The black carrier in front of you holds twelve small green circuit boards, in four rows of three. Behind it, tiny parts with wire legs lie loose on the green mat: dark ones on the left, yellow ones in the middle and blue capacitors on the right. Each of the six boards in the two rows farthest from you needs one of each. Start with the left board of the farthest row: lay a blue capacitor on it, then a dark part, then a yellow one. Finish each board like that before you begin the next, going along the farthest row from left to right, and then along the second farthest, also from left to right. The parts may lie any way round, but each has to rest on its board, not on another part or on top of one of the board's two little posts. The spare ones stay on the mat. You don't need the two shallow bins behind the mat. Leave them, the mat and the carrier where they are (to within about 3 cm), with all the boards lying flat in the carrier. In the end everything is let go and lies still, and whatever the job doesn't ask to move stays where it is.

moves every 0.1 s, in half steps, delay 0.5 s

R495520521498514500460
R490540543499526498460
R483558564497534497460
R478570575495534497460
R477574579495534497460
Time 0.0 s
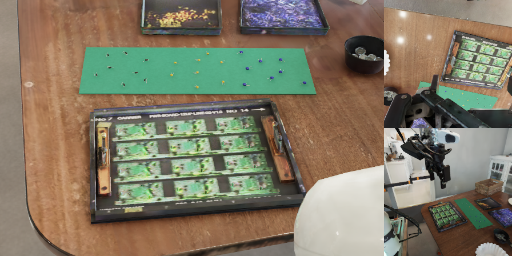C544 R565586390481598504408484463088e564524269

R485558564494526499466
R485556564496526499476
R486556567496528499487
R482560574497530497500
R486550560497524497500
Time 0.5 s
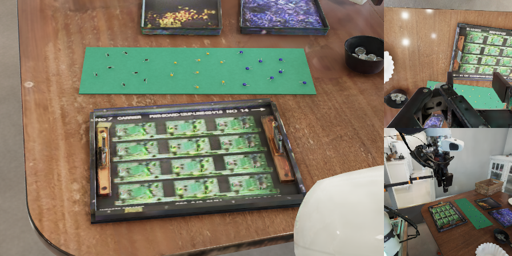C544 R562593398483598506404485477051e563520274

R485554564496526499500
R486554569496528499500
R483558578496530499500
R486548567496524499500
R485550570496524499500
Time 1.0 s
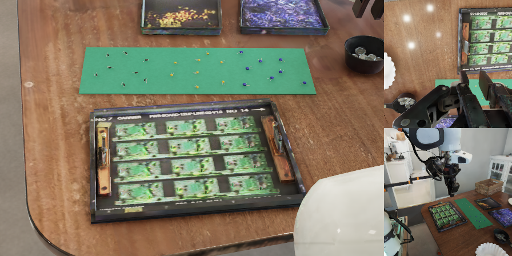C544 R559604409485599506401486492023e561514287

R484552576496528499500
R482558584497530497500
R483548572497524497500
R482554574496526499500
R481556578496528499500
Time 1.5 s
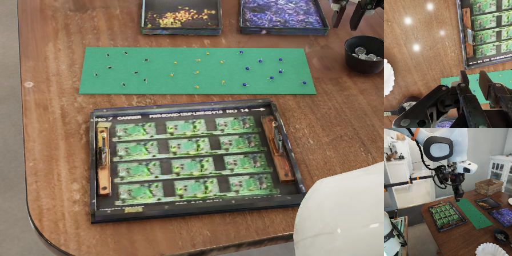C544 R557614419487599507401487506023e559510301

R480560584498530500500
R483550572498524500500
R480554573498524500500
R479556577496526499500
R478562585498530500500
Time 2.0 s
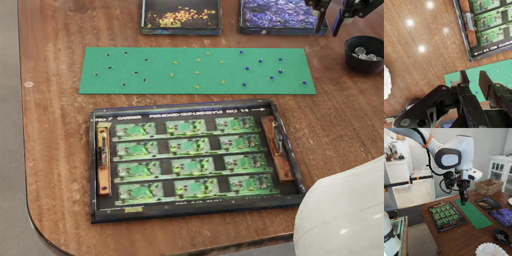C544 R554624430490599507403489521023e557509316

R480552573498524500500
R480556575498526500500
R479558577496526499500
R478562585496528499500
R482554574499524498500
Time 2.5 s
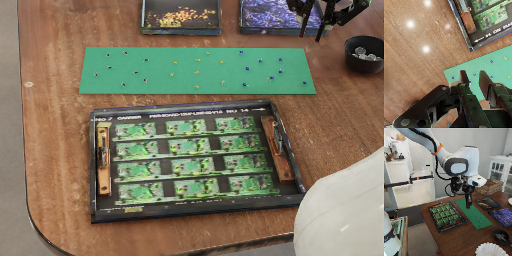C544 R551634440493599507407491535023e555511332

R482560576499524498500
R482566574499526496500
R484568576497526495500
R488560569497524495500
R492558560499524496500
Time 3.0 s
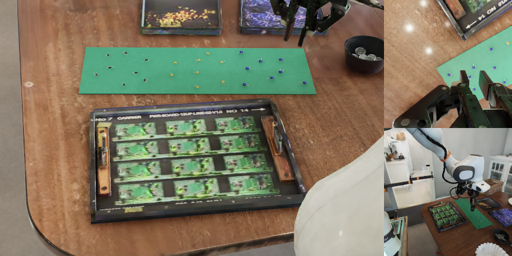C544 R548644451494600506413491549023e553516347

R498552551499524496500
R500544543499522496500
R499538537499520496500
R500530533499516496500
R500522527501512496500
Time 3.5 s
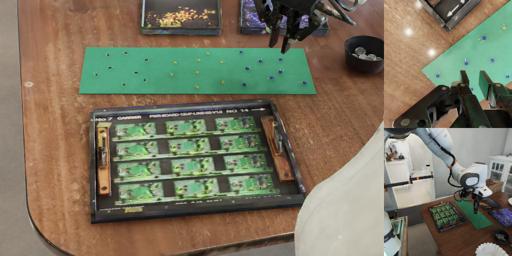C544 R544655461495600505421493561023e550523360

R501518523501508496500
R502518519501506496500
R505518515
R505520515
R505520514
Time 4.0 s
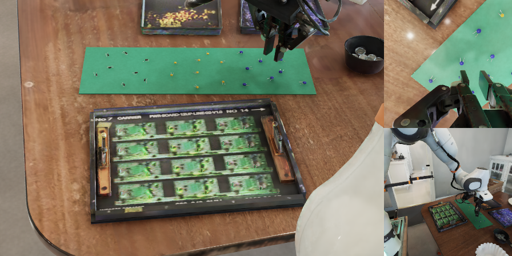C544 R544663466497600504428495570023e548528367

R503514513
R503508513
R503502513
R501500513
R502500511
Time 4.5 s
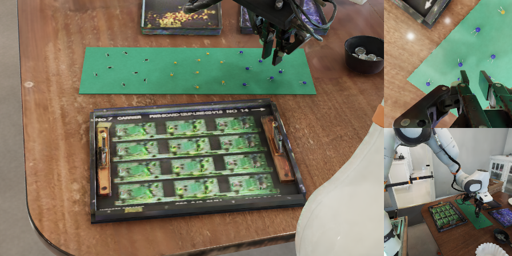C544 R543666467497600504430495571023e548530369

R501502506
hold
hold
hold
hold
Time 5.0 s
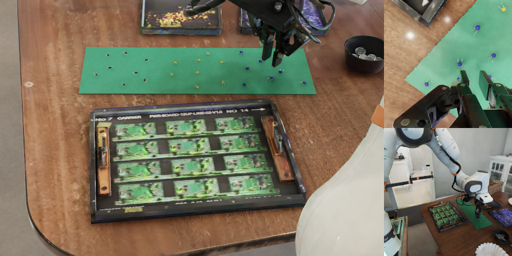C544 R544667468498600505430495572023e547531370

hold
hold
R502512490
R502522484496500499500
R502526482
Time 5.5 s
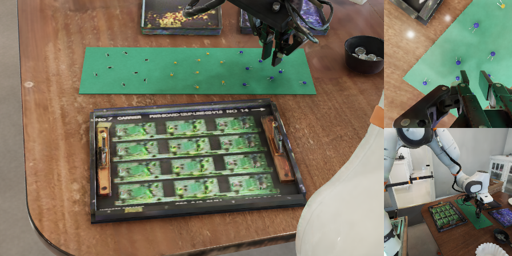C544 R544668469499600505431496572023e547532371

R503528480494500499500
R503526480
R502522482
R501514486
R501514486498500500500
R501514486
R501512486
R501512486498500500500
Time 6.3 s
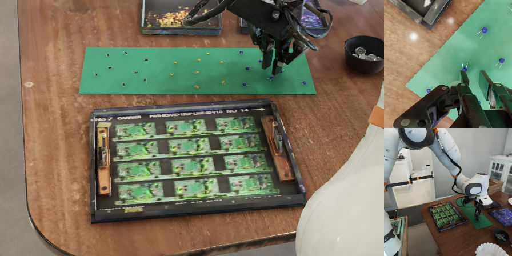C544 R544672467499600502431498572023e547534372

R501512486
R501510486
R501512486
R501512486
R501512486
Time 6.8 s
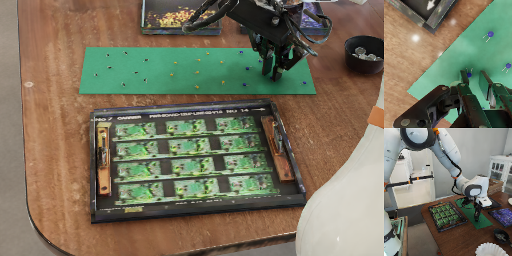C544 R544674466500600501430499572023e547535373

R501512486
R501512486
R501512486
R501512486
R501512486
R501512486
R501512486498500500477
R501512486498500500477
R501512486498500500479
R504512484496500499489
R504512484496500499494
R504512484496500499494
R504512484496500499494
R504512484
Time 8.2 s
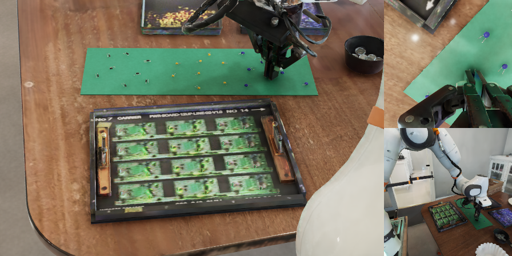C544 R544674466500600501430499572008e546535373

R504512484
R504512484
R504512484
R504512484
R504496484
R504480484
R489454477498486500494
R477430468498470501494
R450426453498460501494
R430430440497458503494
R421444434497460503494
R418460429496460501494
R418470429498458501494
R424476432498460501494
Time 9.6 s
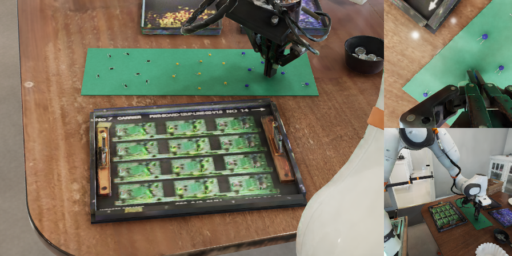C544 R543672465501600502426500567006e546533372

R425478437500460502494
R424478441501460502494
R427478444501460502494
R425478443501460502494
R423476445503458503494
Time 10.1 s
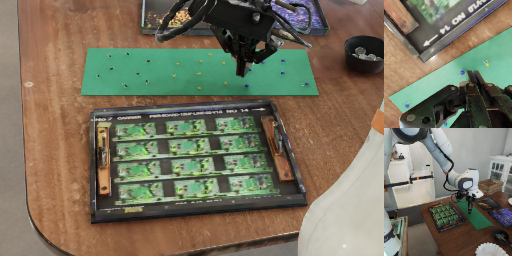C544 R528667456501600501413500549006e543527365

R426476447503460503494
R424476447503460503494
R425478445503460503494
R428478448503462503494
R452478462501470502494
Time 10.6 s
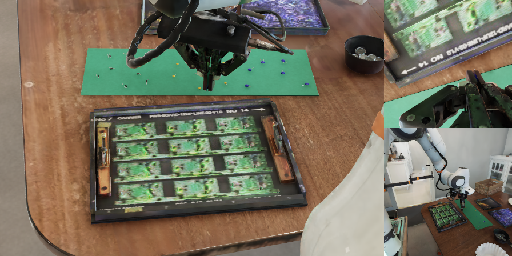C544 R513667447500600500404500529006e540525361

R460482468501472502494
R469486474501472502494
R471488477503472503494
R470490478503474503494
R474490479502478500494
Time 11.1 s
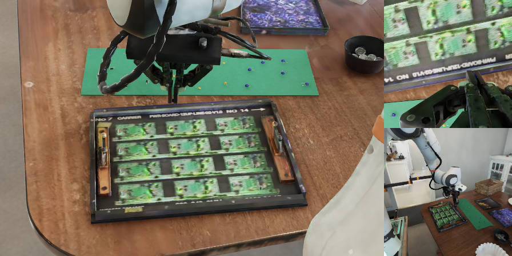C544 R498667438500600501400500508006e537524358

R481488485502482500494
R486492490501486502494
R489496493501490502494
R491502494501492502494
R491506494501492502494
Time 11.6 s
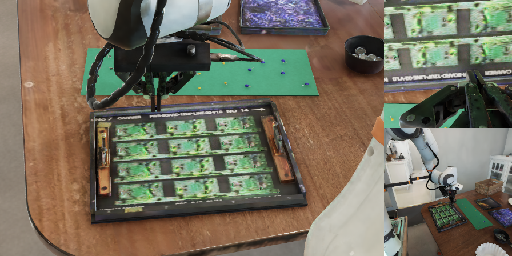C544 R491667433499600501400499495006e535524357

R491506496501494502494
R492502498501494502494
R494498501
R496494501
R496492501
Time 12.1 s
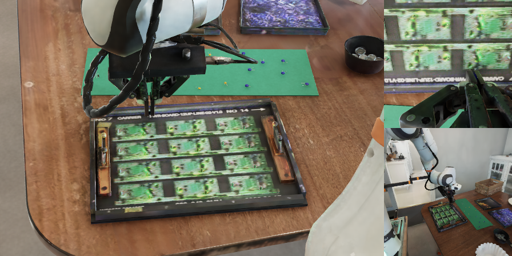C544 R489668432499600501400499490006e535524357

R496492501
R496492501
R498492500
R500494500
R502494500
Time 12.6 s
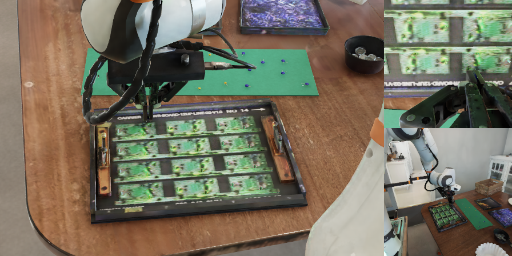C544 R489670431499600501401499490006e534524357

R504494501
R504494499
R502496499
R501498496
R501498496
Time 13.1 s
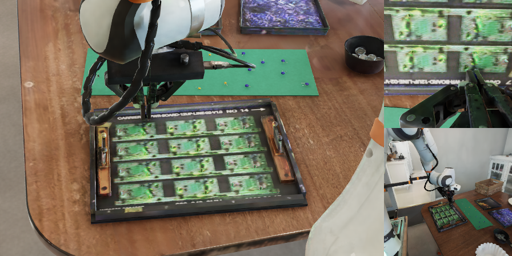C544 R488669431498600502401499487006e534524357

R501500496
hold
hold
hold
hold
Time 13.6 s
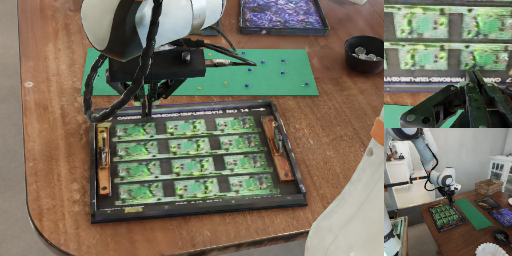C544 R488669432498600502401498487006e534524357

hold
R503504497
R504510493497500497494
R506512491
R506514491
R506516491
R505516495497500497494
R503516497
R502514500
R502514500
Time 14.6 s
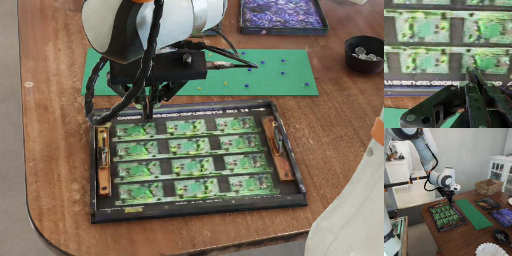C544 R489669430499600502401499487006e535524357

R500514502
R500512502
R499512504
R499512504
R499512504
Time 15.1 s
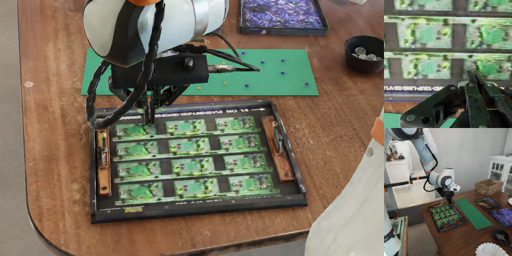C544 R489670429499600501401499487006e535524357

R499510506
R498506508
R498502510
R498500508
R499498506
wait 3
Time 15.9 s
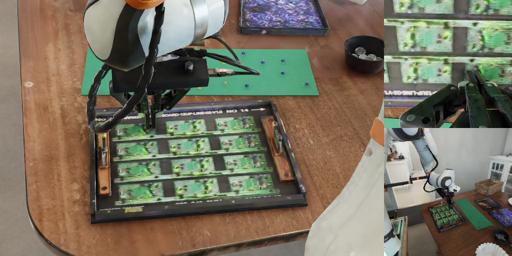C544 R490672428499600500401499487006e534525358

hold
hold
hold
hold
hold
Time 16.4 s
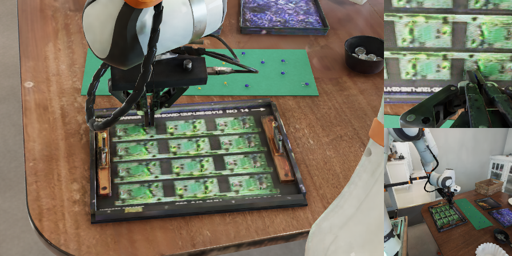C544 R489672430499600500401499487006e534525358

hold
R500498498500502500514
R500498498500502500506
R500498498500502500506
hold
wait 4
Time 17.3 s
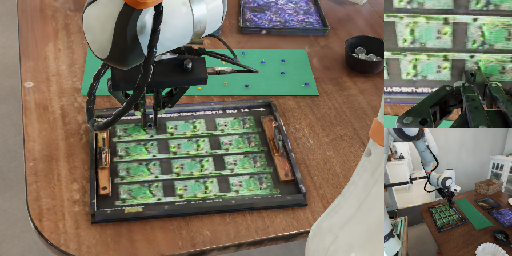C544 R489672429500600500401500487013e534525358

R500482500
R500466500
R495456528500502500500
R491450553502504500500
R492462552
R491478566501506502500
R490494576501506502500
R489504571500506502500
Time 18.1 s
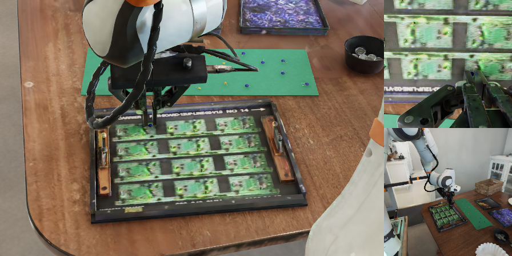C544 R489670430500600500401500488012e534525358

R486512583499506504500
R483518588499508504500
R482520584499506504500
R483522578499506504500
R483522570499506504500
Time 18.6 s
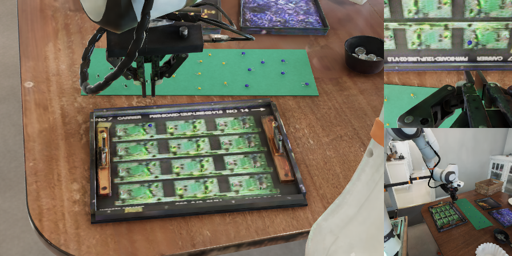C544 R489663440501600502400501490012e534525358

R486522560499506504500
R486520552499506504500
R487518544499504504500
R487516536499504504500
R491520531497502503509
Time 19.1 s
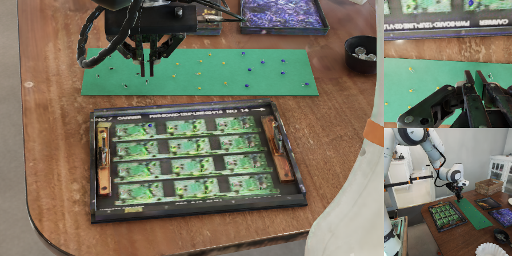C544 R487663452501600504400501494012e533530364

R492522525497502503509
R492526523497502505508
R492528523
R493526521
R492520517
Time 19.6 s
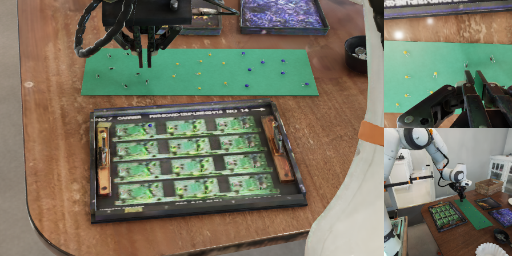C544 R486664460501600504400501496013e531534368

R493516513
R491512510
R494512509
R494512507
R495512505
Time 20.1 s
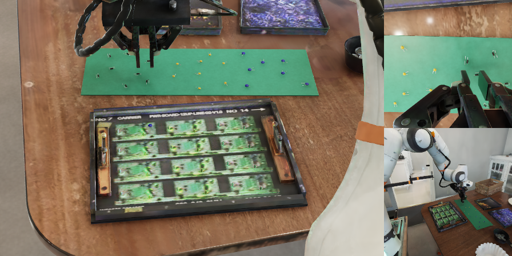C544 R486666462501600504400501496021e530536370

R495508505
R495504503
R496500501
hold
hold
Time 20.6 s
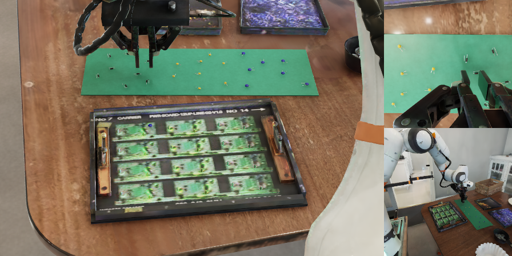C544 R485667463500600504400500498021e530537371

hold
hold
hold
hold
hold
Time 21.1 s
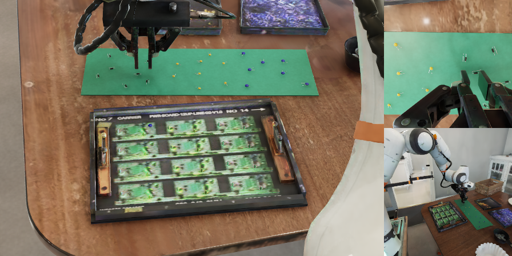C544 R485668464498600503400498497021e530539372

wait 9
R506508491
R510516486498500500500
R510518484
R510518486
R507518489498500501500
R504518491
R501518494
R499520494
R497518495500498502500
R496518499
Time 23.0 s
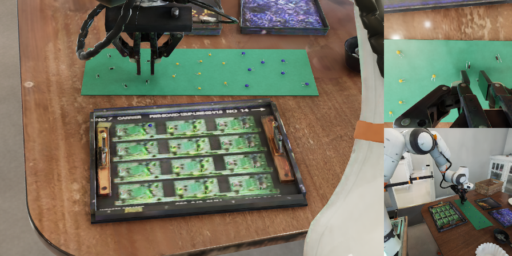C544 R486670462499600501400499497021e531539372

R495516503
R495516503
R495514505
R495514505
R495514505
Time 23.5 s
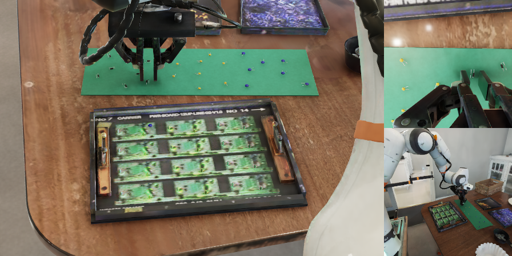C544 R487672460500600499400500497021e531539373

R492514506
R494512507
R494510507
R496506507
R497502505
R497500503
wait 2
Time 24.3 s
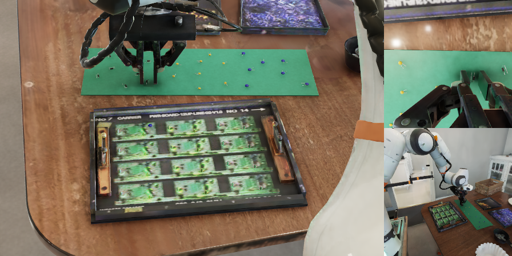C544 R487674459499600499400499496021e531539373

R500500502500500500479
R500500502500500500479
R500500502500500500480
R500500502500500500491
hold
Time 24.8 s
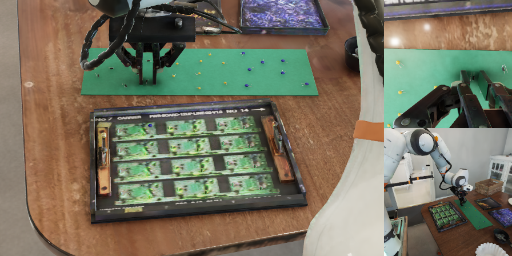C544 R487674460498600500400498496021e531539373

hold
hold
hold
hold
hold
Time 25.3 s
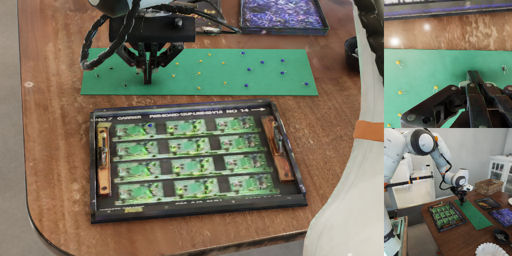C544 R487674460498600500400498496004e531539373

R500484498
R500468498
R499448477
R499428454500496498495
R501432420499494498495
R504444390497494495495
R512460398497496495495
R513474392499496496495
R511482392501496496495
R511486410
R509490410
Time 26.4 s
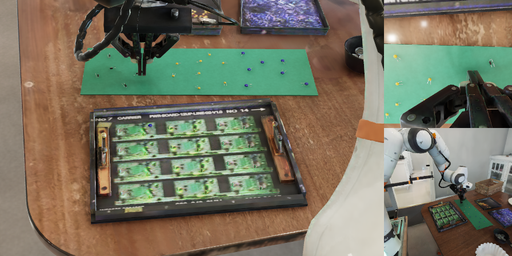C544 R484668458497600502400497494004e531536370

R510492416503500497495
R509492418
R510492432
R511498445505502497495
R512502458505500497495
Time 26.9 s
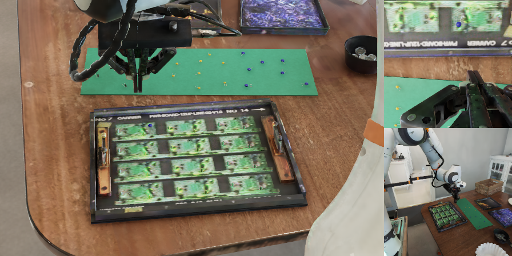C544 R483666443498600500401498489004e532529363

R513506464
R513506470
R515506473
R513504479
R513504479501502496495
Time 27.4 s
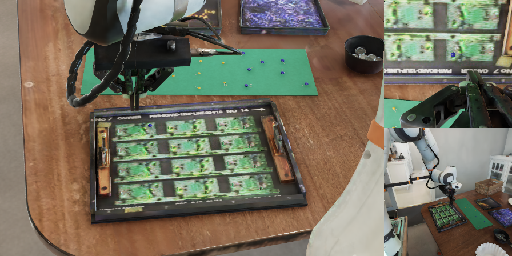C544 R483667434498600500401498487004e532526359

R513504480
R512506482
R512506482
R512506484
R510506486
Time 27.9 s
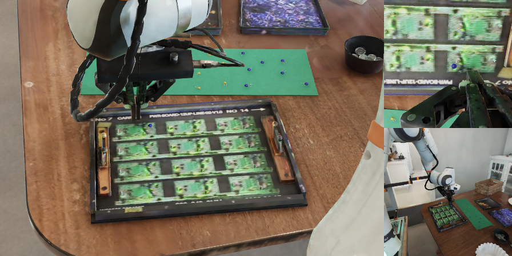C544 R484670431498600500401498487004e532526358

R509504488
R509502490
R509500490
R509500490
R509500490
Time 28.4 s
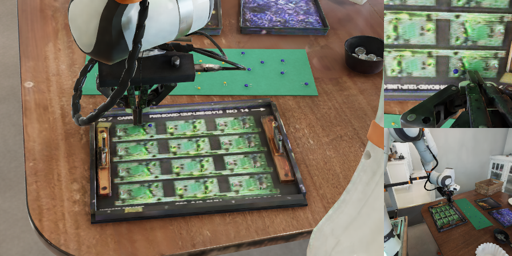C544 R484671429498600499401498487004e532526358

R506496491
R505494495
R502492499
R504490501
R504492501
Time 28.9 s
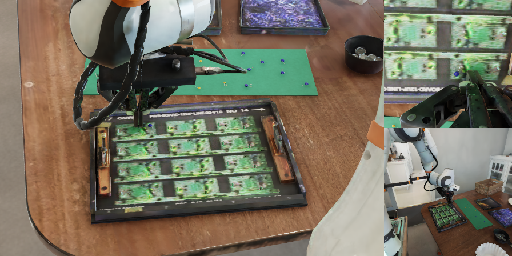C544 R485672429498600500401498487004e532526358

R502496499
hold
hold
hold
hold
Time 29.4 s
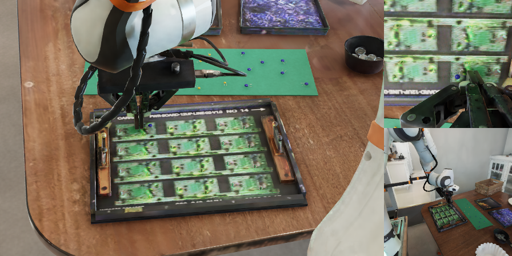C544 R485672428499600500401499488004e532525358

hold
hold
R500500502499500498514
R500500502499500498505
R500500502499500498505
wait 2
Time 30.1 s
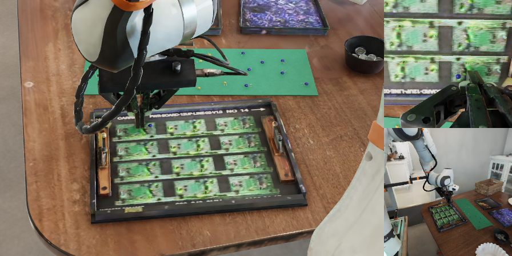C544 R485671428499600501401499487004e532525357

hold
hold
hold
hold
hold
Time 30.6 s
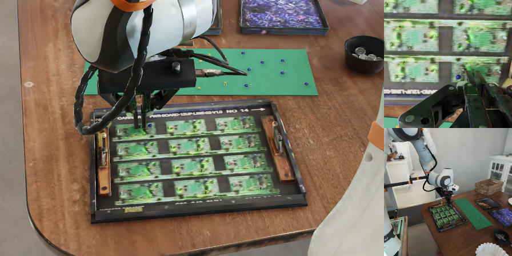C544 R485671428500600501401500487009e532525357

R500504500
R500504500
R500504500
R500504500
hold
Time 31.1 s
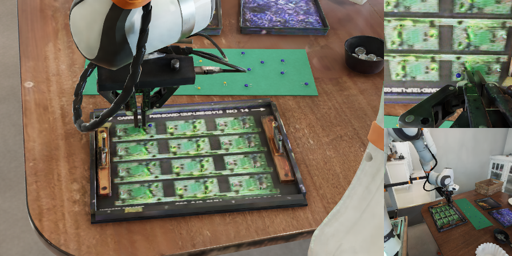C544 R485671428500600500401500487009e532525357

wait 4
R500484502
R500468502
R508460527500506502500
R519454550501514502500
R520460546500514502500
R526472556499516504500
R526482564499518504500
R520490554499516504500
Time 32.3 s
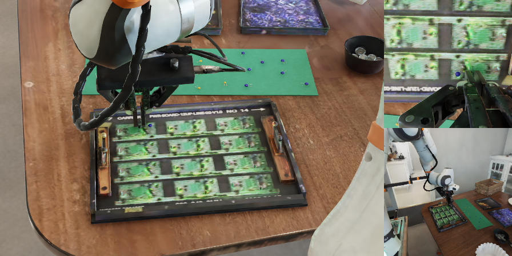C544 R485670429500600500401500488009e532525357

R520498564499518504500
R520504571497518505500
R514506561497516505500
R516506570497518505500
R516506572499518506500
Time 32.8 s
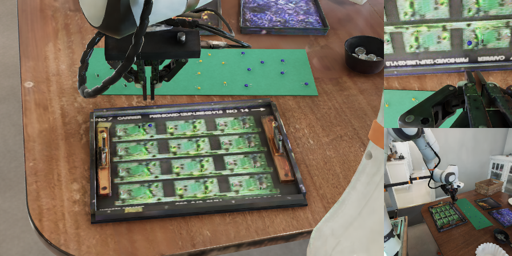C544 R489665440500600503400500496009e534525358

R514504563499516506500
R512506561497516505512
R510508552497514505512
R507508547497512505510
R505508540497510505500
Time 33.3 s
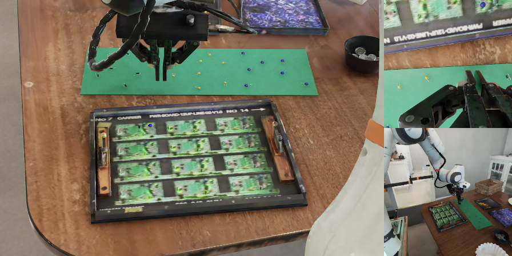C544 R494664452500600504400500505009e534529363

R503508532497510505500
R500506525497508505500
R500508518497506505500
R499510514497504505500
R499512512497504503500
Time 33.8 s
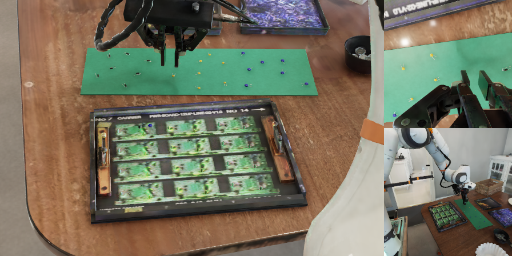C544 R497665462499600505401499513022e534533368

R501514513497504503500
R500512510
R498508508
R497504503
hold
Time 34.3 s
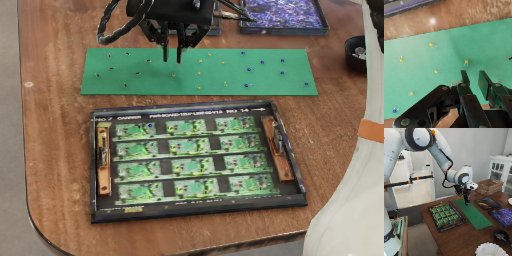C544 R498666467499600505401498516022e533536371

hold
hold
hold
hold
hold
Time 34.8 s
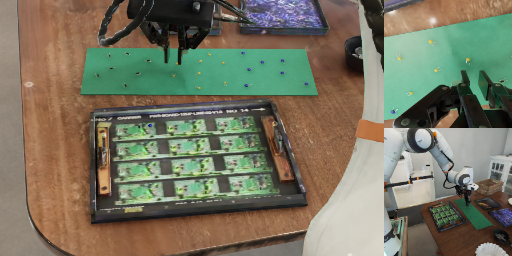C544 R499668468500600505401499516022e533537372

hold
hold
hold
hold
hold
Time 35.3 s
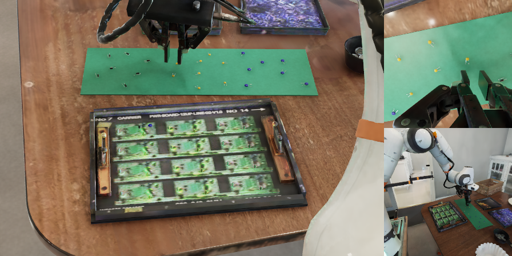C544 R499668468498600504402498518022e533537372

hold
hold
hold
hold
R501508496498500500500
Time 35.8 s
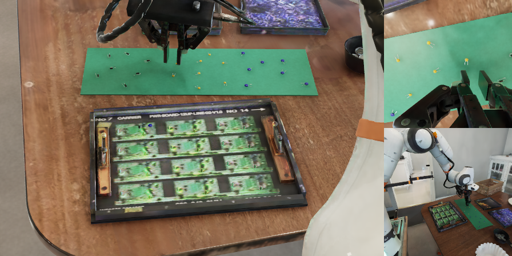C544 R498668468498600504402497518022e533537373

R502516492
R500518492496500499500
R500520492
R500520492
R501516494498500500500
R501516496
R503514497498500500500
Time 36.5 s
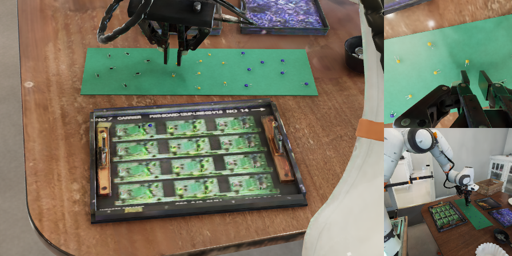C544 R498669468498600503402497518022e533538373

R503512497
R500510498
R500506500
R500504500
hold
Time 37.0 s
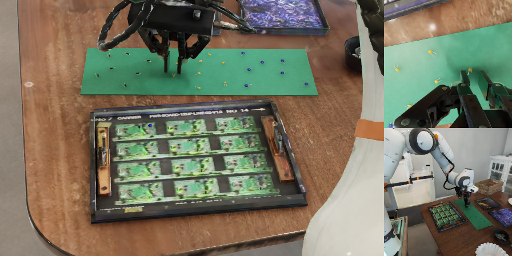C544 R499672466498600501402498517022e533539374

hold
hold
hold
hold
R500504500
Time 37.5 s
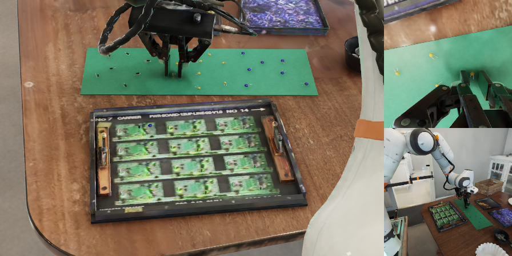C544 R499674465499600500402499517022e533540374

hold
hold
R500502502500500500478
R500500502500500500478
R500500502500500500480
R500502500500500500491
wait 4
R500484502
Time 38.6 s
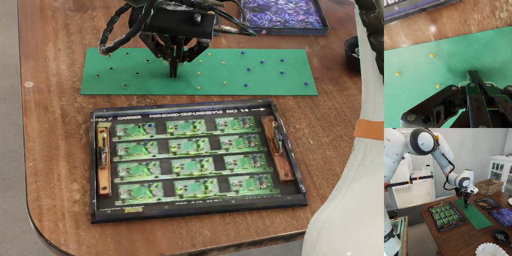C544 R499674465499600500402499517004e533540374

R500468502
R490448483500494500496
R483428461500488500496
R474432430498484500496
R468442402499484498496
R478456402497486495496
R478470396497486495496
R479476396501484496496
R486482412501486496496
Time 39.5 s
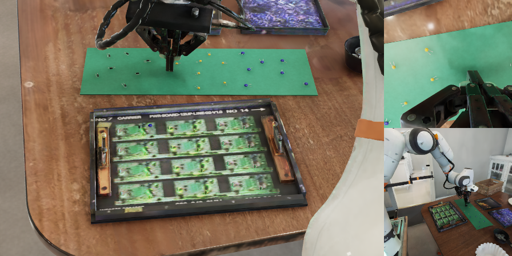C544 R496670466497600502401497515004e533538373

R485482408503486497496
R482482405505484495496
R487482417505486495496
R485484416505486495496
R488486423505488497496
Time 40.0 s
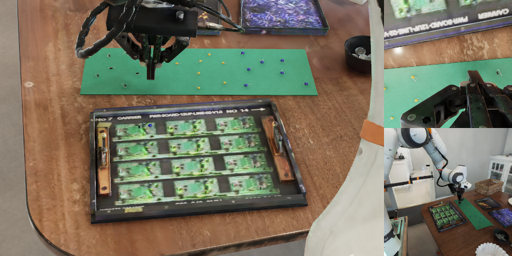C544 R488666452497600499400497506004e532531366

R490490428505490497496
R497490442505492497496
R503496453505490495496
R506502465505490495496
R509504471505490495496
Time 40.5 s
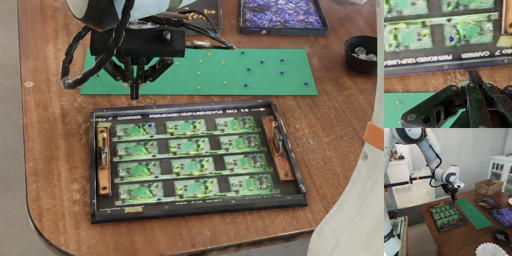C544 R482667439497600500400497497004e531527360

R510504476503492497496
R513506479501494496496
R512504482
R512504484
R511506486501498496496
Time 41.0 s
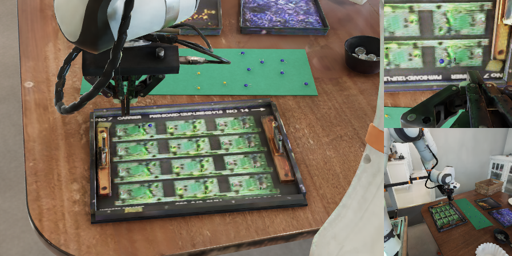C544 R479668432497600500400497490004e530526358

R511508486
R511508486
R511506488
R511504490
R508500492
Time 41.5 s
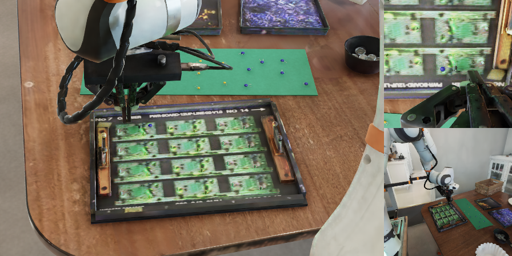C544 R480670429498600500401498489004e530526358

R508498492
R508498492
R508498492
R508496492
R508494494
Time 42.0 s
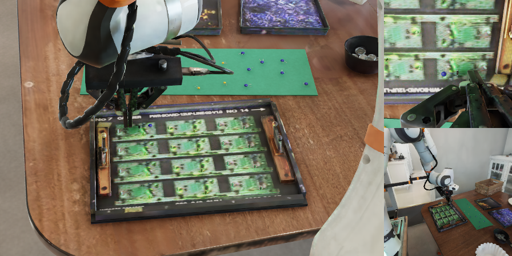C544 R480672429498600499401498489004e530526358

R505492495
R505490497
R502490499
R502494499
hold
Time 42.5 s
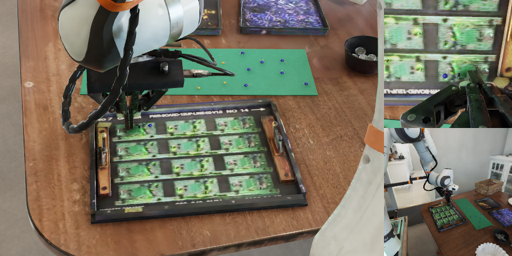C544 R481672428499600500401499487004e530526358

hold
hold
hold
hold
hold
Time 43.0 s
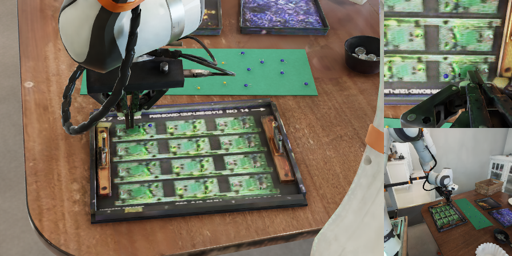C544 R481671427499600500401499488004e530526357

R500502502498500500514
R500500502498500500506
R500500502498500500505
hold
hold
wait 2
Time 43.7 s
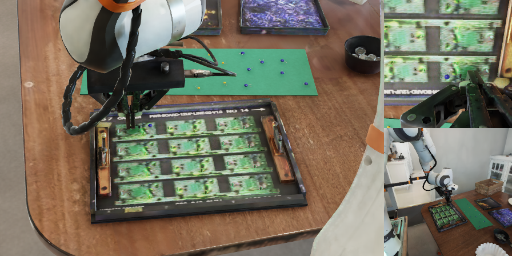C544 R481671427499600500401499488009e530525357

hold
hold
hold
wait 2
R498504501
R498504500
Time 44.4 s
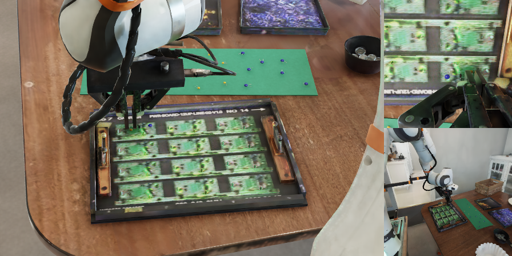C544 R482671427500600500401500488010e530525357

R498504500
hold
hold
hold
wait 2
R498484500
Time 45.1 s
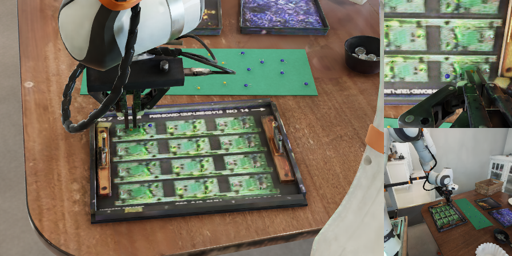C544 R482671427500600500401500488010e530526357

R498468500
R521458517
R545452533
R544458529
R557470538500500500500
R562480542
R565488544
R572490552502500499500
R574494559
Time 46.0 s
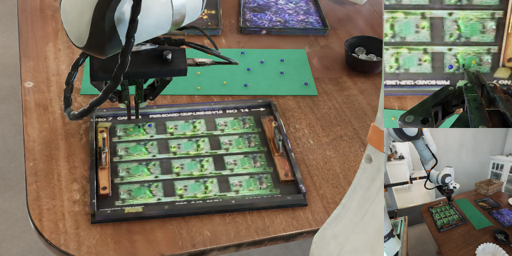C544 R484668431499600500401499489010e532525357

R569496557
R568500559
R570502562500500500500
R566504561
R569504564500500500512
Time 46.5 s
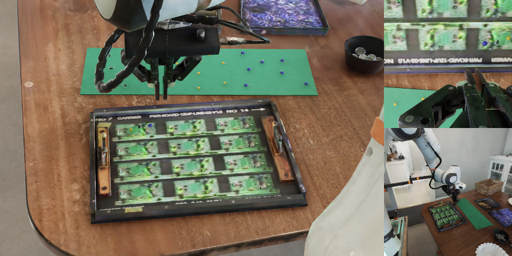C544 R495665440499600501401499490010e536525359

R569504564500500500512
R566502561500500500511
R567502563
R569502566
R565502563
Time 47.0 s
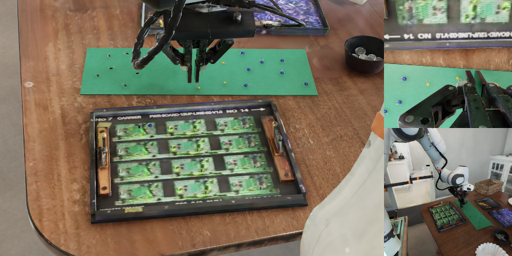C544 R509664451499600502400499491010e540526362

R567504565500500500500
R566504567
R565504565
R546504548
R539506542500500498500
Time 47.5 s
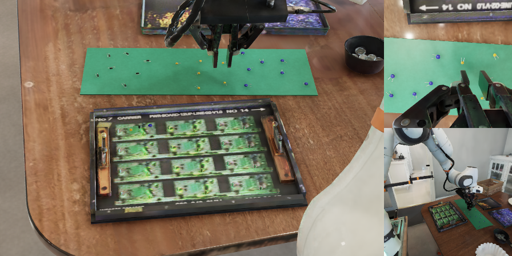C544 R522664462498600502400499492022e543529367

R530508536
R529508534
R529506532
R528506527
R524504522
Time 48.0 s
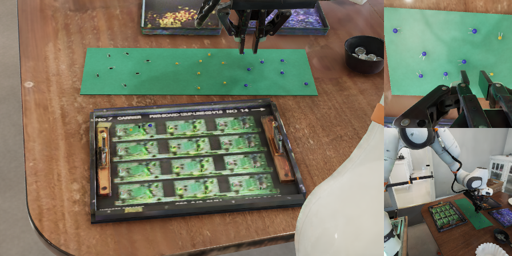C544 R533665473498600502400498493022e547534372

R518506519
R513510515
R513512513
R513514513
R512512511
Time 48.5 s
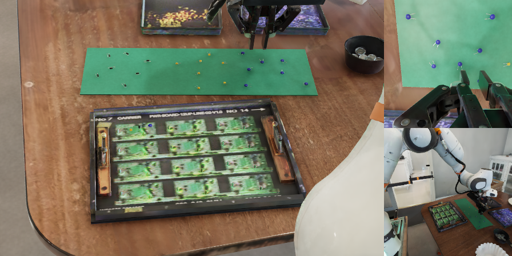C544 R538666477498600503400499494022e548537375

R510508509
R506504508
R505500505
R505498505
R505498505
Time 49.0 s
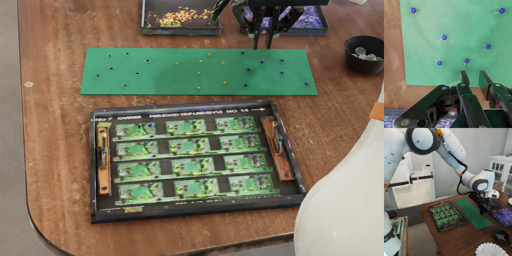C544 R540668479498600503400499494022e549538377

R505498503
hold
hold
hold
hold
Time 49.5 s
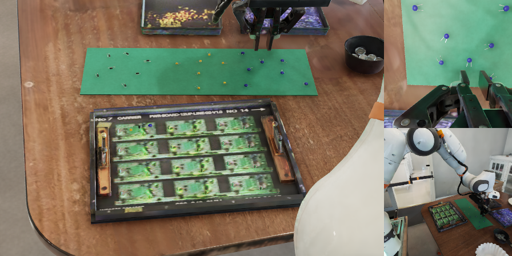C544 R541668480498600503400499493022e549539378

hold
hold
hold
hold
hold
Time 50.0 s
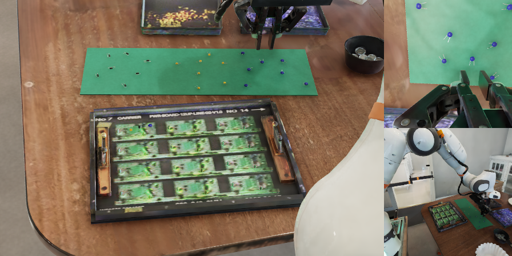C544 R542668480499600503400499493022e549539378

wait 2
R497510495
R498518493
R496520491498500501500
R496522491
R496520491
R498516493498500500500
R498514493
R498514493
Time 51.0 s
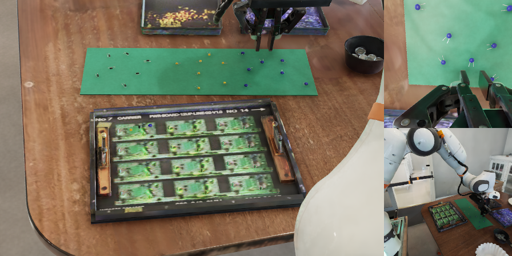C544 R541669480499600502400499493022e549540378

R497512495
R499512496
R499508498500500500500
R499506498
hold
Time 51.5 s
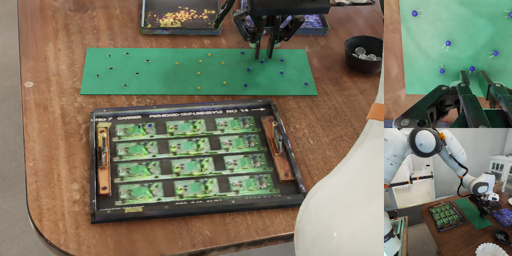C544 R541672478499600500400499493022e549541379

hold
hold
hold
R500502500502500500477
R500502500502500500477
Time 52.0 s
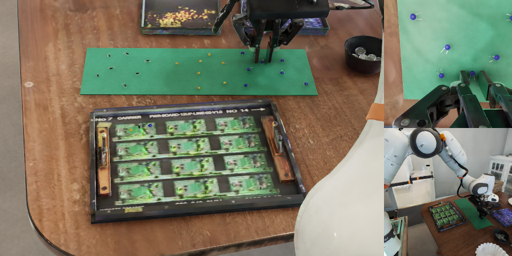C544 R541674478499600499400499493022e548542380

R500502500502500500480
R500502500502500500490
R500500500502500500494
R500500500502500500494
R500500500500500500494
hold
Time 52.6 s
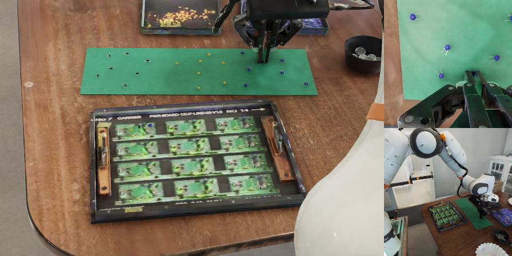C544 R541674477499600499400499493008e548542380

hold
R499484498
R499468498
R488448483
R475428465500498500494
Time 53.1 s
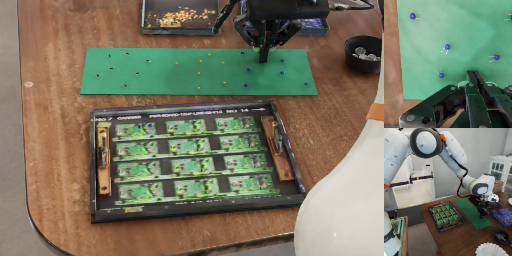C544 R541674478499600499400499493006e548541379

R460432437
R449444412
R450460406
R449474402500502498494
R451480404
R456484409502502499494
R454484409
R454482409
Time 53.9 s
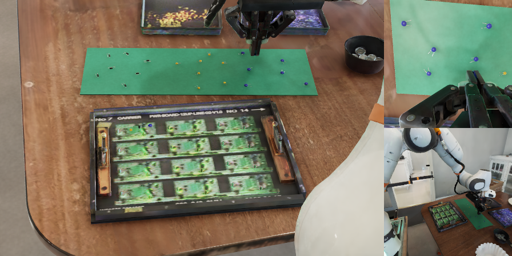C544 R535667473498600500400498491006e547536374

R459482414500500498494
R457480414
R455480411
R458482418
R459488420503502497494
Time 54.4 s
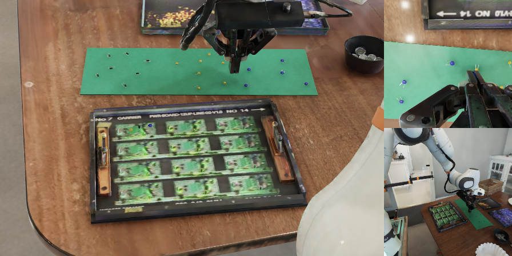C544 R525666458498600500401498490006e544528366

R466492428
R472494436505500497494
R483492453
R489500467
R495504476
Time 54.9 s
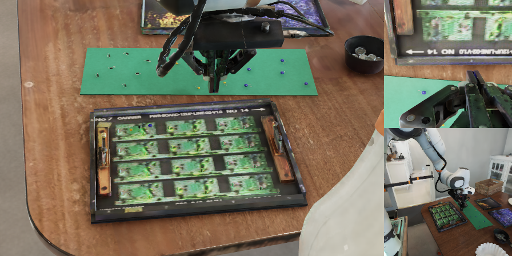C544 R515666444497600500401497488006e542524360

R498508483
R499510485
R501510486499502496494
R500508490
R502510492
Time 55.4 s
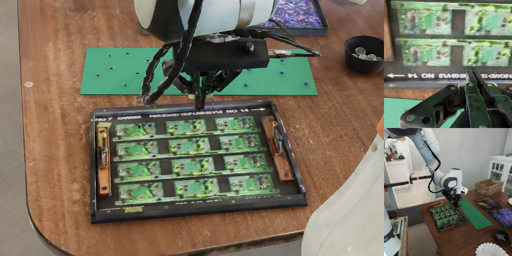C544 R510668435498600501401498487006e540522356

R501510494
R501512494499502498494
R501512494
R501508496
R500506498
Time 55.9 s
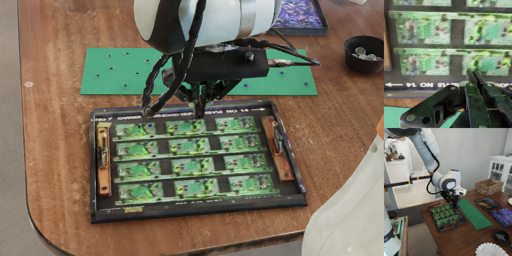C544 R510670433498600501401498487006e540522356

hold
hold
hold
hold
R500500500499502498514
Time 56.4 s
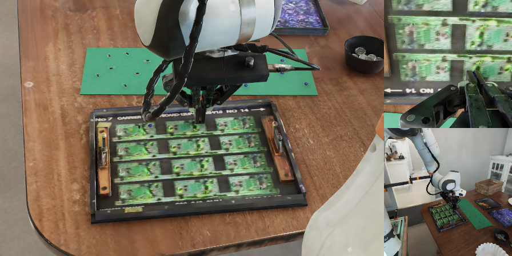C544 R510672431499600500401499487006e540522356

R500500500499502498506
R500500500499500498506
hold
hold
hold
hold
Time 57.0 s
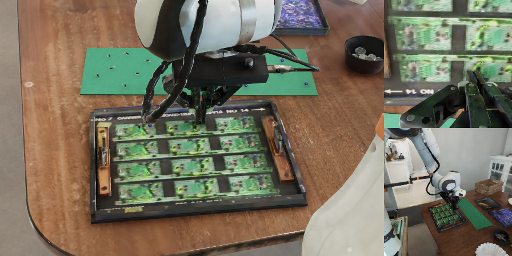C544 R510672431499600500401499488010e540522357

hold
R500484502
R500468502
R479456520500492500500
R459448533502484500500
R462456528502484500500
R450468535502480500500
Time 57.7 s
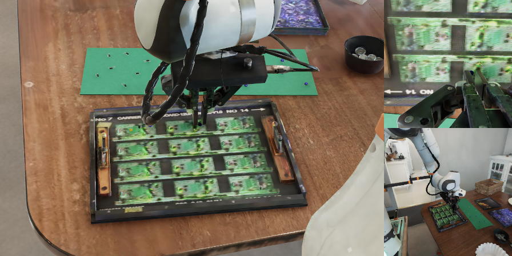C544 R510672431500600500401500488012e539522356

R445482540501478502500
R446490545500478502500
R438500553500476502500
R432506560500474500500
R437508557500476500500
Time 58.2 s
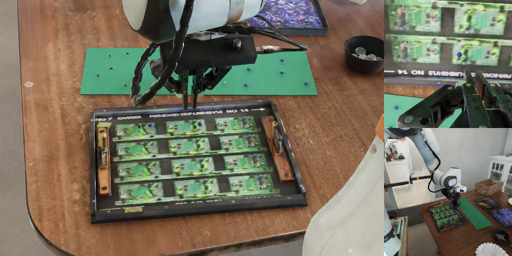C544 R505666436500600501401500484012e539522356

R432510560500474500500
R430508561500474502500
R434506560500476502500
R441508556500476502509
R449510550500478502509
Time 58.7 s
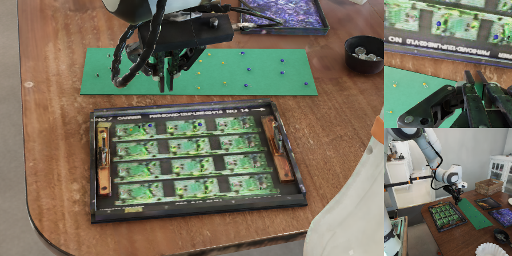C544 R494664444499600502404500473012e536525359

R457510541500480500508
R465510535500482500500
R470508530500484500500
R476506523500486502500
R481508518498490501500
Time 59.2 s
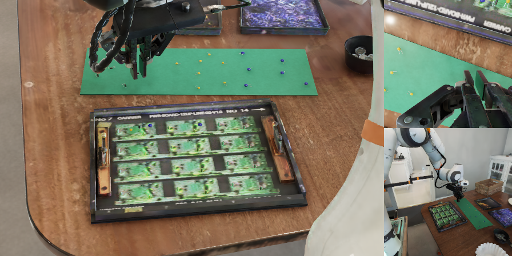C544 R483664453498600503408500462017e532531365

R486510515498492501500
R486512515498492501500
R486514515500492502500
R487512511500492502500
R490508508500492502500
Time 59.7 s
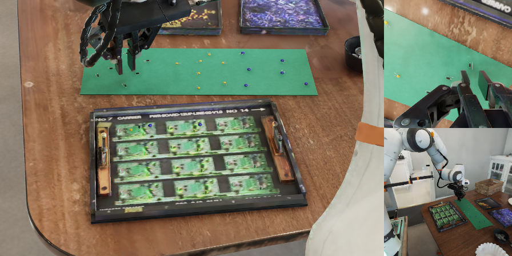C544 R477666458498600504410500456021e529536369

R492504506500494500500
R494500507500494500500
R495498505500494502500
R497498505
hold
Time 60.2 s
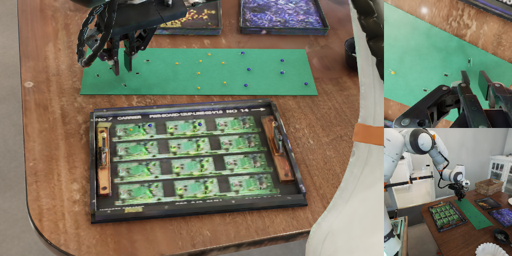C544 R475668459498600503411500455021e528538371

hold
hold
hold
hold
hold
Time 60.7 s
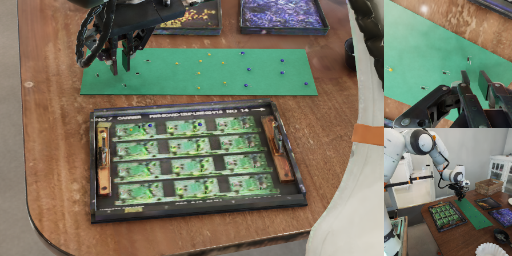C544 R475668460498600503411500454021e528539372

hold
hold
hold
hold
hold
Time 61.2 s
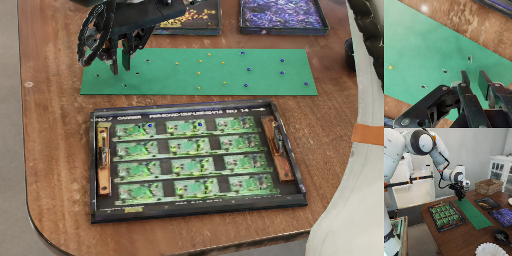C544 R475668460498600503412500452021e528539372

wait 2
R503510495499500498500
R506518491
R506520491
R506522491497500497500
R506520491
R506516493
R505516495
R505514495499502498500
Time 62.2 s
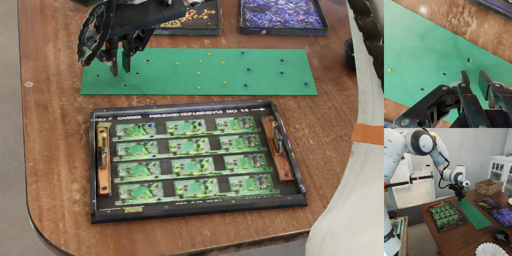C544 R475669460498600502412499453021e528540372

R505514495
R505512497
R503508497
R502506499
R502504500
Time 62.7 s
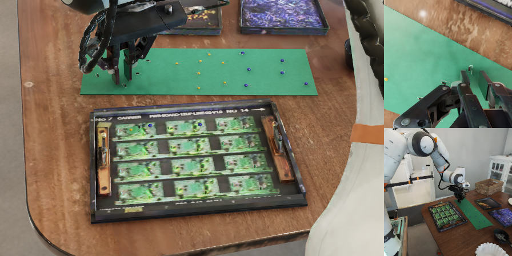C544 R475672458499600500412499453021e527541373

hold
hold
hold
hold
R502504500
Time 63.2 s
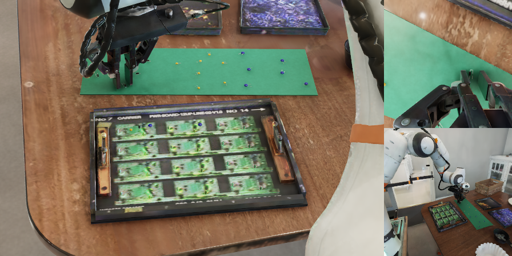C544 R476674457499600499412499453021e527541373

hold
hold
R502502500500500500479
R502502500500500500479
R502502500500500500480
R500502500500500500491
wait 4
R500484500
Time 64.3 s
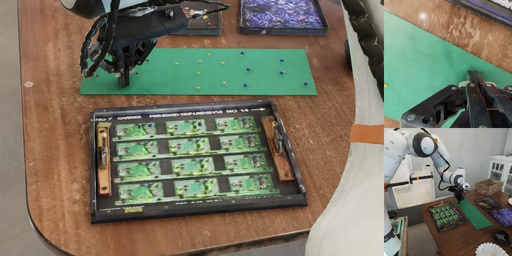C544 R476674457499600499412499453004e527541373

R500468500
R515448487502508500496
R531426472502516500496
R555430451502520500496
R572440431500520500496
R584454417500520500496
R568468430502516500496
R569474428502516500495
R571478428503516503495
R578480424503516503496
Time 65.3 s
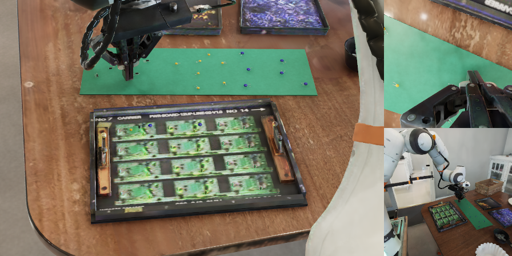C544 R479669456499600500409499459004e529537370

R565480435503514503496
R562482437503514503495
R553484441503516503495
R550488444503516503496
R539486456501512502496
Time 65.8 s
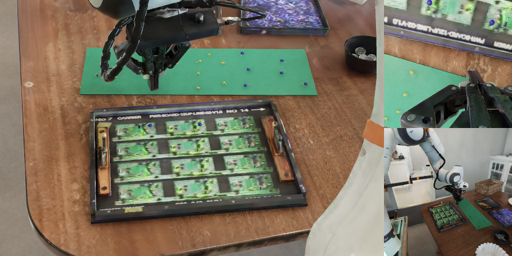C544 R491667446500600500405500469004e533529363

R531494464503516503496
R523498473503518503495
R518502477503518503496
R511504480502512500495
R507504481500506500495
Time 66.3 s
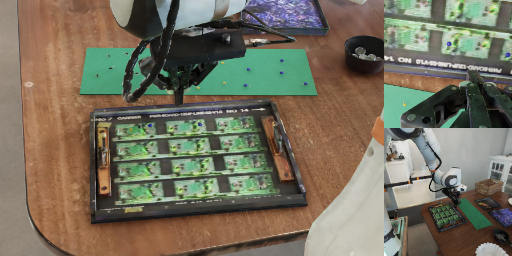C544 R502668437500600501402500478004e537524358

R504500484
R501502486
R501504488500500500495
R501504488
R500506490
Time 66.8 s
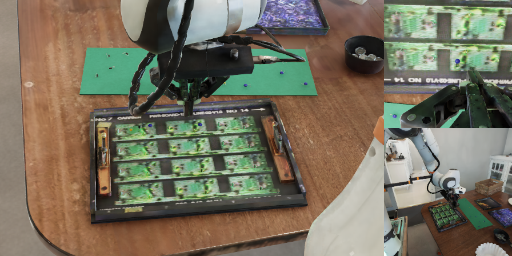C544 R505670434500600501401500487004e538523356

R500504492
R499502494500500500496
R499500494
R499498496
R499498496
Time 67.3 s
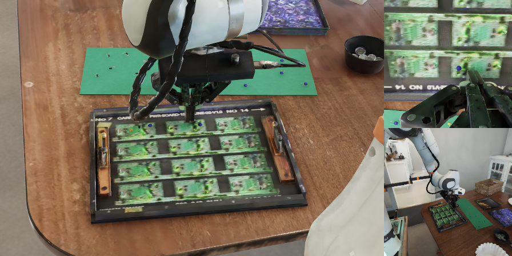C544 R506671432500600500401500488004e538523356

R499496496
R499496496
R499496496
R499496498
R499496498
R500496498
R500496498
R500496498
R500496498
R500496500
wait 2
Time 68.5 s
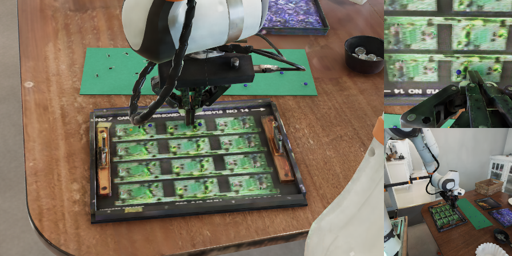C544 R506672431500600500401500488004e537523357

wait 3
R500500500500500500514
R502500500500500500505
R502500500500500500505
hold
hold
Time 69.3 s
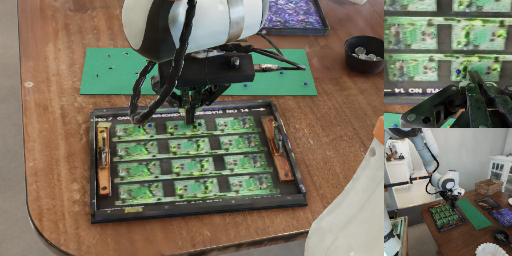C544 R506671431500600500401500488004e538523356

hold
hold
hold
hold
hold
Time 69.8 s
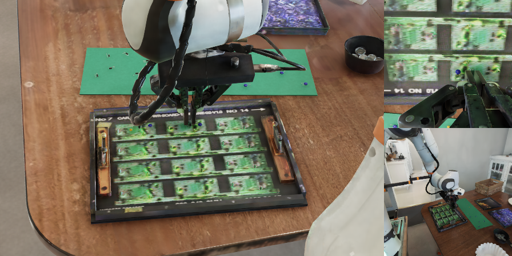C544 R506671431500600500401500488009e538522356

hold
R498484500
R500468500
R502460519500486500500
R504458534500470500500
R508468551498456500500
R509478566498450500500
R509492576499448498500
R506502579499446498500
R503514583497444497500
R499520580496446499500
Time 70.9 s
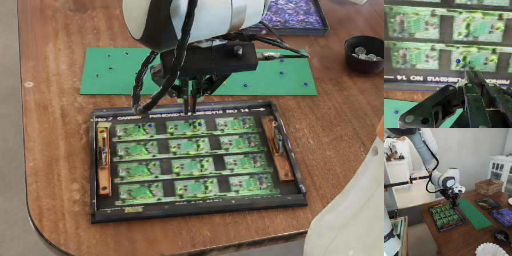C544 R506667434499600502402500481009e539521355

R497522565496458499500
R496522559496464499512
R496522550496468499512
R495520546496470499510
R496520542496472499500
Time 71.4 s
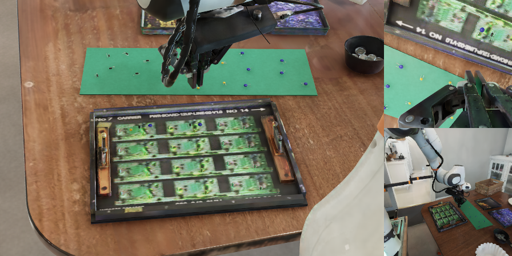C544 R508662446499600505412501453009e541522357

R496518534494478499500
R495522530494484499500
R496524526494488499500
R496528526494490499500
R496530524494492499500
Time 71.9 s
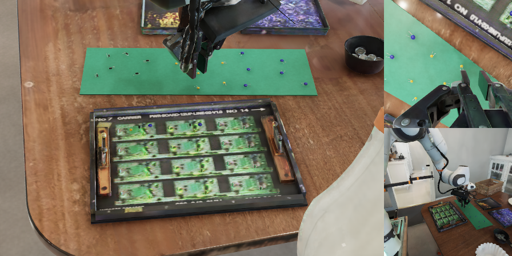C544 R509664454498600506422502437021e542526363

R497526522494494499500
R496522518496494499500
R497518514496494499500
R497514512496494499500
R497512512496494499500
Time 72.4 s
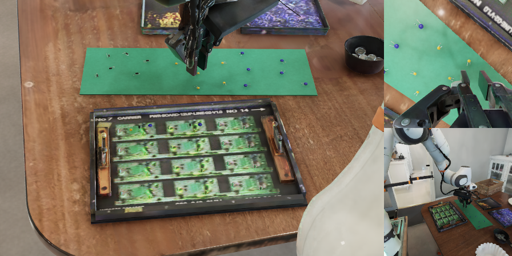C544 R509665458498600505426503433021e542528366

R497512512496494499500
R498512510496496499500
R498510508
R499508504
hold
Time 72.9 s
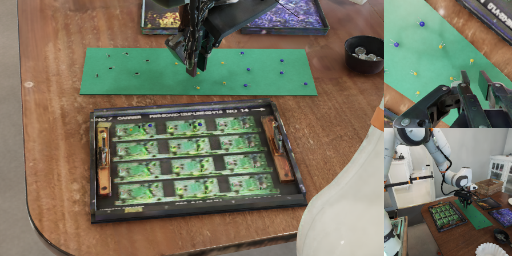C544 R509666459499600505426502432021e542530367

hold
R500496498
R500496498
R501496496
R501496496
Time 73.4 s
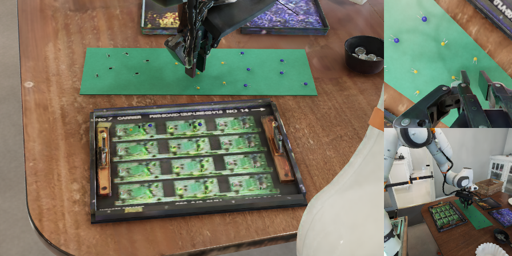C544 R508668460499600504428502431021e541532369

R499496496
R499496496
R499496496
R499496496
R501496496
R501496496
R501496496
R501498496
R501500496
R501500496
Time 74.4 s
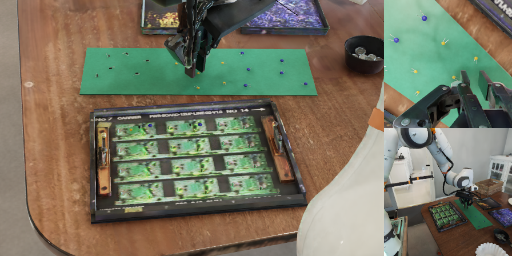C544 R508669460499600503428501431021e541532370

R501500496
R500500498
hold
hold
hold
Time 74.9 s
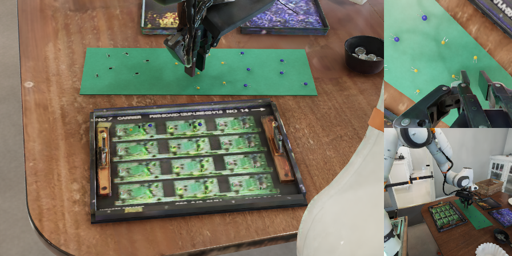C544 R508668460499600503428502431021e541532369

R501510496498502500500
R502518490
R502520490
R502524492496504499500
R499524496496506499500
R499524498498506500500
R499526498498506500500
R498528500498506500500
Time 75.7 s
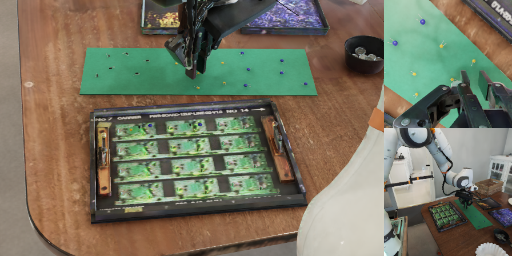C544 R509669459499600503428501431021e541531369

R498526501
R495524503
R495522505
R494518507
R494516509
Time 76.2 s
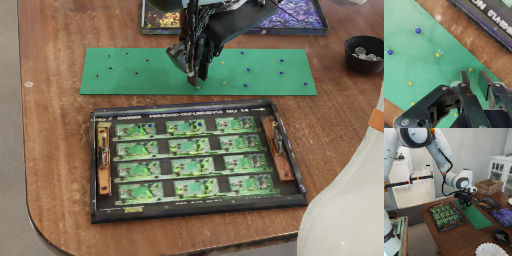C544 R510671457500600501427500431021e541532369

R493516511
R493516511
R495514511
R495510513
R497506514
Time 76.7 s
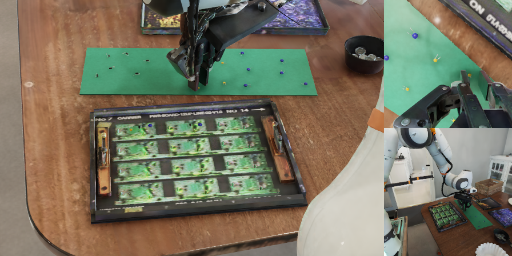C544 R510672455500600499427500431021e541532370

R497502512
R498500508
hold
hold
hold
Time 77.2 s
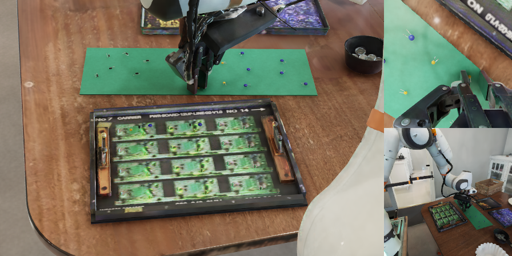C544 R509674456500600500426499433021e540533370

hold
R502500499499498498479
R502500499498498500478
R502500499498500500480
R503500497498500500491
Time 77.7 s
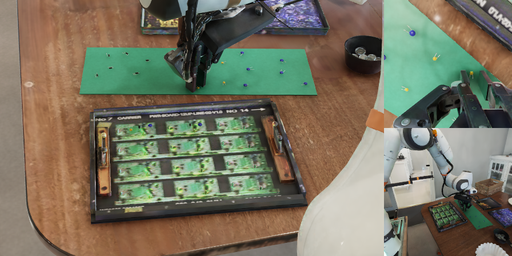C544 R509674457499600500425500434021e540534371

R503500497
R503500497
R503500497
R503500497
R503500497
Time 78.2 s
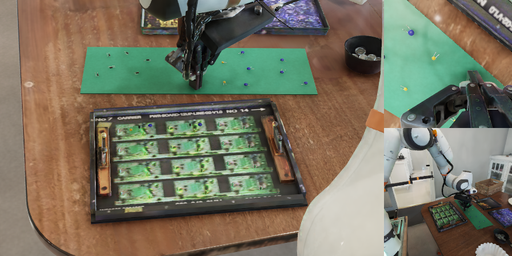C544 R509674457500600500426500433004e540534371

R503500497
R503500497
hold
R502484499
R502468499
R495448485500514500496
R489430471502528500496
R480430444504538501496
R474440420503544503496
R471458398503546503496
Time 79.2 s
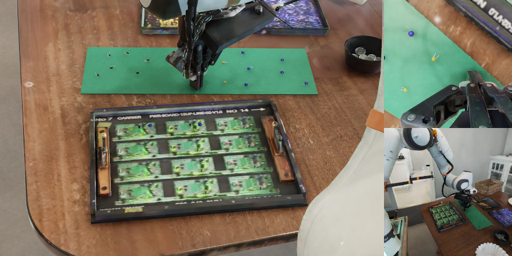C544 R509674457500600499425500433004e540533371

R472470393503548503496
R475482399505548503496
R478490412507544506496
R480492427507538506496
R486500445509538506496
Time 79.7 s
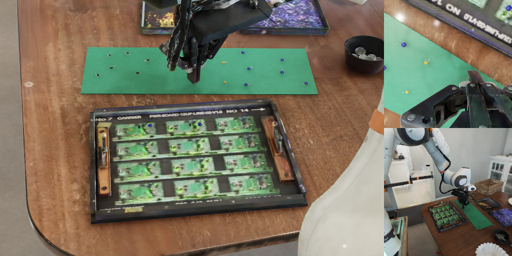C544 R507667452501600499415500448004e540529366

R491504461509538506496
R492506473509534506496
R495506478505522505496
R496504483503514505496
R495502488503508505496
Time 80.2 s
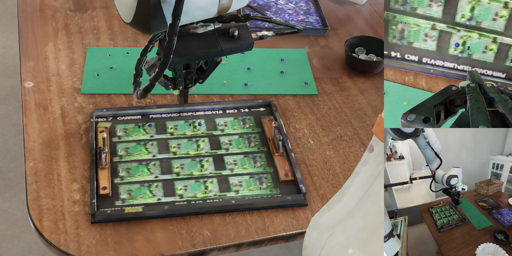C544 R503667437502600499404501471004e538524358

R494502490503506505496
R494504490503504505496
R494506490503504505496
R494508490
R492506492503502505496
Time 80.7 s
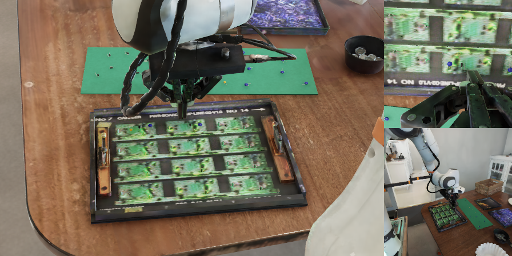C544 R503670432501600499401501486004e537523357

R491504496505502505496
R490502498505502505496
R490500498505502505496
R490500498505502505496
R490498498505502505496
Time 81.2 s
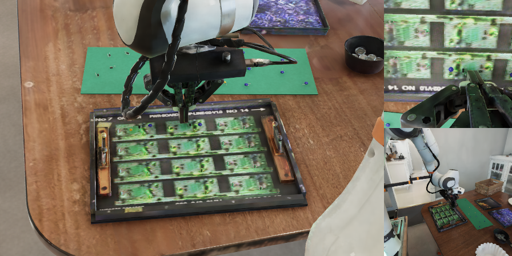C544 R503671431502600498401501487004e537523357

R492498498
R497498497
R500496498
R502496499
R502494500
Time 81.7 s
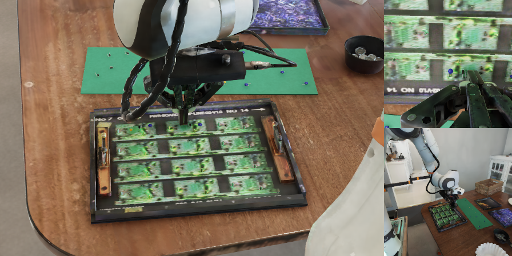C544 R503672431501600498401501487004e536523357

R502494500
R500494498
R500494498
R500496498
hold
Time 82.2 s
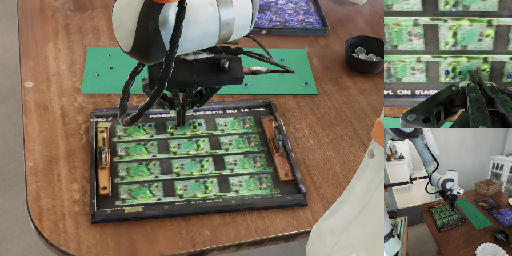C544 R502672431500600500401500489004e536523357

hold
hold
hold
R500500498498500500514
R500500500500500500506
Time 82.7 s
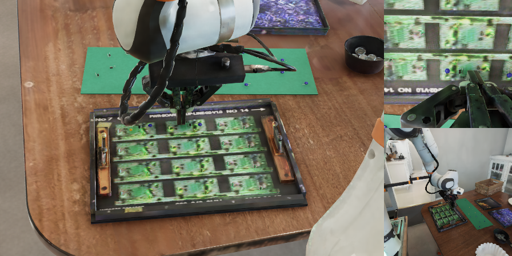C544 R502671431499600500401499488004e536523356

R500500500500500498505
hold
hold
hold
hold
hold
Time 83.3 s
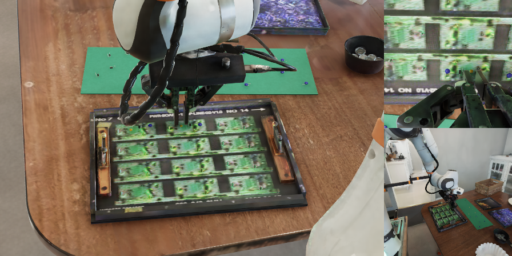C544 R502671431499600500401499488011e536523356

R502484500
R502468500
R523458518500514500500
R543454535500524500500
R541466534500524500500
R549480545500524502500
R553494552500524502500
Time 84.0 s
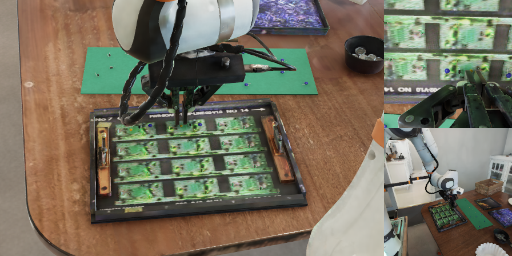C544 R502671431500600500401500487010e536523356

R561500562500528502500
R547504552500522502500
R546508558497524503500
R547514563497524503500
R555516571497526503500
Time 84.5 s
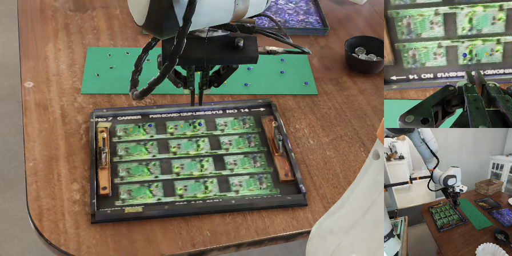C544 R510664436500600502400500497010e539520353

R545516560500522502500
R549518563500522502500
R550518565499524504500
R557516573499528504500
R545516562497522503500
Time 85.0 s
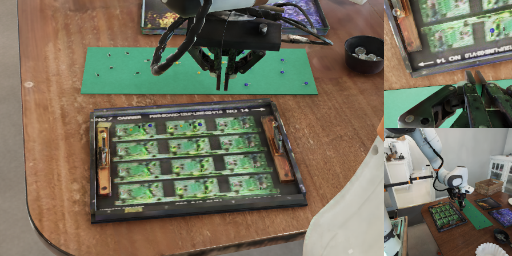C544 R521663444500600502401500510010e542521355

R548518565498522501512
R549518569497524503512
R553518572499526504511
R546518565499522504500
R541522559500522502500
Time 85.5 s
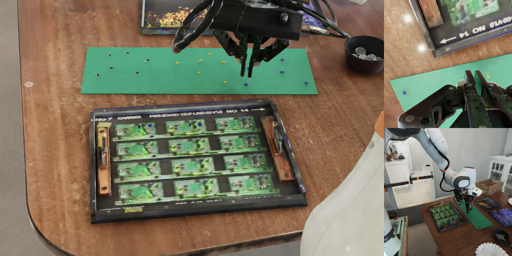C544 R532663454500600504403499523010e544524360

R533524551499522504500
R526524547499522504500
R523524542497520503500
R522522538497516503500
R515522532497514503500
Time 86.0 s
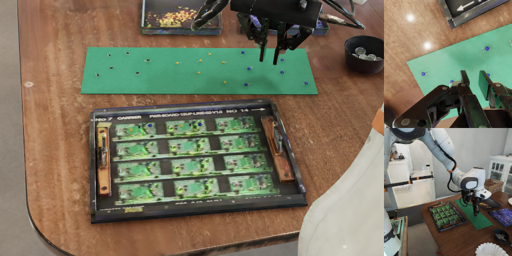C544 R542662463500600504406498534022e545527365

R511524529499510504500
R508528527500508502500
R509530525500506502500
R509532525
R507530524
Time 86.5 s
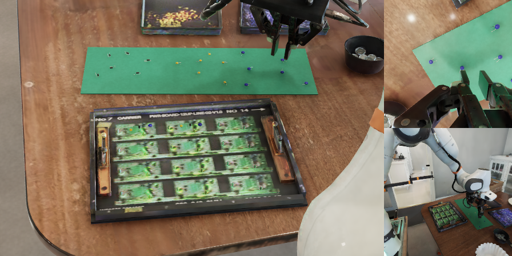C544 R548663468500600505410498543022e546530368

R505526522
R503522521
R502518519
R500518518
R500516518
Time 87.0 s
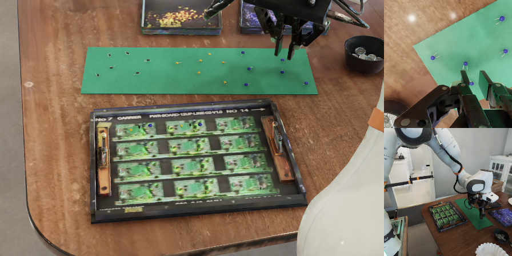C544 R550665470500600504411498545022e546532370

R500516516
R499514512
R496508507
R495502503
R496498501
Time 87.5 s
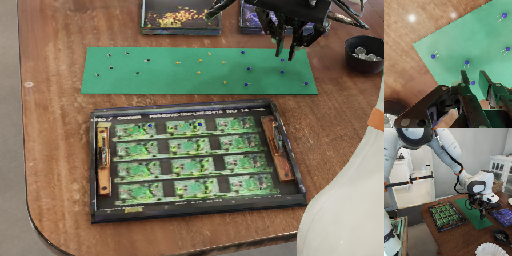C544 R550666471500600504411498546022e547533372

R496496499
R499496498
R501496496
R501496496
R501496496
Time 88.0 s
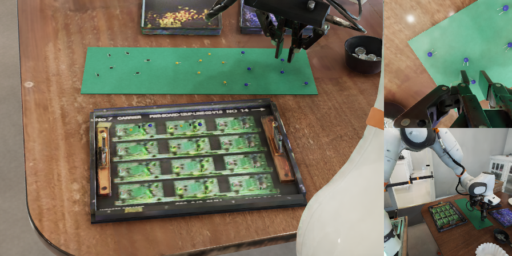C544 R550669473499600504412497547022e547535374

R501496496
R501496496
R501496496
R501496496
R501496496
R501498496
R501498494
R501500494
R501500496
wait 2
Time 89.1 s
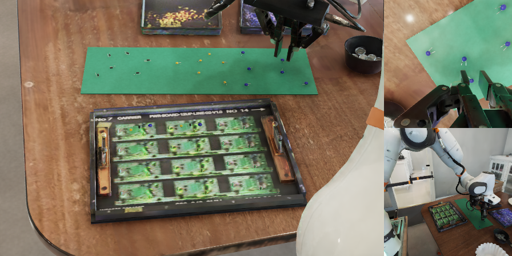C544 R550668473499600505412497547022e547535374

hold
hold
R500510498498500500500
R501518494496500501500
R501520494
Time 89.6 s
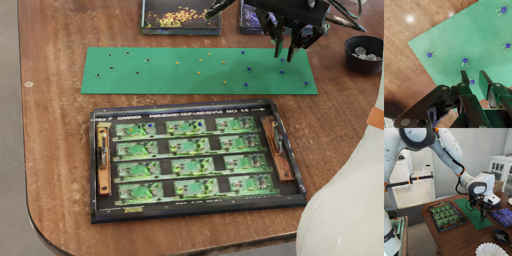C544 R550668473499600504412497547022e547534373

R501524494
R499526496496500501500
R499528498
R498528500496498501500
R498528500
R500526502496498501500
R500524502
R499520504
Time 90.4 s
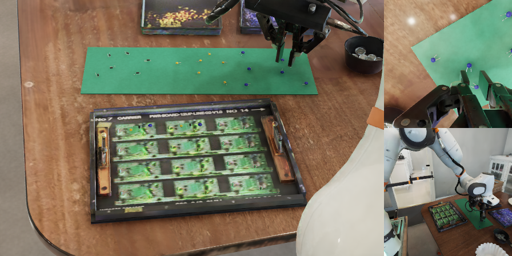C544 R551670471499600503412498547022e547534373

R499518506
R498516508
R498514508
R498514508
R498514508
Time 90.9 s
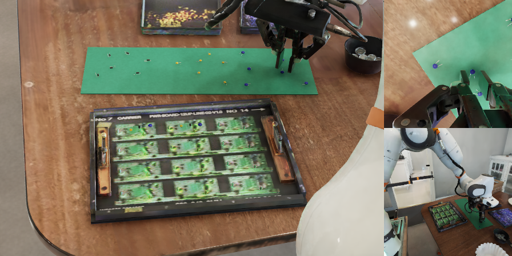C544 R551672469499600501412499547022e547535374

R498512510
R498510510
R500504510
R500502508
hold
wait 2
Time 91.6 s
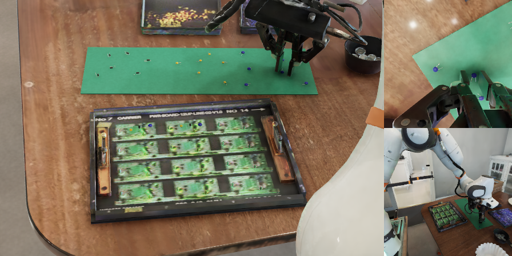C544 R551674469499600500412499547022e547536375

R499500496
R499500496
R499500496
R499500494
R499500496
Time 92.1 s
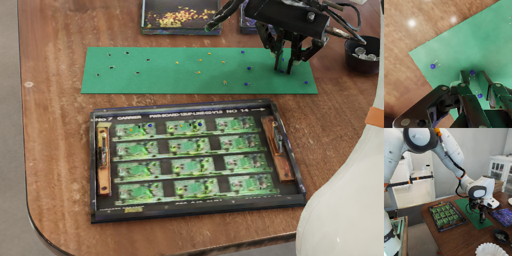C544 R551674471499600501412498547022e547537376

R499500496
R499500496
R499500496
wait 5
R499500496498500500477
R499500496498500500477
R500500498498500500479
R500500500500500498490
R502500500500500498494
R502500500500500498494
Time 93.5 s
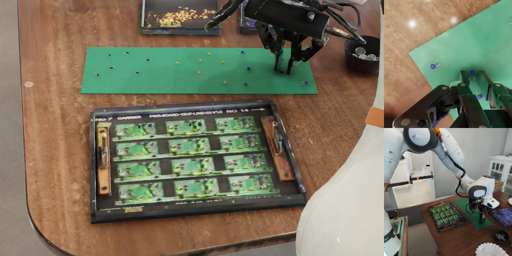C544 R551674470499600500412499547021e547537376

R502500500500500498494
hold
R502484500
R502468500
R492448484502490499494
R483426467502478499494
R471430442502468499494
R462440417502464499494
R465456422502470499494
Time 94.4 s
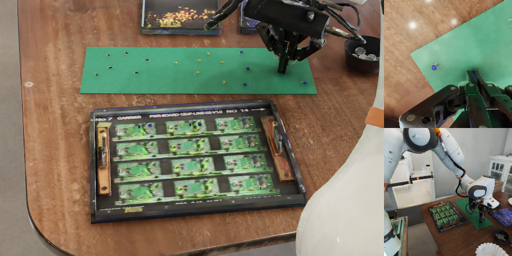C544 R550674470498600500411499546006e547537375

R464470417504470499494
R462476417506468499494
R471482433508472500494
R468482429508470500494
R464480426510468500494
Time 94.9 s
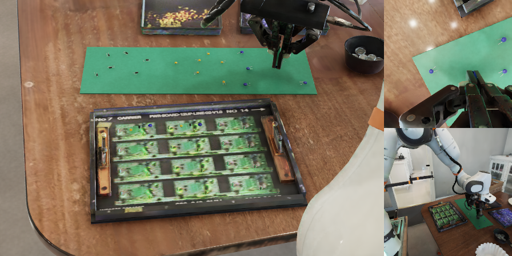C544 R545667464499600499406499534006e546531370

R472480438510472500494
R470484437510472500494
R473488442510474500494
R473492448510474500494
R481490460508480500494
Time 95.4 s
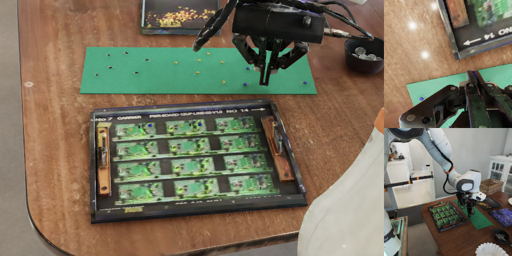C544 R538667450499600497402500518006e546525362

R488498474508476500494
R493502486510474500494
R496504493510474500494
R499506494508480500494
R503506497506488499494
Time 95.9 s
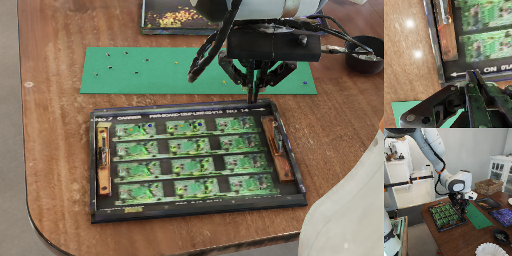C544 R532667439499600498400499503006e545521357

R504504501506492499494
R505506503506496499494
R505508505506496499494
R505508505506496499494
R504508507506496499494
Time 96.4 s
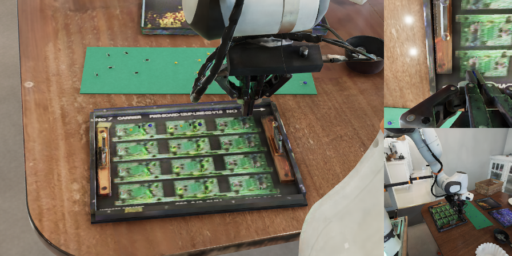C544 R530670434499600498400499490006e545521356

R504506509506496501494
R504502509506498501494
R504502509506498501494
R504502509506498501494
R504502509506498501494
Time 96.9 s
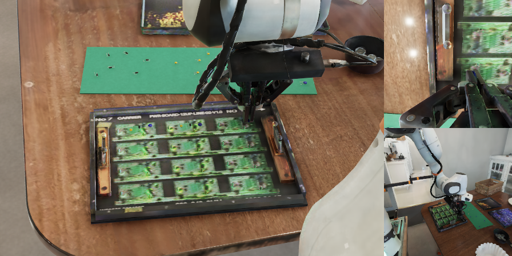C544 R531671433500600497401500489006e545521356

R504502509506498501494
R504502511506498501494
R502500509
R501500506
R499498504
R498496501
R498496501
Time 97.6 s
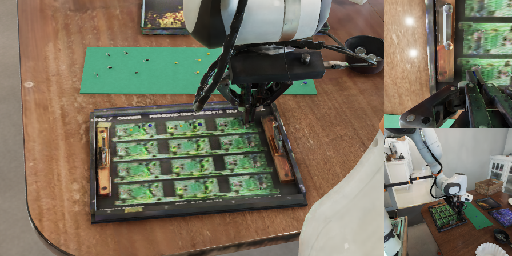C544 R531672433500600498401500488006e545521356

hold
hold
hold
hold
hold
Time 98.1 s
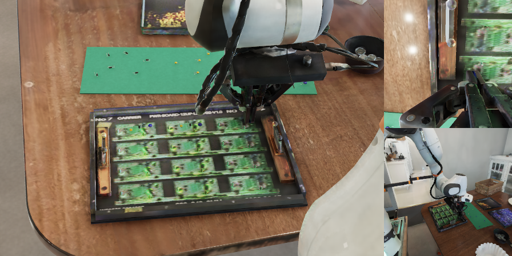C544 R531672434499600500401499488006e545521357

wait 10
R502500499498500500514
R502500499498500500506
R502500499498500500506
hold
hold
hold
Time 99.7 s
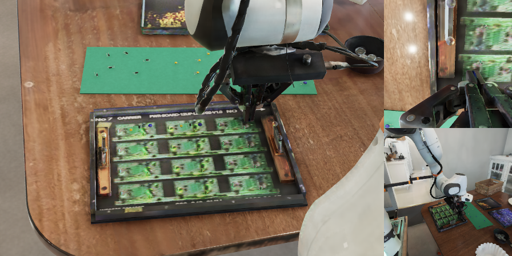C544 R531672434499600500401499487006e545521357

hold
hold
hold
hold
hold
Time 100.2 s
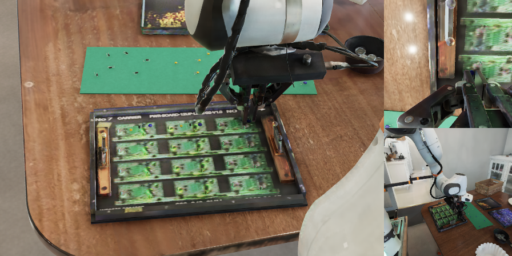C544 R531672434499600500401499487012e545521357

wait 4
R498484500
R498468500
R475458510502498500500
R449452523
R450464519
R433480523502498500500
R421494528
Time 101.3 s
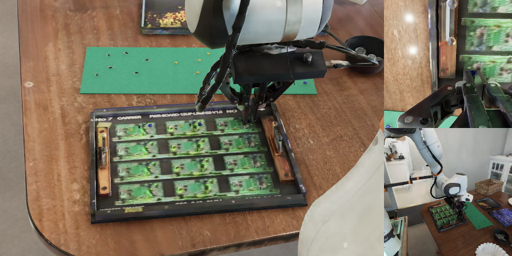C544 R531671434500600499401500487012e545521356

R409502536500498500500
R422510533
R419516538
R416522542500502500500
R407522546500500500500
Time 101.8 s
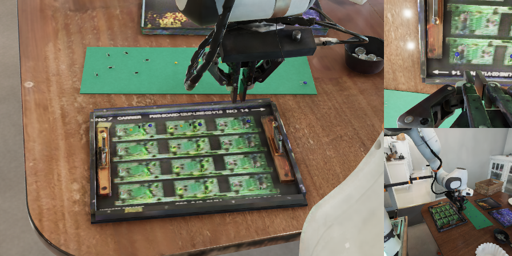C544 R525664438499600500401499484012e544519353

R419522538
R417522540
R414522543500500502500
R404520547
R419520538
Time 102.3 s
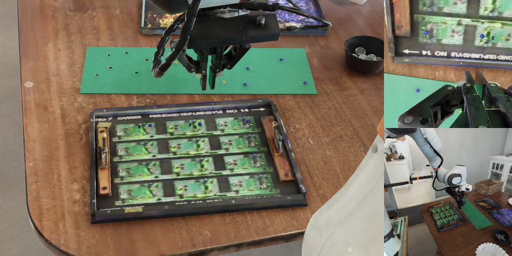C544 R512662443499600501402499482012e540522356

R415522539500502500506
R410522542500500500506
R401522546500500500505
R415524539
R412524541500500502500
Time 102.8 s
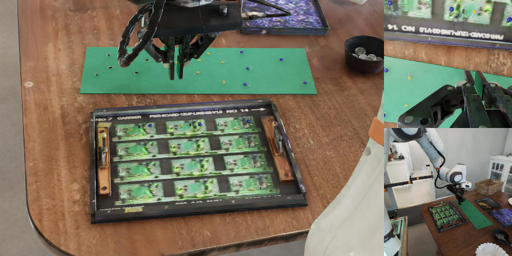C544 R498662450498600502402499480012e536526361

R410526542
R405524543
R415524539
R420528534500500500500
R431530531
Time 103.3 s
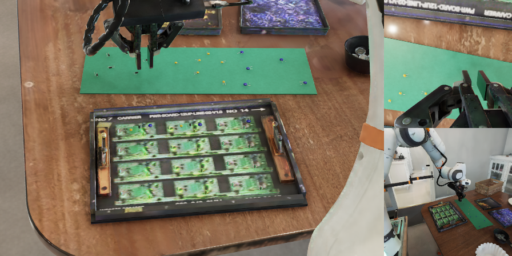C544 R485662456498600502403499477018e530531365

R438530528
R443530523500502502500
R448528520
R456526514
R462528512
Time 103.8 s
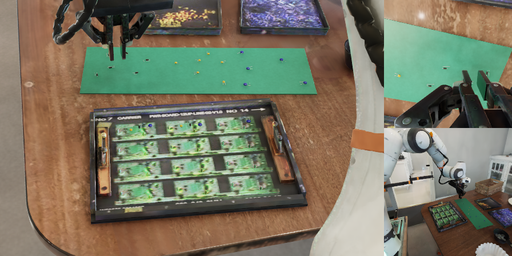C544 R473662462498600502403498476018e525538369

R465532508
R466534506
R466536506
R468534505
R473530502
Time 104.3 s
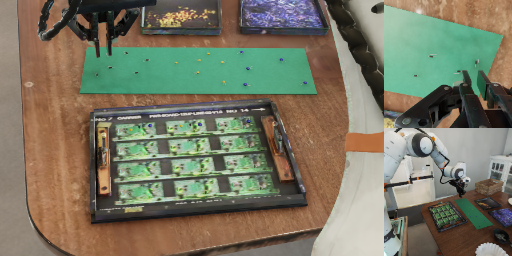C544 R467663466497600503403498475018e522543372

R475526500
R478522499
R478520499
R478520497
R482520498
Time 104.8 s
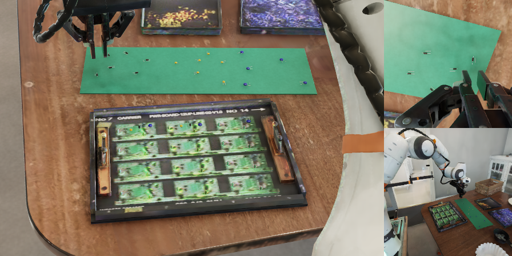C544 R464665467497600503403498475018e521545373

R488514499
R493508502
hold
R501496502
R502496500
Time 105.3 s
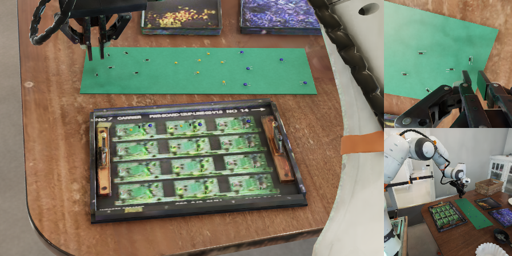C544 R463667467497600502403498476018e520547374

R504496499
R504498499
R504498499
R504498499
R504498499
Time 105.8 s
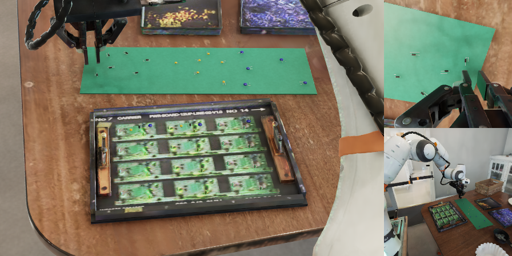C544 R461668467497600502403498476018e519549375

R502498499
R503498497
R501498496
R501498496
R501498496
R501498496
R501498496
R501498496
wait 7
R500510498498500500500
R501518496
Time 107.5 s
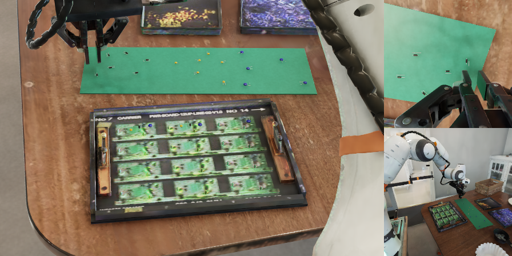C544 R462668467497600502403498476018e520548374

R501520494499502498500
R501522496499504498500
R500524498499506498500
R500524500499506498500
R498526500499506498500
R498526501
R498526501
R497524503
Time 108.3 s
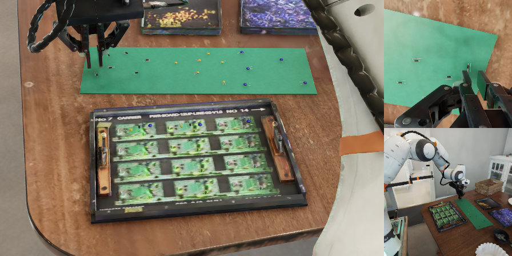C544 R462670465498600501403498477018e520548374

R497520505
R496518507
R494514509
R494514509
R493514511
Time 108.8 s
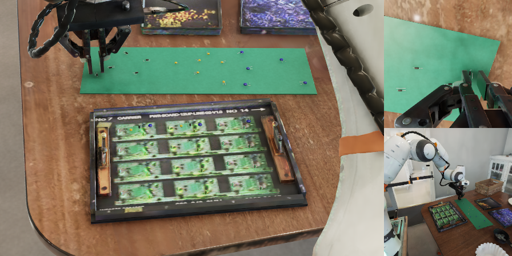C544 R463672464499600500403499478018e519549375

R493514511
R496512509
R496510509
R498504510
R498500510
R498500508
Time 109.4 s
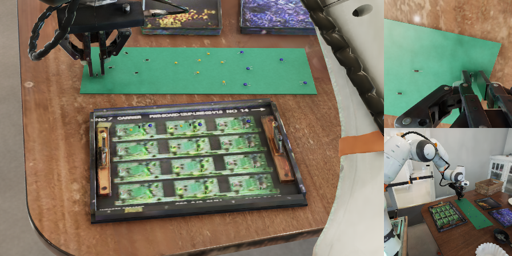C544 R463673463499600499402499478018e519549375

R499500506
hold
hold
hold
hold
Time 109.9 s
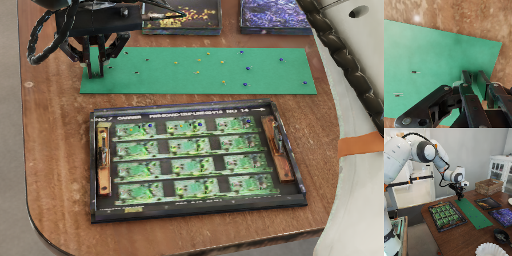C544 R463674464499600500402499479018e519550375

R503500497
R503500497
R503500497
R503500497
R503500497
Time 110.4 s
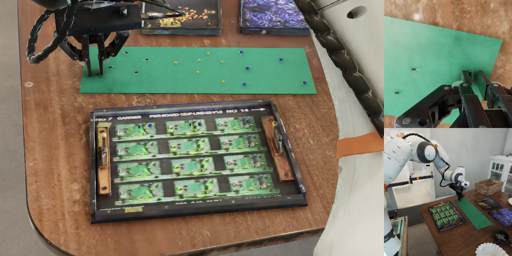C544 R462674465499600501402499479018e518550375

R503500497
R503500497
hold
hold
R500500498498500500482
R500500498498500500482
R500500498498500500484
R498500500500500500494
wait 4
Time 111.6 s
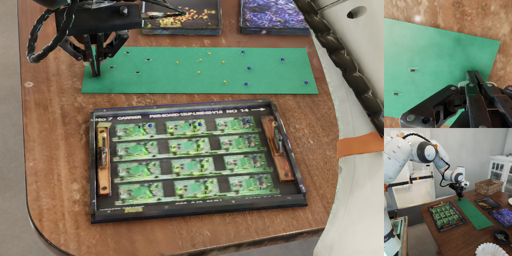C544 R463674464500600500402500479005e518550375

R498484501
R498468501
R518448494
R537430482
R565434468500502500496
R588446451
R601460440500502502495
R606472435
R604480436503500505495
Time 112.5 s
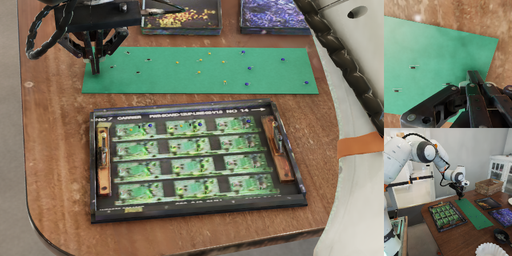C544 R463672465500600500402500479004e519549375

R602482436
R600482435503498505495
R598482435505498505495
R596480434505498505495
R595480436504498507495
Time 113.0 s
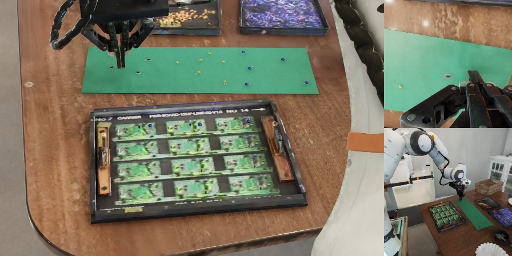C544 R477666461502600499401501483004e524540370

R595480436504498507495
R595480438505498505495
R595482438507498506495
R593482438507498506495
R593482438507498506495
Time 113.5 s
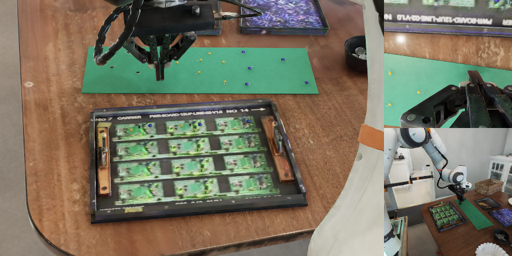C544 R494666453502600499401502485004e531531365

R588486441507498506495
R578488447507498506496
R565492452507498506495
R544490461507498504495
R530498470507498504495
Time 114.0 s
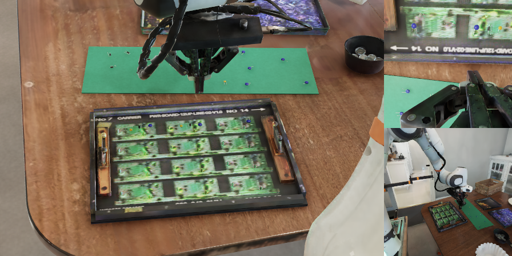C544 R512666445502600499401501487004e538525360

R520504476507498504495
R517508481507496504495
R512508482505496503495
R510510484
R507506487503496503495
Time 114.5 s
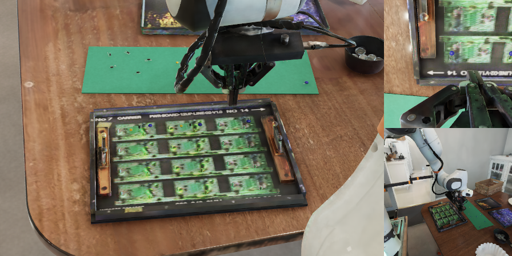C544 R524667438501600499401501489004e542521356

R507508487
R507510489501496502495
R505510489
R505510489
R504508491
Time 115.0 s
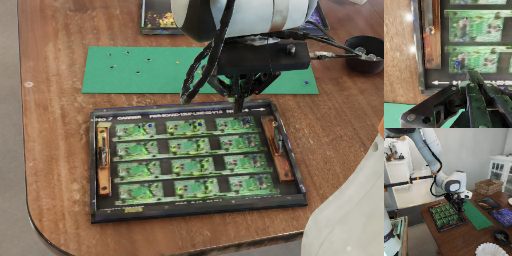C544 R526669435501600500401501489004e543521356

R504506493503496503495
R503502495503496503495
R503500497503496503496
R503500497505496503495
R503500497505496503495
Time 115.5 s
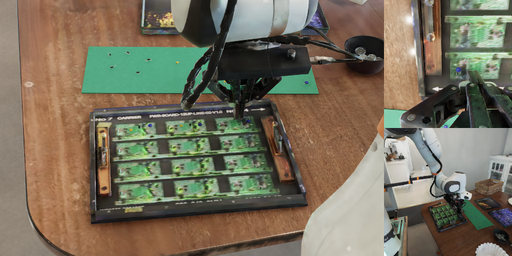C544 R527671434502600498401501489004e543521356

R503500497503496503495
R503498495
R501496496
R497494497
R495494497
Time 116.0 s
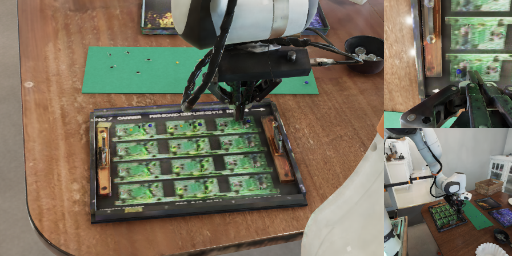C544 R527672434501600498401501489004e543522357

R497494497
R499494498
R500494498
hold
hold
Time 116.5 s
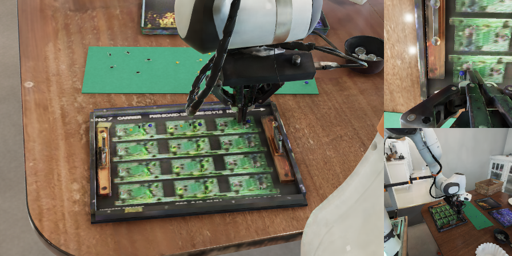C544 R528672434501600499401501487004e543522357

hold
hold
hold
R500502500500500500514
R500502500500500500505
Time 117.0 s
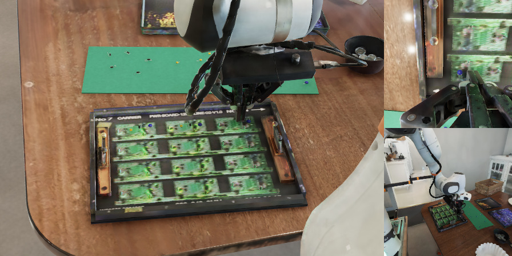C544 R527671433500600500401500487004e543521356

R500502500500500500505
hold
hold
hold
hold
hold
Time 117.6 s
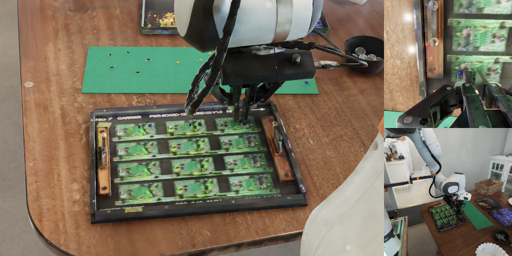C544 R527671433500600500401500487011e543521356

R500484502
R500468502
R494460527502502500500
R490454551501504502500
R486464575
R484476593500506502500
R480492600
R480506600498506500500
R483516580
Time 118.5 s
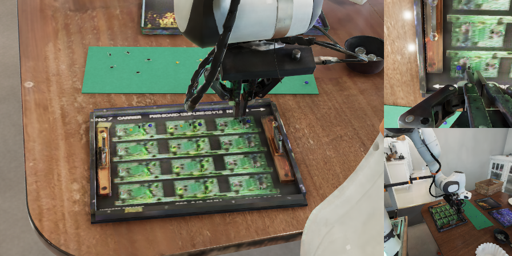C544 R527669435500600501401500487009e544520355

R485522572
R487524563498504500500
R488520557
R490518551
R492514543496504499500
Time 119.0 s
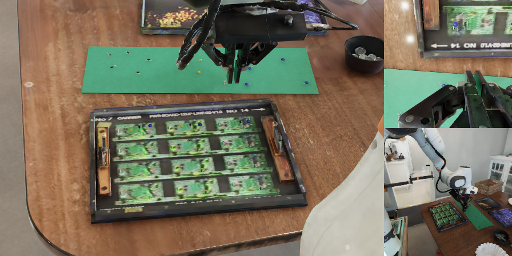C544 R524662449498600504401498490009e543522357

R492512535
R493516529496504499512
R494520525496504499512
R494524523496504499510
R494524523
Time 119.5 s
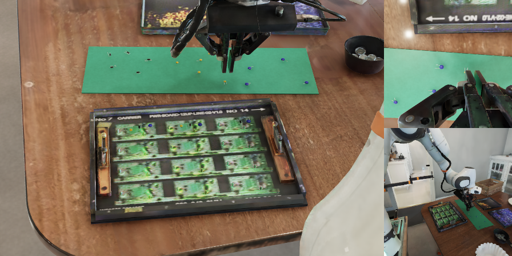C544 R522664458498600505400498491009e542527364

R495522521
R494516517
R495512513
R495510511
R495508511
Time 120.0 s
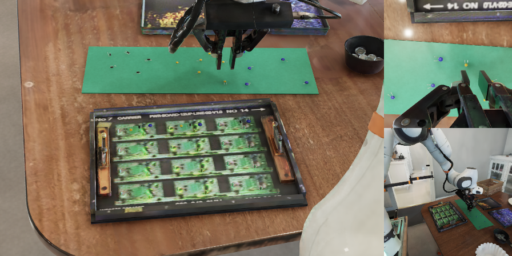C544 R522666461497600505400498491021e541529366

R496508509
R498508510
R499508506
R499506504
hold
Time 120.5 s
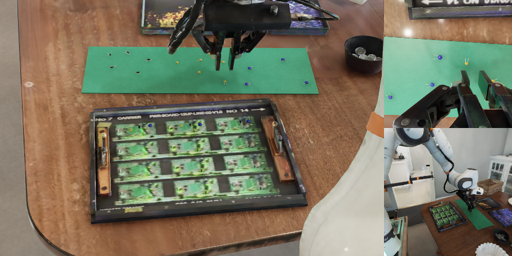C544 R521667463497600505400498491021e541530368

hold
R500496498
R500496498
R501496496
R501496496
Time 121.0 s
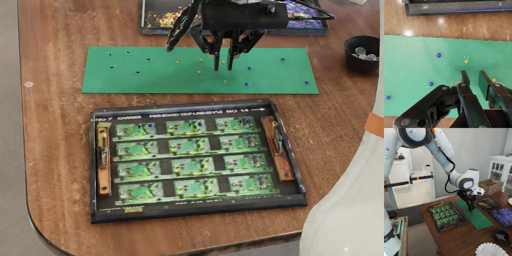C544 R521668464498600503400498493021e540532369

R501496496
R501496496
R501496496
R501496496
R501496496
R501496496
R501496496
R501498496
R501500496
R501500496
R501500496
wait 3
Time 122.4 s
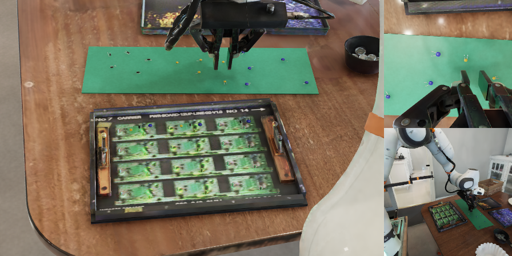C544 R521668464498600503400498493021e540532369

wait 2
R503512497
R506518493498500500500
R506520493
R505522495498500500500
R505524497498500500500
R506524499
R506526501498500501500
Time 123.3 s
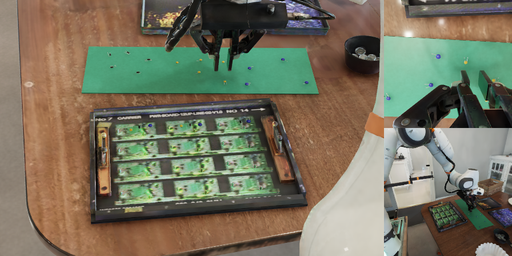C544 R521668463498600503400498493021e540532369

R505528503
R505526505
R502526507498500501500
R502522509
R502518511
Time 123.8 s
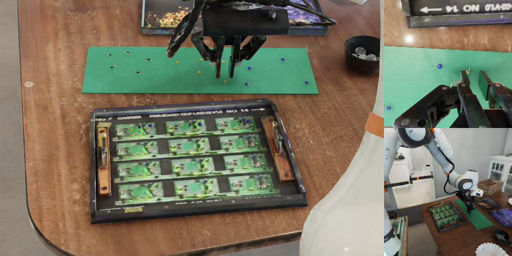C544 R522670461498600501400498493021e540532369

R502516511
R501514513
R501514513
R499510514
R495506511
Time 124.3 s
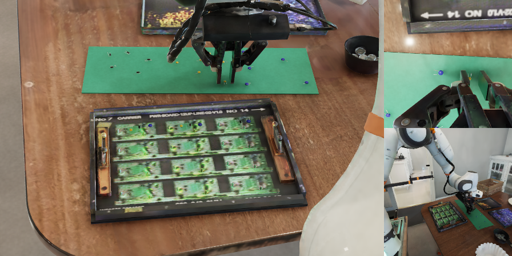C544 R522672459499600499400499493021e540532370

R494502509
R495500505
hold
hold
hold
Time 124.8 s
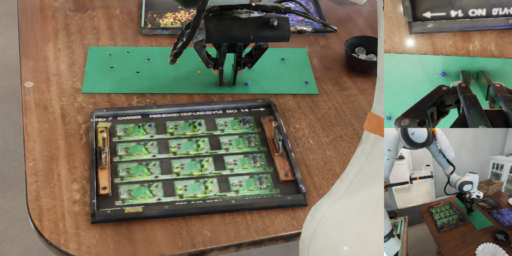C544 R523674460499600499400499494021e540533371

hold
R500500498500500498478
R501502496500500498478
R501502496500500498480
R501502496500500498491
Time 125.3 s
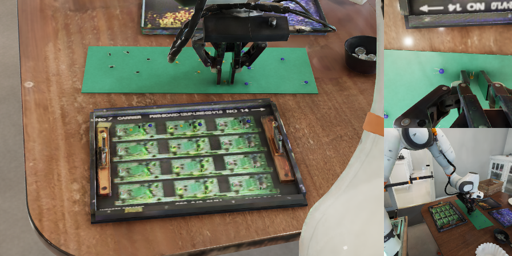C544 R522674461498600499400498493021e540534372

hold
hold
hold
hold
hold
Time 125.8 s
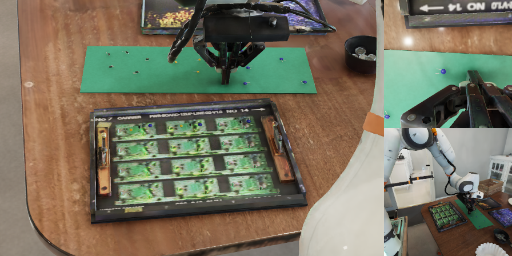C544 R522674461498600499400498493004e540534372

hold
R503500497
R505500497
R505500497
R505484497
R505468497
R506448477
R504426456502500500496
R505428427
R504438406502498500496
R505452392
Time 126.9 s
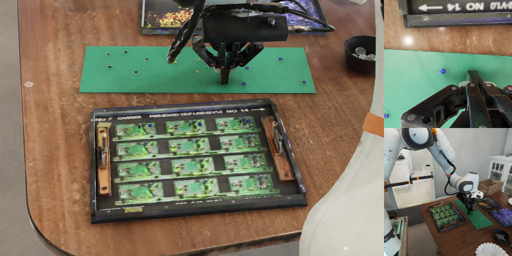C544 R522674461498600499400498492004e540533371

R505470394502498499496
R506480405
R506484421504498499496
R505484446
R504492464
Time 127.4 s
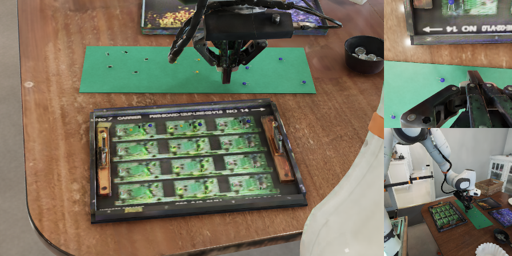C544 R522668453499600500400499491004e541528364

R504496476504498501496
R503500486
R504500491
R504500493
R503498497500500500496
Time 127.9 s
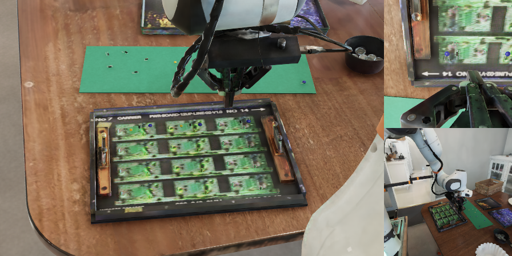C544 R522668438500600500401500488004e542522356

R500498498
R500500500
R500500502498500500496
R501502502
R501502504
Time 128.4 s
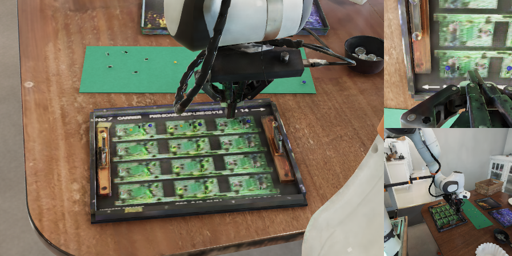C544 R523671434500600501401500488004e542521355

R501500506
R500498508
R498496508
R498494510
R498494510
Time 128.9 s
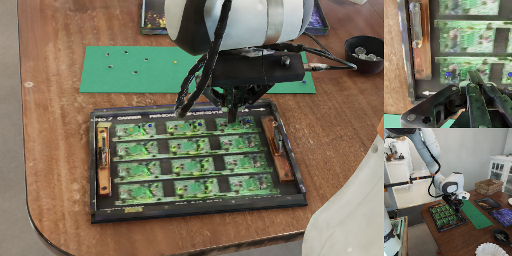C544 R524672432500600500401500488004e542521355

R498494510
R498496508
R501498504
R501498502
hold
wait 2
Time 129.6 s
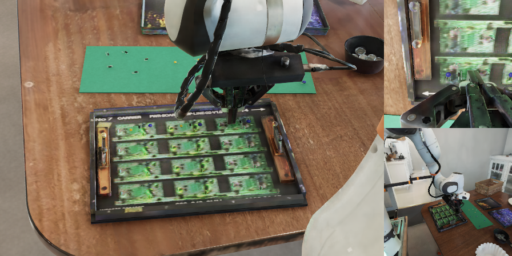C544 R523672433500600500401500488004e542521356

hold
R502500499498500500514
R500500498498500500506
R500500498498498500505
hold
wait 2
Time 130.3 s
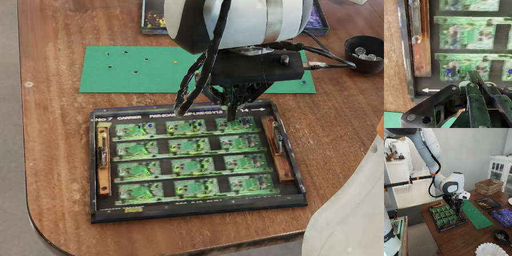C544 R523671433500600500401500488004e542521356

hold
hold
R500488500
R500476500
R501468504500484500500
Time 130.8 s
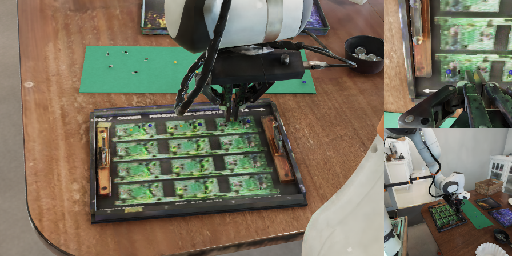C544 R524671433500600500401500488010e542521356

R502460509502466500500
R504462517502454500500
R507466524502448500500
R508474529502444500500
R507482532502442500500
R506488534502442500500
R506492536502442500500
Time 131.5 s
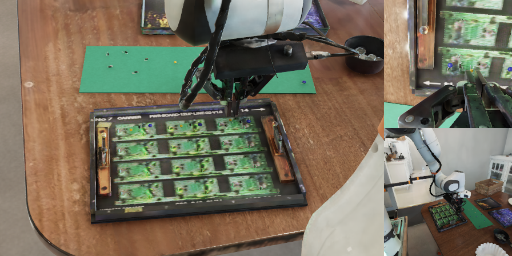C544 R524669435501600499402501479010e542521355

R505498538500442500512
R503502540500442500512
R502506542500442502511
R502506544501442502500
R502506544502442500500
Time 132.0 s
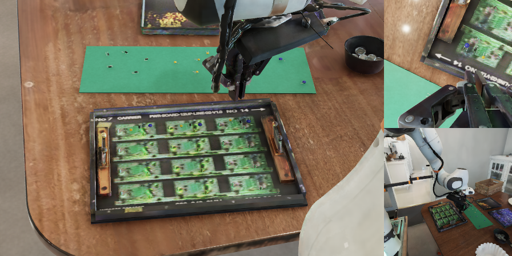C544 R526665440501600501415501447010e545521355

R501506546502442500500
R500506543500442500500
R500506545500442500500
R501506546502442500500
R501508546501442502500
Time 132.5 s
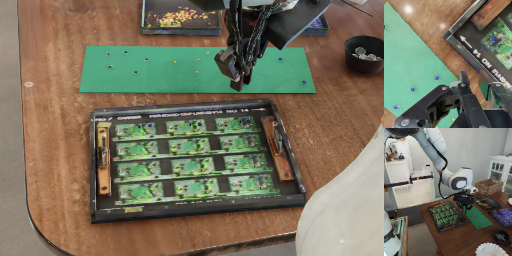C544 R528664447501600502440502420022e547522359

R498508534501458502500
R497510530500462502500
R494510527500464500500
R492508527502466500500
R491506522501474502500
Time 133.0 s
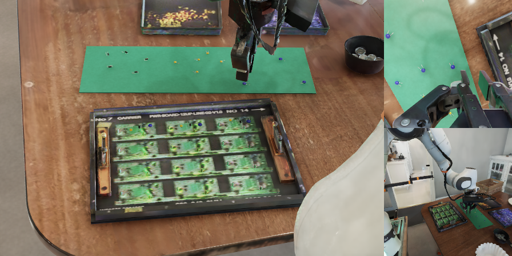C544 R530664455501600503472503404022e549525363

R491510519501482502500
R492514517500490502500
R492516517500494502500
R492518515
R491514512
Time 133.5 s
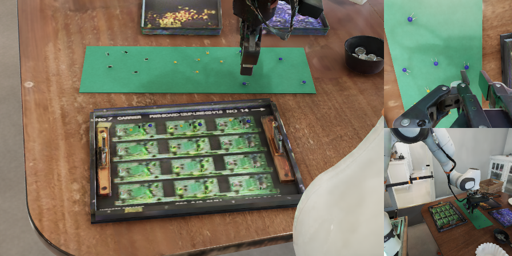C544 R531665459500600503494503400022e550528366

R491510510
R490504508
R490502506
R491500504
R491500504
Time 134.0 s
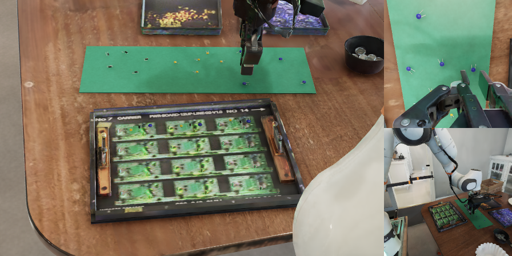C544 R532667462500600502499502400022e551529369

R491502502
R493502502
R496502501
hold
hold
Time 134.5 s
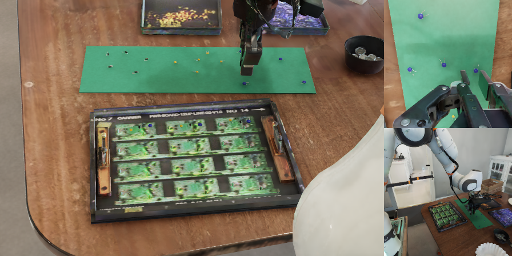C544 R532668462500600502500502400022e551530369

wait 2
R501510496
R504518493498500500500
R504520493
R504520493496500499500
R504520493
R503516495
R503514495498500500500
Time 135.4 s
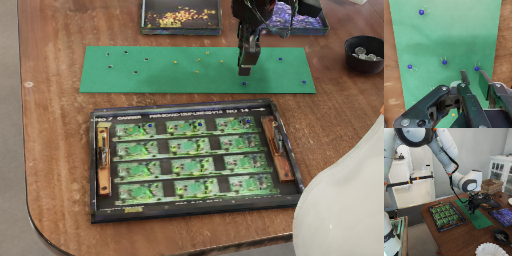C544 R531668462499600502500502400022e551531370

R503514495499500498500
R503512495
R503510497499500498500
R502508499
R502504499
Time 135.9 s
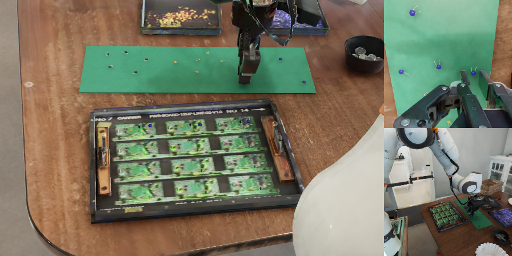C544 R531672461499600500500500400022e551532371

R502502500
hold
hold
hold
R502502500500500498477
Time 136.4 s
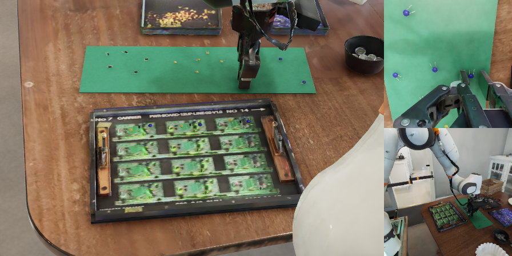C544 R531674460499600499500499400022e551533372

R502502500500502498477
R502502500500502500480
R502500500500502500490
R502500500500502500494
R500500500500502500494
R498500500500502500494
hold
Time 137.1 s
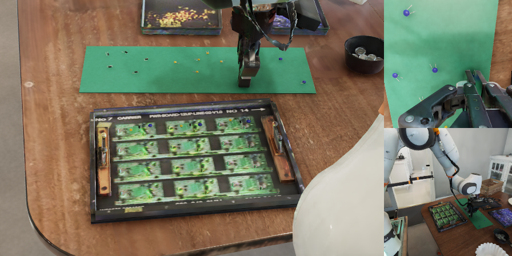C544 R531674460500600499501499400008e551533372

hold
hold
hold
R500484500
R500468500
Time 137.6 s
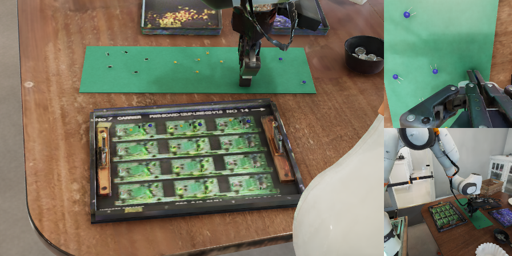C544 R531674460500600499501499400006e551533372

R490450489500516500494
R479432475500532500494
R462434452498546501494
R448442432498552501494
R444460417498556501494
R444474408498556501494
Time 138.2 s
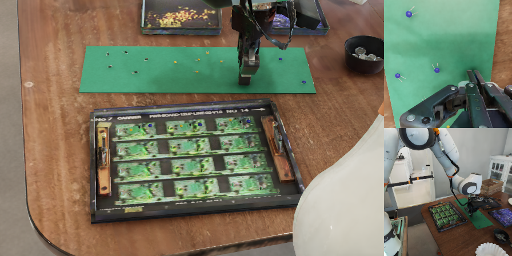C544 R531673461500600499499499400006e550532372

R446482409500556502494
R449486414502558500494
R450486418504558501494
R449486420504558501494
R447486422503558503494
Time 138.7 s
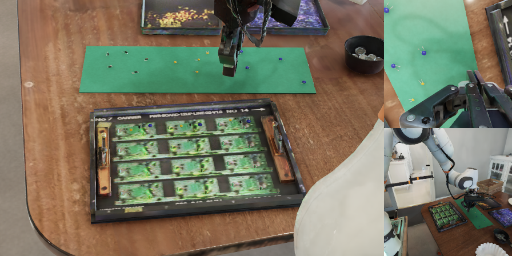C544 R522666456500600499471499404006e547528366

R449486422503558503494
R448486424503558503494
R448486424503558503494
R448486424503558503494
R451488422503558503494
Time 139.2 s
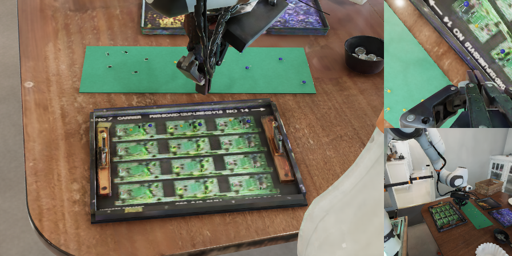C544 R510666443500600499439499421006e542524360

R454494427503554503494
R460498433504550501494
R472500444504542501494
R485508457504542501494
R497512470504540501494
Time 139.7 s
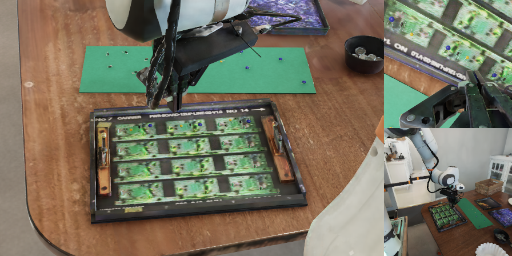C544 R498666431499600499415499447006e537521354

R503514478504536501494
R509516481502524500494
R510518482500512500494
R512516484
R511516486
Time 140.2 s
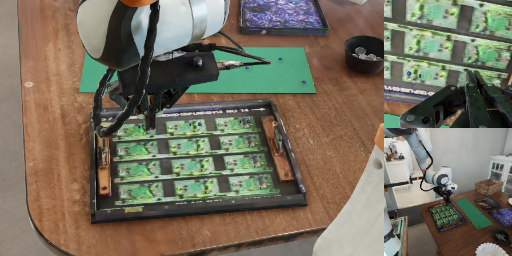C544 R489667422499600500403499475006e534520350

R510516486
R510514486500500500494
R510514486
R507510487
R507508487
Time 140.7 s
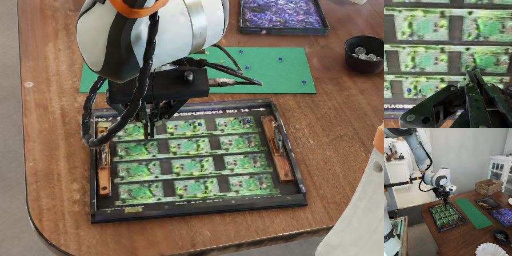C544 R490669420500600500401500487006e533521350

R507506489
R507504489
R506504491
R506502491
R506502491
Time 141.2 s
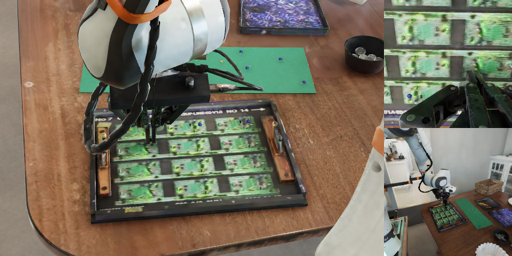C544 R490671419500600500401500488006e532521351

R504500493
R503498497
R500496498
R500494500
R500494500
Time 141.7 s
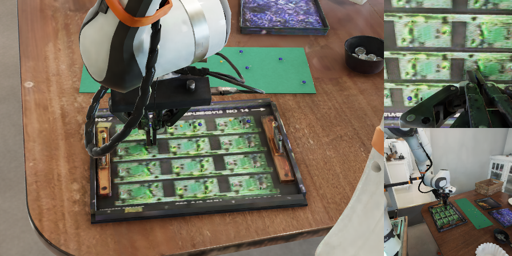C544 R491672418500600500401500488006e532521351

R500494500
R500494498
R500496498
hold
hold
hold
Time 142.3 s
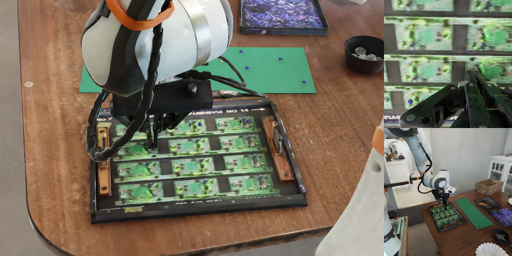C544 R491672418500600500401500488006e532521351

hold
R500500500498500500514
R500500500498500500506
R500500500498500500506
hold
hold
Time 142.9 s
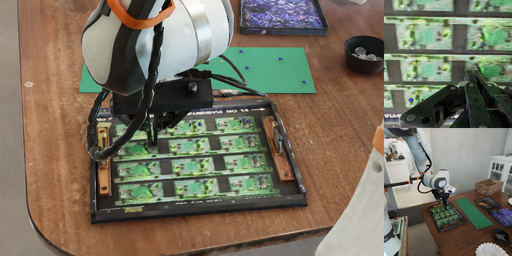C544 R491672418499600501401499488006e532521351

hold
hold
hold
hold
hold
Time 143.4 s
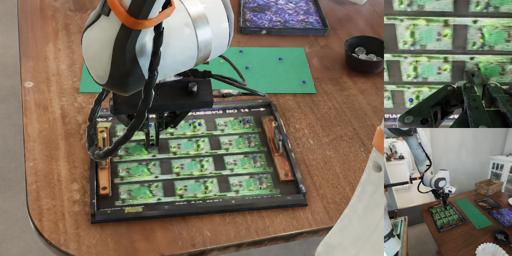C544 R491672418499600500401500488012e532521351

hold
hold
hold
hold
hold
R500486500
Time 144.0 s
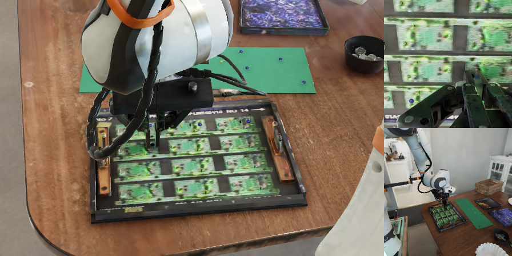C544 R491672418500600500401500488012e533521351

R500470500
R490458524500498500500
R480450549502496500500
R481462545
R477478560502494500500
R473494570500492500500
R470504581500492500500
R463514594500492500500
R460522599500492500500
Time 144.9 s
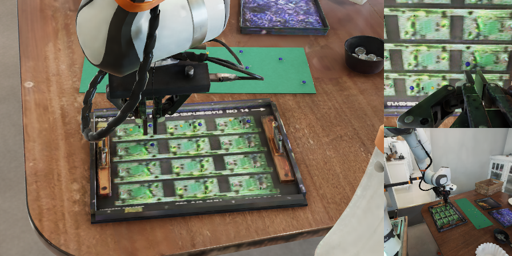C544 R489666421500600500401500488012e533520350

R458524599500492500500
R457526601500492500500
R457524603500492500500
R457522601498492500500
R455522602500492500509
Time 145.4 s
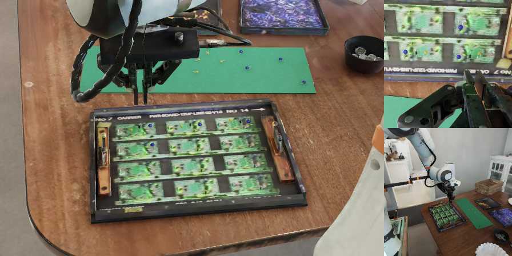C544 R485661433499600501401499486012e532522353

R455522604500492500509
R455524602500492500508
R455526602500490500500
R455526604500490502500
R455526600500492502500
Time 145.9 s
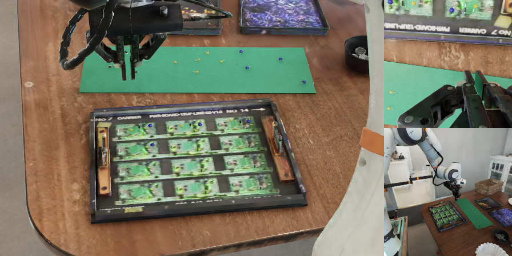C544 R479662449499600502402499483013e528530362

R463526578500492502500
R465528570500494500500
R467528560500494500500
R470528557502494500500
R473526551502492500500
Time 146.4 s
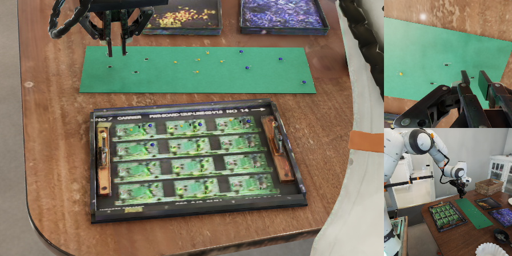C544 R473661465499600502402499480021e524540371

R477526544502492500500
R481526537500494500500
R482528531
R483530527
R484534525
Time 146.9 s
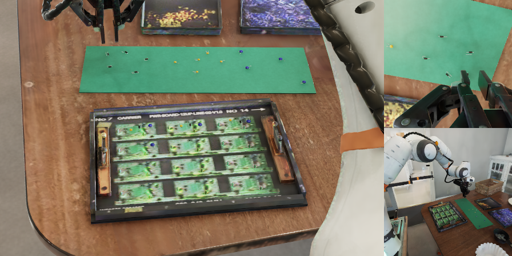C544 R468662476499600502402499478021e522550377

R484536523
R487532520
R488528516
R489522512
R489520510
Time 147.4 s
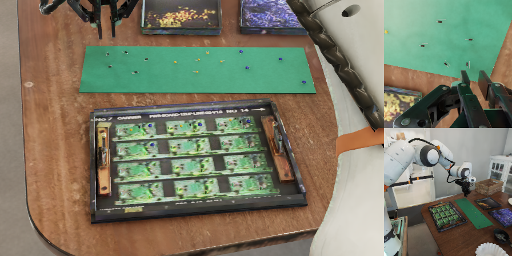C544 R467664480499600502403499477021e521555380

R490518508
R490518506
R493518504
R495514503
R495506503
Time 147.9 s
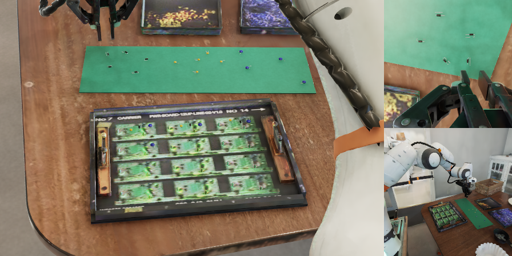C544 R466666482499600502403499477021e520559381

R497500503
R498496501
R498496500
hold
hold
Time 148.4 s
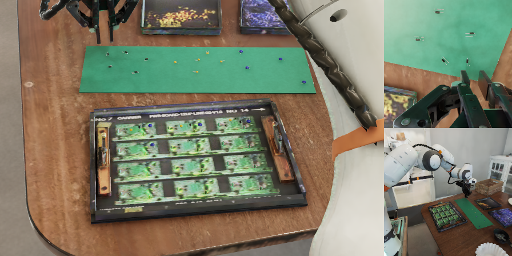C544 R465668483499600502403499475021e520561382

hold
R504498499
R504498499
R504498499
R504498499
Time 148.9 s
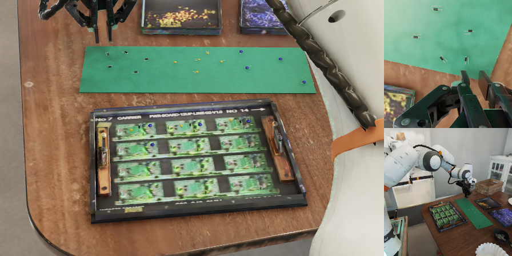C544 R464668483498600502403499475021e519562382

R504498499
R502498499
R503498497
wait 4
R504508493
R506516491498504500500
R504518491
R504520493498506500500
R503520495500508500500
R500518498500508500500
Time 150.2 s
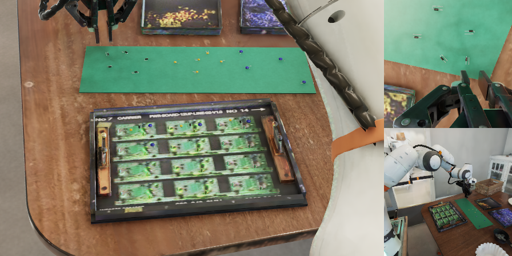C544 R465668483499600502403499475021e519562382

R500518500500508500500
R498518501
R498518501
R497518503
R497516505
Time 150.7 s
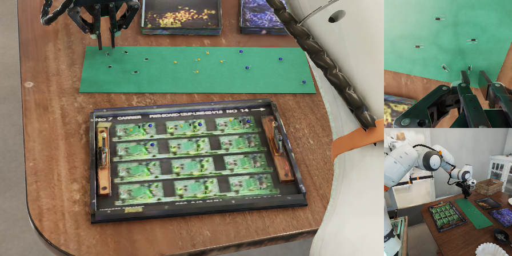C544 R466671481499600500403499476021e519561382

R494514507
R494512509
R494512509
R494510509
R494510509
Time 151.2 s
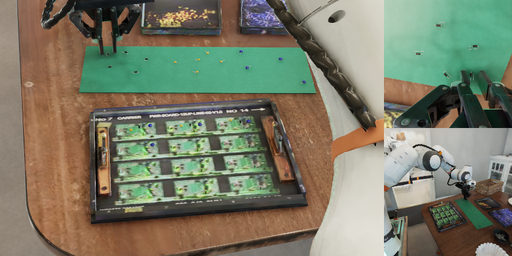C544 R467672480500600498403499478021e519561382

R496508507
R497506505
R499504506
R499502504
R499500504
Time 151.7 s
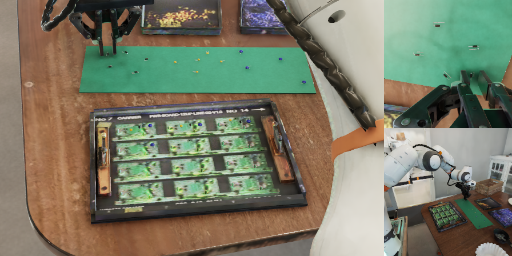C544 R467673480499600499402499479021e519561382

R499500504
R499500504500498498479
R499500504500498498479
R500500502499498498480
R502500500499498498491
hold
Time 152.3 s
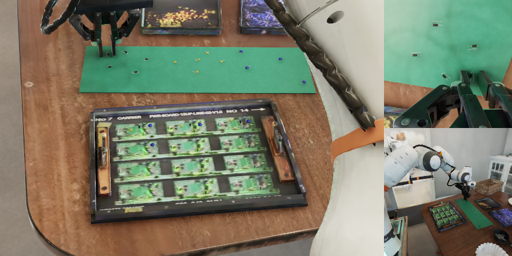C544 R466674480499600500402499480021e519562382

R505500497
R505500495
R505500495
R503500497
hold
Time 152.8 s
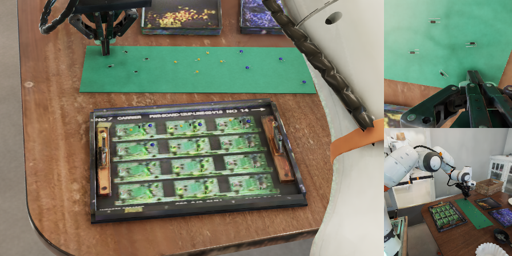C544 R466674481499600501402499479004e519563382

hold
hold
hold
R500484500
R500468500
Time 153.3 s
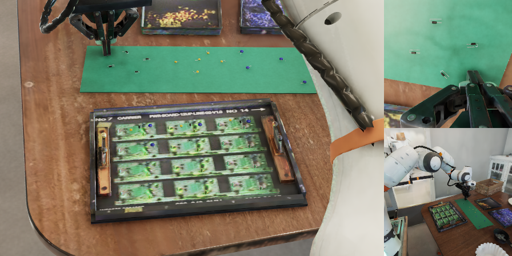C544 R466674481500600500402500479004e519563382

R507448479500502502496
R514430458
R523436427501504502496
R532446401
R532460392
R536474383501506502496
R539480380503508503496
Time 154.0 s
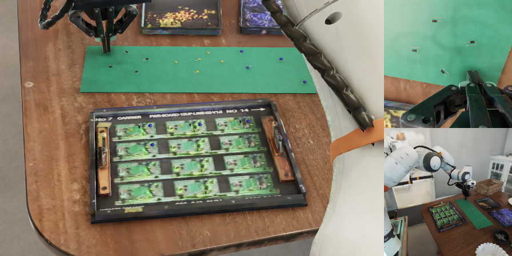C544 R466672481500600500402500479004e519562382

R540484386503508503496
R540484384503508503495
R540482382505508503495
R539480390505506503496
R540480386505506503496
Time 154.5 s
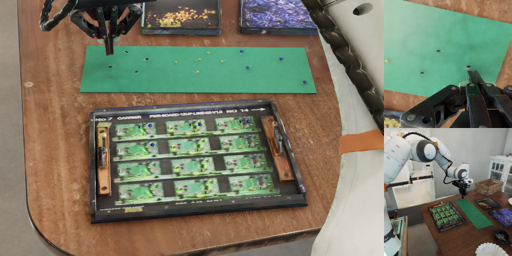C544 R469666469500600499402500479004e521548375

R540478384505506503495
R539480390505508503496
R539480388505508503495
R540480386507508506495
R538480392507506506495
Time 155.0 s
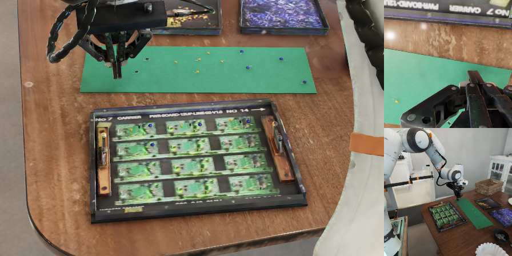C544 R474667453501600499402500481004e524536367

R538486394507506506495
R534488401505506503495
R531490413505506503495
R524490432505506503495
R521498447507506504495
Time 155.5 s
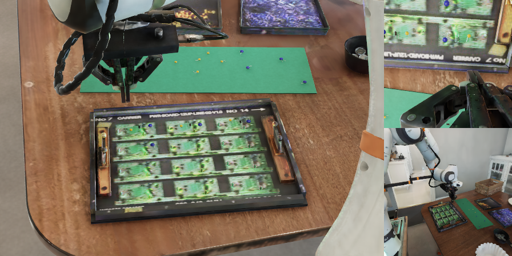C544 R479666437501600499401500483004e527528359

R516504459507506504496
R514508466507506504495
R513508472505504503495
R512506476503504503495
R511504480503504503495
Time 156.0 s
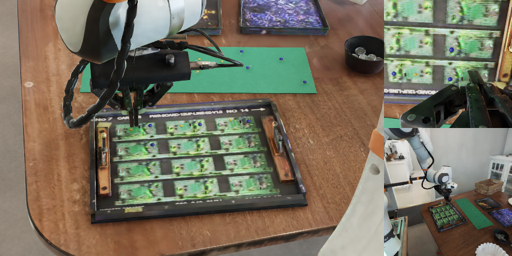C544 R483667424500600499401500485004e530522352

R509504481
R509508481
R508508483503504503495
R508508483
R506506485
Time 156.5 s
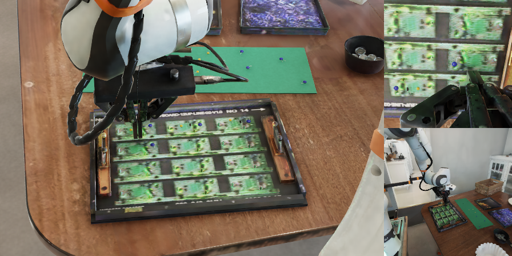C544 R485670420500600499401500486004e530522351

R505506487
R505504489
R505502489
R503500488
R503500488
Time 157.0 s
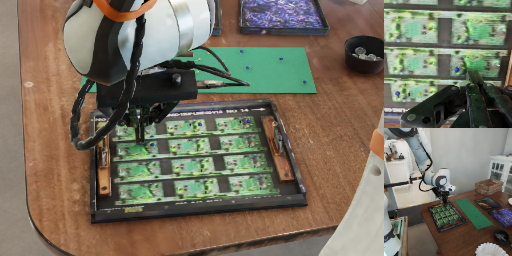C544 R486671419501600498401501486004e530522351

R503498488
R502496490
R502492492
R499490496
R499490498
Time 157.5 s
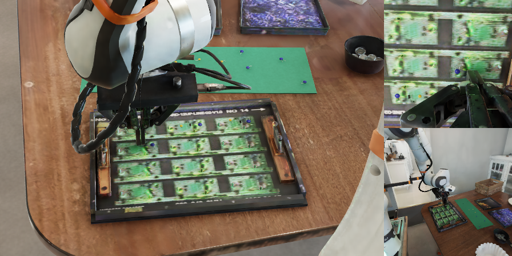C544 R486672418501600499401500487004e530522352

R498492500
hold
hold
hold
R500504498
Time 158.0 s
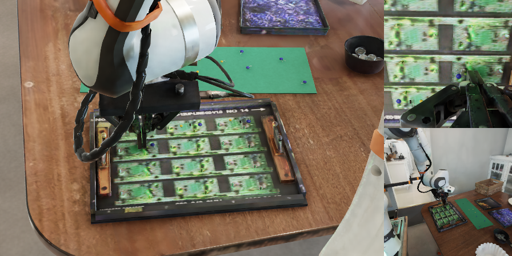C544 R487672417499600500401500488004e530522351

hold
hold
R500502500499500498514
R500502500499500498505
R500502500499500498505
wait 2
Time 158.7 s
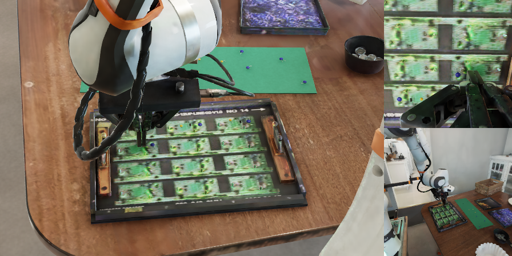C544 R487671417499600501401499488004e531521350

R501502504
R499500506
R499500506
R499502506
R501502504
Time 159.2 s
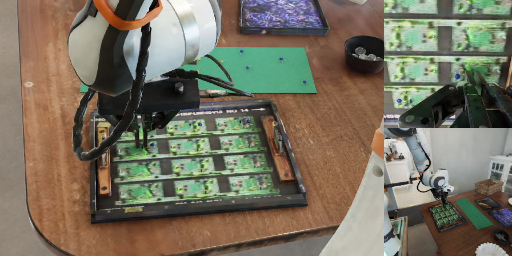C544 R487671417500600500401500488009e531521350

R501504502
hold
hold
hold
hold
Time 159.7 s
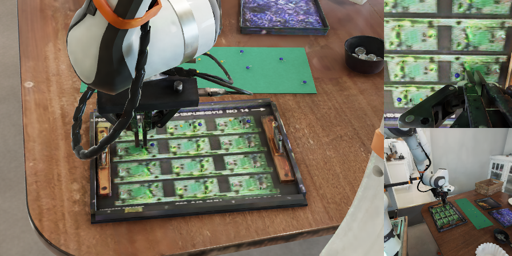C544 R486671417500600500401500488009e531521350

hold
hold
R500482500
R500466500
R510458525
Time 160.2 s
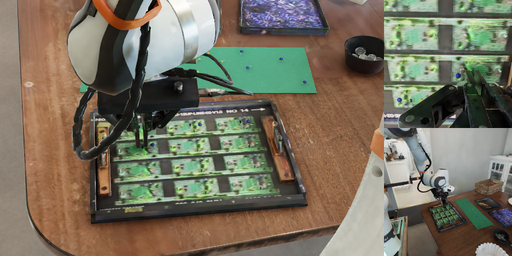C544 R487671417500600500401500488009e531522350

R523450551
R524458545
R531470559500500502500
R536482566
R539490577
R528496562
R527504568
R524506572499498504500
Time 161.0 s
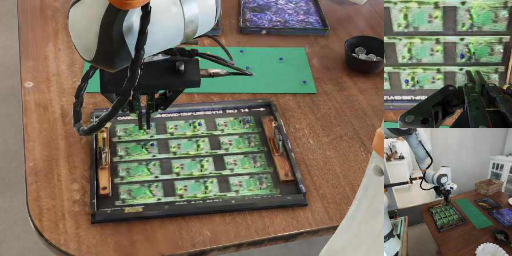C544 R488666424501600501401501490009e532521350

R528506583
R522506565
R523506569
R522506573497496503500
R525504586
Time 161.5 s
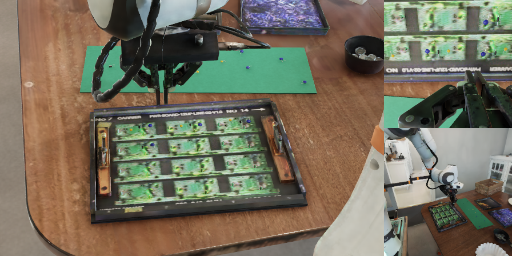C544 R495664436501600502400501491009e533522354

R519504568497498505500
R520506573497498505512
R521508577497498505512
R525506586499498506510
R518506570499498506500
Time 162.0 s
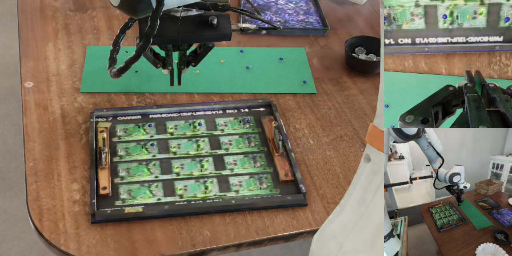C544 R500664449502600503400502492009e534526360

R522506573499496506500
R521506577497496505500
R521506583497496505500
R518506572499498506500
R515510567498498508500
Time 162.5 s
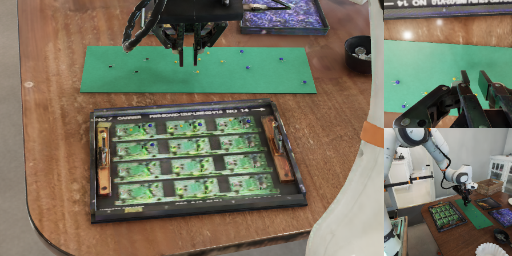C544 R506664463502600503400502493021e534532367

R511512556498498508500
R508510551498496508500
R506508545498496508500
R503508538498496508500
R501506531498496508500
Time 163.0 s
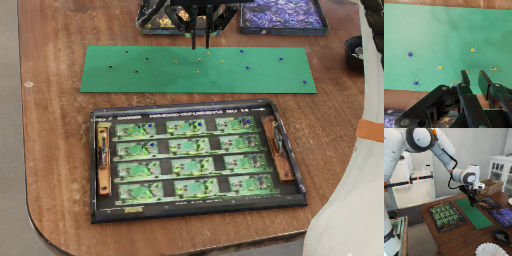C544 R511664475502600504400503494021e535538373

R500508525499496506500
R499512520499496506500
R500514518499496506500
R502516519496496507500
R503514515496496507500
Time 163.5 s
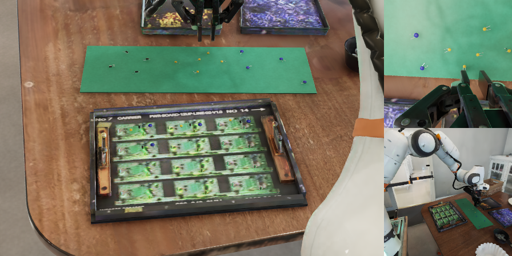C544 R514665483502600504400502494021e535542377

R501510513498496508500
R498506510498496508500
R494502507498496508500
R494500507498496508500
R495500505498496508500
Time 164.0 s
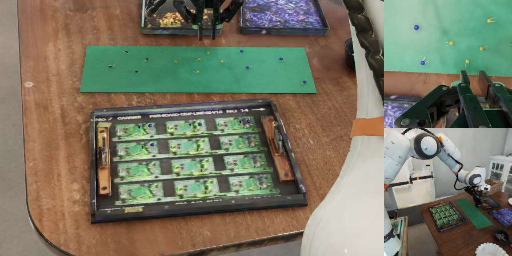C544 R514667485502600504400502495021e535545379

R497500503499496506500
hold
R496502499
R494502499
R496500499
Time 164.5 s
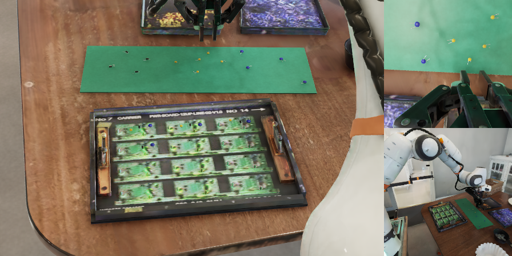C544 R515668486501600504400502494021e535547380

hold
hold
hold
hold
R503510495
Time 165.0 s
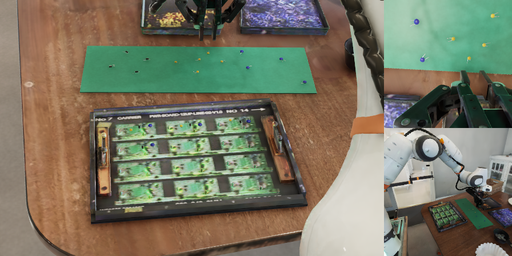C544 R514668487499600503400499492021e536547381

R502516490498502500500
R503520488
R503522486496500499500
R503520486
R503516488
R502514490
R502514490498500500500
R502512490
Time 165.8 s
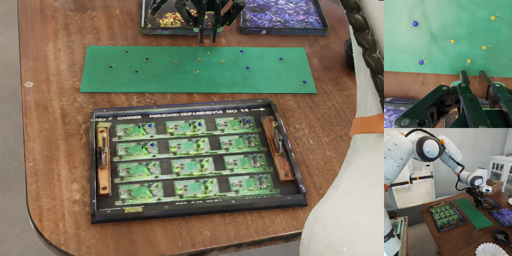C544 R514670486499600502400499493021e536548381

R502512490
R502508492
R501506494
R501502494
R501502496
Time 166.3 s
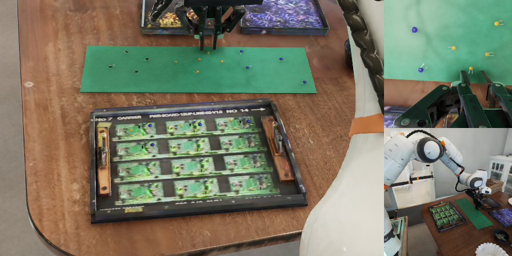C544 R515673485500600500400500493021e536549382

R501502496
R501502496
R501502496
R501502496
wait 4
R501500496500500500478
R501500496500500500478
R501502496500500500480
R503502497500500500491
hold
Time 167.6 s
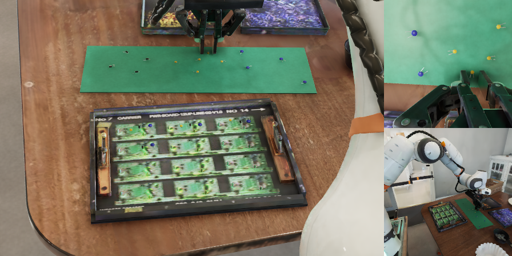C544 R515674484500600500400500493021e536549382

hold
hold
hold
hold
hold
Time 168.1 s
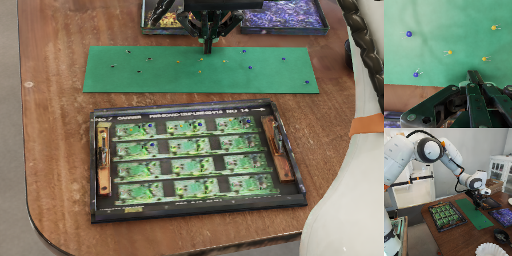C544 R515674484499600500400499493004e536549382

R500484500
R500468500
R490448481
R480426464
R467430439
R456440418
R451456404500500500496
R460468425
R464476426
R464478426
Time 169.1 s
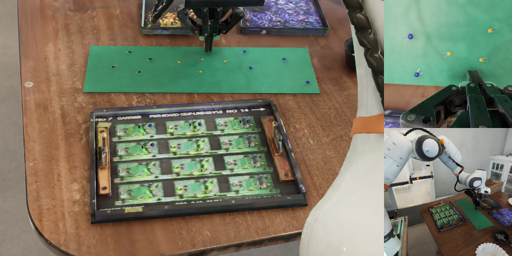C544 R514671482499600500400499492004e536546380

R459480420504504499496
R464480436504504499496
R462478433505504497496
R463476432505504497496
R458476424505504497496
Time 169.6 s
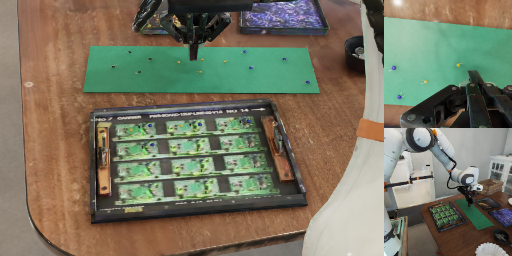C544 R507667467498600499401498489004e535536372

R467476441505504497496
R465476438507504498496
R463476438507504498496
R459478429507502498496
R466478443504502499496
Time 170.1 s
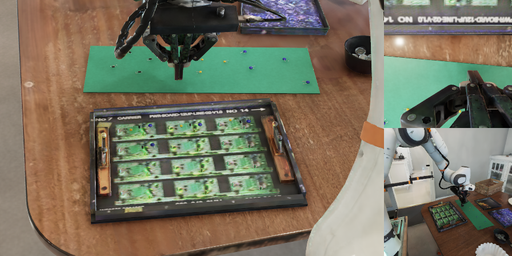C544 R500667453498600498401498489004e533530365

R463478440504502499496
R463478438506504499496
R457478430506504499496
R464478444507504498496
R464482446506504499496
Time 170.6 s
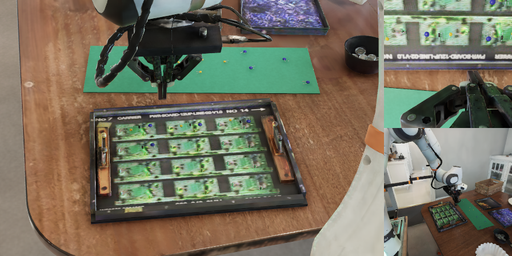C544 R493667440498600499401498488004e532526358

R468486455506504499496
R470490460506504499496
R476488472506502499496
R479496483506502499496
R481500491506502499496
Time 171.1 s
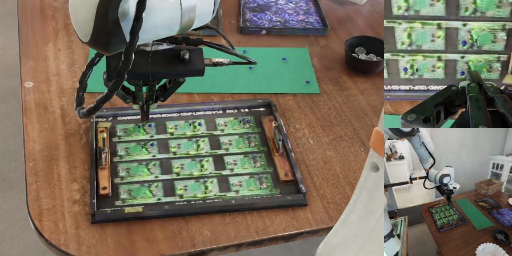C544 R487667426498600499401498487004e531522352

R484502498504504499496
R487504501
R488506505
R489504510503504497496
R489506510
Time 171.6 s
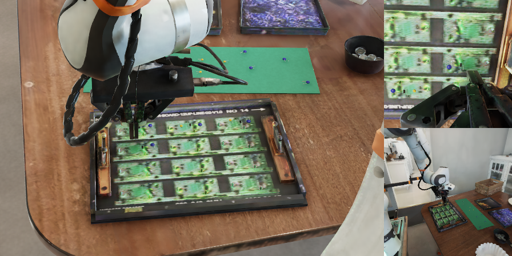C544 R483668418498600500401498486004e531521349

R487508511
R489508512
R489506512503504497496
R489504514
R486502515
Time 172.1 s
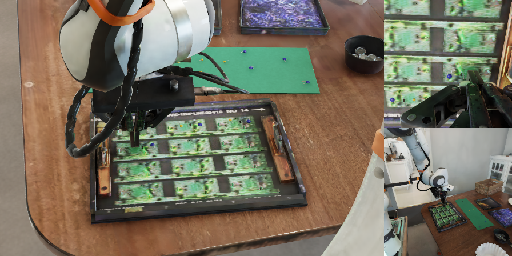C544 R484670415498600499401498486004e530521349

R486500515
R486498517
R486498517
R486496517
R486496517
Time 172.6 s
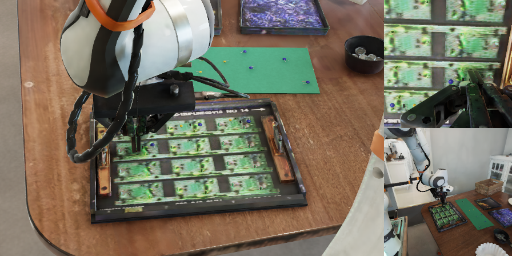C544 R485672414499600498401499486004e530521350

R488496518
R490498516
R495500513
R498502510
R501502504
hold
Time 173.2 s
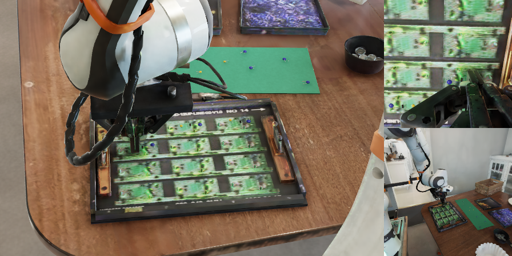C544 R484672415500600499401500487004e530522350

hold
hold
R501498496
R501498496
R501498496
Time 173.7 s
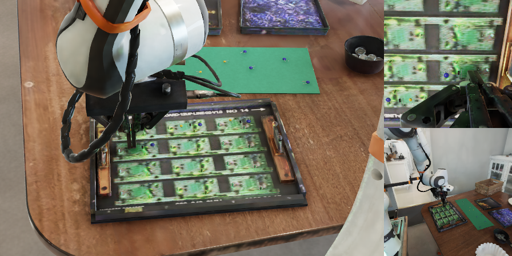C544 R483672417500600501401500488004e529522351

R501498496
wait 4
R503498497
hold
hold
hold
R500498498498500500514
R500496500498500500506
R500496500500500502505
R500496502
R500496502
hold
hold
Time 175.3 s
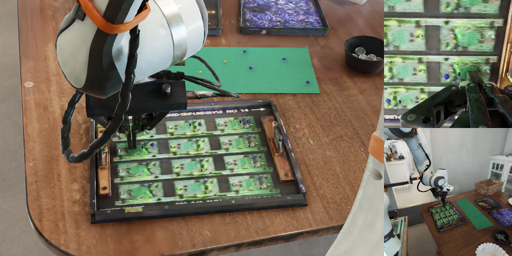C544 R483672416501600500401501488009e528522351

hold
hold
hold
hold
hold
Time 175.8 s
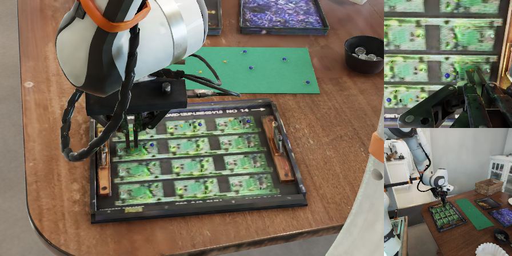C544 R483671417500600500401500488010e529522350

hold
hold
hold
hold
hold
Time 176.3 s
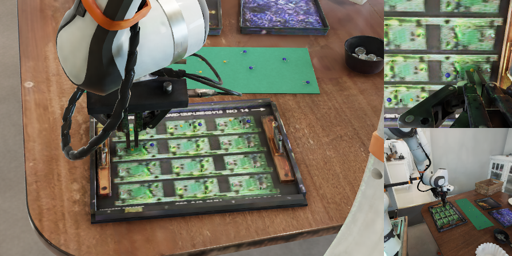C544 R483671417500600500401500488010e529522350

R500484502
R500468502
R515458524500512500500
R533454543500524498500
R534466539499522498500
R542480555499526498500
R542492564499528498500
R547498577499530498500
R537504562497524495500
R537508568497524495500
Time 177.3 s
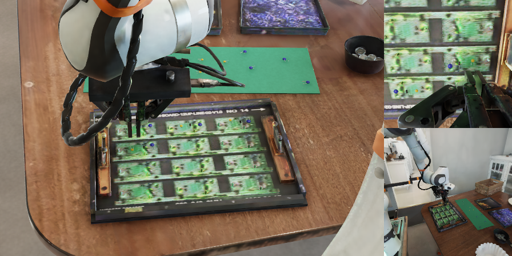C544 R485667420499600501400499492010e531520349

R536514572497526495500
R542516584497530497500
R533516570497524497500
R536516574497526495500
R539516577497526495500
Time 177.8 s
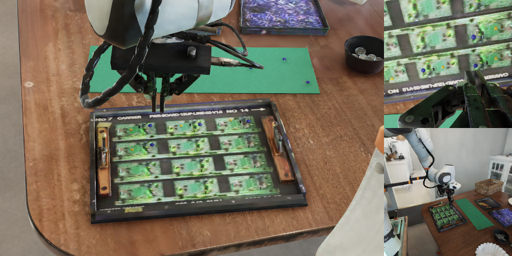C544 R494663430498600502400498505010e534520350

R543516586497530495500
R534516572497524497500
R536518574497526497512
R539518579497526497512
R545516589497530495511
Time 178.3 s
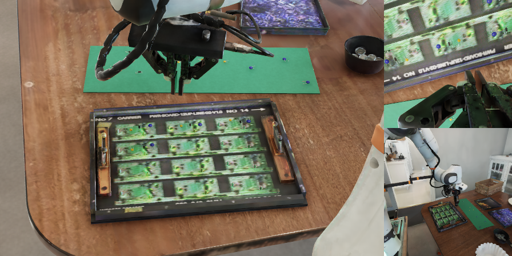C544 R501663441498600502402497518010e535522355

R534516572497524495500
R537518577497526495500
R539518579497526495500
R547518589497530495500
R536518572497524495500
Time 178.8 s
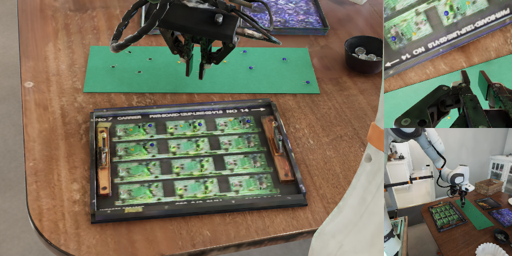C544 R509663452497600503405497532021e536526360

R539518577497526497500
R541520580497526497500
R544518584497528497500
R538518575497524495500
R533522568497524495500
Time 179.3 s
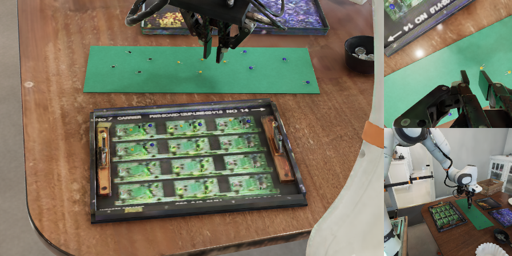C544 R517662464498600504410497544022e536530366

R525524559497524495500
R522524555497522495500
R519522550497520495500
R518522543497518495500
R514520536497516495500
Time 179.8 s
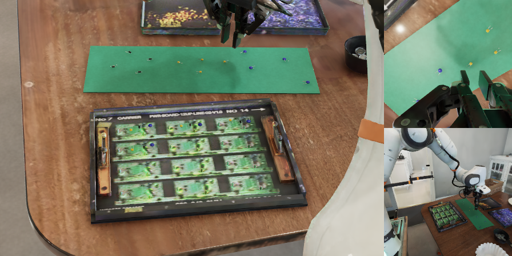C544 R525662476497600504417496555022e537535372

R511522529495512495500
R510526527495510495500
R509528525497508495500
R509530525497506495500
R507528522497506495500
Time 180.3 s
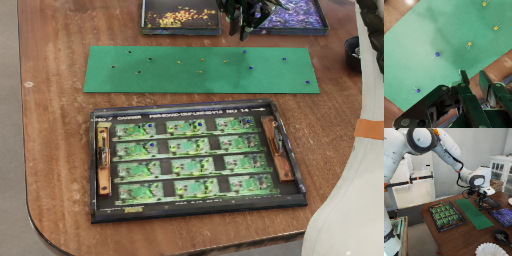C544 R529664483498600505423495563022e538540376

R506522520497506495500
R504518517497506495500
R503516515497504495500
R501514513497504495500
R502514511497504495500
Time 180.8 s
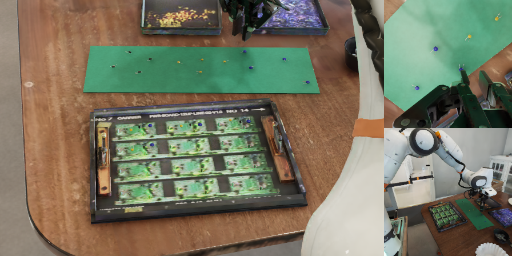C544 R531665485498600504424496565022e538542378

R502514511497504495500
R502512509
R502506507
hold
hold
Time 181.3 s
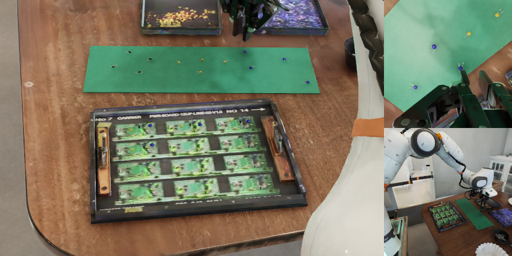C544 R531667486498600504424496565022e538544379

R501496496
R503496497
R503496495
R503496495
R501496494
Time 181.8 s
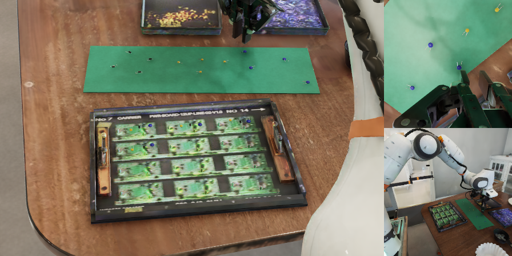C544 R531669488500600503426498567022e537547381

R499498494
R499498494
R499498494
R499498494
R499498494
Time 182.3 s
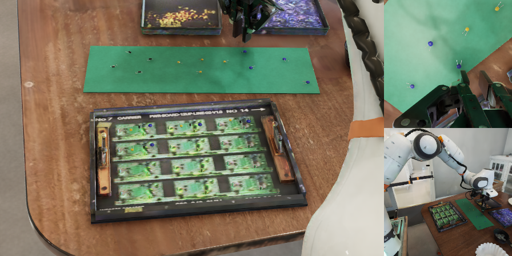C544 R531669488501600503425499567022e536547381

R499496494
R499496496
R499498498
hold
hold
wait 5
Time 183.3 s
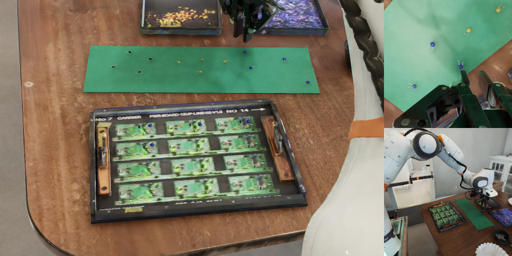C544 R532668487501600502426499567022e537546380

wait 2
R505510497
R508518494500500502500
R508520494
R510522494
R507522498501500504500
R506520501
R505520503
R503522503501498502500
R501520504
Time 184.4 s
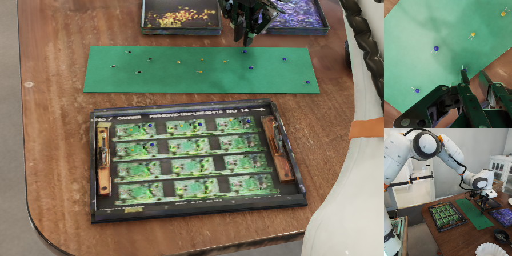C544 R532670485501600501426500567022e537546380

R501520506
R502518509
R502518511
R501516513
R501514513
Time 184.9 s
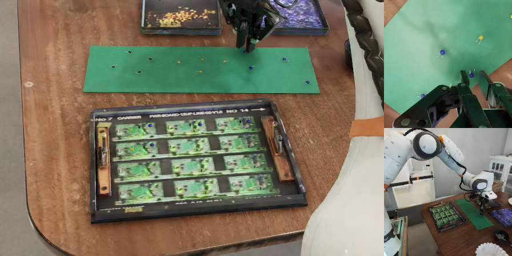C544 R533672483500600500426501567022e537546380

R501514515
R501514515
R501512513
R500510508
R498504508
R497500505
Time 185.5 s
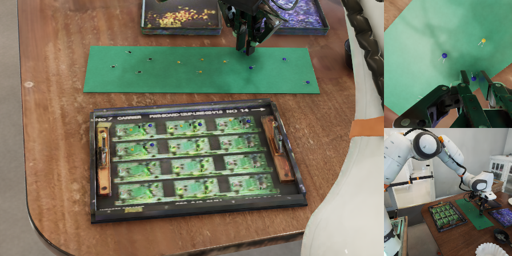C544 R533672483500600499426501567022e537546381

R497500505
R497500503
hold
hold
hold
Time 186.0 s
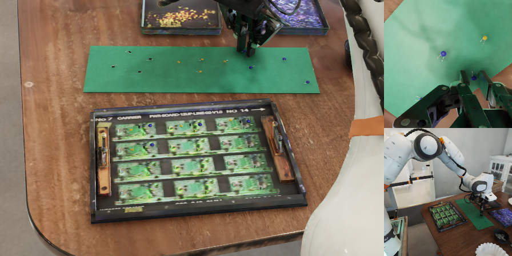C544 R534674484500600501425499567022e537547381

hold
hold
hold
R500500498498500500477
R500500498498500500477
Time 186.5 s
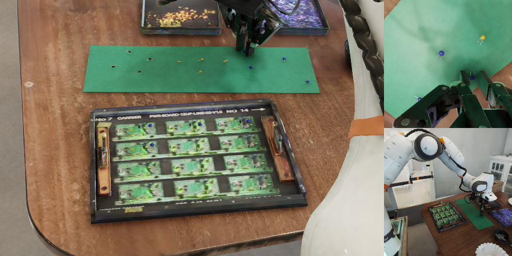C544 R533674484499600501425499567022e537547381

R500500498498500500479
R501502496498500500490
R501500496498502500494
R501500496498502500494
R501500496498502500494
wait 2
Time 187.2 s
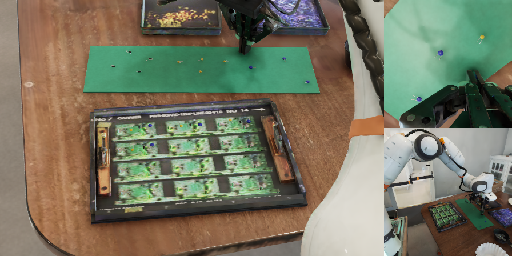C544 R533674485499600501425499566006e537547381

hold
hold
R502484500
R502468500
R494448482500488500494
R486428462502476500494
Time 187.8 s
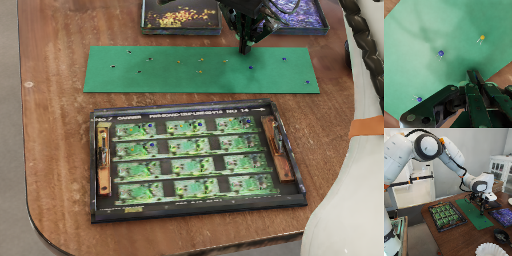C544 R533674484499600500425499567006e537547381

R477432431502468499494
R472444403502464499494
R471460390500466498494
R470472386502464499494
R472480386506464499494
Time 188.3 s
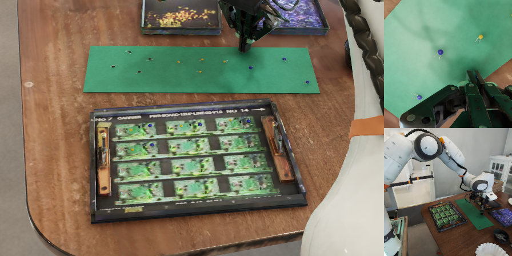C544 R533672484499600500425499566006e537546381

R475482391508466500494
R475482389509466498494
R473480389509464498494
R474480393508466500494
R473478391508464500494
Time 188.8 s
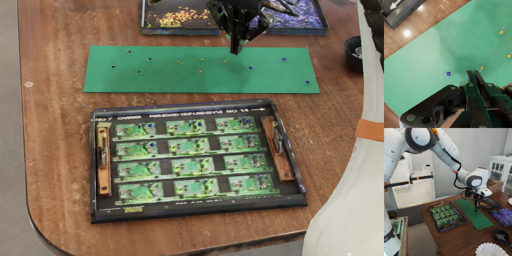C544 R527666472499600498414500552006e537537373

R473478391508464500494
R476478395508466500494
R472480393508464500494
R472480393508464500494
R473482397510464500494
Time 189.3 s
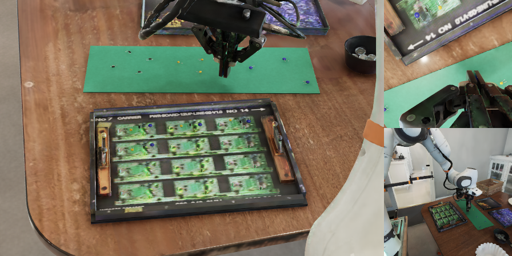C544 R521667455499600498407500536006e537529364

R474486401510464502494
R479490409510464502494
R484492420508466502494
R492492440508474500494
R494498455510470500494
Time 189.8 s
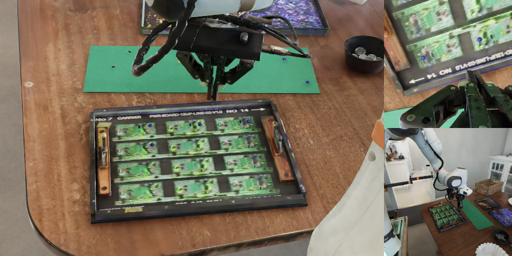C544 R515666439500600498402500519006e538522356

R497504468510468502494
R498508473510468502494
R501508478506476501494
R505508481506484501494
R505506487506488501494
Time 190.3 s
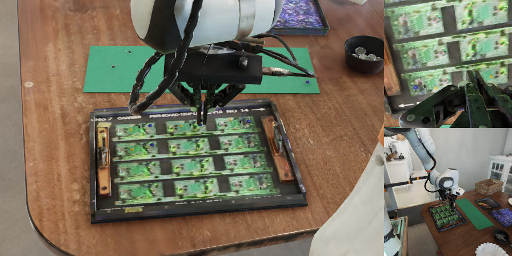C544 R511667426499600498400499503006e539519350

R505508487504490501494
R505510489504492499494
R505510489504492499494
R505510489504494499494
R504508491504494499494
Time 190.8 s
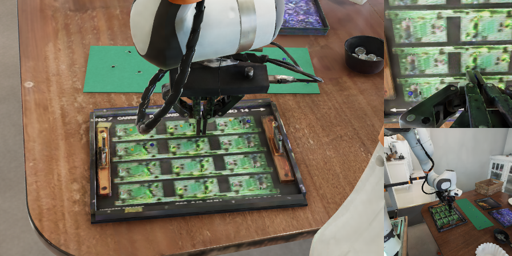C544 R511670422500600498400499491006e539519350

R504506493506494501494
R503502495506494501494
R503500497506494501494
R501498496506494501494
R501498496506494501494
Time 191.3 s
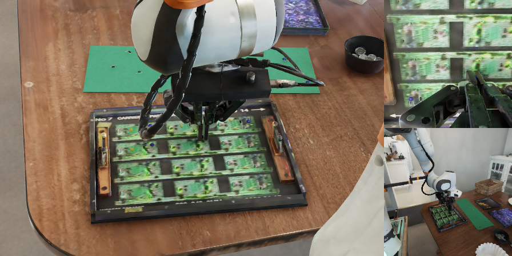C544 R511671421500600497400500491006e538519351

R501498494506494501494
R503498495504494501494
R503496497
R502492499
R502492499
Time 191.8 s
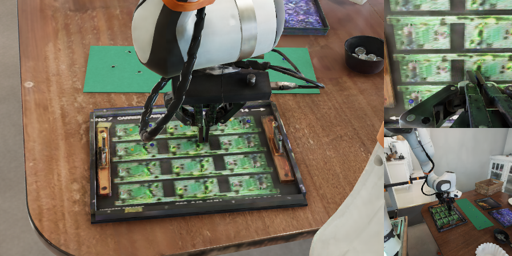C544 R511672421500600497400500490006e538520351

R500492498
R499494498
hold
hold
hold
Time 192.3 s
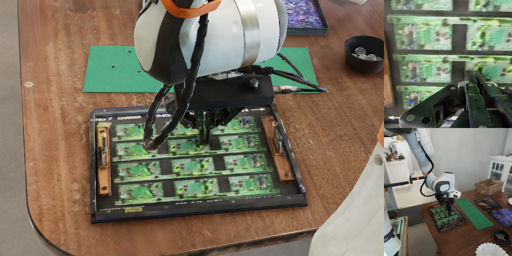C544 R512673420500600499401500487006e538519351

hold
hold
R500502500500502500514
R500502500500502500506
R500502500500502500506
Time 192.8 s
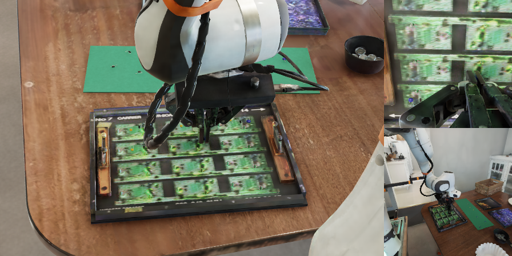C544 R512672420500600500401500487006e539519350

hold
hold
hold
hold
hold
R500484502
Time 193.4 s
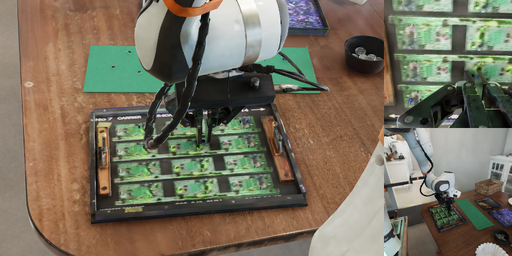C544 R512672420500600500401500487012e539519350

R500468502
R486456525500488500500
R474448547500474500500
R475458543498476500500
R468474558498472500500
R463488567498472500500
R456498582498468500500
R463508567497474497500
R462514575497474497500
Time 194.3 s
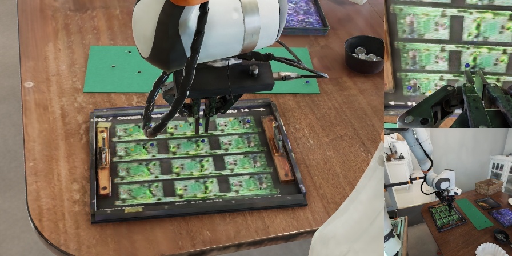C544 R510667423499600501401499483012e539518348

R458518580497472497500
R452516591496468499500
R462514575496474499500
R459516579496474499500
R456516582496472499500
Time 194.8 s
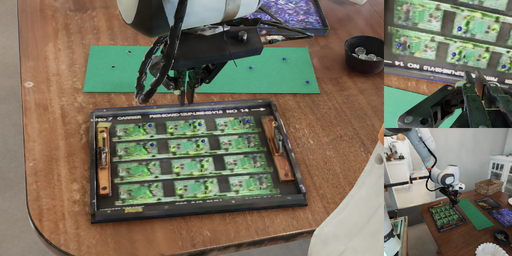C544 R503663434498600502405499470012e538520351

R450514591496468499500
R460514575496474499500
R459516579496474499509
R456516582496472499509
R449514593498468500508
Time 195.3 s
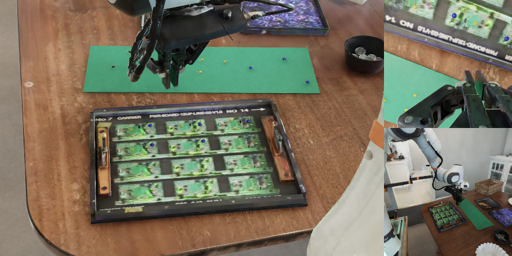C544 R497663446498600502410499457012e535525359

R457514576498474500500
R457516578498474500500
R454518582496472499500
R450516587498470500500
R457516576498474500500
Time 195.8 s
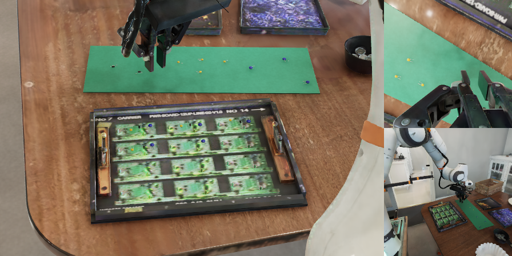C544 R490663458498600502417499445021e532532366

R460520571498474500500
R465522562498474500500
R468522556498474500500
R471520551498476500500
R475518543498480500500
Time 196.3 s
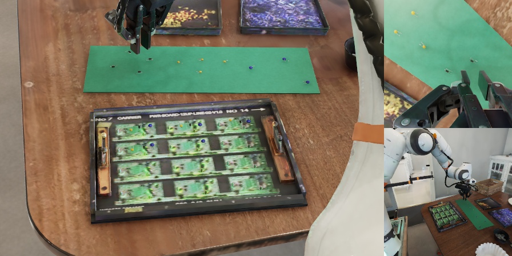C544 R483663470497600502425499434021e530540373

R479516536498484500500
R481520528498488500500
R484522525496490499500
R484526523496490499500
R484526523498492500500
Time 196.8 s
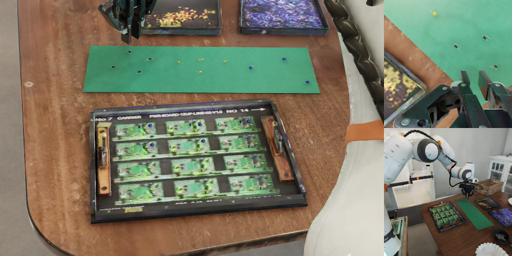C544 R478664479497600502433499426021e528549379

R485524519498492500500
R489520514498492500500
R489516510498492500500
R490512508498492500500
R492510506498494500500
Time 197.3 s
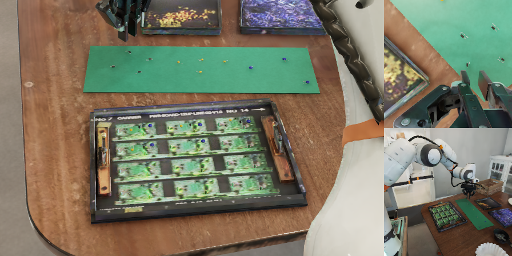C544 R476665483497600501436499423021e527553381

R493510504498494500500
R493510504
R495508505
R497506503
hold
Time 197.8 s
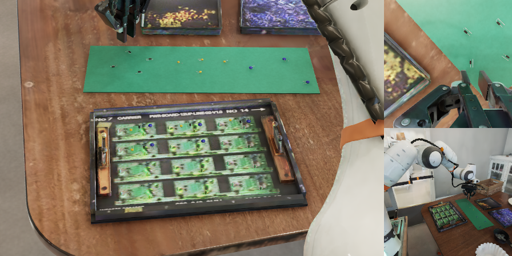C544 R476667484497600501436499423021e526556383

hold
R500496498
R500496498
R500496498
R501498496
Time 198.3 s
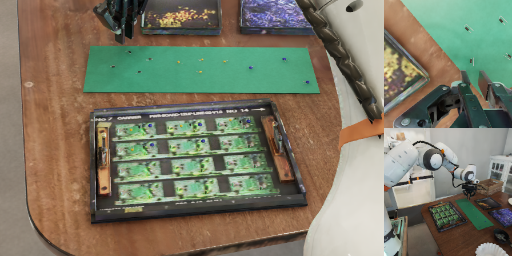C544 R475669485497600501438499421021e526558383

R501498496
R503498497
R503498497
R503498497
R503498497
R503498497
R501498496
R501498496
R501498496
R501498496
R501498496
R504508493498498500500
R504516491496496499500
R504518491
R504520493499494498500
R503522495499494498500
R502520499498494500500
R500520500
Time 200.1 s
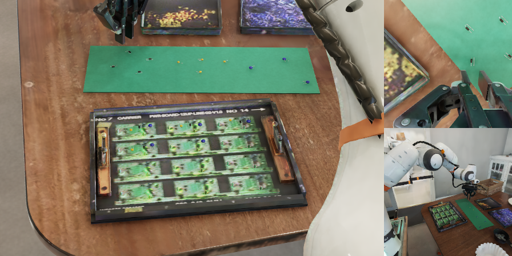C544 R475669484497600500438498421021e526558384

R500522500
R500522502498496500500
R497522503
R497518505
R496516507
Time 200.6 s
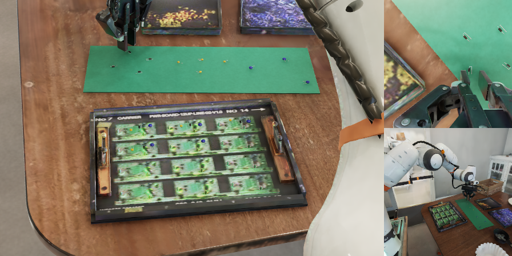C544 R476671482499600498440498420021e526558384

R496514507
R496514507
R496514507
R496512509
R495510511
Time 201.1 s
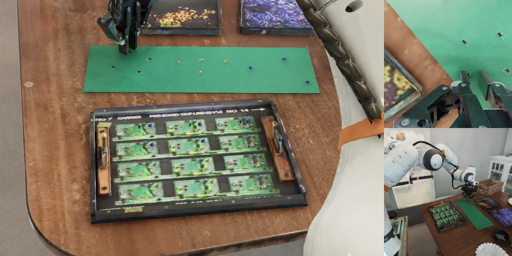C544 R476672481499600497441497420021e526559384

R495504511
R495502511
R496502507
R497502503
hold
hold
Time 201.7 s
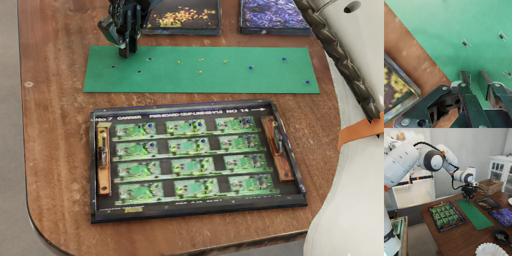C544 R476674481499600497441497419021e526560384

hold
hold
R500502498500500500479
R500502498500500500479
R501502496500500500480
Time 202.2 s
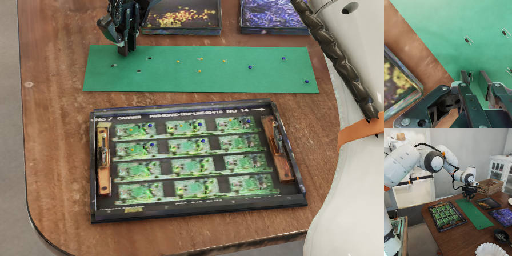C544 R476674482499600498442497419021e526561385

R501502496500500500491
hold
hold
hold
hold
hold
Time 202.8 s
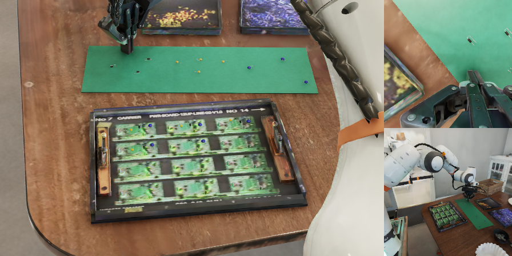C544 R476674483499600498442497419004e526560384

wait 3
R501484496
R501468496
R511448478500512500496
R522428460500524500496
R533428438502532500496
R544436420502536500496
R548450411502536500496
R556462404502536500496
R558468403504536501496
R556470404504534501495
R556470404504534501496
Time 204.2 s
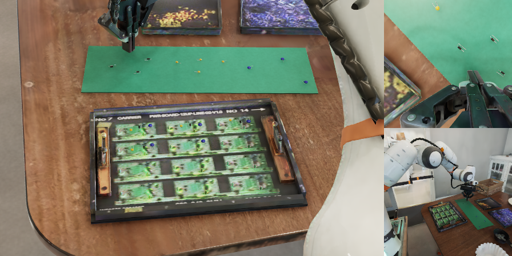C544 R477670478499600497436497423004e527554382

R554468404504536501496
R550468409506536501496
R550468409506536499496
R550468409506536499496
R548468413506534501495
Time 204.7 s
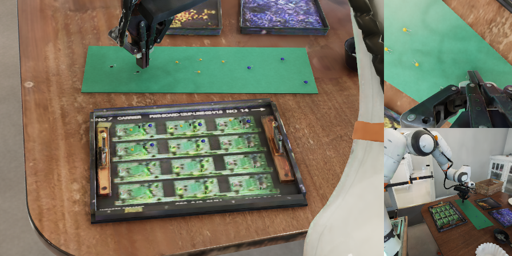C544 R485668462499600497424497435004e530539373

R548468413506536501495
R547468415505536503496
R546470418505536503495
R543474422505536503495
R539478431506536501496
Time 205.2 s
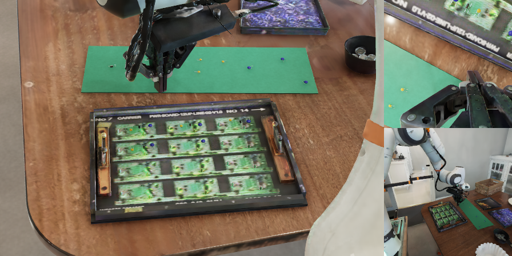C544 R494668446500600498414499449004e533529363

R532480442506534501496
R521480462505526503495
R514486477505530503496
R509494490508534502495
R505496497506532501496
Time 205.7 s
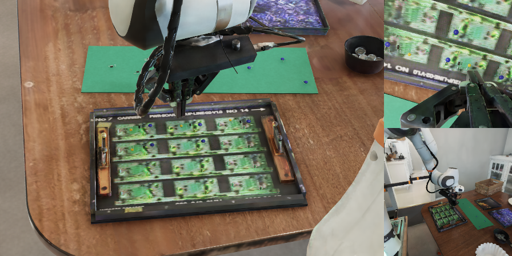C544 R502668430500600499406499465004e537521354

R502498499504524501495
R501498502502516500495
R502496509502512500495
R502498511502510500495
R500500510502510500495
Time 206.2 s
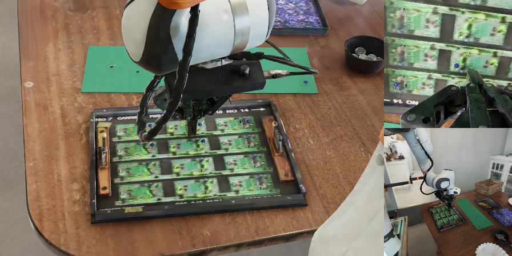C544 R506669421500600500402500479004e538519349

R499502512502510500496
R499502512502508500495
R497500514502508500496
R496500516502508500495
R496500516502508500495
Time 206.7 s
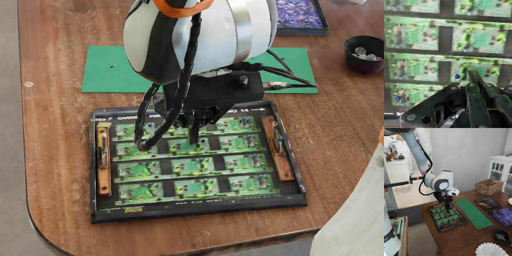C544 R507671419500600499401500484004e538519349

R496498516502508500495
R496498516502508500496
R496498516502508500495
R496498516502508500495
R497500514501506502495
R497500514
R498500510
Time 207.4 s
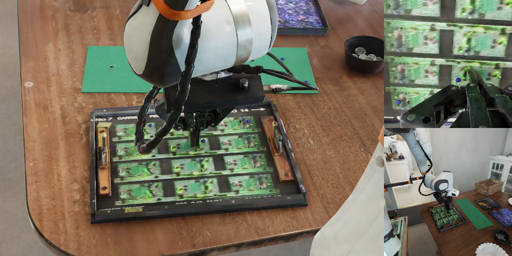C544 R508672418501600499401500484004e538519349

R499498506
hold
hold
R500496498
R501498496
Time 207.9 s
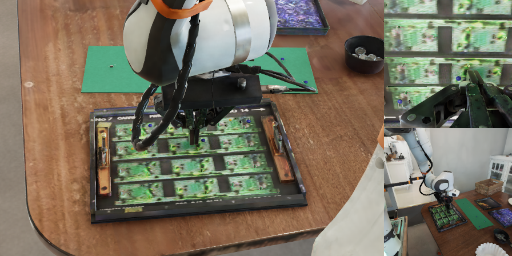C544 R508672419500600499401500488004e537519350

R501498496
R501498496
R501498496
R501498496
R501498496
R501498496
R501498496
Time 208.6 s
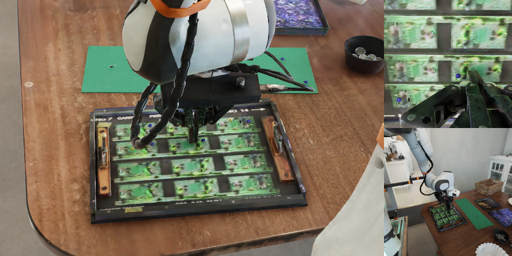C544 R507672420500600499401500489004e537519350

R501498496
R501498496
R501498496
R501498496
hold
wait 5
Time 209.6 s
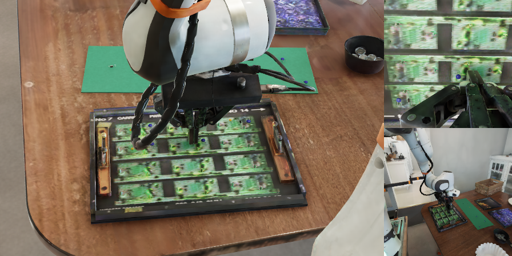C544 R507672420500600499401500488004e537519350

hold
hold
R500500502500500500514
R500500502500500500505
R500500502500500500505
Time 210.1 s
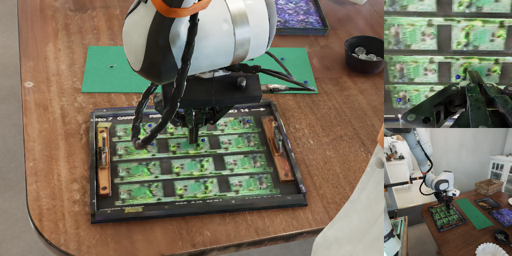C544 R507671420500600499401500488004e537519350

hold
hold
hold
hold
hold
R500484502
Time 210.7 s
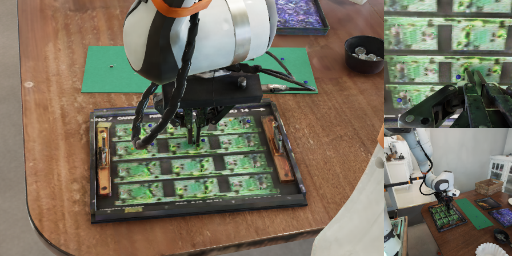C544 R507671420500600499401500488009e537519350

R500468502
R502460519500516500500
R505456532500532500500
R507466547498546500500
R509478558499554498500
R509490564497558497500
R508500568497560497500
R506510571497560497500
R505516573495560497500
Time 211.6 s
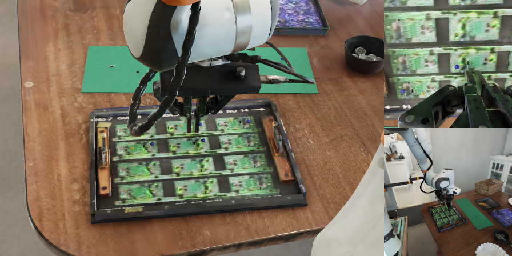C544 R507667423498600501400498495009e539518348

R503520575495560497512
R502520577495560497512
R500520576497560497510
R500518576497560497500
R500518576497560497500
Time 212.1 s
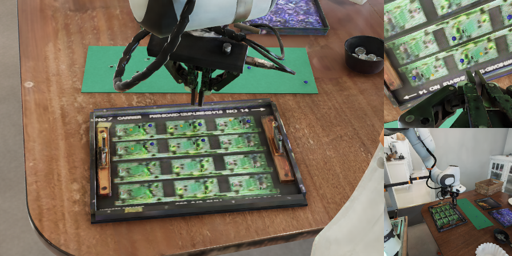C544 R509662434497600503404497528009e539519350

R502518577495560497500
R502516577495560497500
R504518577495560495500
R504518577497560495500
R503520575497558495500
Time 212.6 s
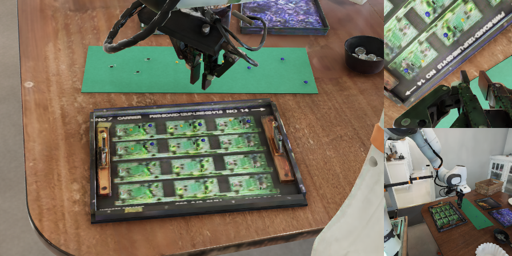C544 R510663446497600503420495560021e536523356

R501520558497544495500
R500520551497538495500
R500520545495534495500
R500520541495532495500
R499520537497530495500
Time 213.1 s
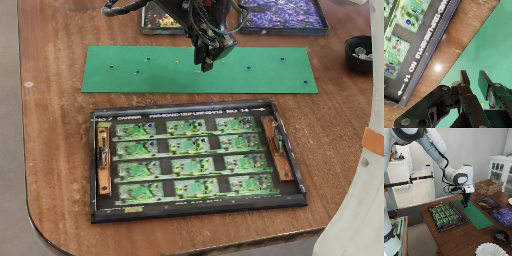C544 R512662458496600504445495584021e533528362

R499518529497522495500
R500522525497516495500
R499524520495510495500
R501526521496508493500
R501528521498506493500
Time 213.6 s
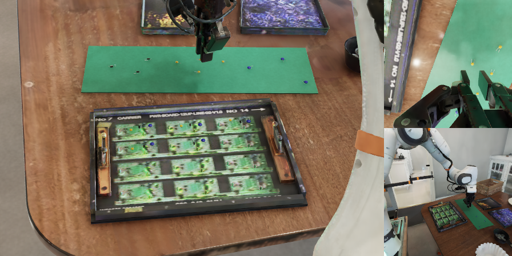C544 R512664466496600504464495593021e531532366

R502524519497506495500
R503520515497506495500
R501516513497506495500
R502514509497506495500
R502512509497506495500
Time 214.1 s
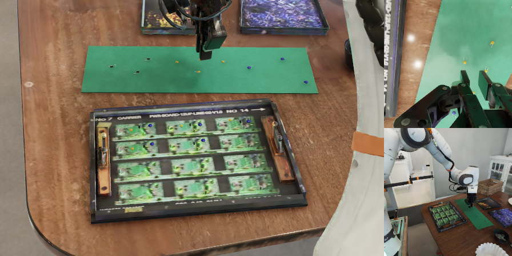C544 R512665469497600504470495595021e530535369

R502512507497506495500
R502512507497504495500
R501510504
R500506502
hold
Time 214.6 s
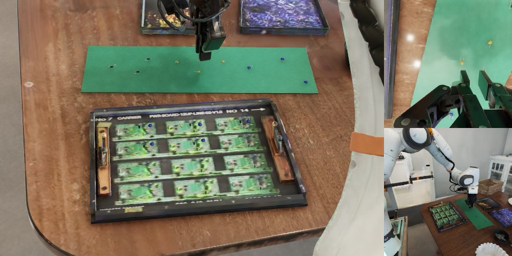C544 R512667470497600504470495595021e529537370

hold
R502496499
R502496499
R502496499
R501496496
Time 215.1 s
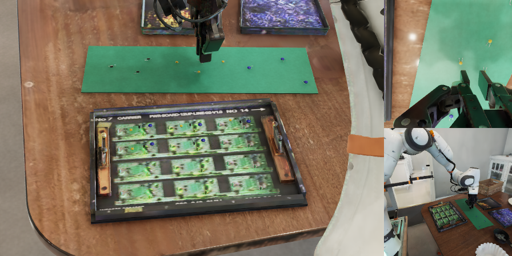C544 R512668471499600503472497596021e528538371

R501496496
R501496496
R501496496
R501496496
R501496496
R501496496
R501498496
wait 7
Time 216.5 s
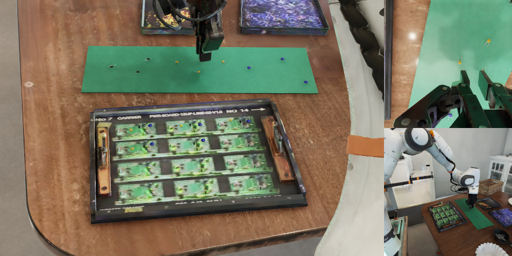C544 R512668472499600503472497596021e527539371

hold
hold
hold
R491508496500498500500
R486514490498496500500
R486514490
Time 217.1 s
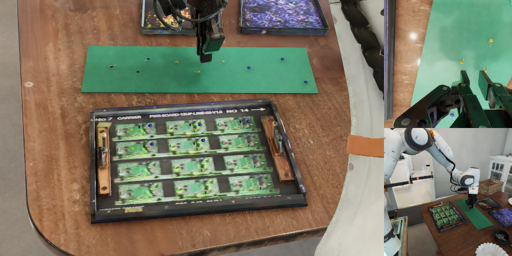C544 R512668471499600502472498596021e527538371

R488518491498496500500
R491520494498496500500
R495518497
R498520500
R502522500499496498500
R503522503
R505524503
R503524505
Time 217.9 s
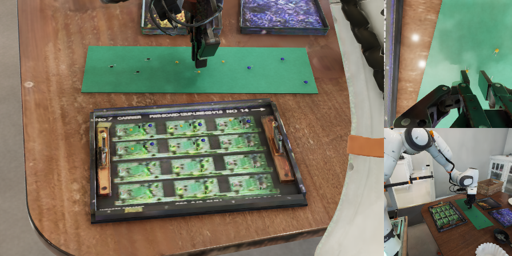C544 R510670468499600501471499596021e527538371

R503522505
R502522507
R502520509
R502518511
R501516513
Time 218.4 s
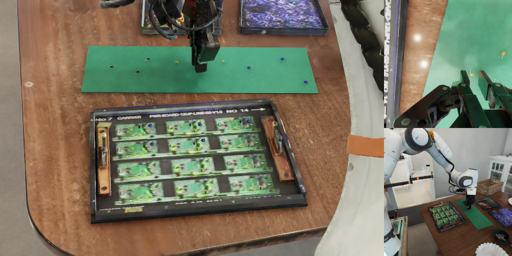C544 R510671467500600499470500595021e527538371

R501516513
R499514514
R499512512
R497506512
R498502510
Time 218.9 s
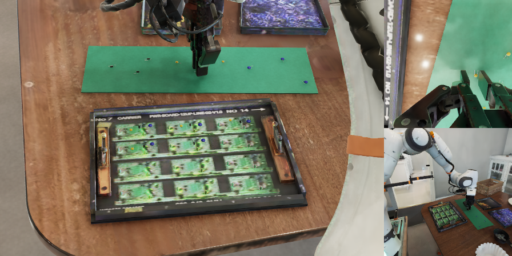C544 R511672466500600499470501595021e527539371

R496500507
R499500504
hold
hold
hold
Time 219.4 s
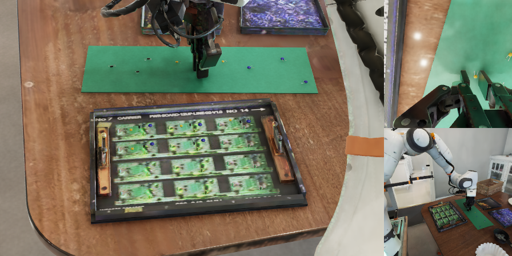C544 R511674467500600500469500595021e526540372

hold
hold
R500500498498500500479
R500500498498500500479
R500500498498500500480
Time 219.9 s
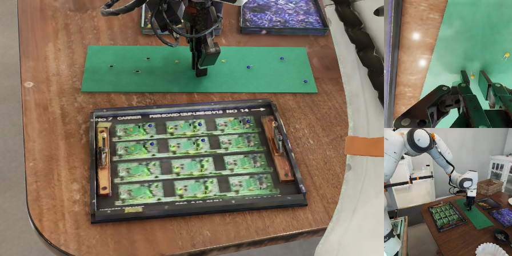C544 R510674468500600500469500595021e526540372

R501500496498500500491
hold
hold
hold
hold
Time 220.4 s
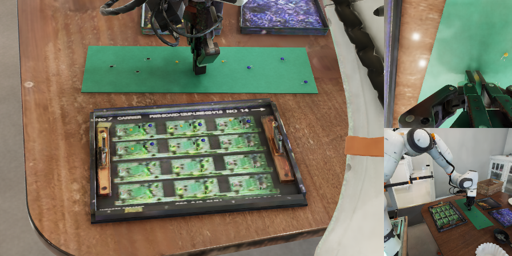C544 R510674468500600500469500595006e526540372

hold
hold
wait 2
R500484500
R500468500
R498452489500484500496
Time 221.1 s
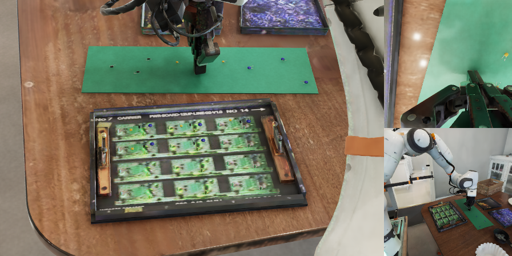C544 R511674468500600499469501595004e526540372

R495436478502468500496
R492436457502456500496
R491442436502450499496
R489456417502448499496
R487468407502446499496
R487476407504444501496
R488480411508444502496
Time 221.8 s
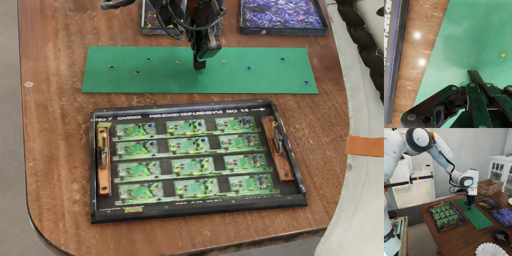C544 R510671468500600499461501592004e527539371

R490480413508444502496
R490480413510444502496
R489480415510444502496
R487480415509444504496
R487480415509442504496
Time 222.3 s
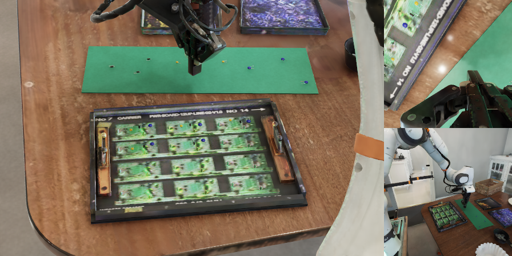C544 R508666456501600497434503575004e529531364

R487478415509442504496
R489480417510442502496
R491480418510444502496
R492486420510444502496
R493490426509448504496
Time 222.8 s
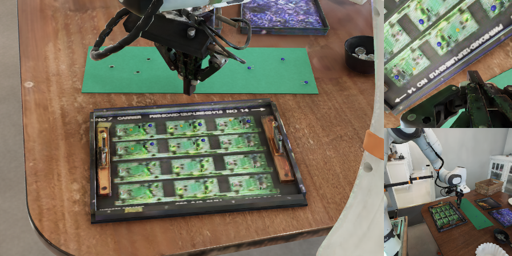C544 R505667443500600497413502549004e532525358

R495490441509458504496
R498498456509460504496
R499502469509460504496
R499504479510464502496
R502504484510474502496
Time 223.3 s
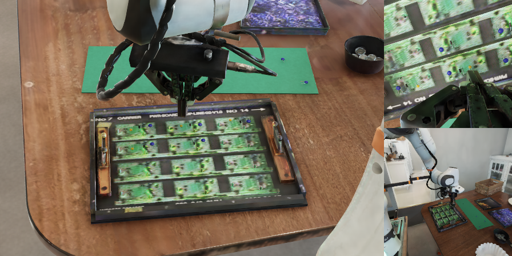C544 R503667429500600498401500516004e534521352

R503504488508484502496
R504502491506490501496
R504504493506494499496
R503506495506496499496
R503506495506496499496
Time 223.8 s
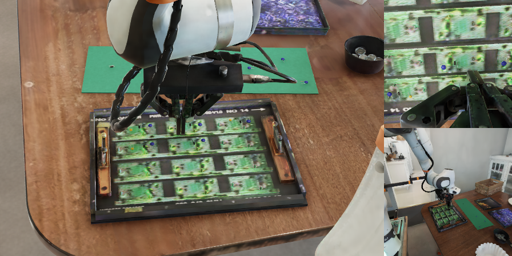C544 R502669422499600498400499493004e535520350

R503506495506498499496
R501504496506498499496
R500502498506498501496
R500500500508498502496
R498498501508498502496
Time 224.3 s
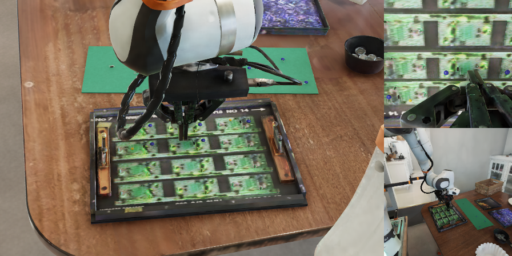C544 R503671420500600497401500489004e535520350

R498498501508498502496
R498498501508498502496
R498498500506498501496
R499496498
R499496498
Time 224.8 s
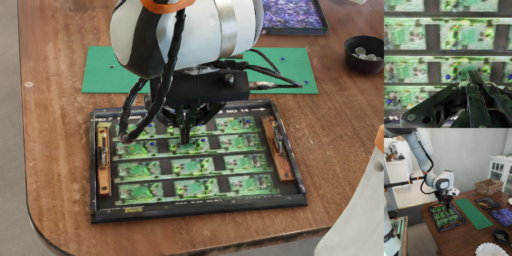C544 R504672419501600496401500489004e535520351

R500494498
R500494498
R500494498
R500494498
R500496498
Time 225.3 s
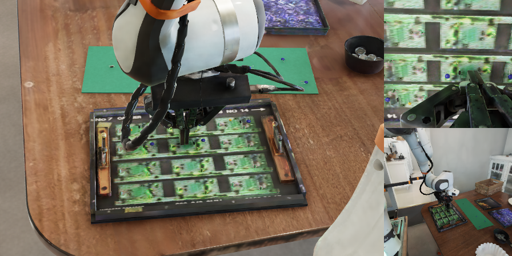C544 R504672420500600499401500487004e535520351

hold
hold
hold
hold
R500500500500500500514
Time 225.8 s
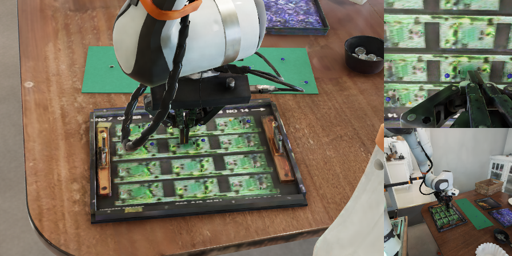C544 R504672420500600500401500488004e536520350

R500500500500500500506
R500500500500500500505
hold
hold
hold
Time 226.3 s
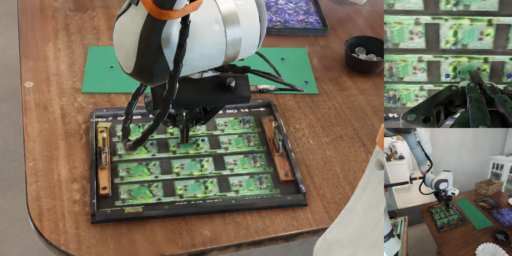C544 R504672420500600500401500488004e536520350

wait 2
R500484500
R500468500
R517458523500494500500
R535454541500488500500
R536464537499488498500
R547478554499484498500
R551490563499482498500
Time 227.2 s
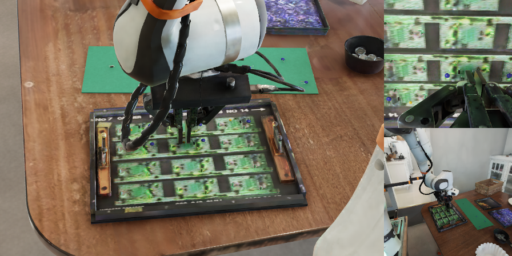C544 R504671420500600500401500488010e536519350

R556498577498482500500
R548504567496484499500
R548510573496484499500
R545514577496484499500
R549516586496482501500
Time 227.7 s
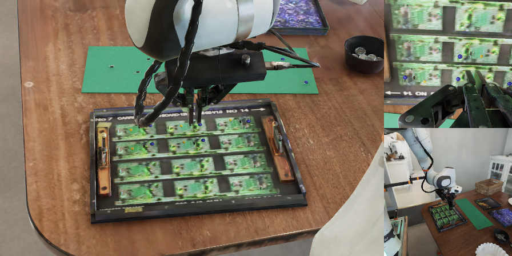C544 R508665426499600502401500484010e540518348

R540516573496486501500
R544516576496486501500
R543516578496484501500
R547516585496482501500
R538516575495484503500
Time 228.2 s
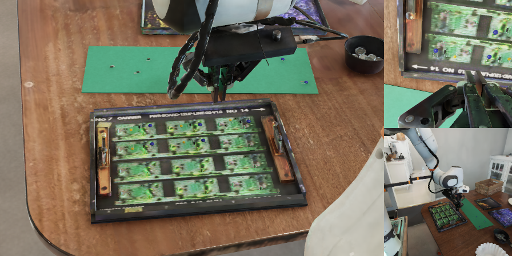C544 R519663437500600503403501476010e542519351

R541518578495484503512
R543518580495484503512
R547518587495484503511
R535518576497486503500
R537518579497484503500
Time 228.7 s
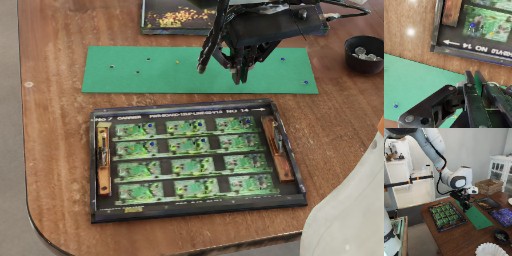C544 R528662449500600504405501469010e544522358

R538520581497484503500
R540518583497482503500
R533518576497484503500
R528522571497484505500
R520524562495484505500
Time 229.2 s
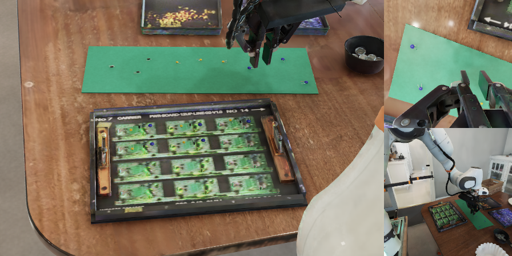C544 R538662461500600504407502463022e546526364

R516524555497486505500
R511524550497486505500
R506522543497488505500
R502522535497490505500
R499524531497492505500
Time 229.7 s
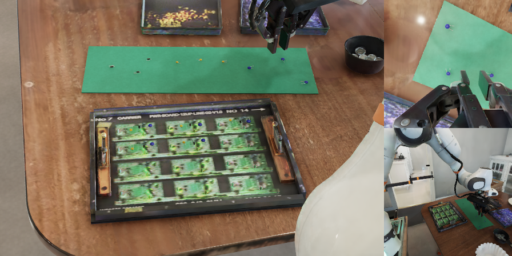C544 R547662472501600504410502457022e549531370

R496526526497492505500
R496530524497494505500
R496530524497494505500
R495528521497494505500
R493524519497494505500
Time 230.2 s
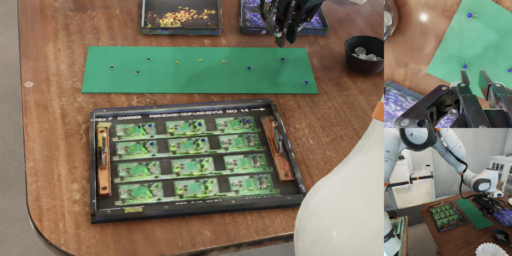C544 R551664478500600504412502453022e551535374

R492520517497494505500
R490516514497494505500
R489514512497494505500
R489514512497494505500
R491514510497496503500
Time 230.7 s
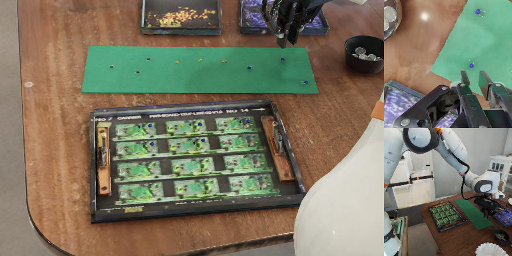C544 R552666480500600504412502452022e551537376

R496512509
R499508506
hold
hold
R500496498
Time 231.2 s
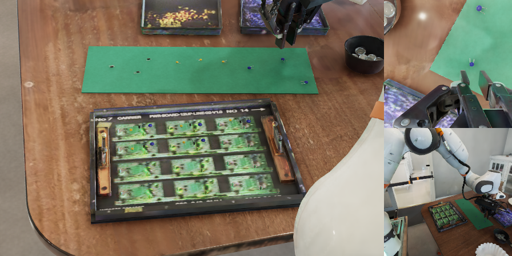C544 R551667481499600503413501451022e551539378

R501496496
R501496496
R501496496
R501496496
R501496496
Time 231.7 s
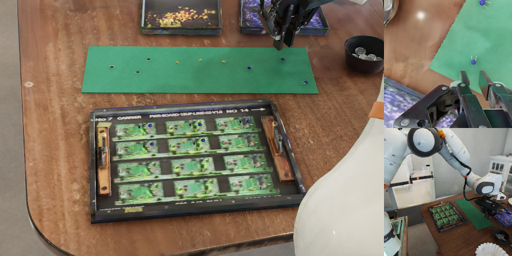C544 R551669482498600502414500450022e551541379

R501496496
R501496496
R501496496
R501496496
R501498496
R501498494
R501500494
R501500494
R501500496
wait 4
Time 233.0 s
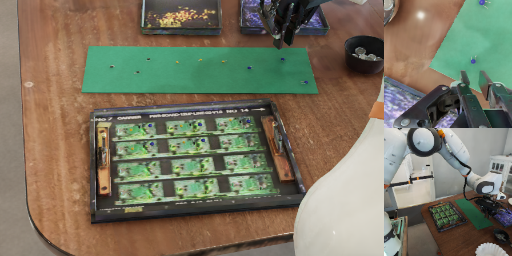C544 R551668482498600502414500450022e551540379

hold
R501510496
R502518492498500500500
R502520492
R501522494
R501522496498500500500
R502522500
R501524502
R501526502498500500500
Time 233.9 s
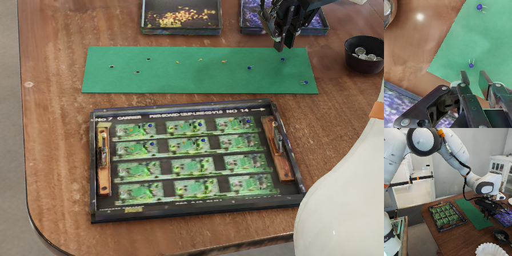C544 R551669481498600501414499450022e551540379

R501526504
R501524506
R500522508
R500518508
R500516510
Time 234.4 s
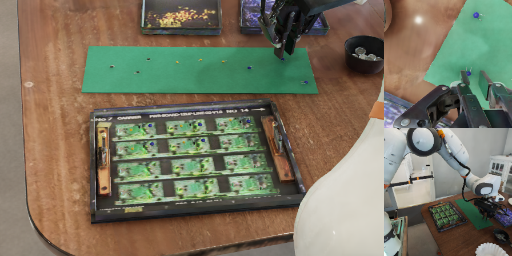C544 R551671478498600499414498450022e551540379

R502514511
R501514513
R501514513
R501514513
R501510515
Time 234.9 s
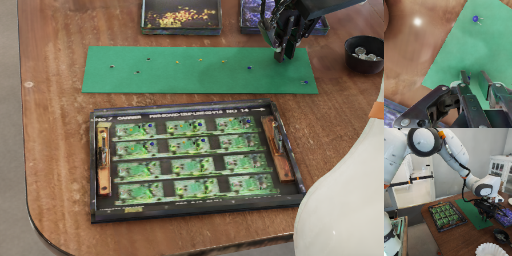C544 R551672477498600498413498450022e551541379

R501506515
R499502512
R500500508
hold
hold
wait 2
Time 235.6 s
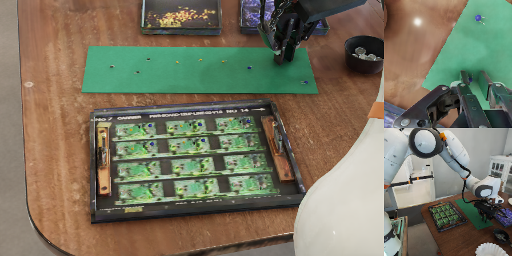C544 R551674478499600498413498450022e551542380

hold
R499500498500500500477
R499500498500500500477
R499500498500500500480
R499500498500500500490
R499500498500500500494
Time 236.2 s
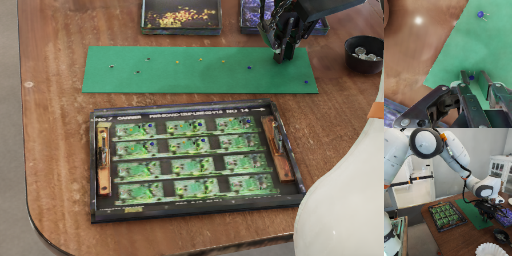C544 R551674479499600499413498450022e551543380

R499500498500500500494
R499500498500500500494
hold
hold
hold
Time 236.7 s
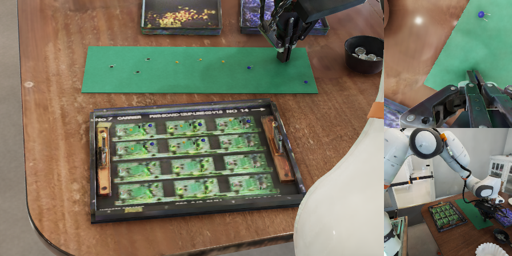C544 R551674479499600499414498450006e551542380

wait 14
R499484496
R501468496
R493448478500508500494
R487428460500514500494
R479432433500518500494
R473444413500518500494
R475460408500518500494
R476472404502518499494
R478480402502518499494
R479482407502518499494
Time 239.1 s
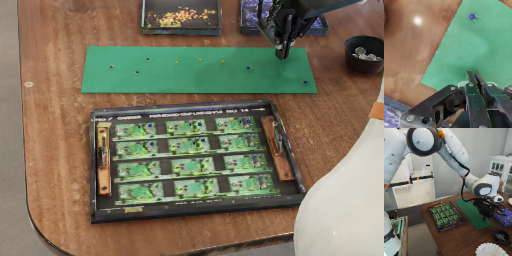C544 R549670477498600499412498452006e550539378

R477480406504518499494
R477478408504518499494
R478478412504518499494
R476478410504518499494
R476478410504518499494
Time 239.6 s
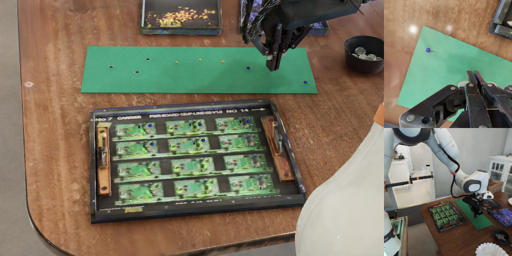C544 R543667460498600499408498461006e548529367

R477480414504516499494
R480484421504516499494
R484488430504516499494
R487490443504516499494
R494490464504512499494
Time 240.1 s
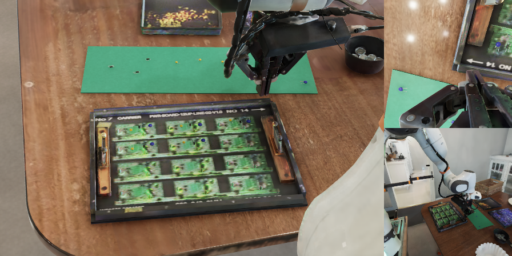C544 R537667443498600500404498471006e546522358

R499498479505512497494
R502504492505514497494
R502506499503514497494
R504508501500510498494
R507508506
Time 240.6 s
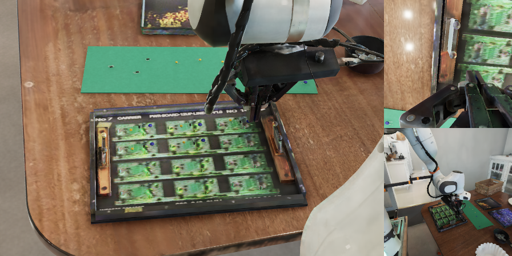C544 R532667428498600501402498480006e546517350

R508506510
R508508510500502498494
R505510512
R505512512499502498494
R505512512
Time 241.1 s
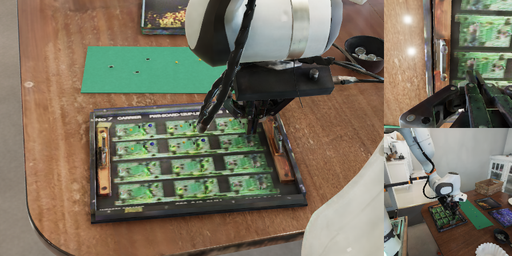C544 R531669423499600501401499487006e545517348

R505508514
R505506515
R504504519
R504502519
R504502519
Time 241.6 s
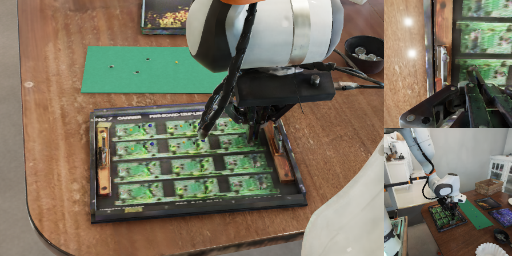C544 R531671421499600500401499487006e545517349

R504502519
R502502517
R500502516
R499502512
R498502508
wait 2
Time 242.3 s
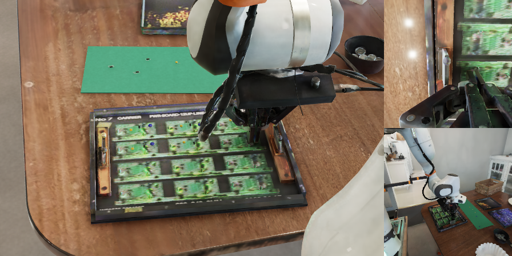C544 R532672421499600500401499488006e545517349

hold
R500496498
R501496496
R501496496
R501496496
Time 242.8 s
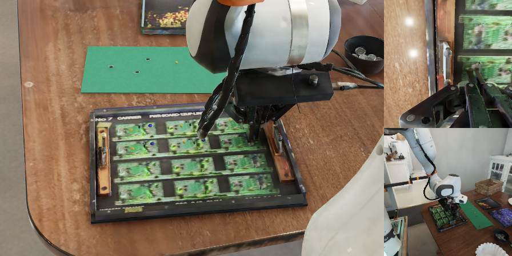C544 R532672423500600500401500488006e545518351

R501496496
R501496496
R501496496
R501496496
R501496496
R501496496
R501496496
R501498496
R501498494
R501500494
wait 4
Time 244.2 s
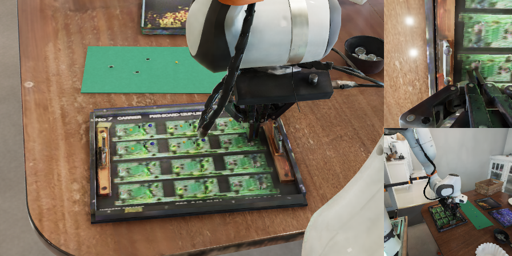C544 R532672424500600501401500488006e545518351

hold
R500500502498500500514
R500500502498500500506
R499500504500500500506
R499500506
R499500506
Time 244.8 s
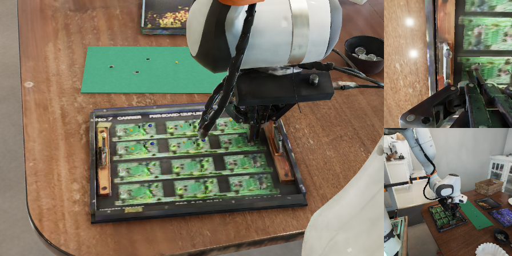C544 R532672423500600500401500488006e545518350

R499500506
R499500504
R499500504
hold
hold
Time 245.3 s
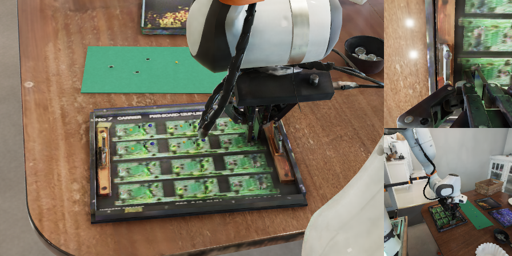C544 R532672423500600500401500488012e545518350

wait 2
R500486500
R500470500
R487460513500516500500
R471454526500532500500
R454462538500542500500
R444474544500548502500
R439490549498550501500
R440502552498552501500
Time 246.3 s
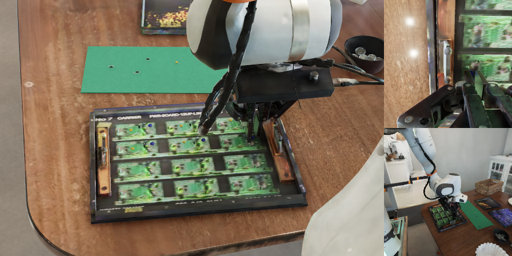C544 R532670424500600500401500489012e545518350

R439512555498554501500
R439518559496554501500
R437520559496556501509
R434520560496556501509
R434518562498556501508
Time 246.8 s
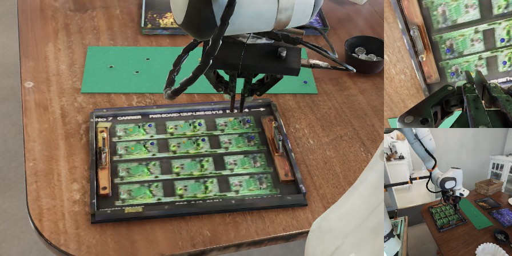C544 R524663431499600501401499515012e544517348

R432518562498554501500
R432518560497554503500
R432520560497554503500
R434520560497556503500
R434520562498556501500
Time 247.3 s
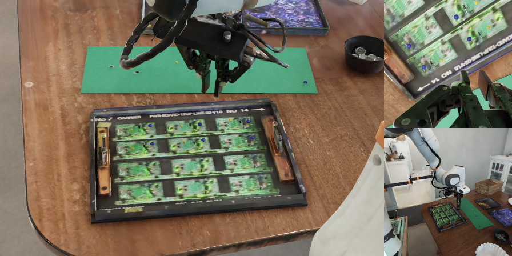C544 R514662441499600502412499547021e538521353

R432520562496556501500
R430520561495554503500
R430522561497554503500
R434522560497552503500
R450522546498540501500
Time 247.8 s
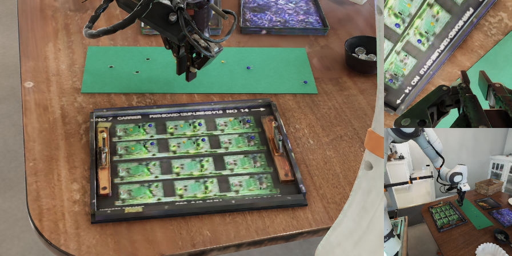C544 R503662451499600503432497573021e532526359

R453524540498534501500
R459524533498530501500
R462524530498528501500
R465524527497524503500
R468522521497520503500
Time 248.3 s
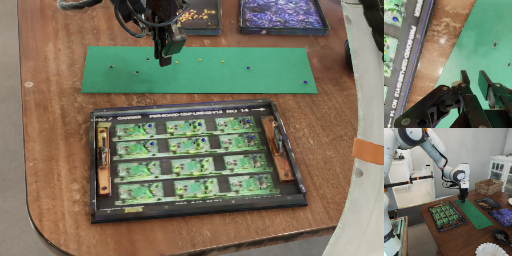C544 R493662461499600503459497591021e525533364

R473526518495514503500
R476528515496508501500
R476530513498504501500
R477532511
R478530507
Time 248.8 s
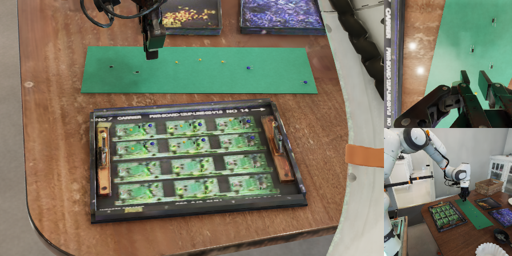C544 R488663466499600504475496597021e521538367

R480526506
R483520502
R485518503
R485516501
R487516501
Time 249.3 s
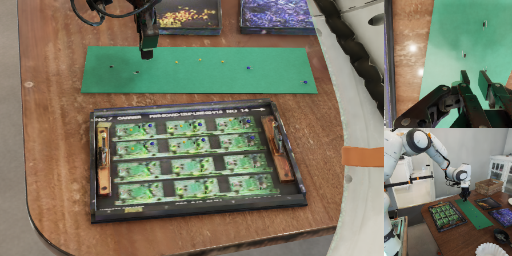C544 R486665469500600503478497598021e519541368

R490516500
R494512501
R498506500
hold
hold
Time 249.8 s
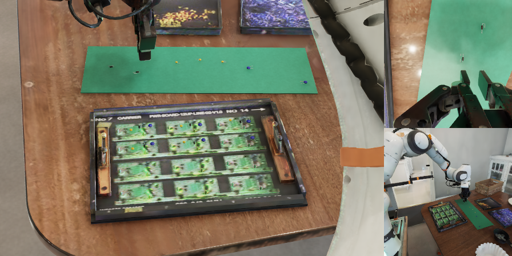C544 R484666469499600503479497598021e519542369

R502496499
R500496498
hold
hold
hold
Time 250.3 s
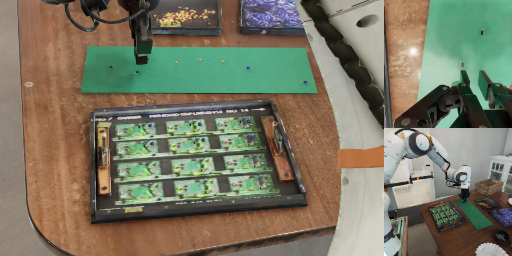C544 R483669469499600503480497598021e518544370

hold
hold
hold
hold
hold
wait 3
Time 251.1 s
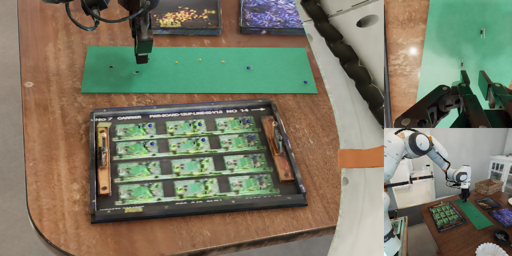C544 R483668469499600503479497598021e518544370

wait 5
R496508493498500500500
R491516487
R488516489
R488518489498500500500
R487520493
R491520496
R494522499498502500500
R498524500
R500526502499502498500
R500526502
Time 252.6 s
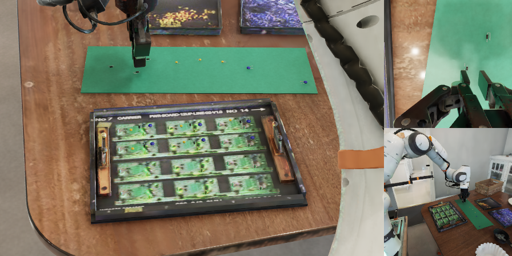C544 R482669467499600501479499598021e517544369

R499524504
R499522504
R499520506
R497518505
R497518505
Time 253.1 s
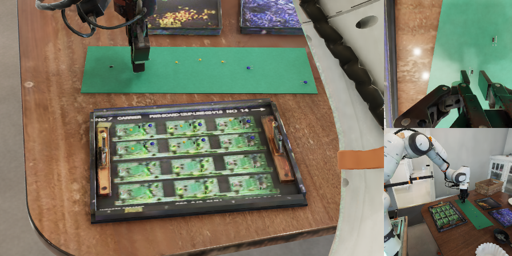C544 R482671466499600500479500598021e517544369

R496516507
R496516507
R496516507
R496516507
R496514509
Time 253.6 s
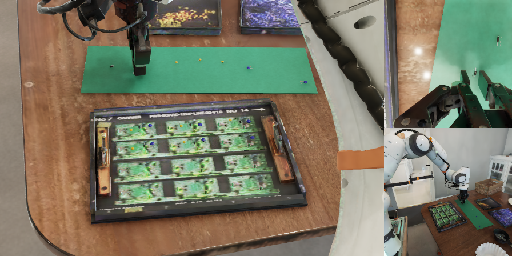C544 R483672465500600499479501598021e517545370

R495510511
R495506513
R495502513
R496500509
R499500506
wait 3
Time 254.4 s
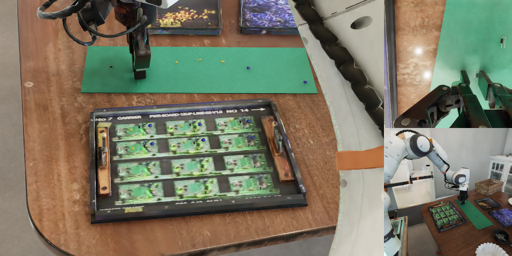C544 R482674465500600499478501598021e516546370

hold
R502500500498500500479
R502500499498500500479
R502500499498500500480
R501502496499498498491
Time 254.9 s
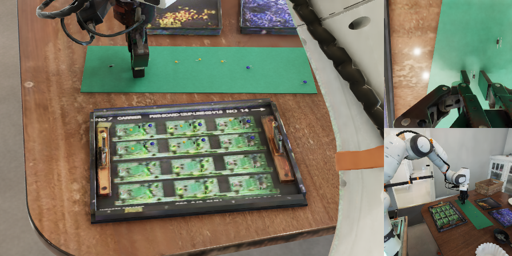C544 R482674466500600500479500598021e516546371

R501500496499498498495
R501500496499498498495
R501500496499498498495
hold
hold
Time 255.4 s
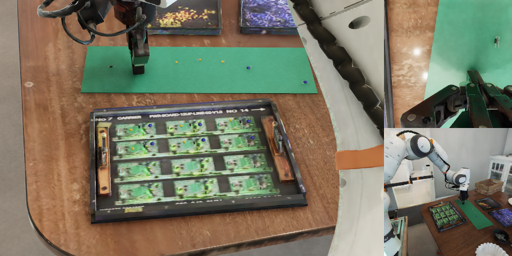C544 R482674466500600500480500598004e516546371

hold
hold
hold
hold
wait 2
R500484500
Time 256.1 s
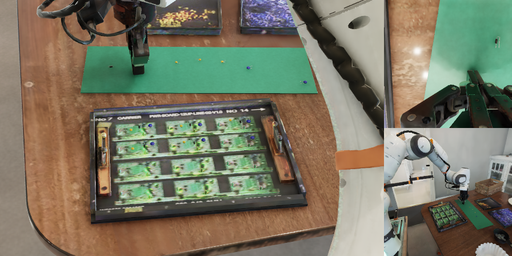C544 R482674466500600500479500598004e516546371

R500468500
R513450491500486500495
R523434483502470500495
R541434465501458502495
R558440446501450502495
R572456433500446502495
R575466427501444504495
R573476427502444507495
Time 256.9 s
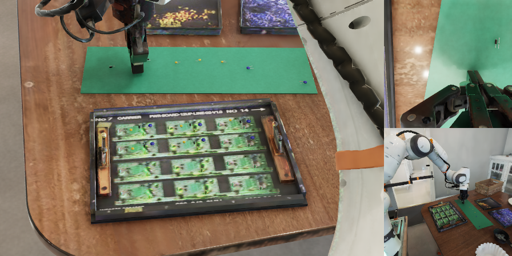C544 R482672466501600499476501597004e517545370

R569480426504444507495
R568480424504442507495
R565480425506442508495
R563478425506442508495
R563476425506442508495
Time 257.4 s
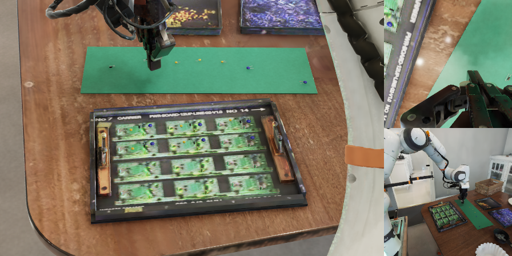C544 R491667459504600498449503586004e521537366

R565476425506442508495
R565476427506442508495
R565478427507442506495
R565478427507442506495
R563478427507442506495
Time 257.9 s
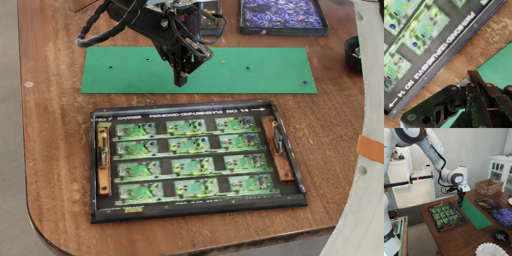C544 R503667449503600498424503565004e529529361

R562480429507442506495
R561484432509444506495
R556488439509450506495
R546490447509458506495
R533498458509458506495
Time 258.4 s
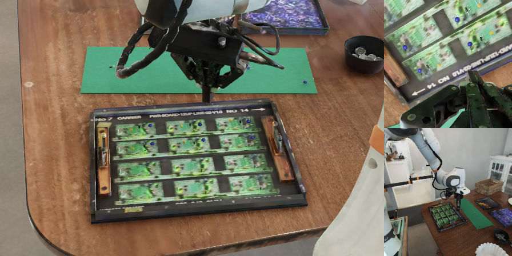C544 R515667438502600498407503536004e536522355

R522502468509456506495
R513504479509462504495
R510504482507474504495
R508504485505484503495
R505502489505492503495
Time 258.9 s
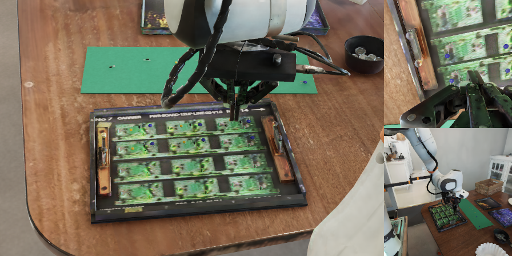C544 R525667428501600499400501507004e542518350

R506502491503494503495
R506506491503496503495
R506506491503496503495
R506508491503496503495
R506506493503496503495
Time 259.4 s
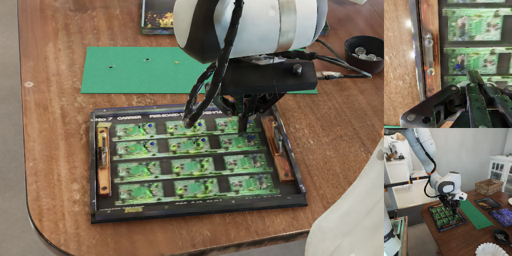C544 R527670425501600499400501490004e543518350

R505502495505496503495
R505500497505496503495
R502498499505496503495
R502498499505496503495
R502496499505496503495
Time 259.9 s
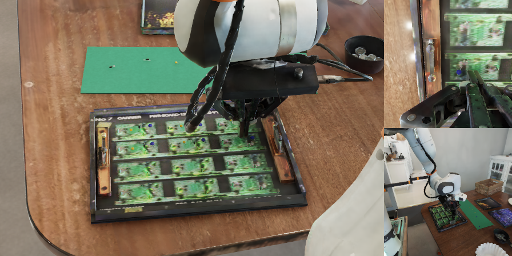C544 R528671423502600497401501490004e543518350

R502496499505498503495
R502496499
R500494498
R499494498
R496492499
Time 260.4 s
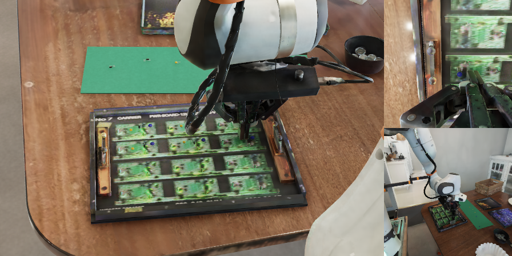C544 R528672423502600497401501489004e543518351

R498492500
R498494500
hold
hold
hold
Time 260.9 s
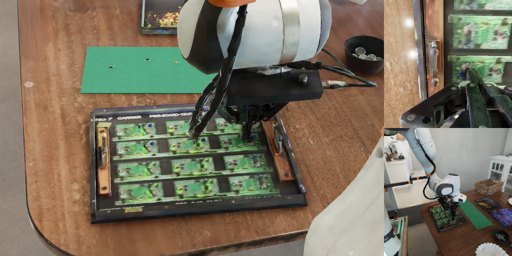C544 R529672423500600499401500488004e543518351

hold
hold
R500502498500500500514
R500502500500500500506
R500502500500500500506
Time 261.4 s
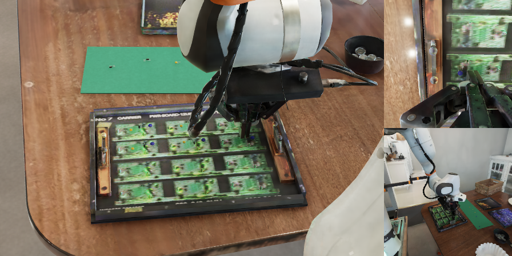C544 R528671423500600500401500488004e544518350

hold
hold
hold
hold
hold
R500484500
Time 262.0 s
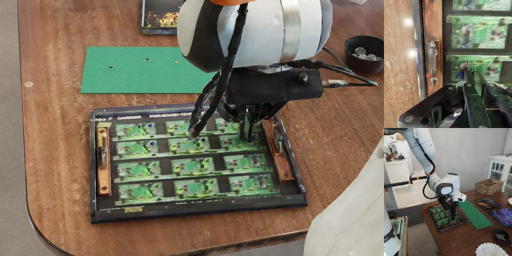C544 R528671423500600500401500488010e544518350

R500468502
R499460520500516500500
R497454536500532500500
R497462555498546500500
R496474567498552500500
R494486575498556500500
R494498579496558499500
R493510581496558499500
R492514584497558497500
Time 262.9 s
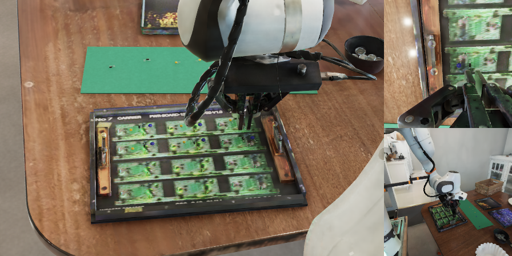C544 R528667426499600501400499495010e544517348

R494516587497558497511
R494516587497558497511
R494514587497558497509
R494514587495558497500
R494514587495560497500
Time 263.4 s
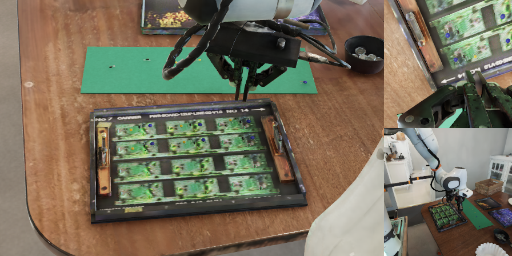C544 R527663438497600503404497527010e543518351

R493514589497560497500
R495514589497560497500
R496514587497558497500
R496514587497558497500
R496514585497556497500
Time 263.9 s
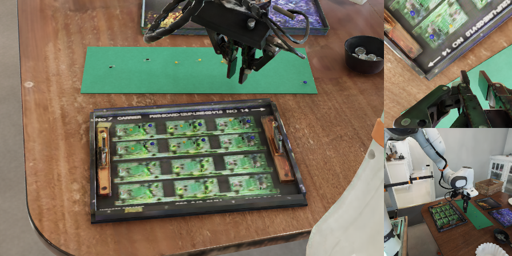C544 R526663451497600503419496558021e540524358

R496516567497542497500
R498518559497538495500
R498518551497534495500
R499516547497532495500
R498514543497528495500
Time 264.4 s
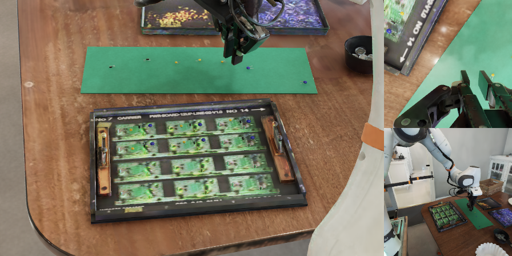C544 R525663465497600504443495582021e536530365

R500514535497524495500
R501516529497516495500
R502520525497512495500
R502522525495508495500
R503522523495506495500
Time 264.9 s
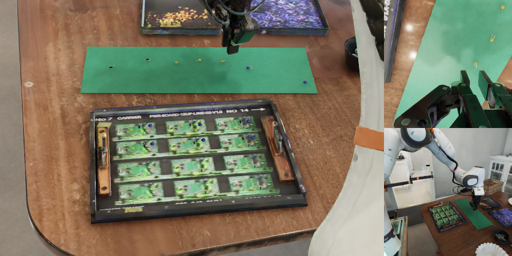C544 R524664473497600504461495592021e534535370

R503520521497506497500
R504516517497506497500
R505512514497506497500
R505510512497506497500
R506508510497506497500
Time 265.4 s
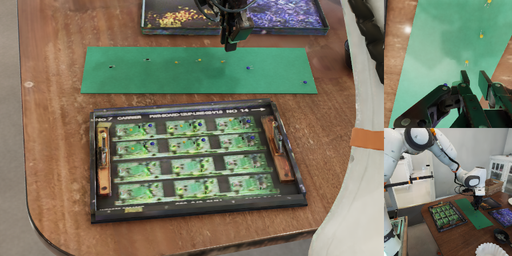C544 R524666477498600504467495594021e532538373

R506508510497506497500
R506508508497504497500
R504506507
R501504504
hold
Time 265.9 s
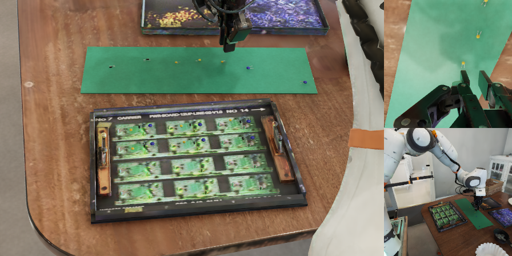C544 R523667478498600504467495594021e532540374

hold
hold
R501496496
R501498496
R501498496
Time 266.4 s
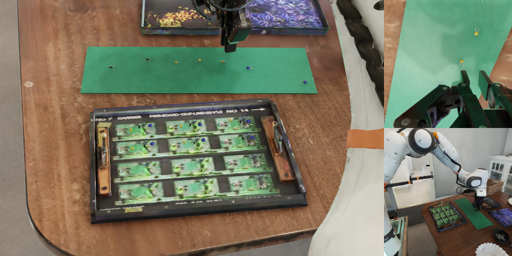C544 R524668479499600503469497595021e531542376

R501498496
R501498496
R501498496
R501498496
R501498496
R501498496
R501498496
R501498496
R501498496
R501498496
R501498496
R496506491
R493512488498500500500
R490514489
R490516491
R489518493498500500500
R491518496
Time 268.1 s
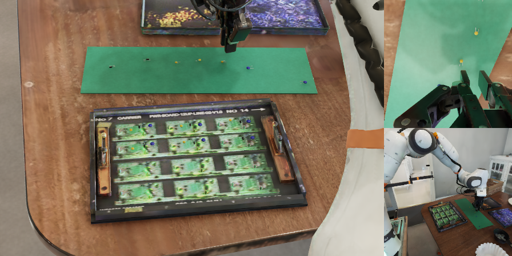C544 R524668479499600502469497595021e531542376

R495520497
R497522497499500498500
R498522500
R498522501
R497522505
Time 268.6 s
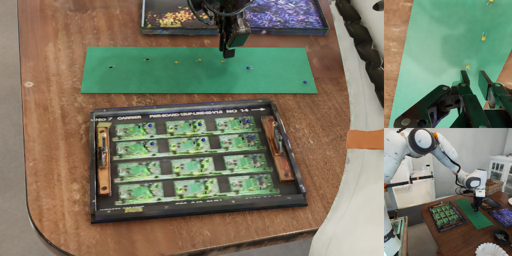C544 R523670477499600501469499595021e531542375

R499520506
R498518508
R496518509
R496516509
R495516511
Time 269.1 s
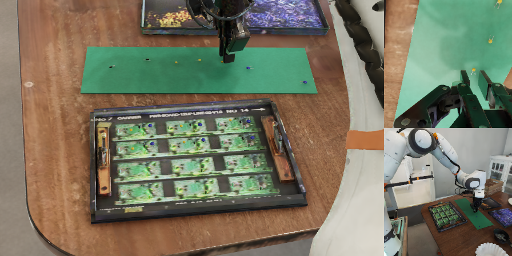C544 R523671475500600499469501595021e530542375

R495514511
R497510514
R497506514
R497502512
R498500510
R499500504
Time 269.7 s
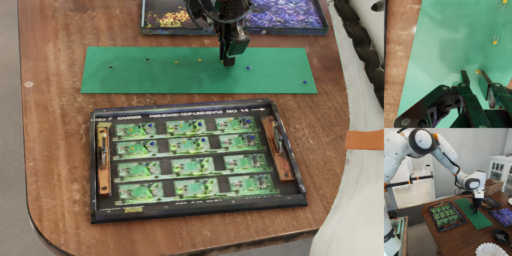C544 R524673474501600499469501595021e530543376

hold
hold
hold
R500500498498500501479
R500500498498500501479
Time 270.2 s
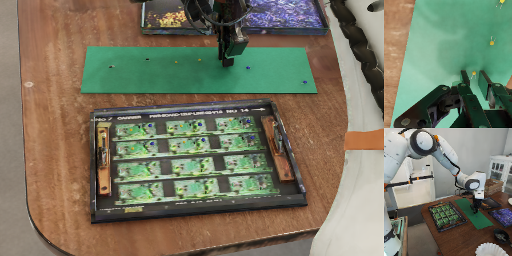C544 R523674476501600500469500595021e530544376

R500500498498500501480
R500500498498500501491
hold
hold
hold
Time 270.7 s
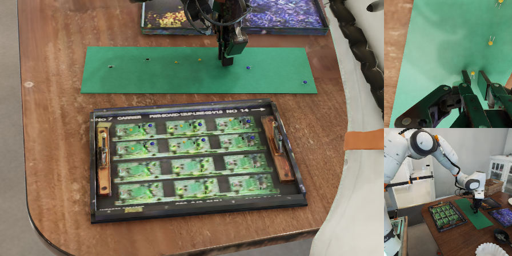C544 R523674476501600500469500595014e530544376

hold
hold
hold
hold
hold
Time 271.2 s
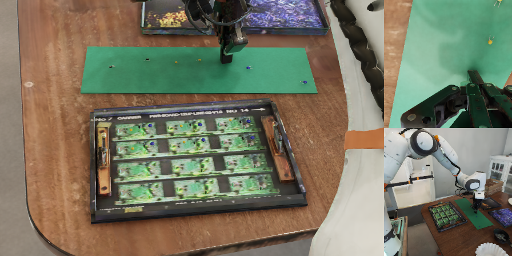C544 R523674476501600500469500595004e530544377

R500484500
R500468500
R499450487502484500496
R501436471502468500496
R505438446502454499496
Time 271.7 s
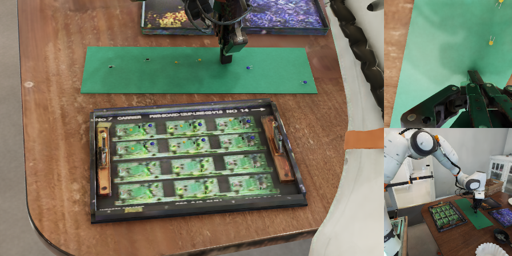C544 R523674476500600499469501595004e530544377

R506446421500448498496
R507462401500444498496
R507472395502442499496
R507480395504442499496
R507484395506442499496
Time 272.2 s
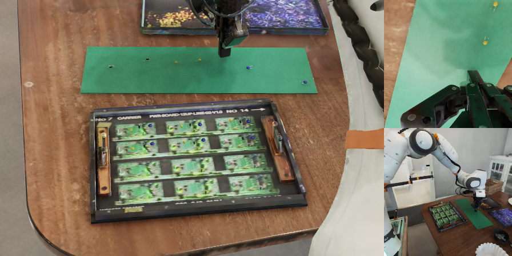C544 R522670477500600500462500592004e531542375

R507486395506442499496
R508486397508442500496
R508484397508442500496
R510484399508442500496
R510484399508442500496
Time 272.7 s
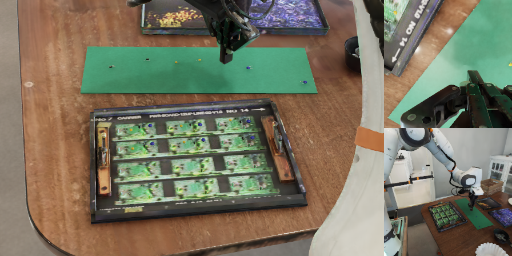C544 R522666464500600498434502575004e534533368

R510484399508442502496
R508484399508442502496
R510486399508440502496
R509490403508442500496
R509494410508446500496
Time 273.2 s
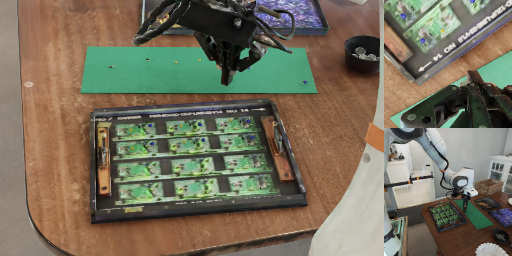C544 R522666449500600498413501549004e537525360

R507496426508456500496
R508504442508456502496
R508508457508456502496
R508510467508462502496
R508510473506474499496
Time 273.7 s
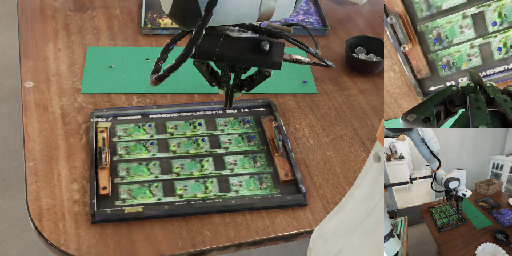C544 R522666434499600499401500517004e541520353

R508510475506484499496
R507508481504490499496
R508508483504494499496
R508510483504494499496
R510512484504494499496
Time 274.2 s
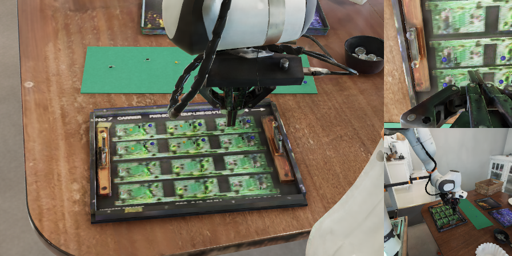C544 R523668426499600499400499493004e542518350

R510512486504494499496
R509512488504496499496
R507510489504496499496
R506506491504496499496
R504504493506496499496
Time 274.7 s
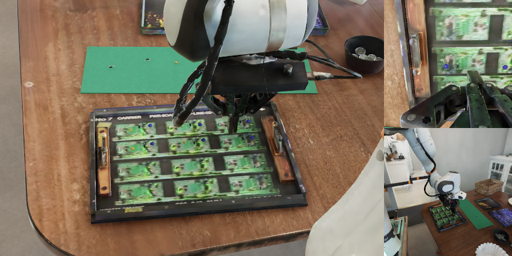C544 R523670424500600498401499490004e542518350

R504502493506496499496
R504502493506496499496
R504502493504496499496
R504500493
R501498496
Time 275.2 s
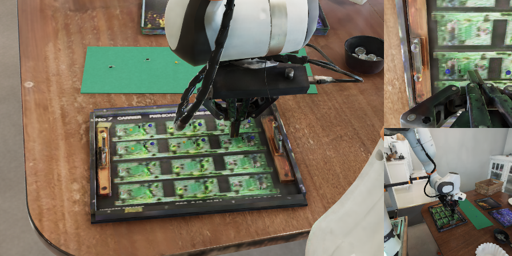C544 R524671423500600497401500490004e542519351

R500496498
R498494500
R498494500
R498494500
R499496498
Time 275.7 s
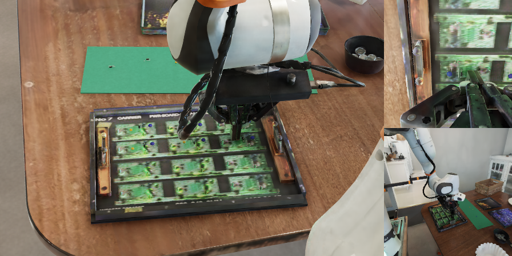C544 R525672423500600499401500488004e542519351

R499496498
hold
hold
hold
hold
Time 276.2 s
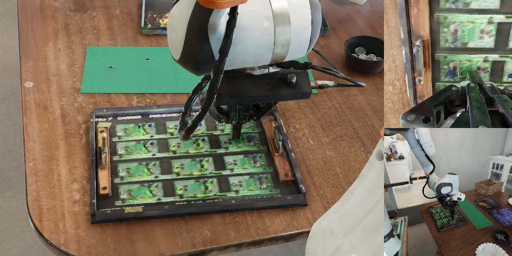C544 R525672423500600500401500488004e542518350

hold
hold
R502500499500500500514
R502500499500500500505
R502500500500500500505
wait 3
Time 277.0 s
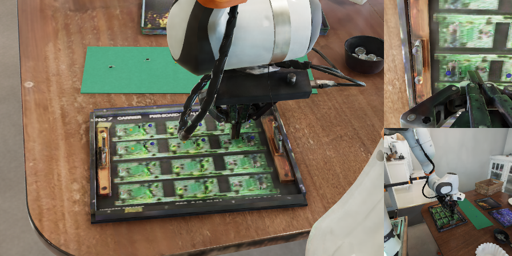C544 R524671423500600500401500488004e542518350

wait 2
R502484500
R500468500
R495442505
R489418510
R478408524
R469408536
R460416548
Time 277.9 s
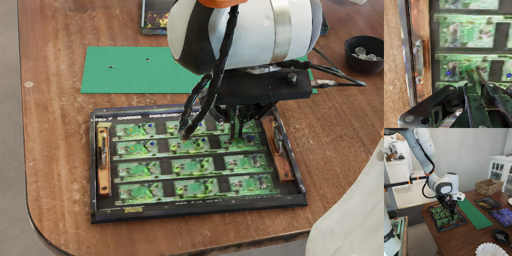C544 R525671423500600500401500488009e543518349

R454428557
R459448552499502498540
R467464545497502497540
R478484530497502497540
R487498520497502497539
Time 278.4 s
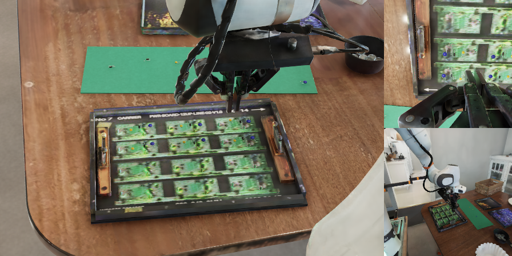C544 R522657426499600501401500487009e546514341

R490508514497502497530
R491512510499502498520
R491512510499502498511
R491512510
R492508508
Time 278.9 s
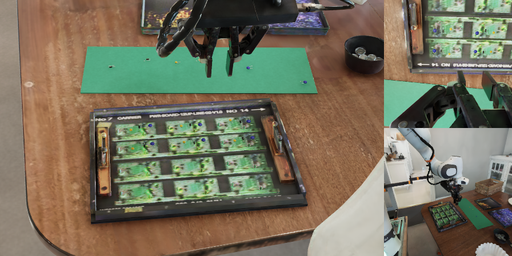C544 R517647433499600501401499487035e546513339

R495504505
hold
hold
R502496499
R502496499
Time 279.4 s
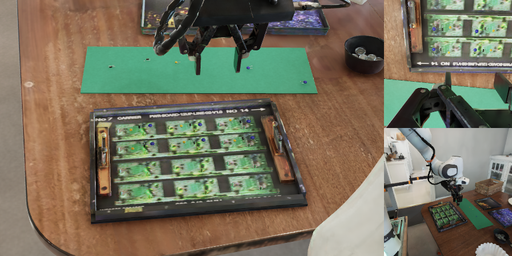C544 R516647434500600500401500487060e546514340

R503498497
R503498497
R503498497
R503498497
R503498497
R503498497
R503498497
R503498497
R503498497
R501498496
R501498496
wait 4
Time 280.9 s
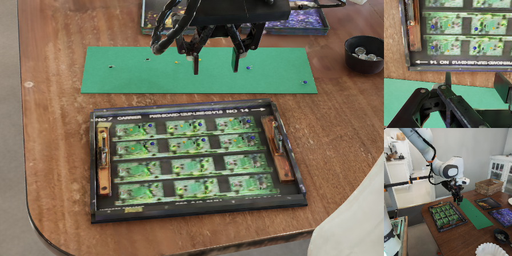C544 R515648434500600500401500488060e545514342

hold
hold
hold
hold
hold
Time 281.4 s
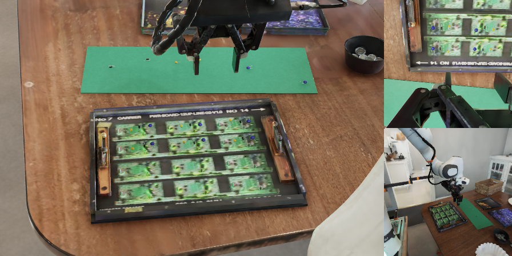C544 R516648434500600500401500488060e545514341

hold
hold
hold
hold
hold
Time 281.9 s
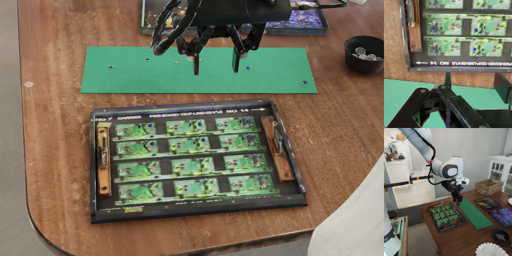C544 R516648434500600500401500488060e545514341

hold
hold
hold
hold
hold
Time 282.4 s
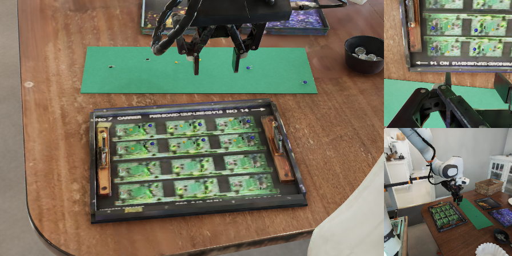C544 R516648434500600500401500488060e545514341

done
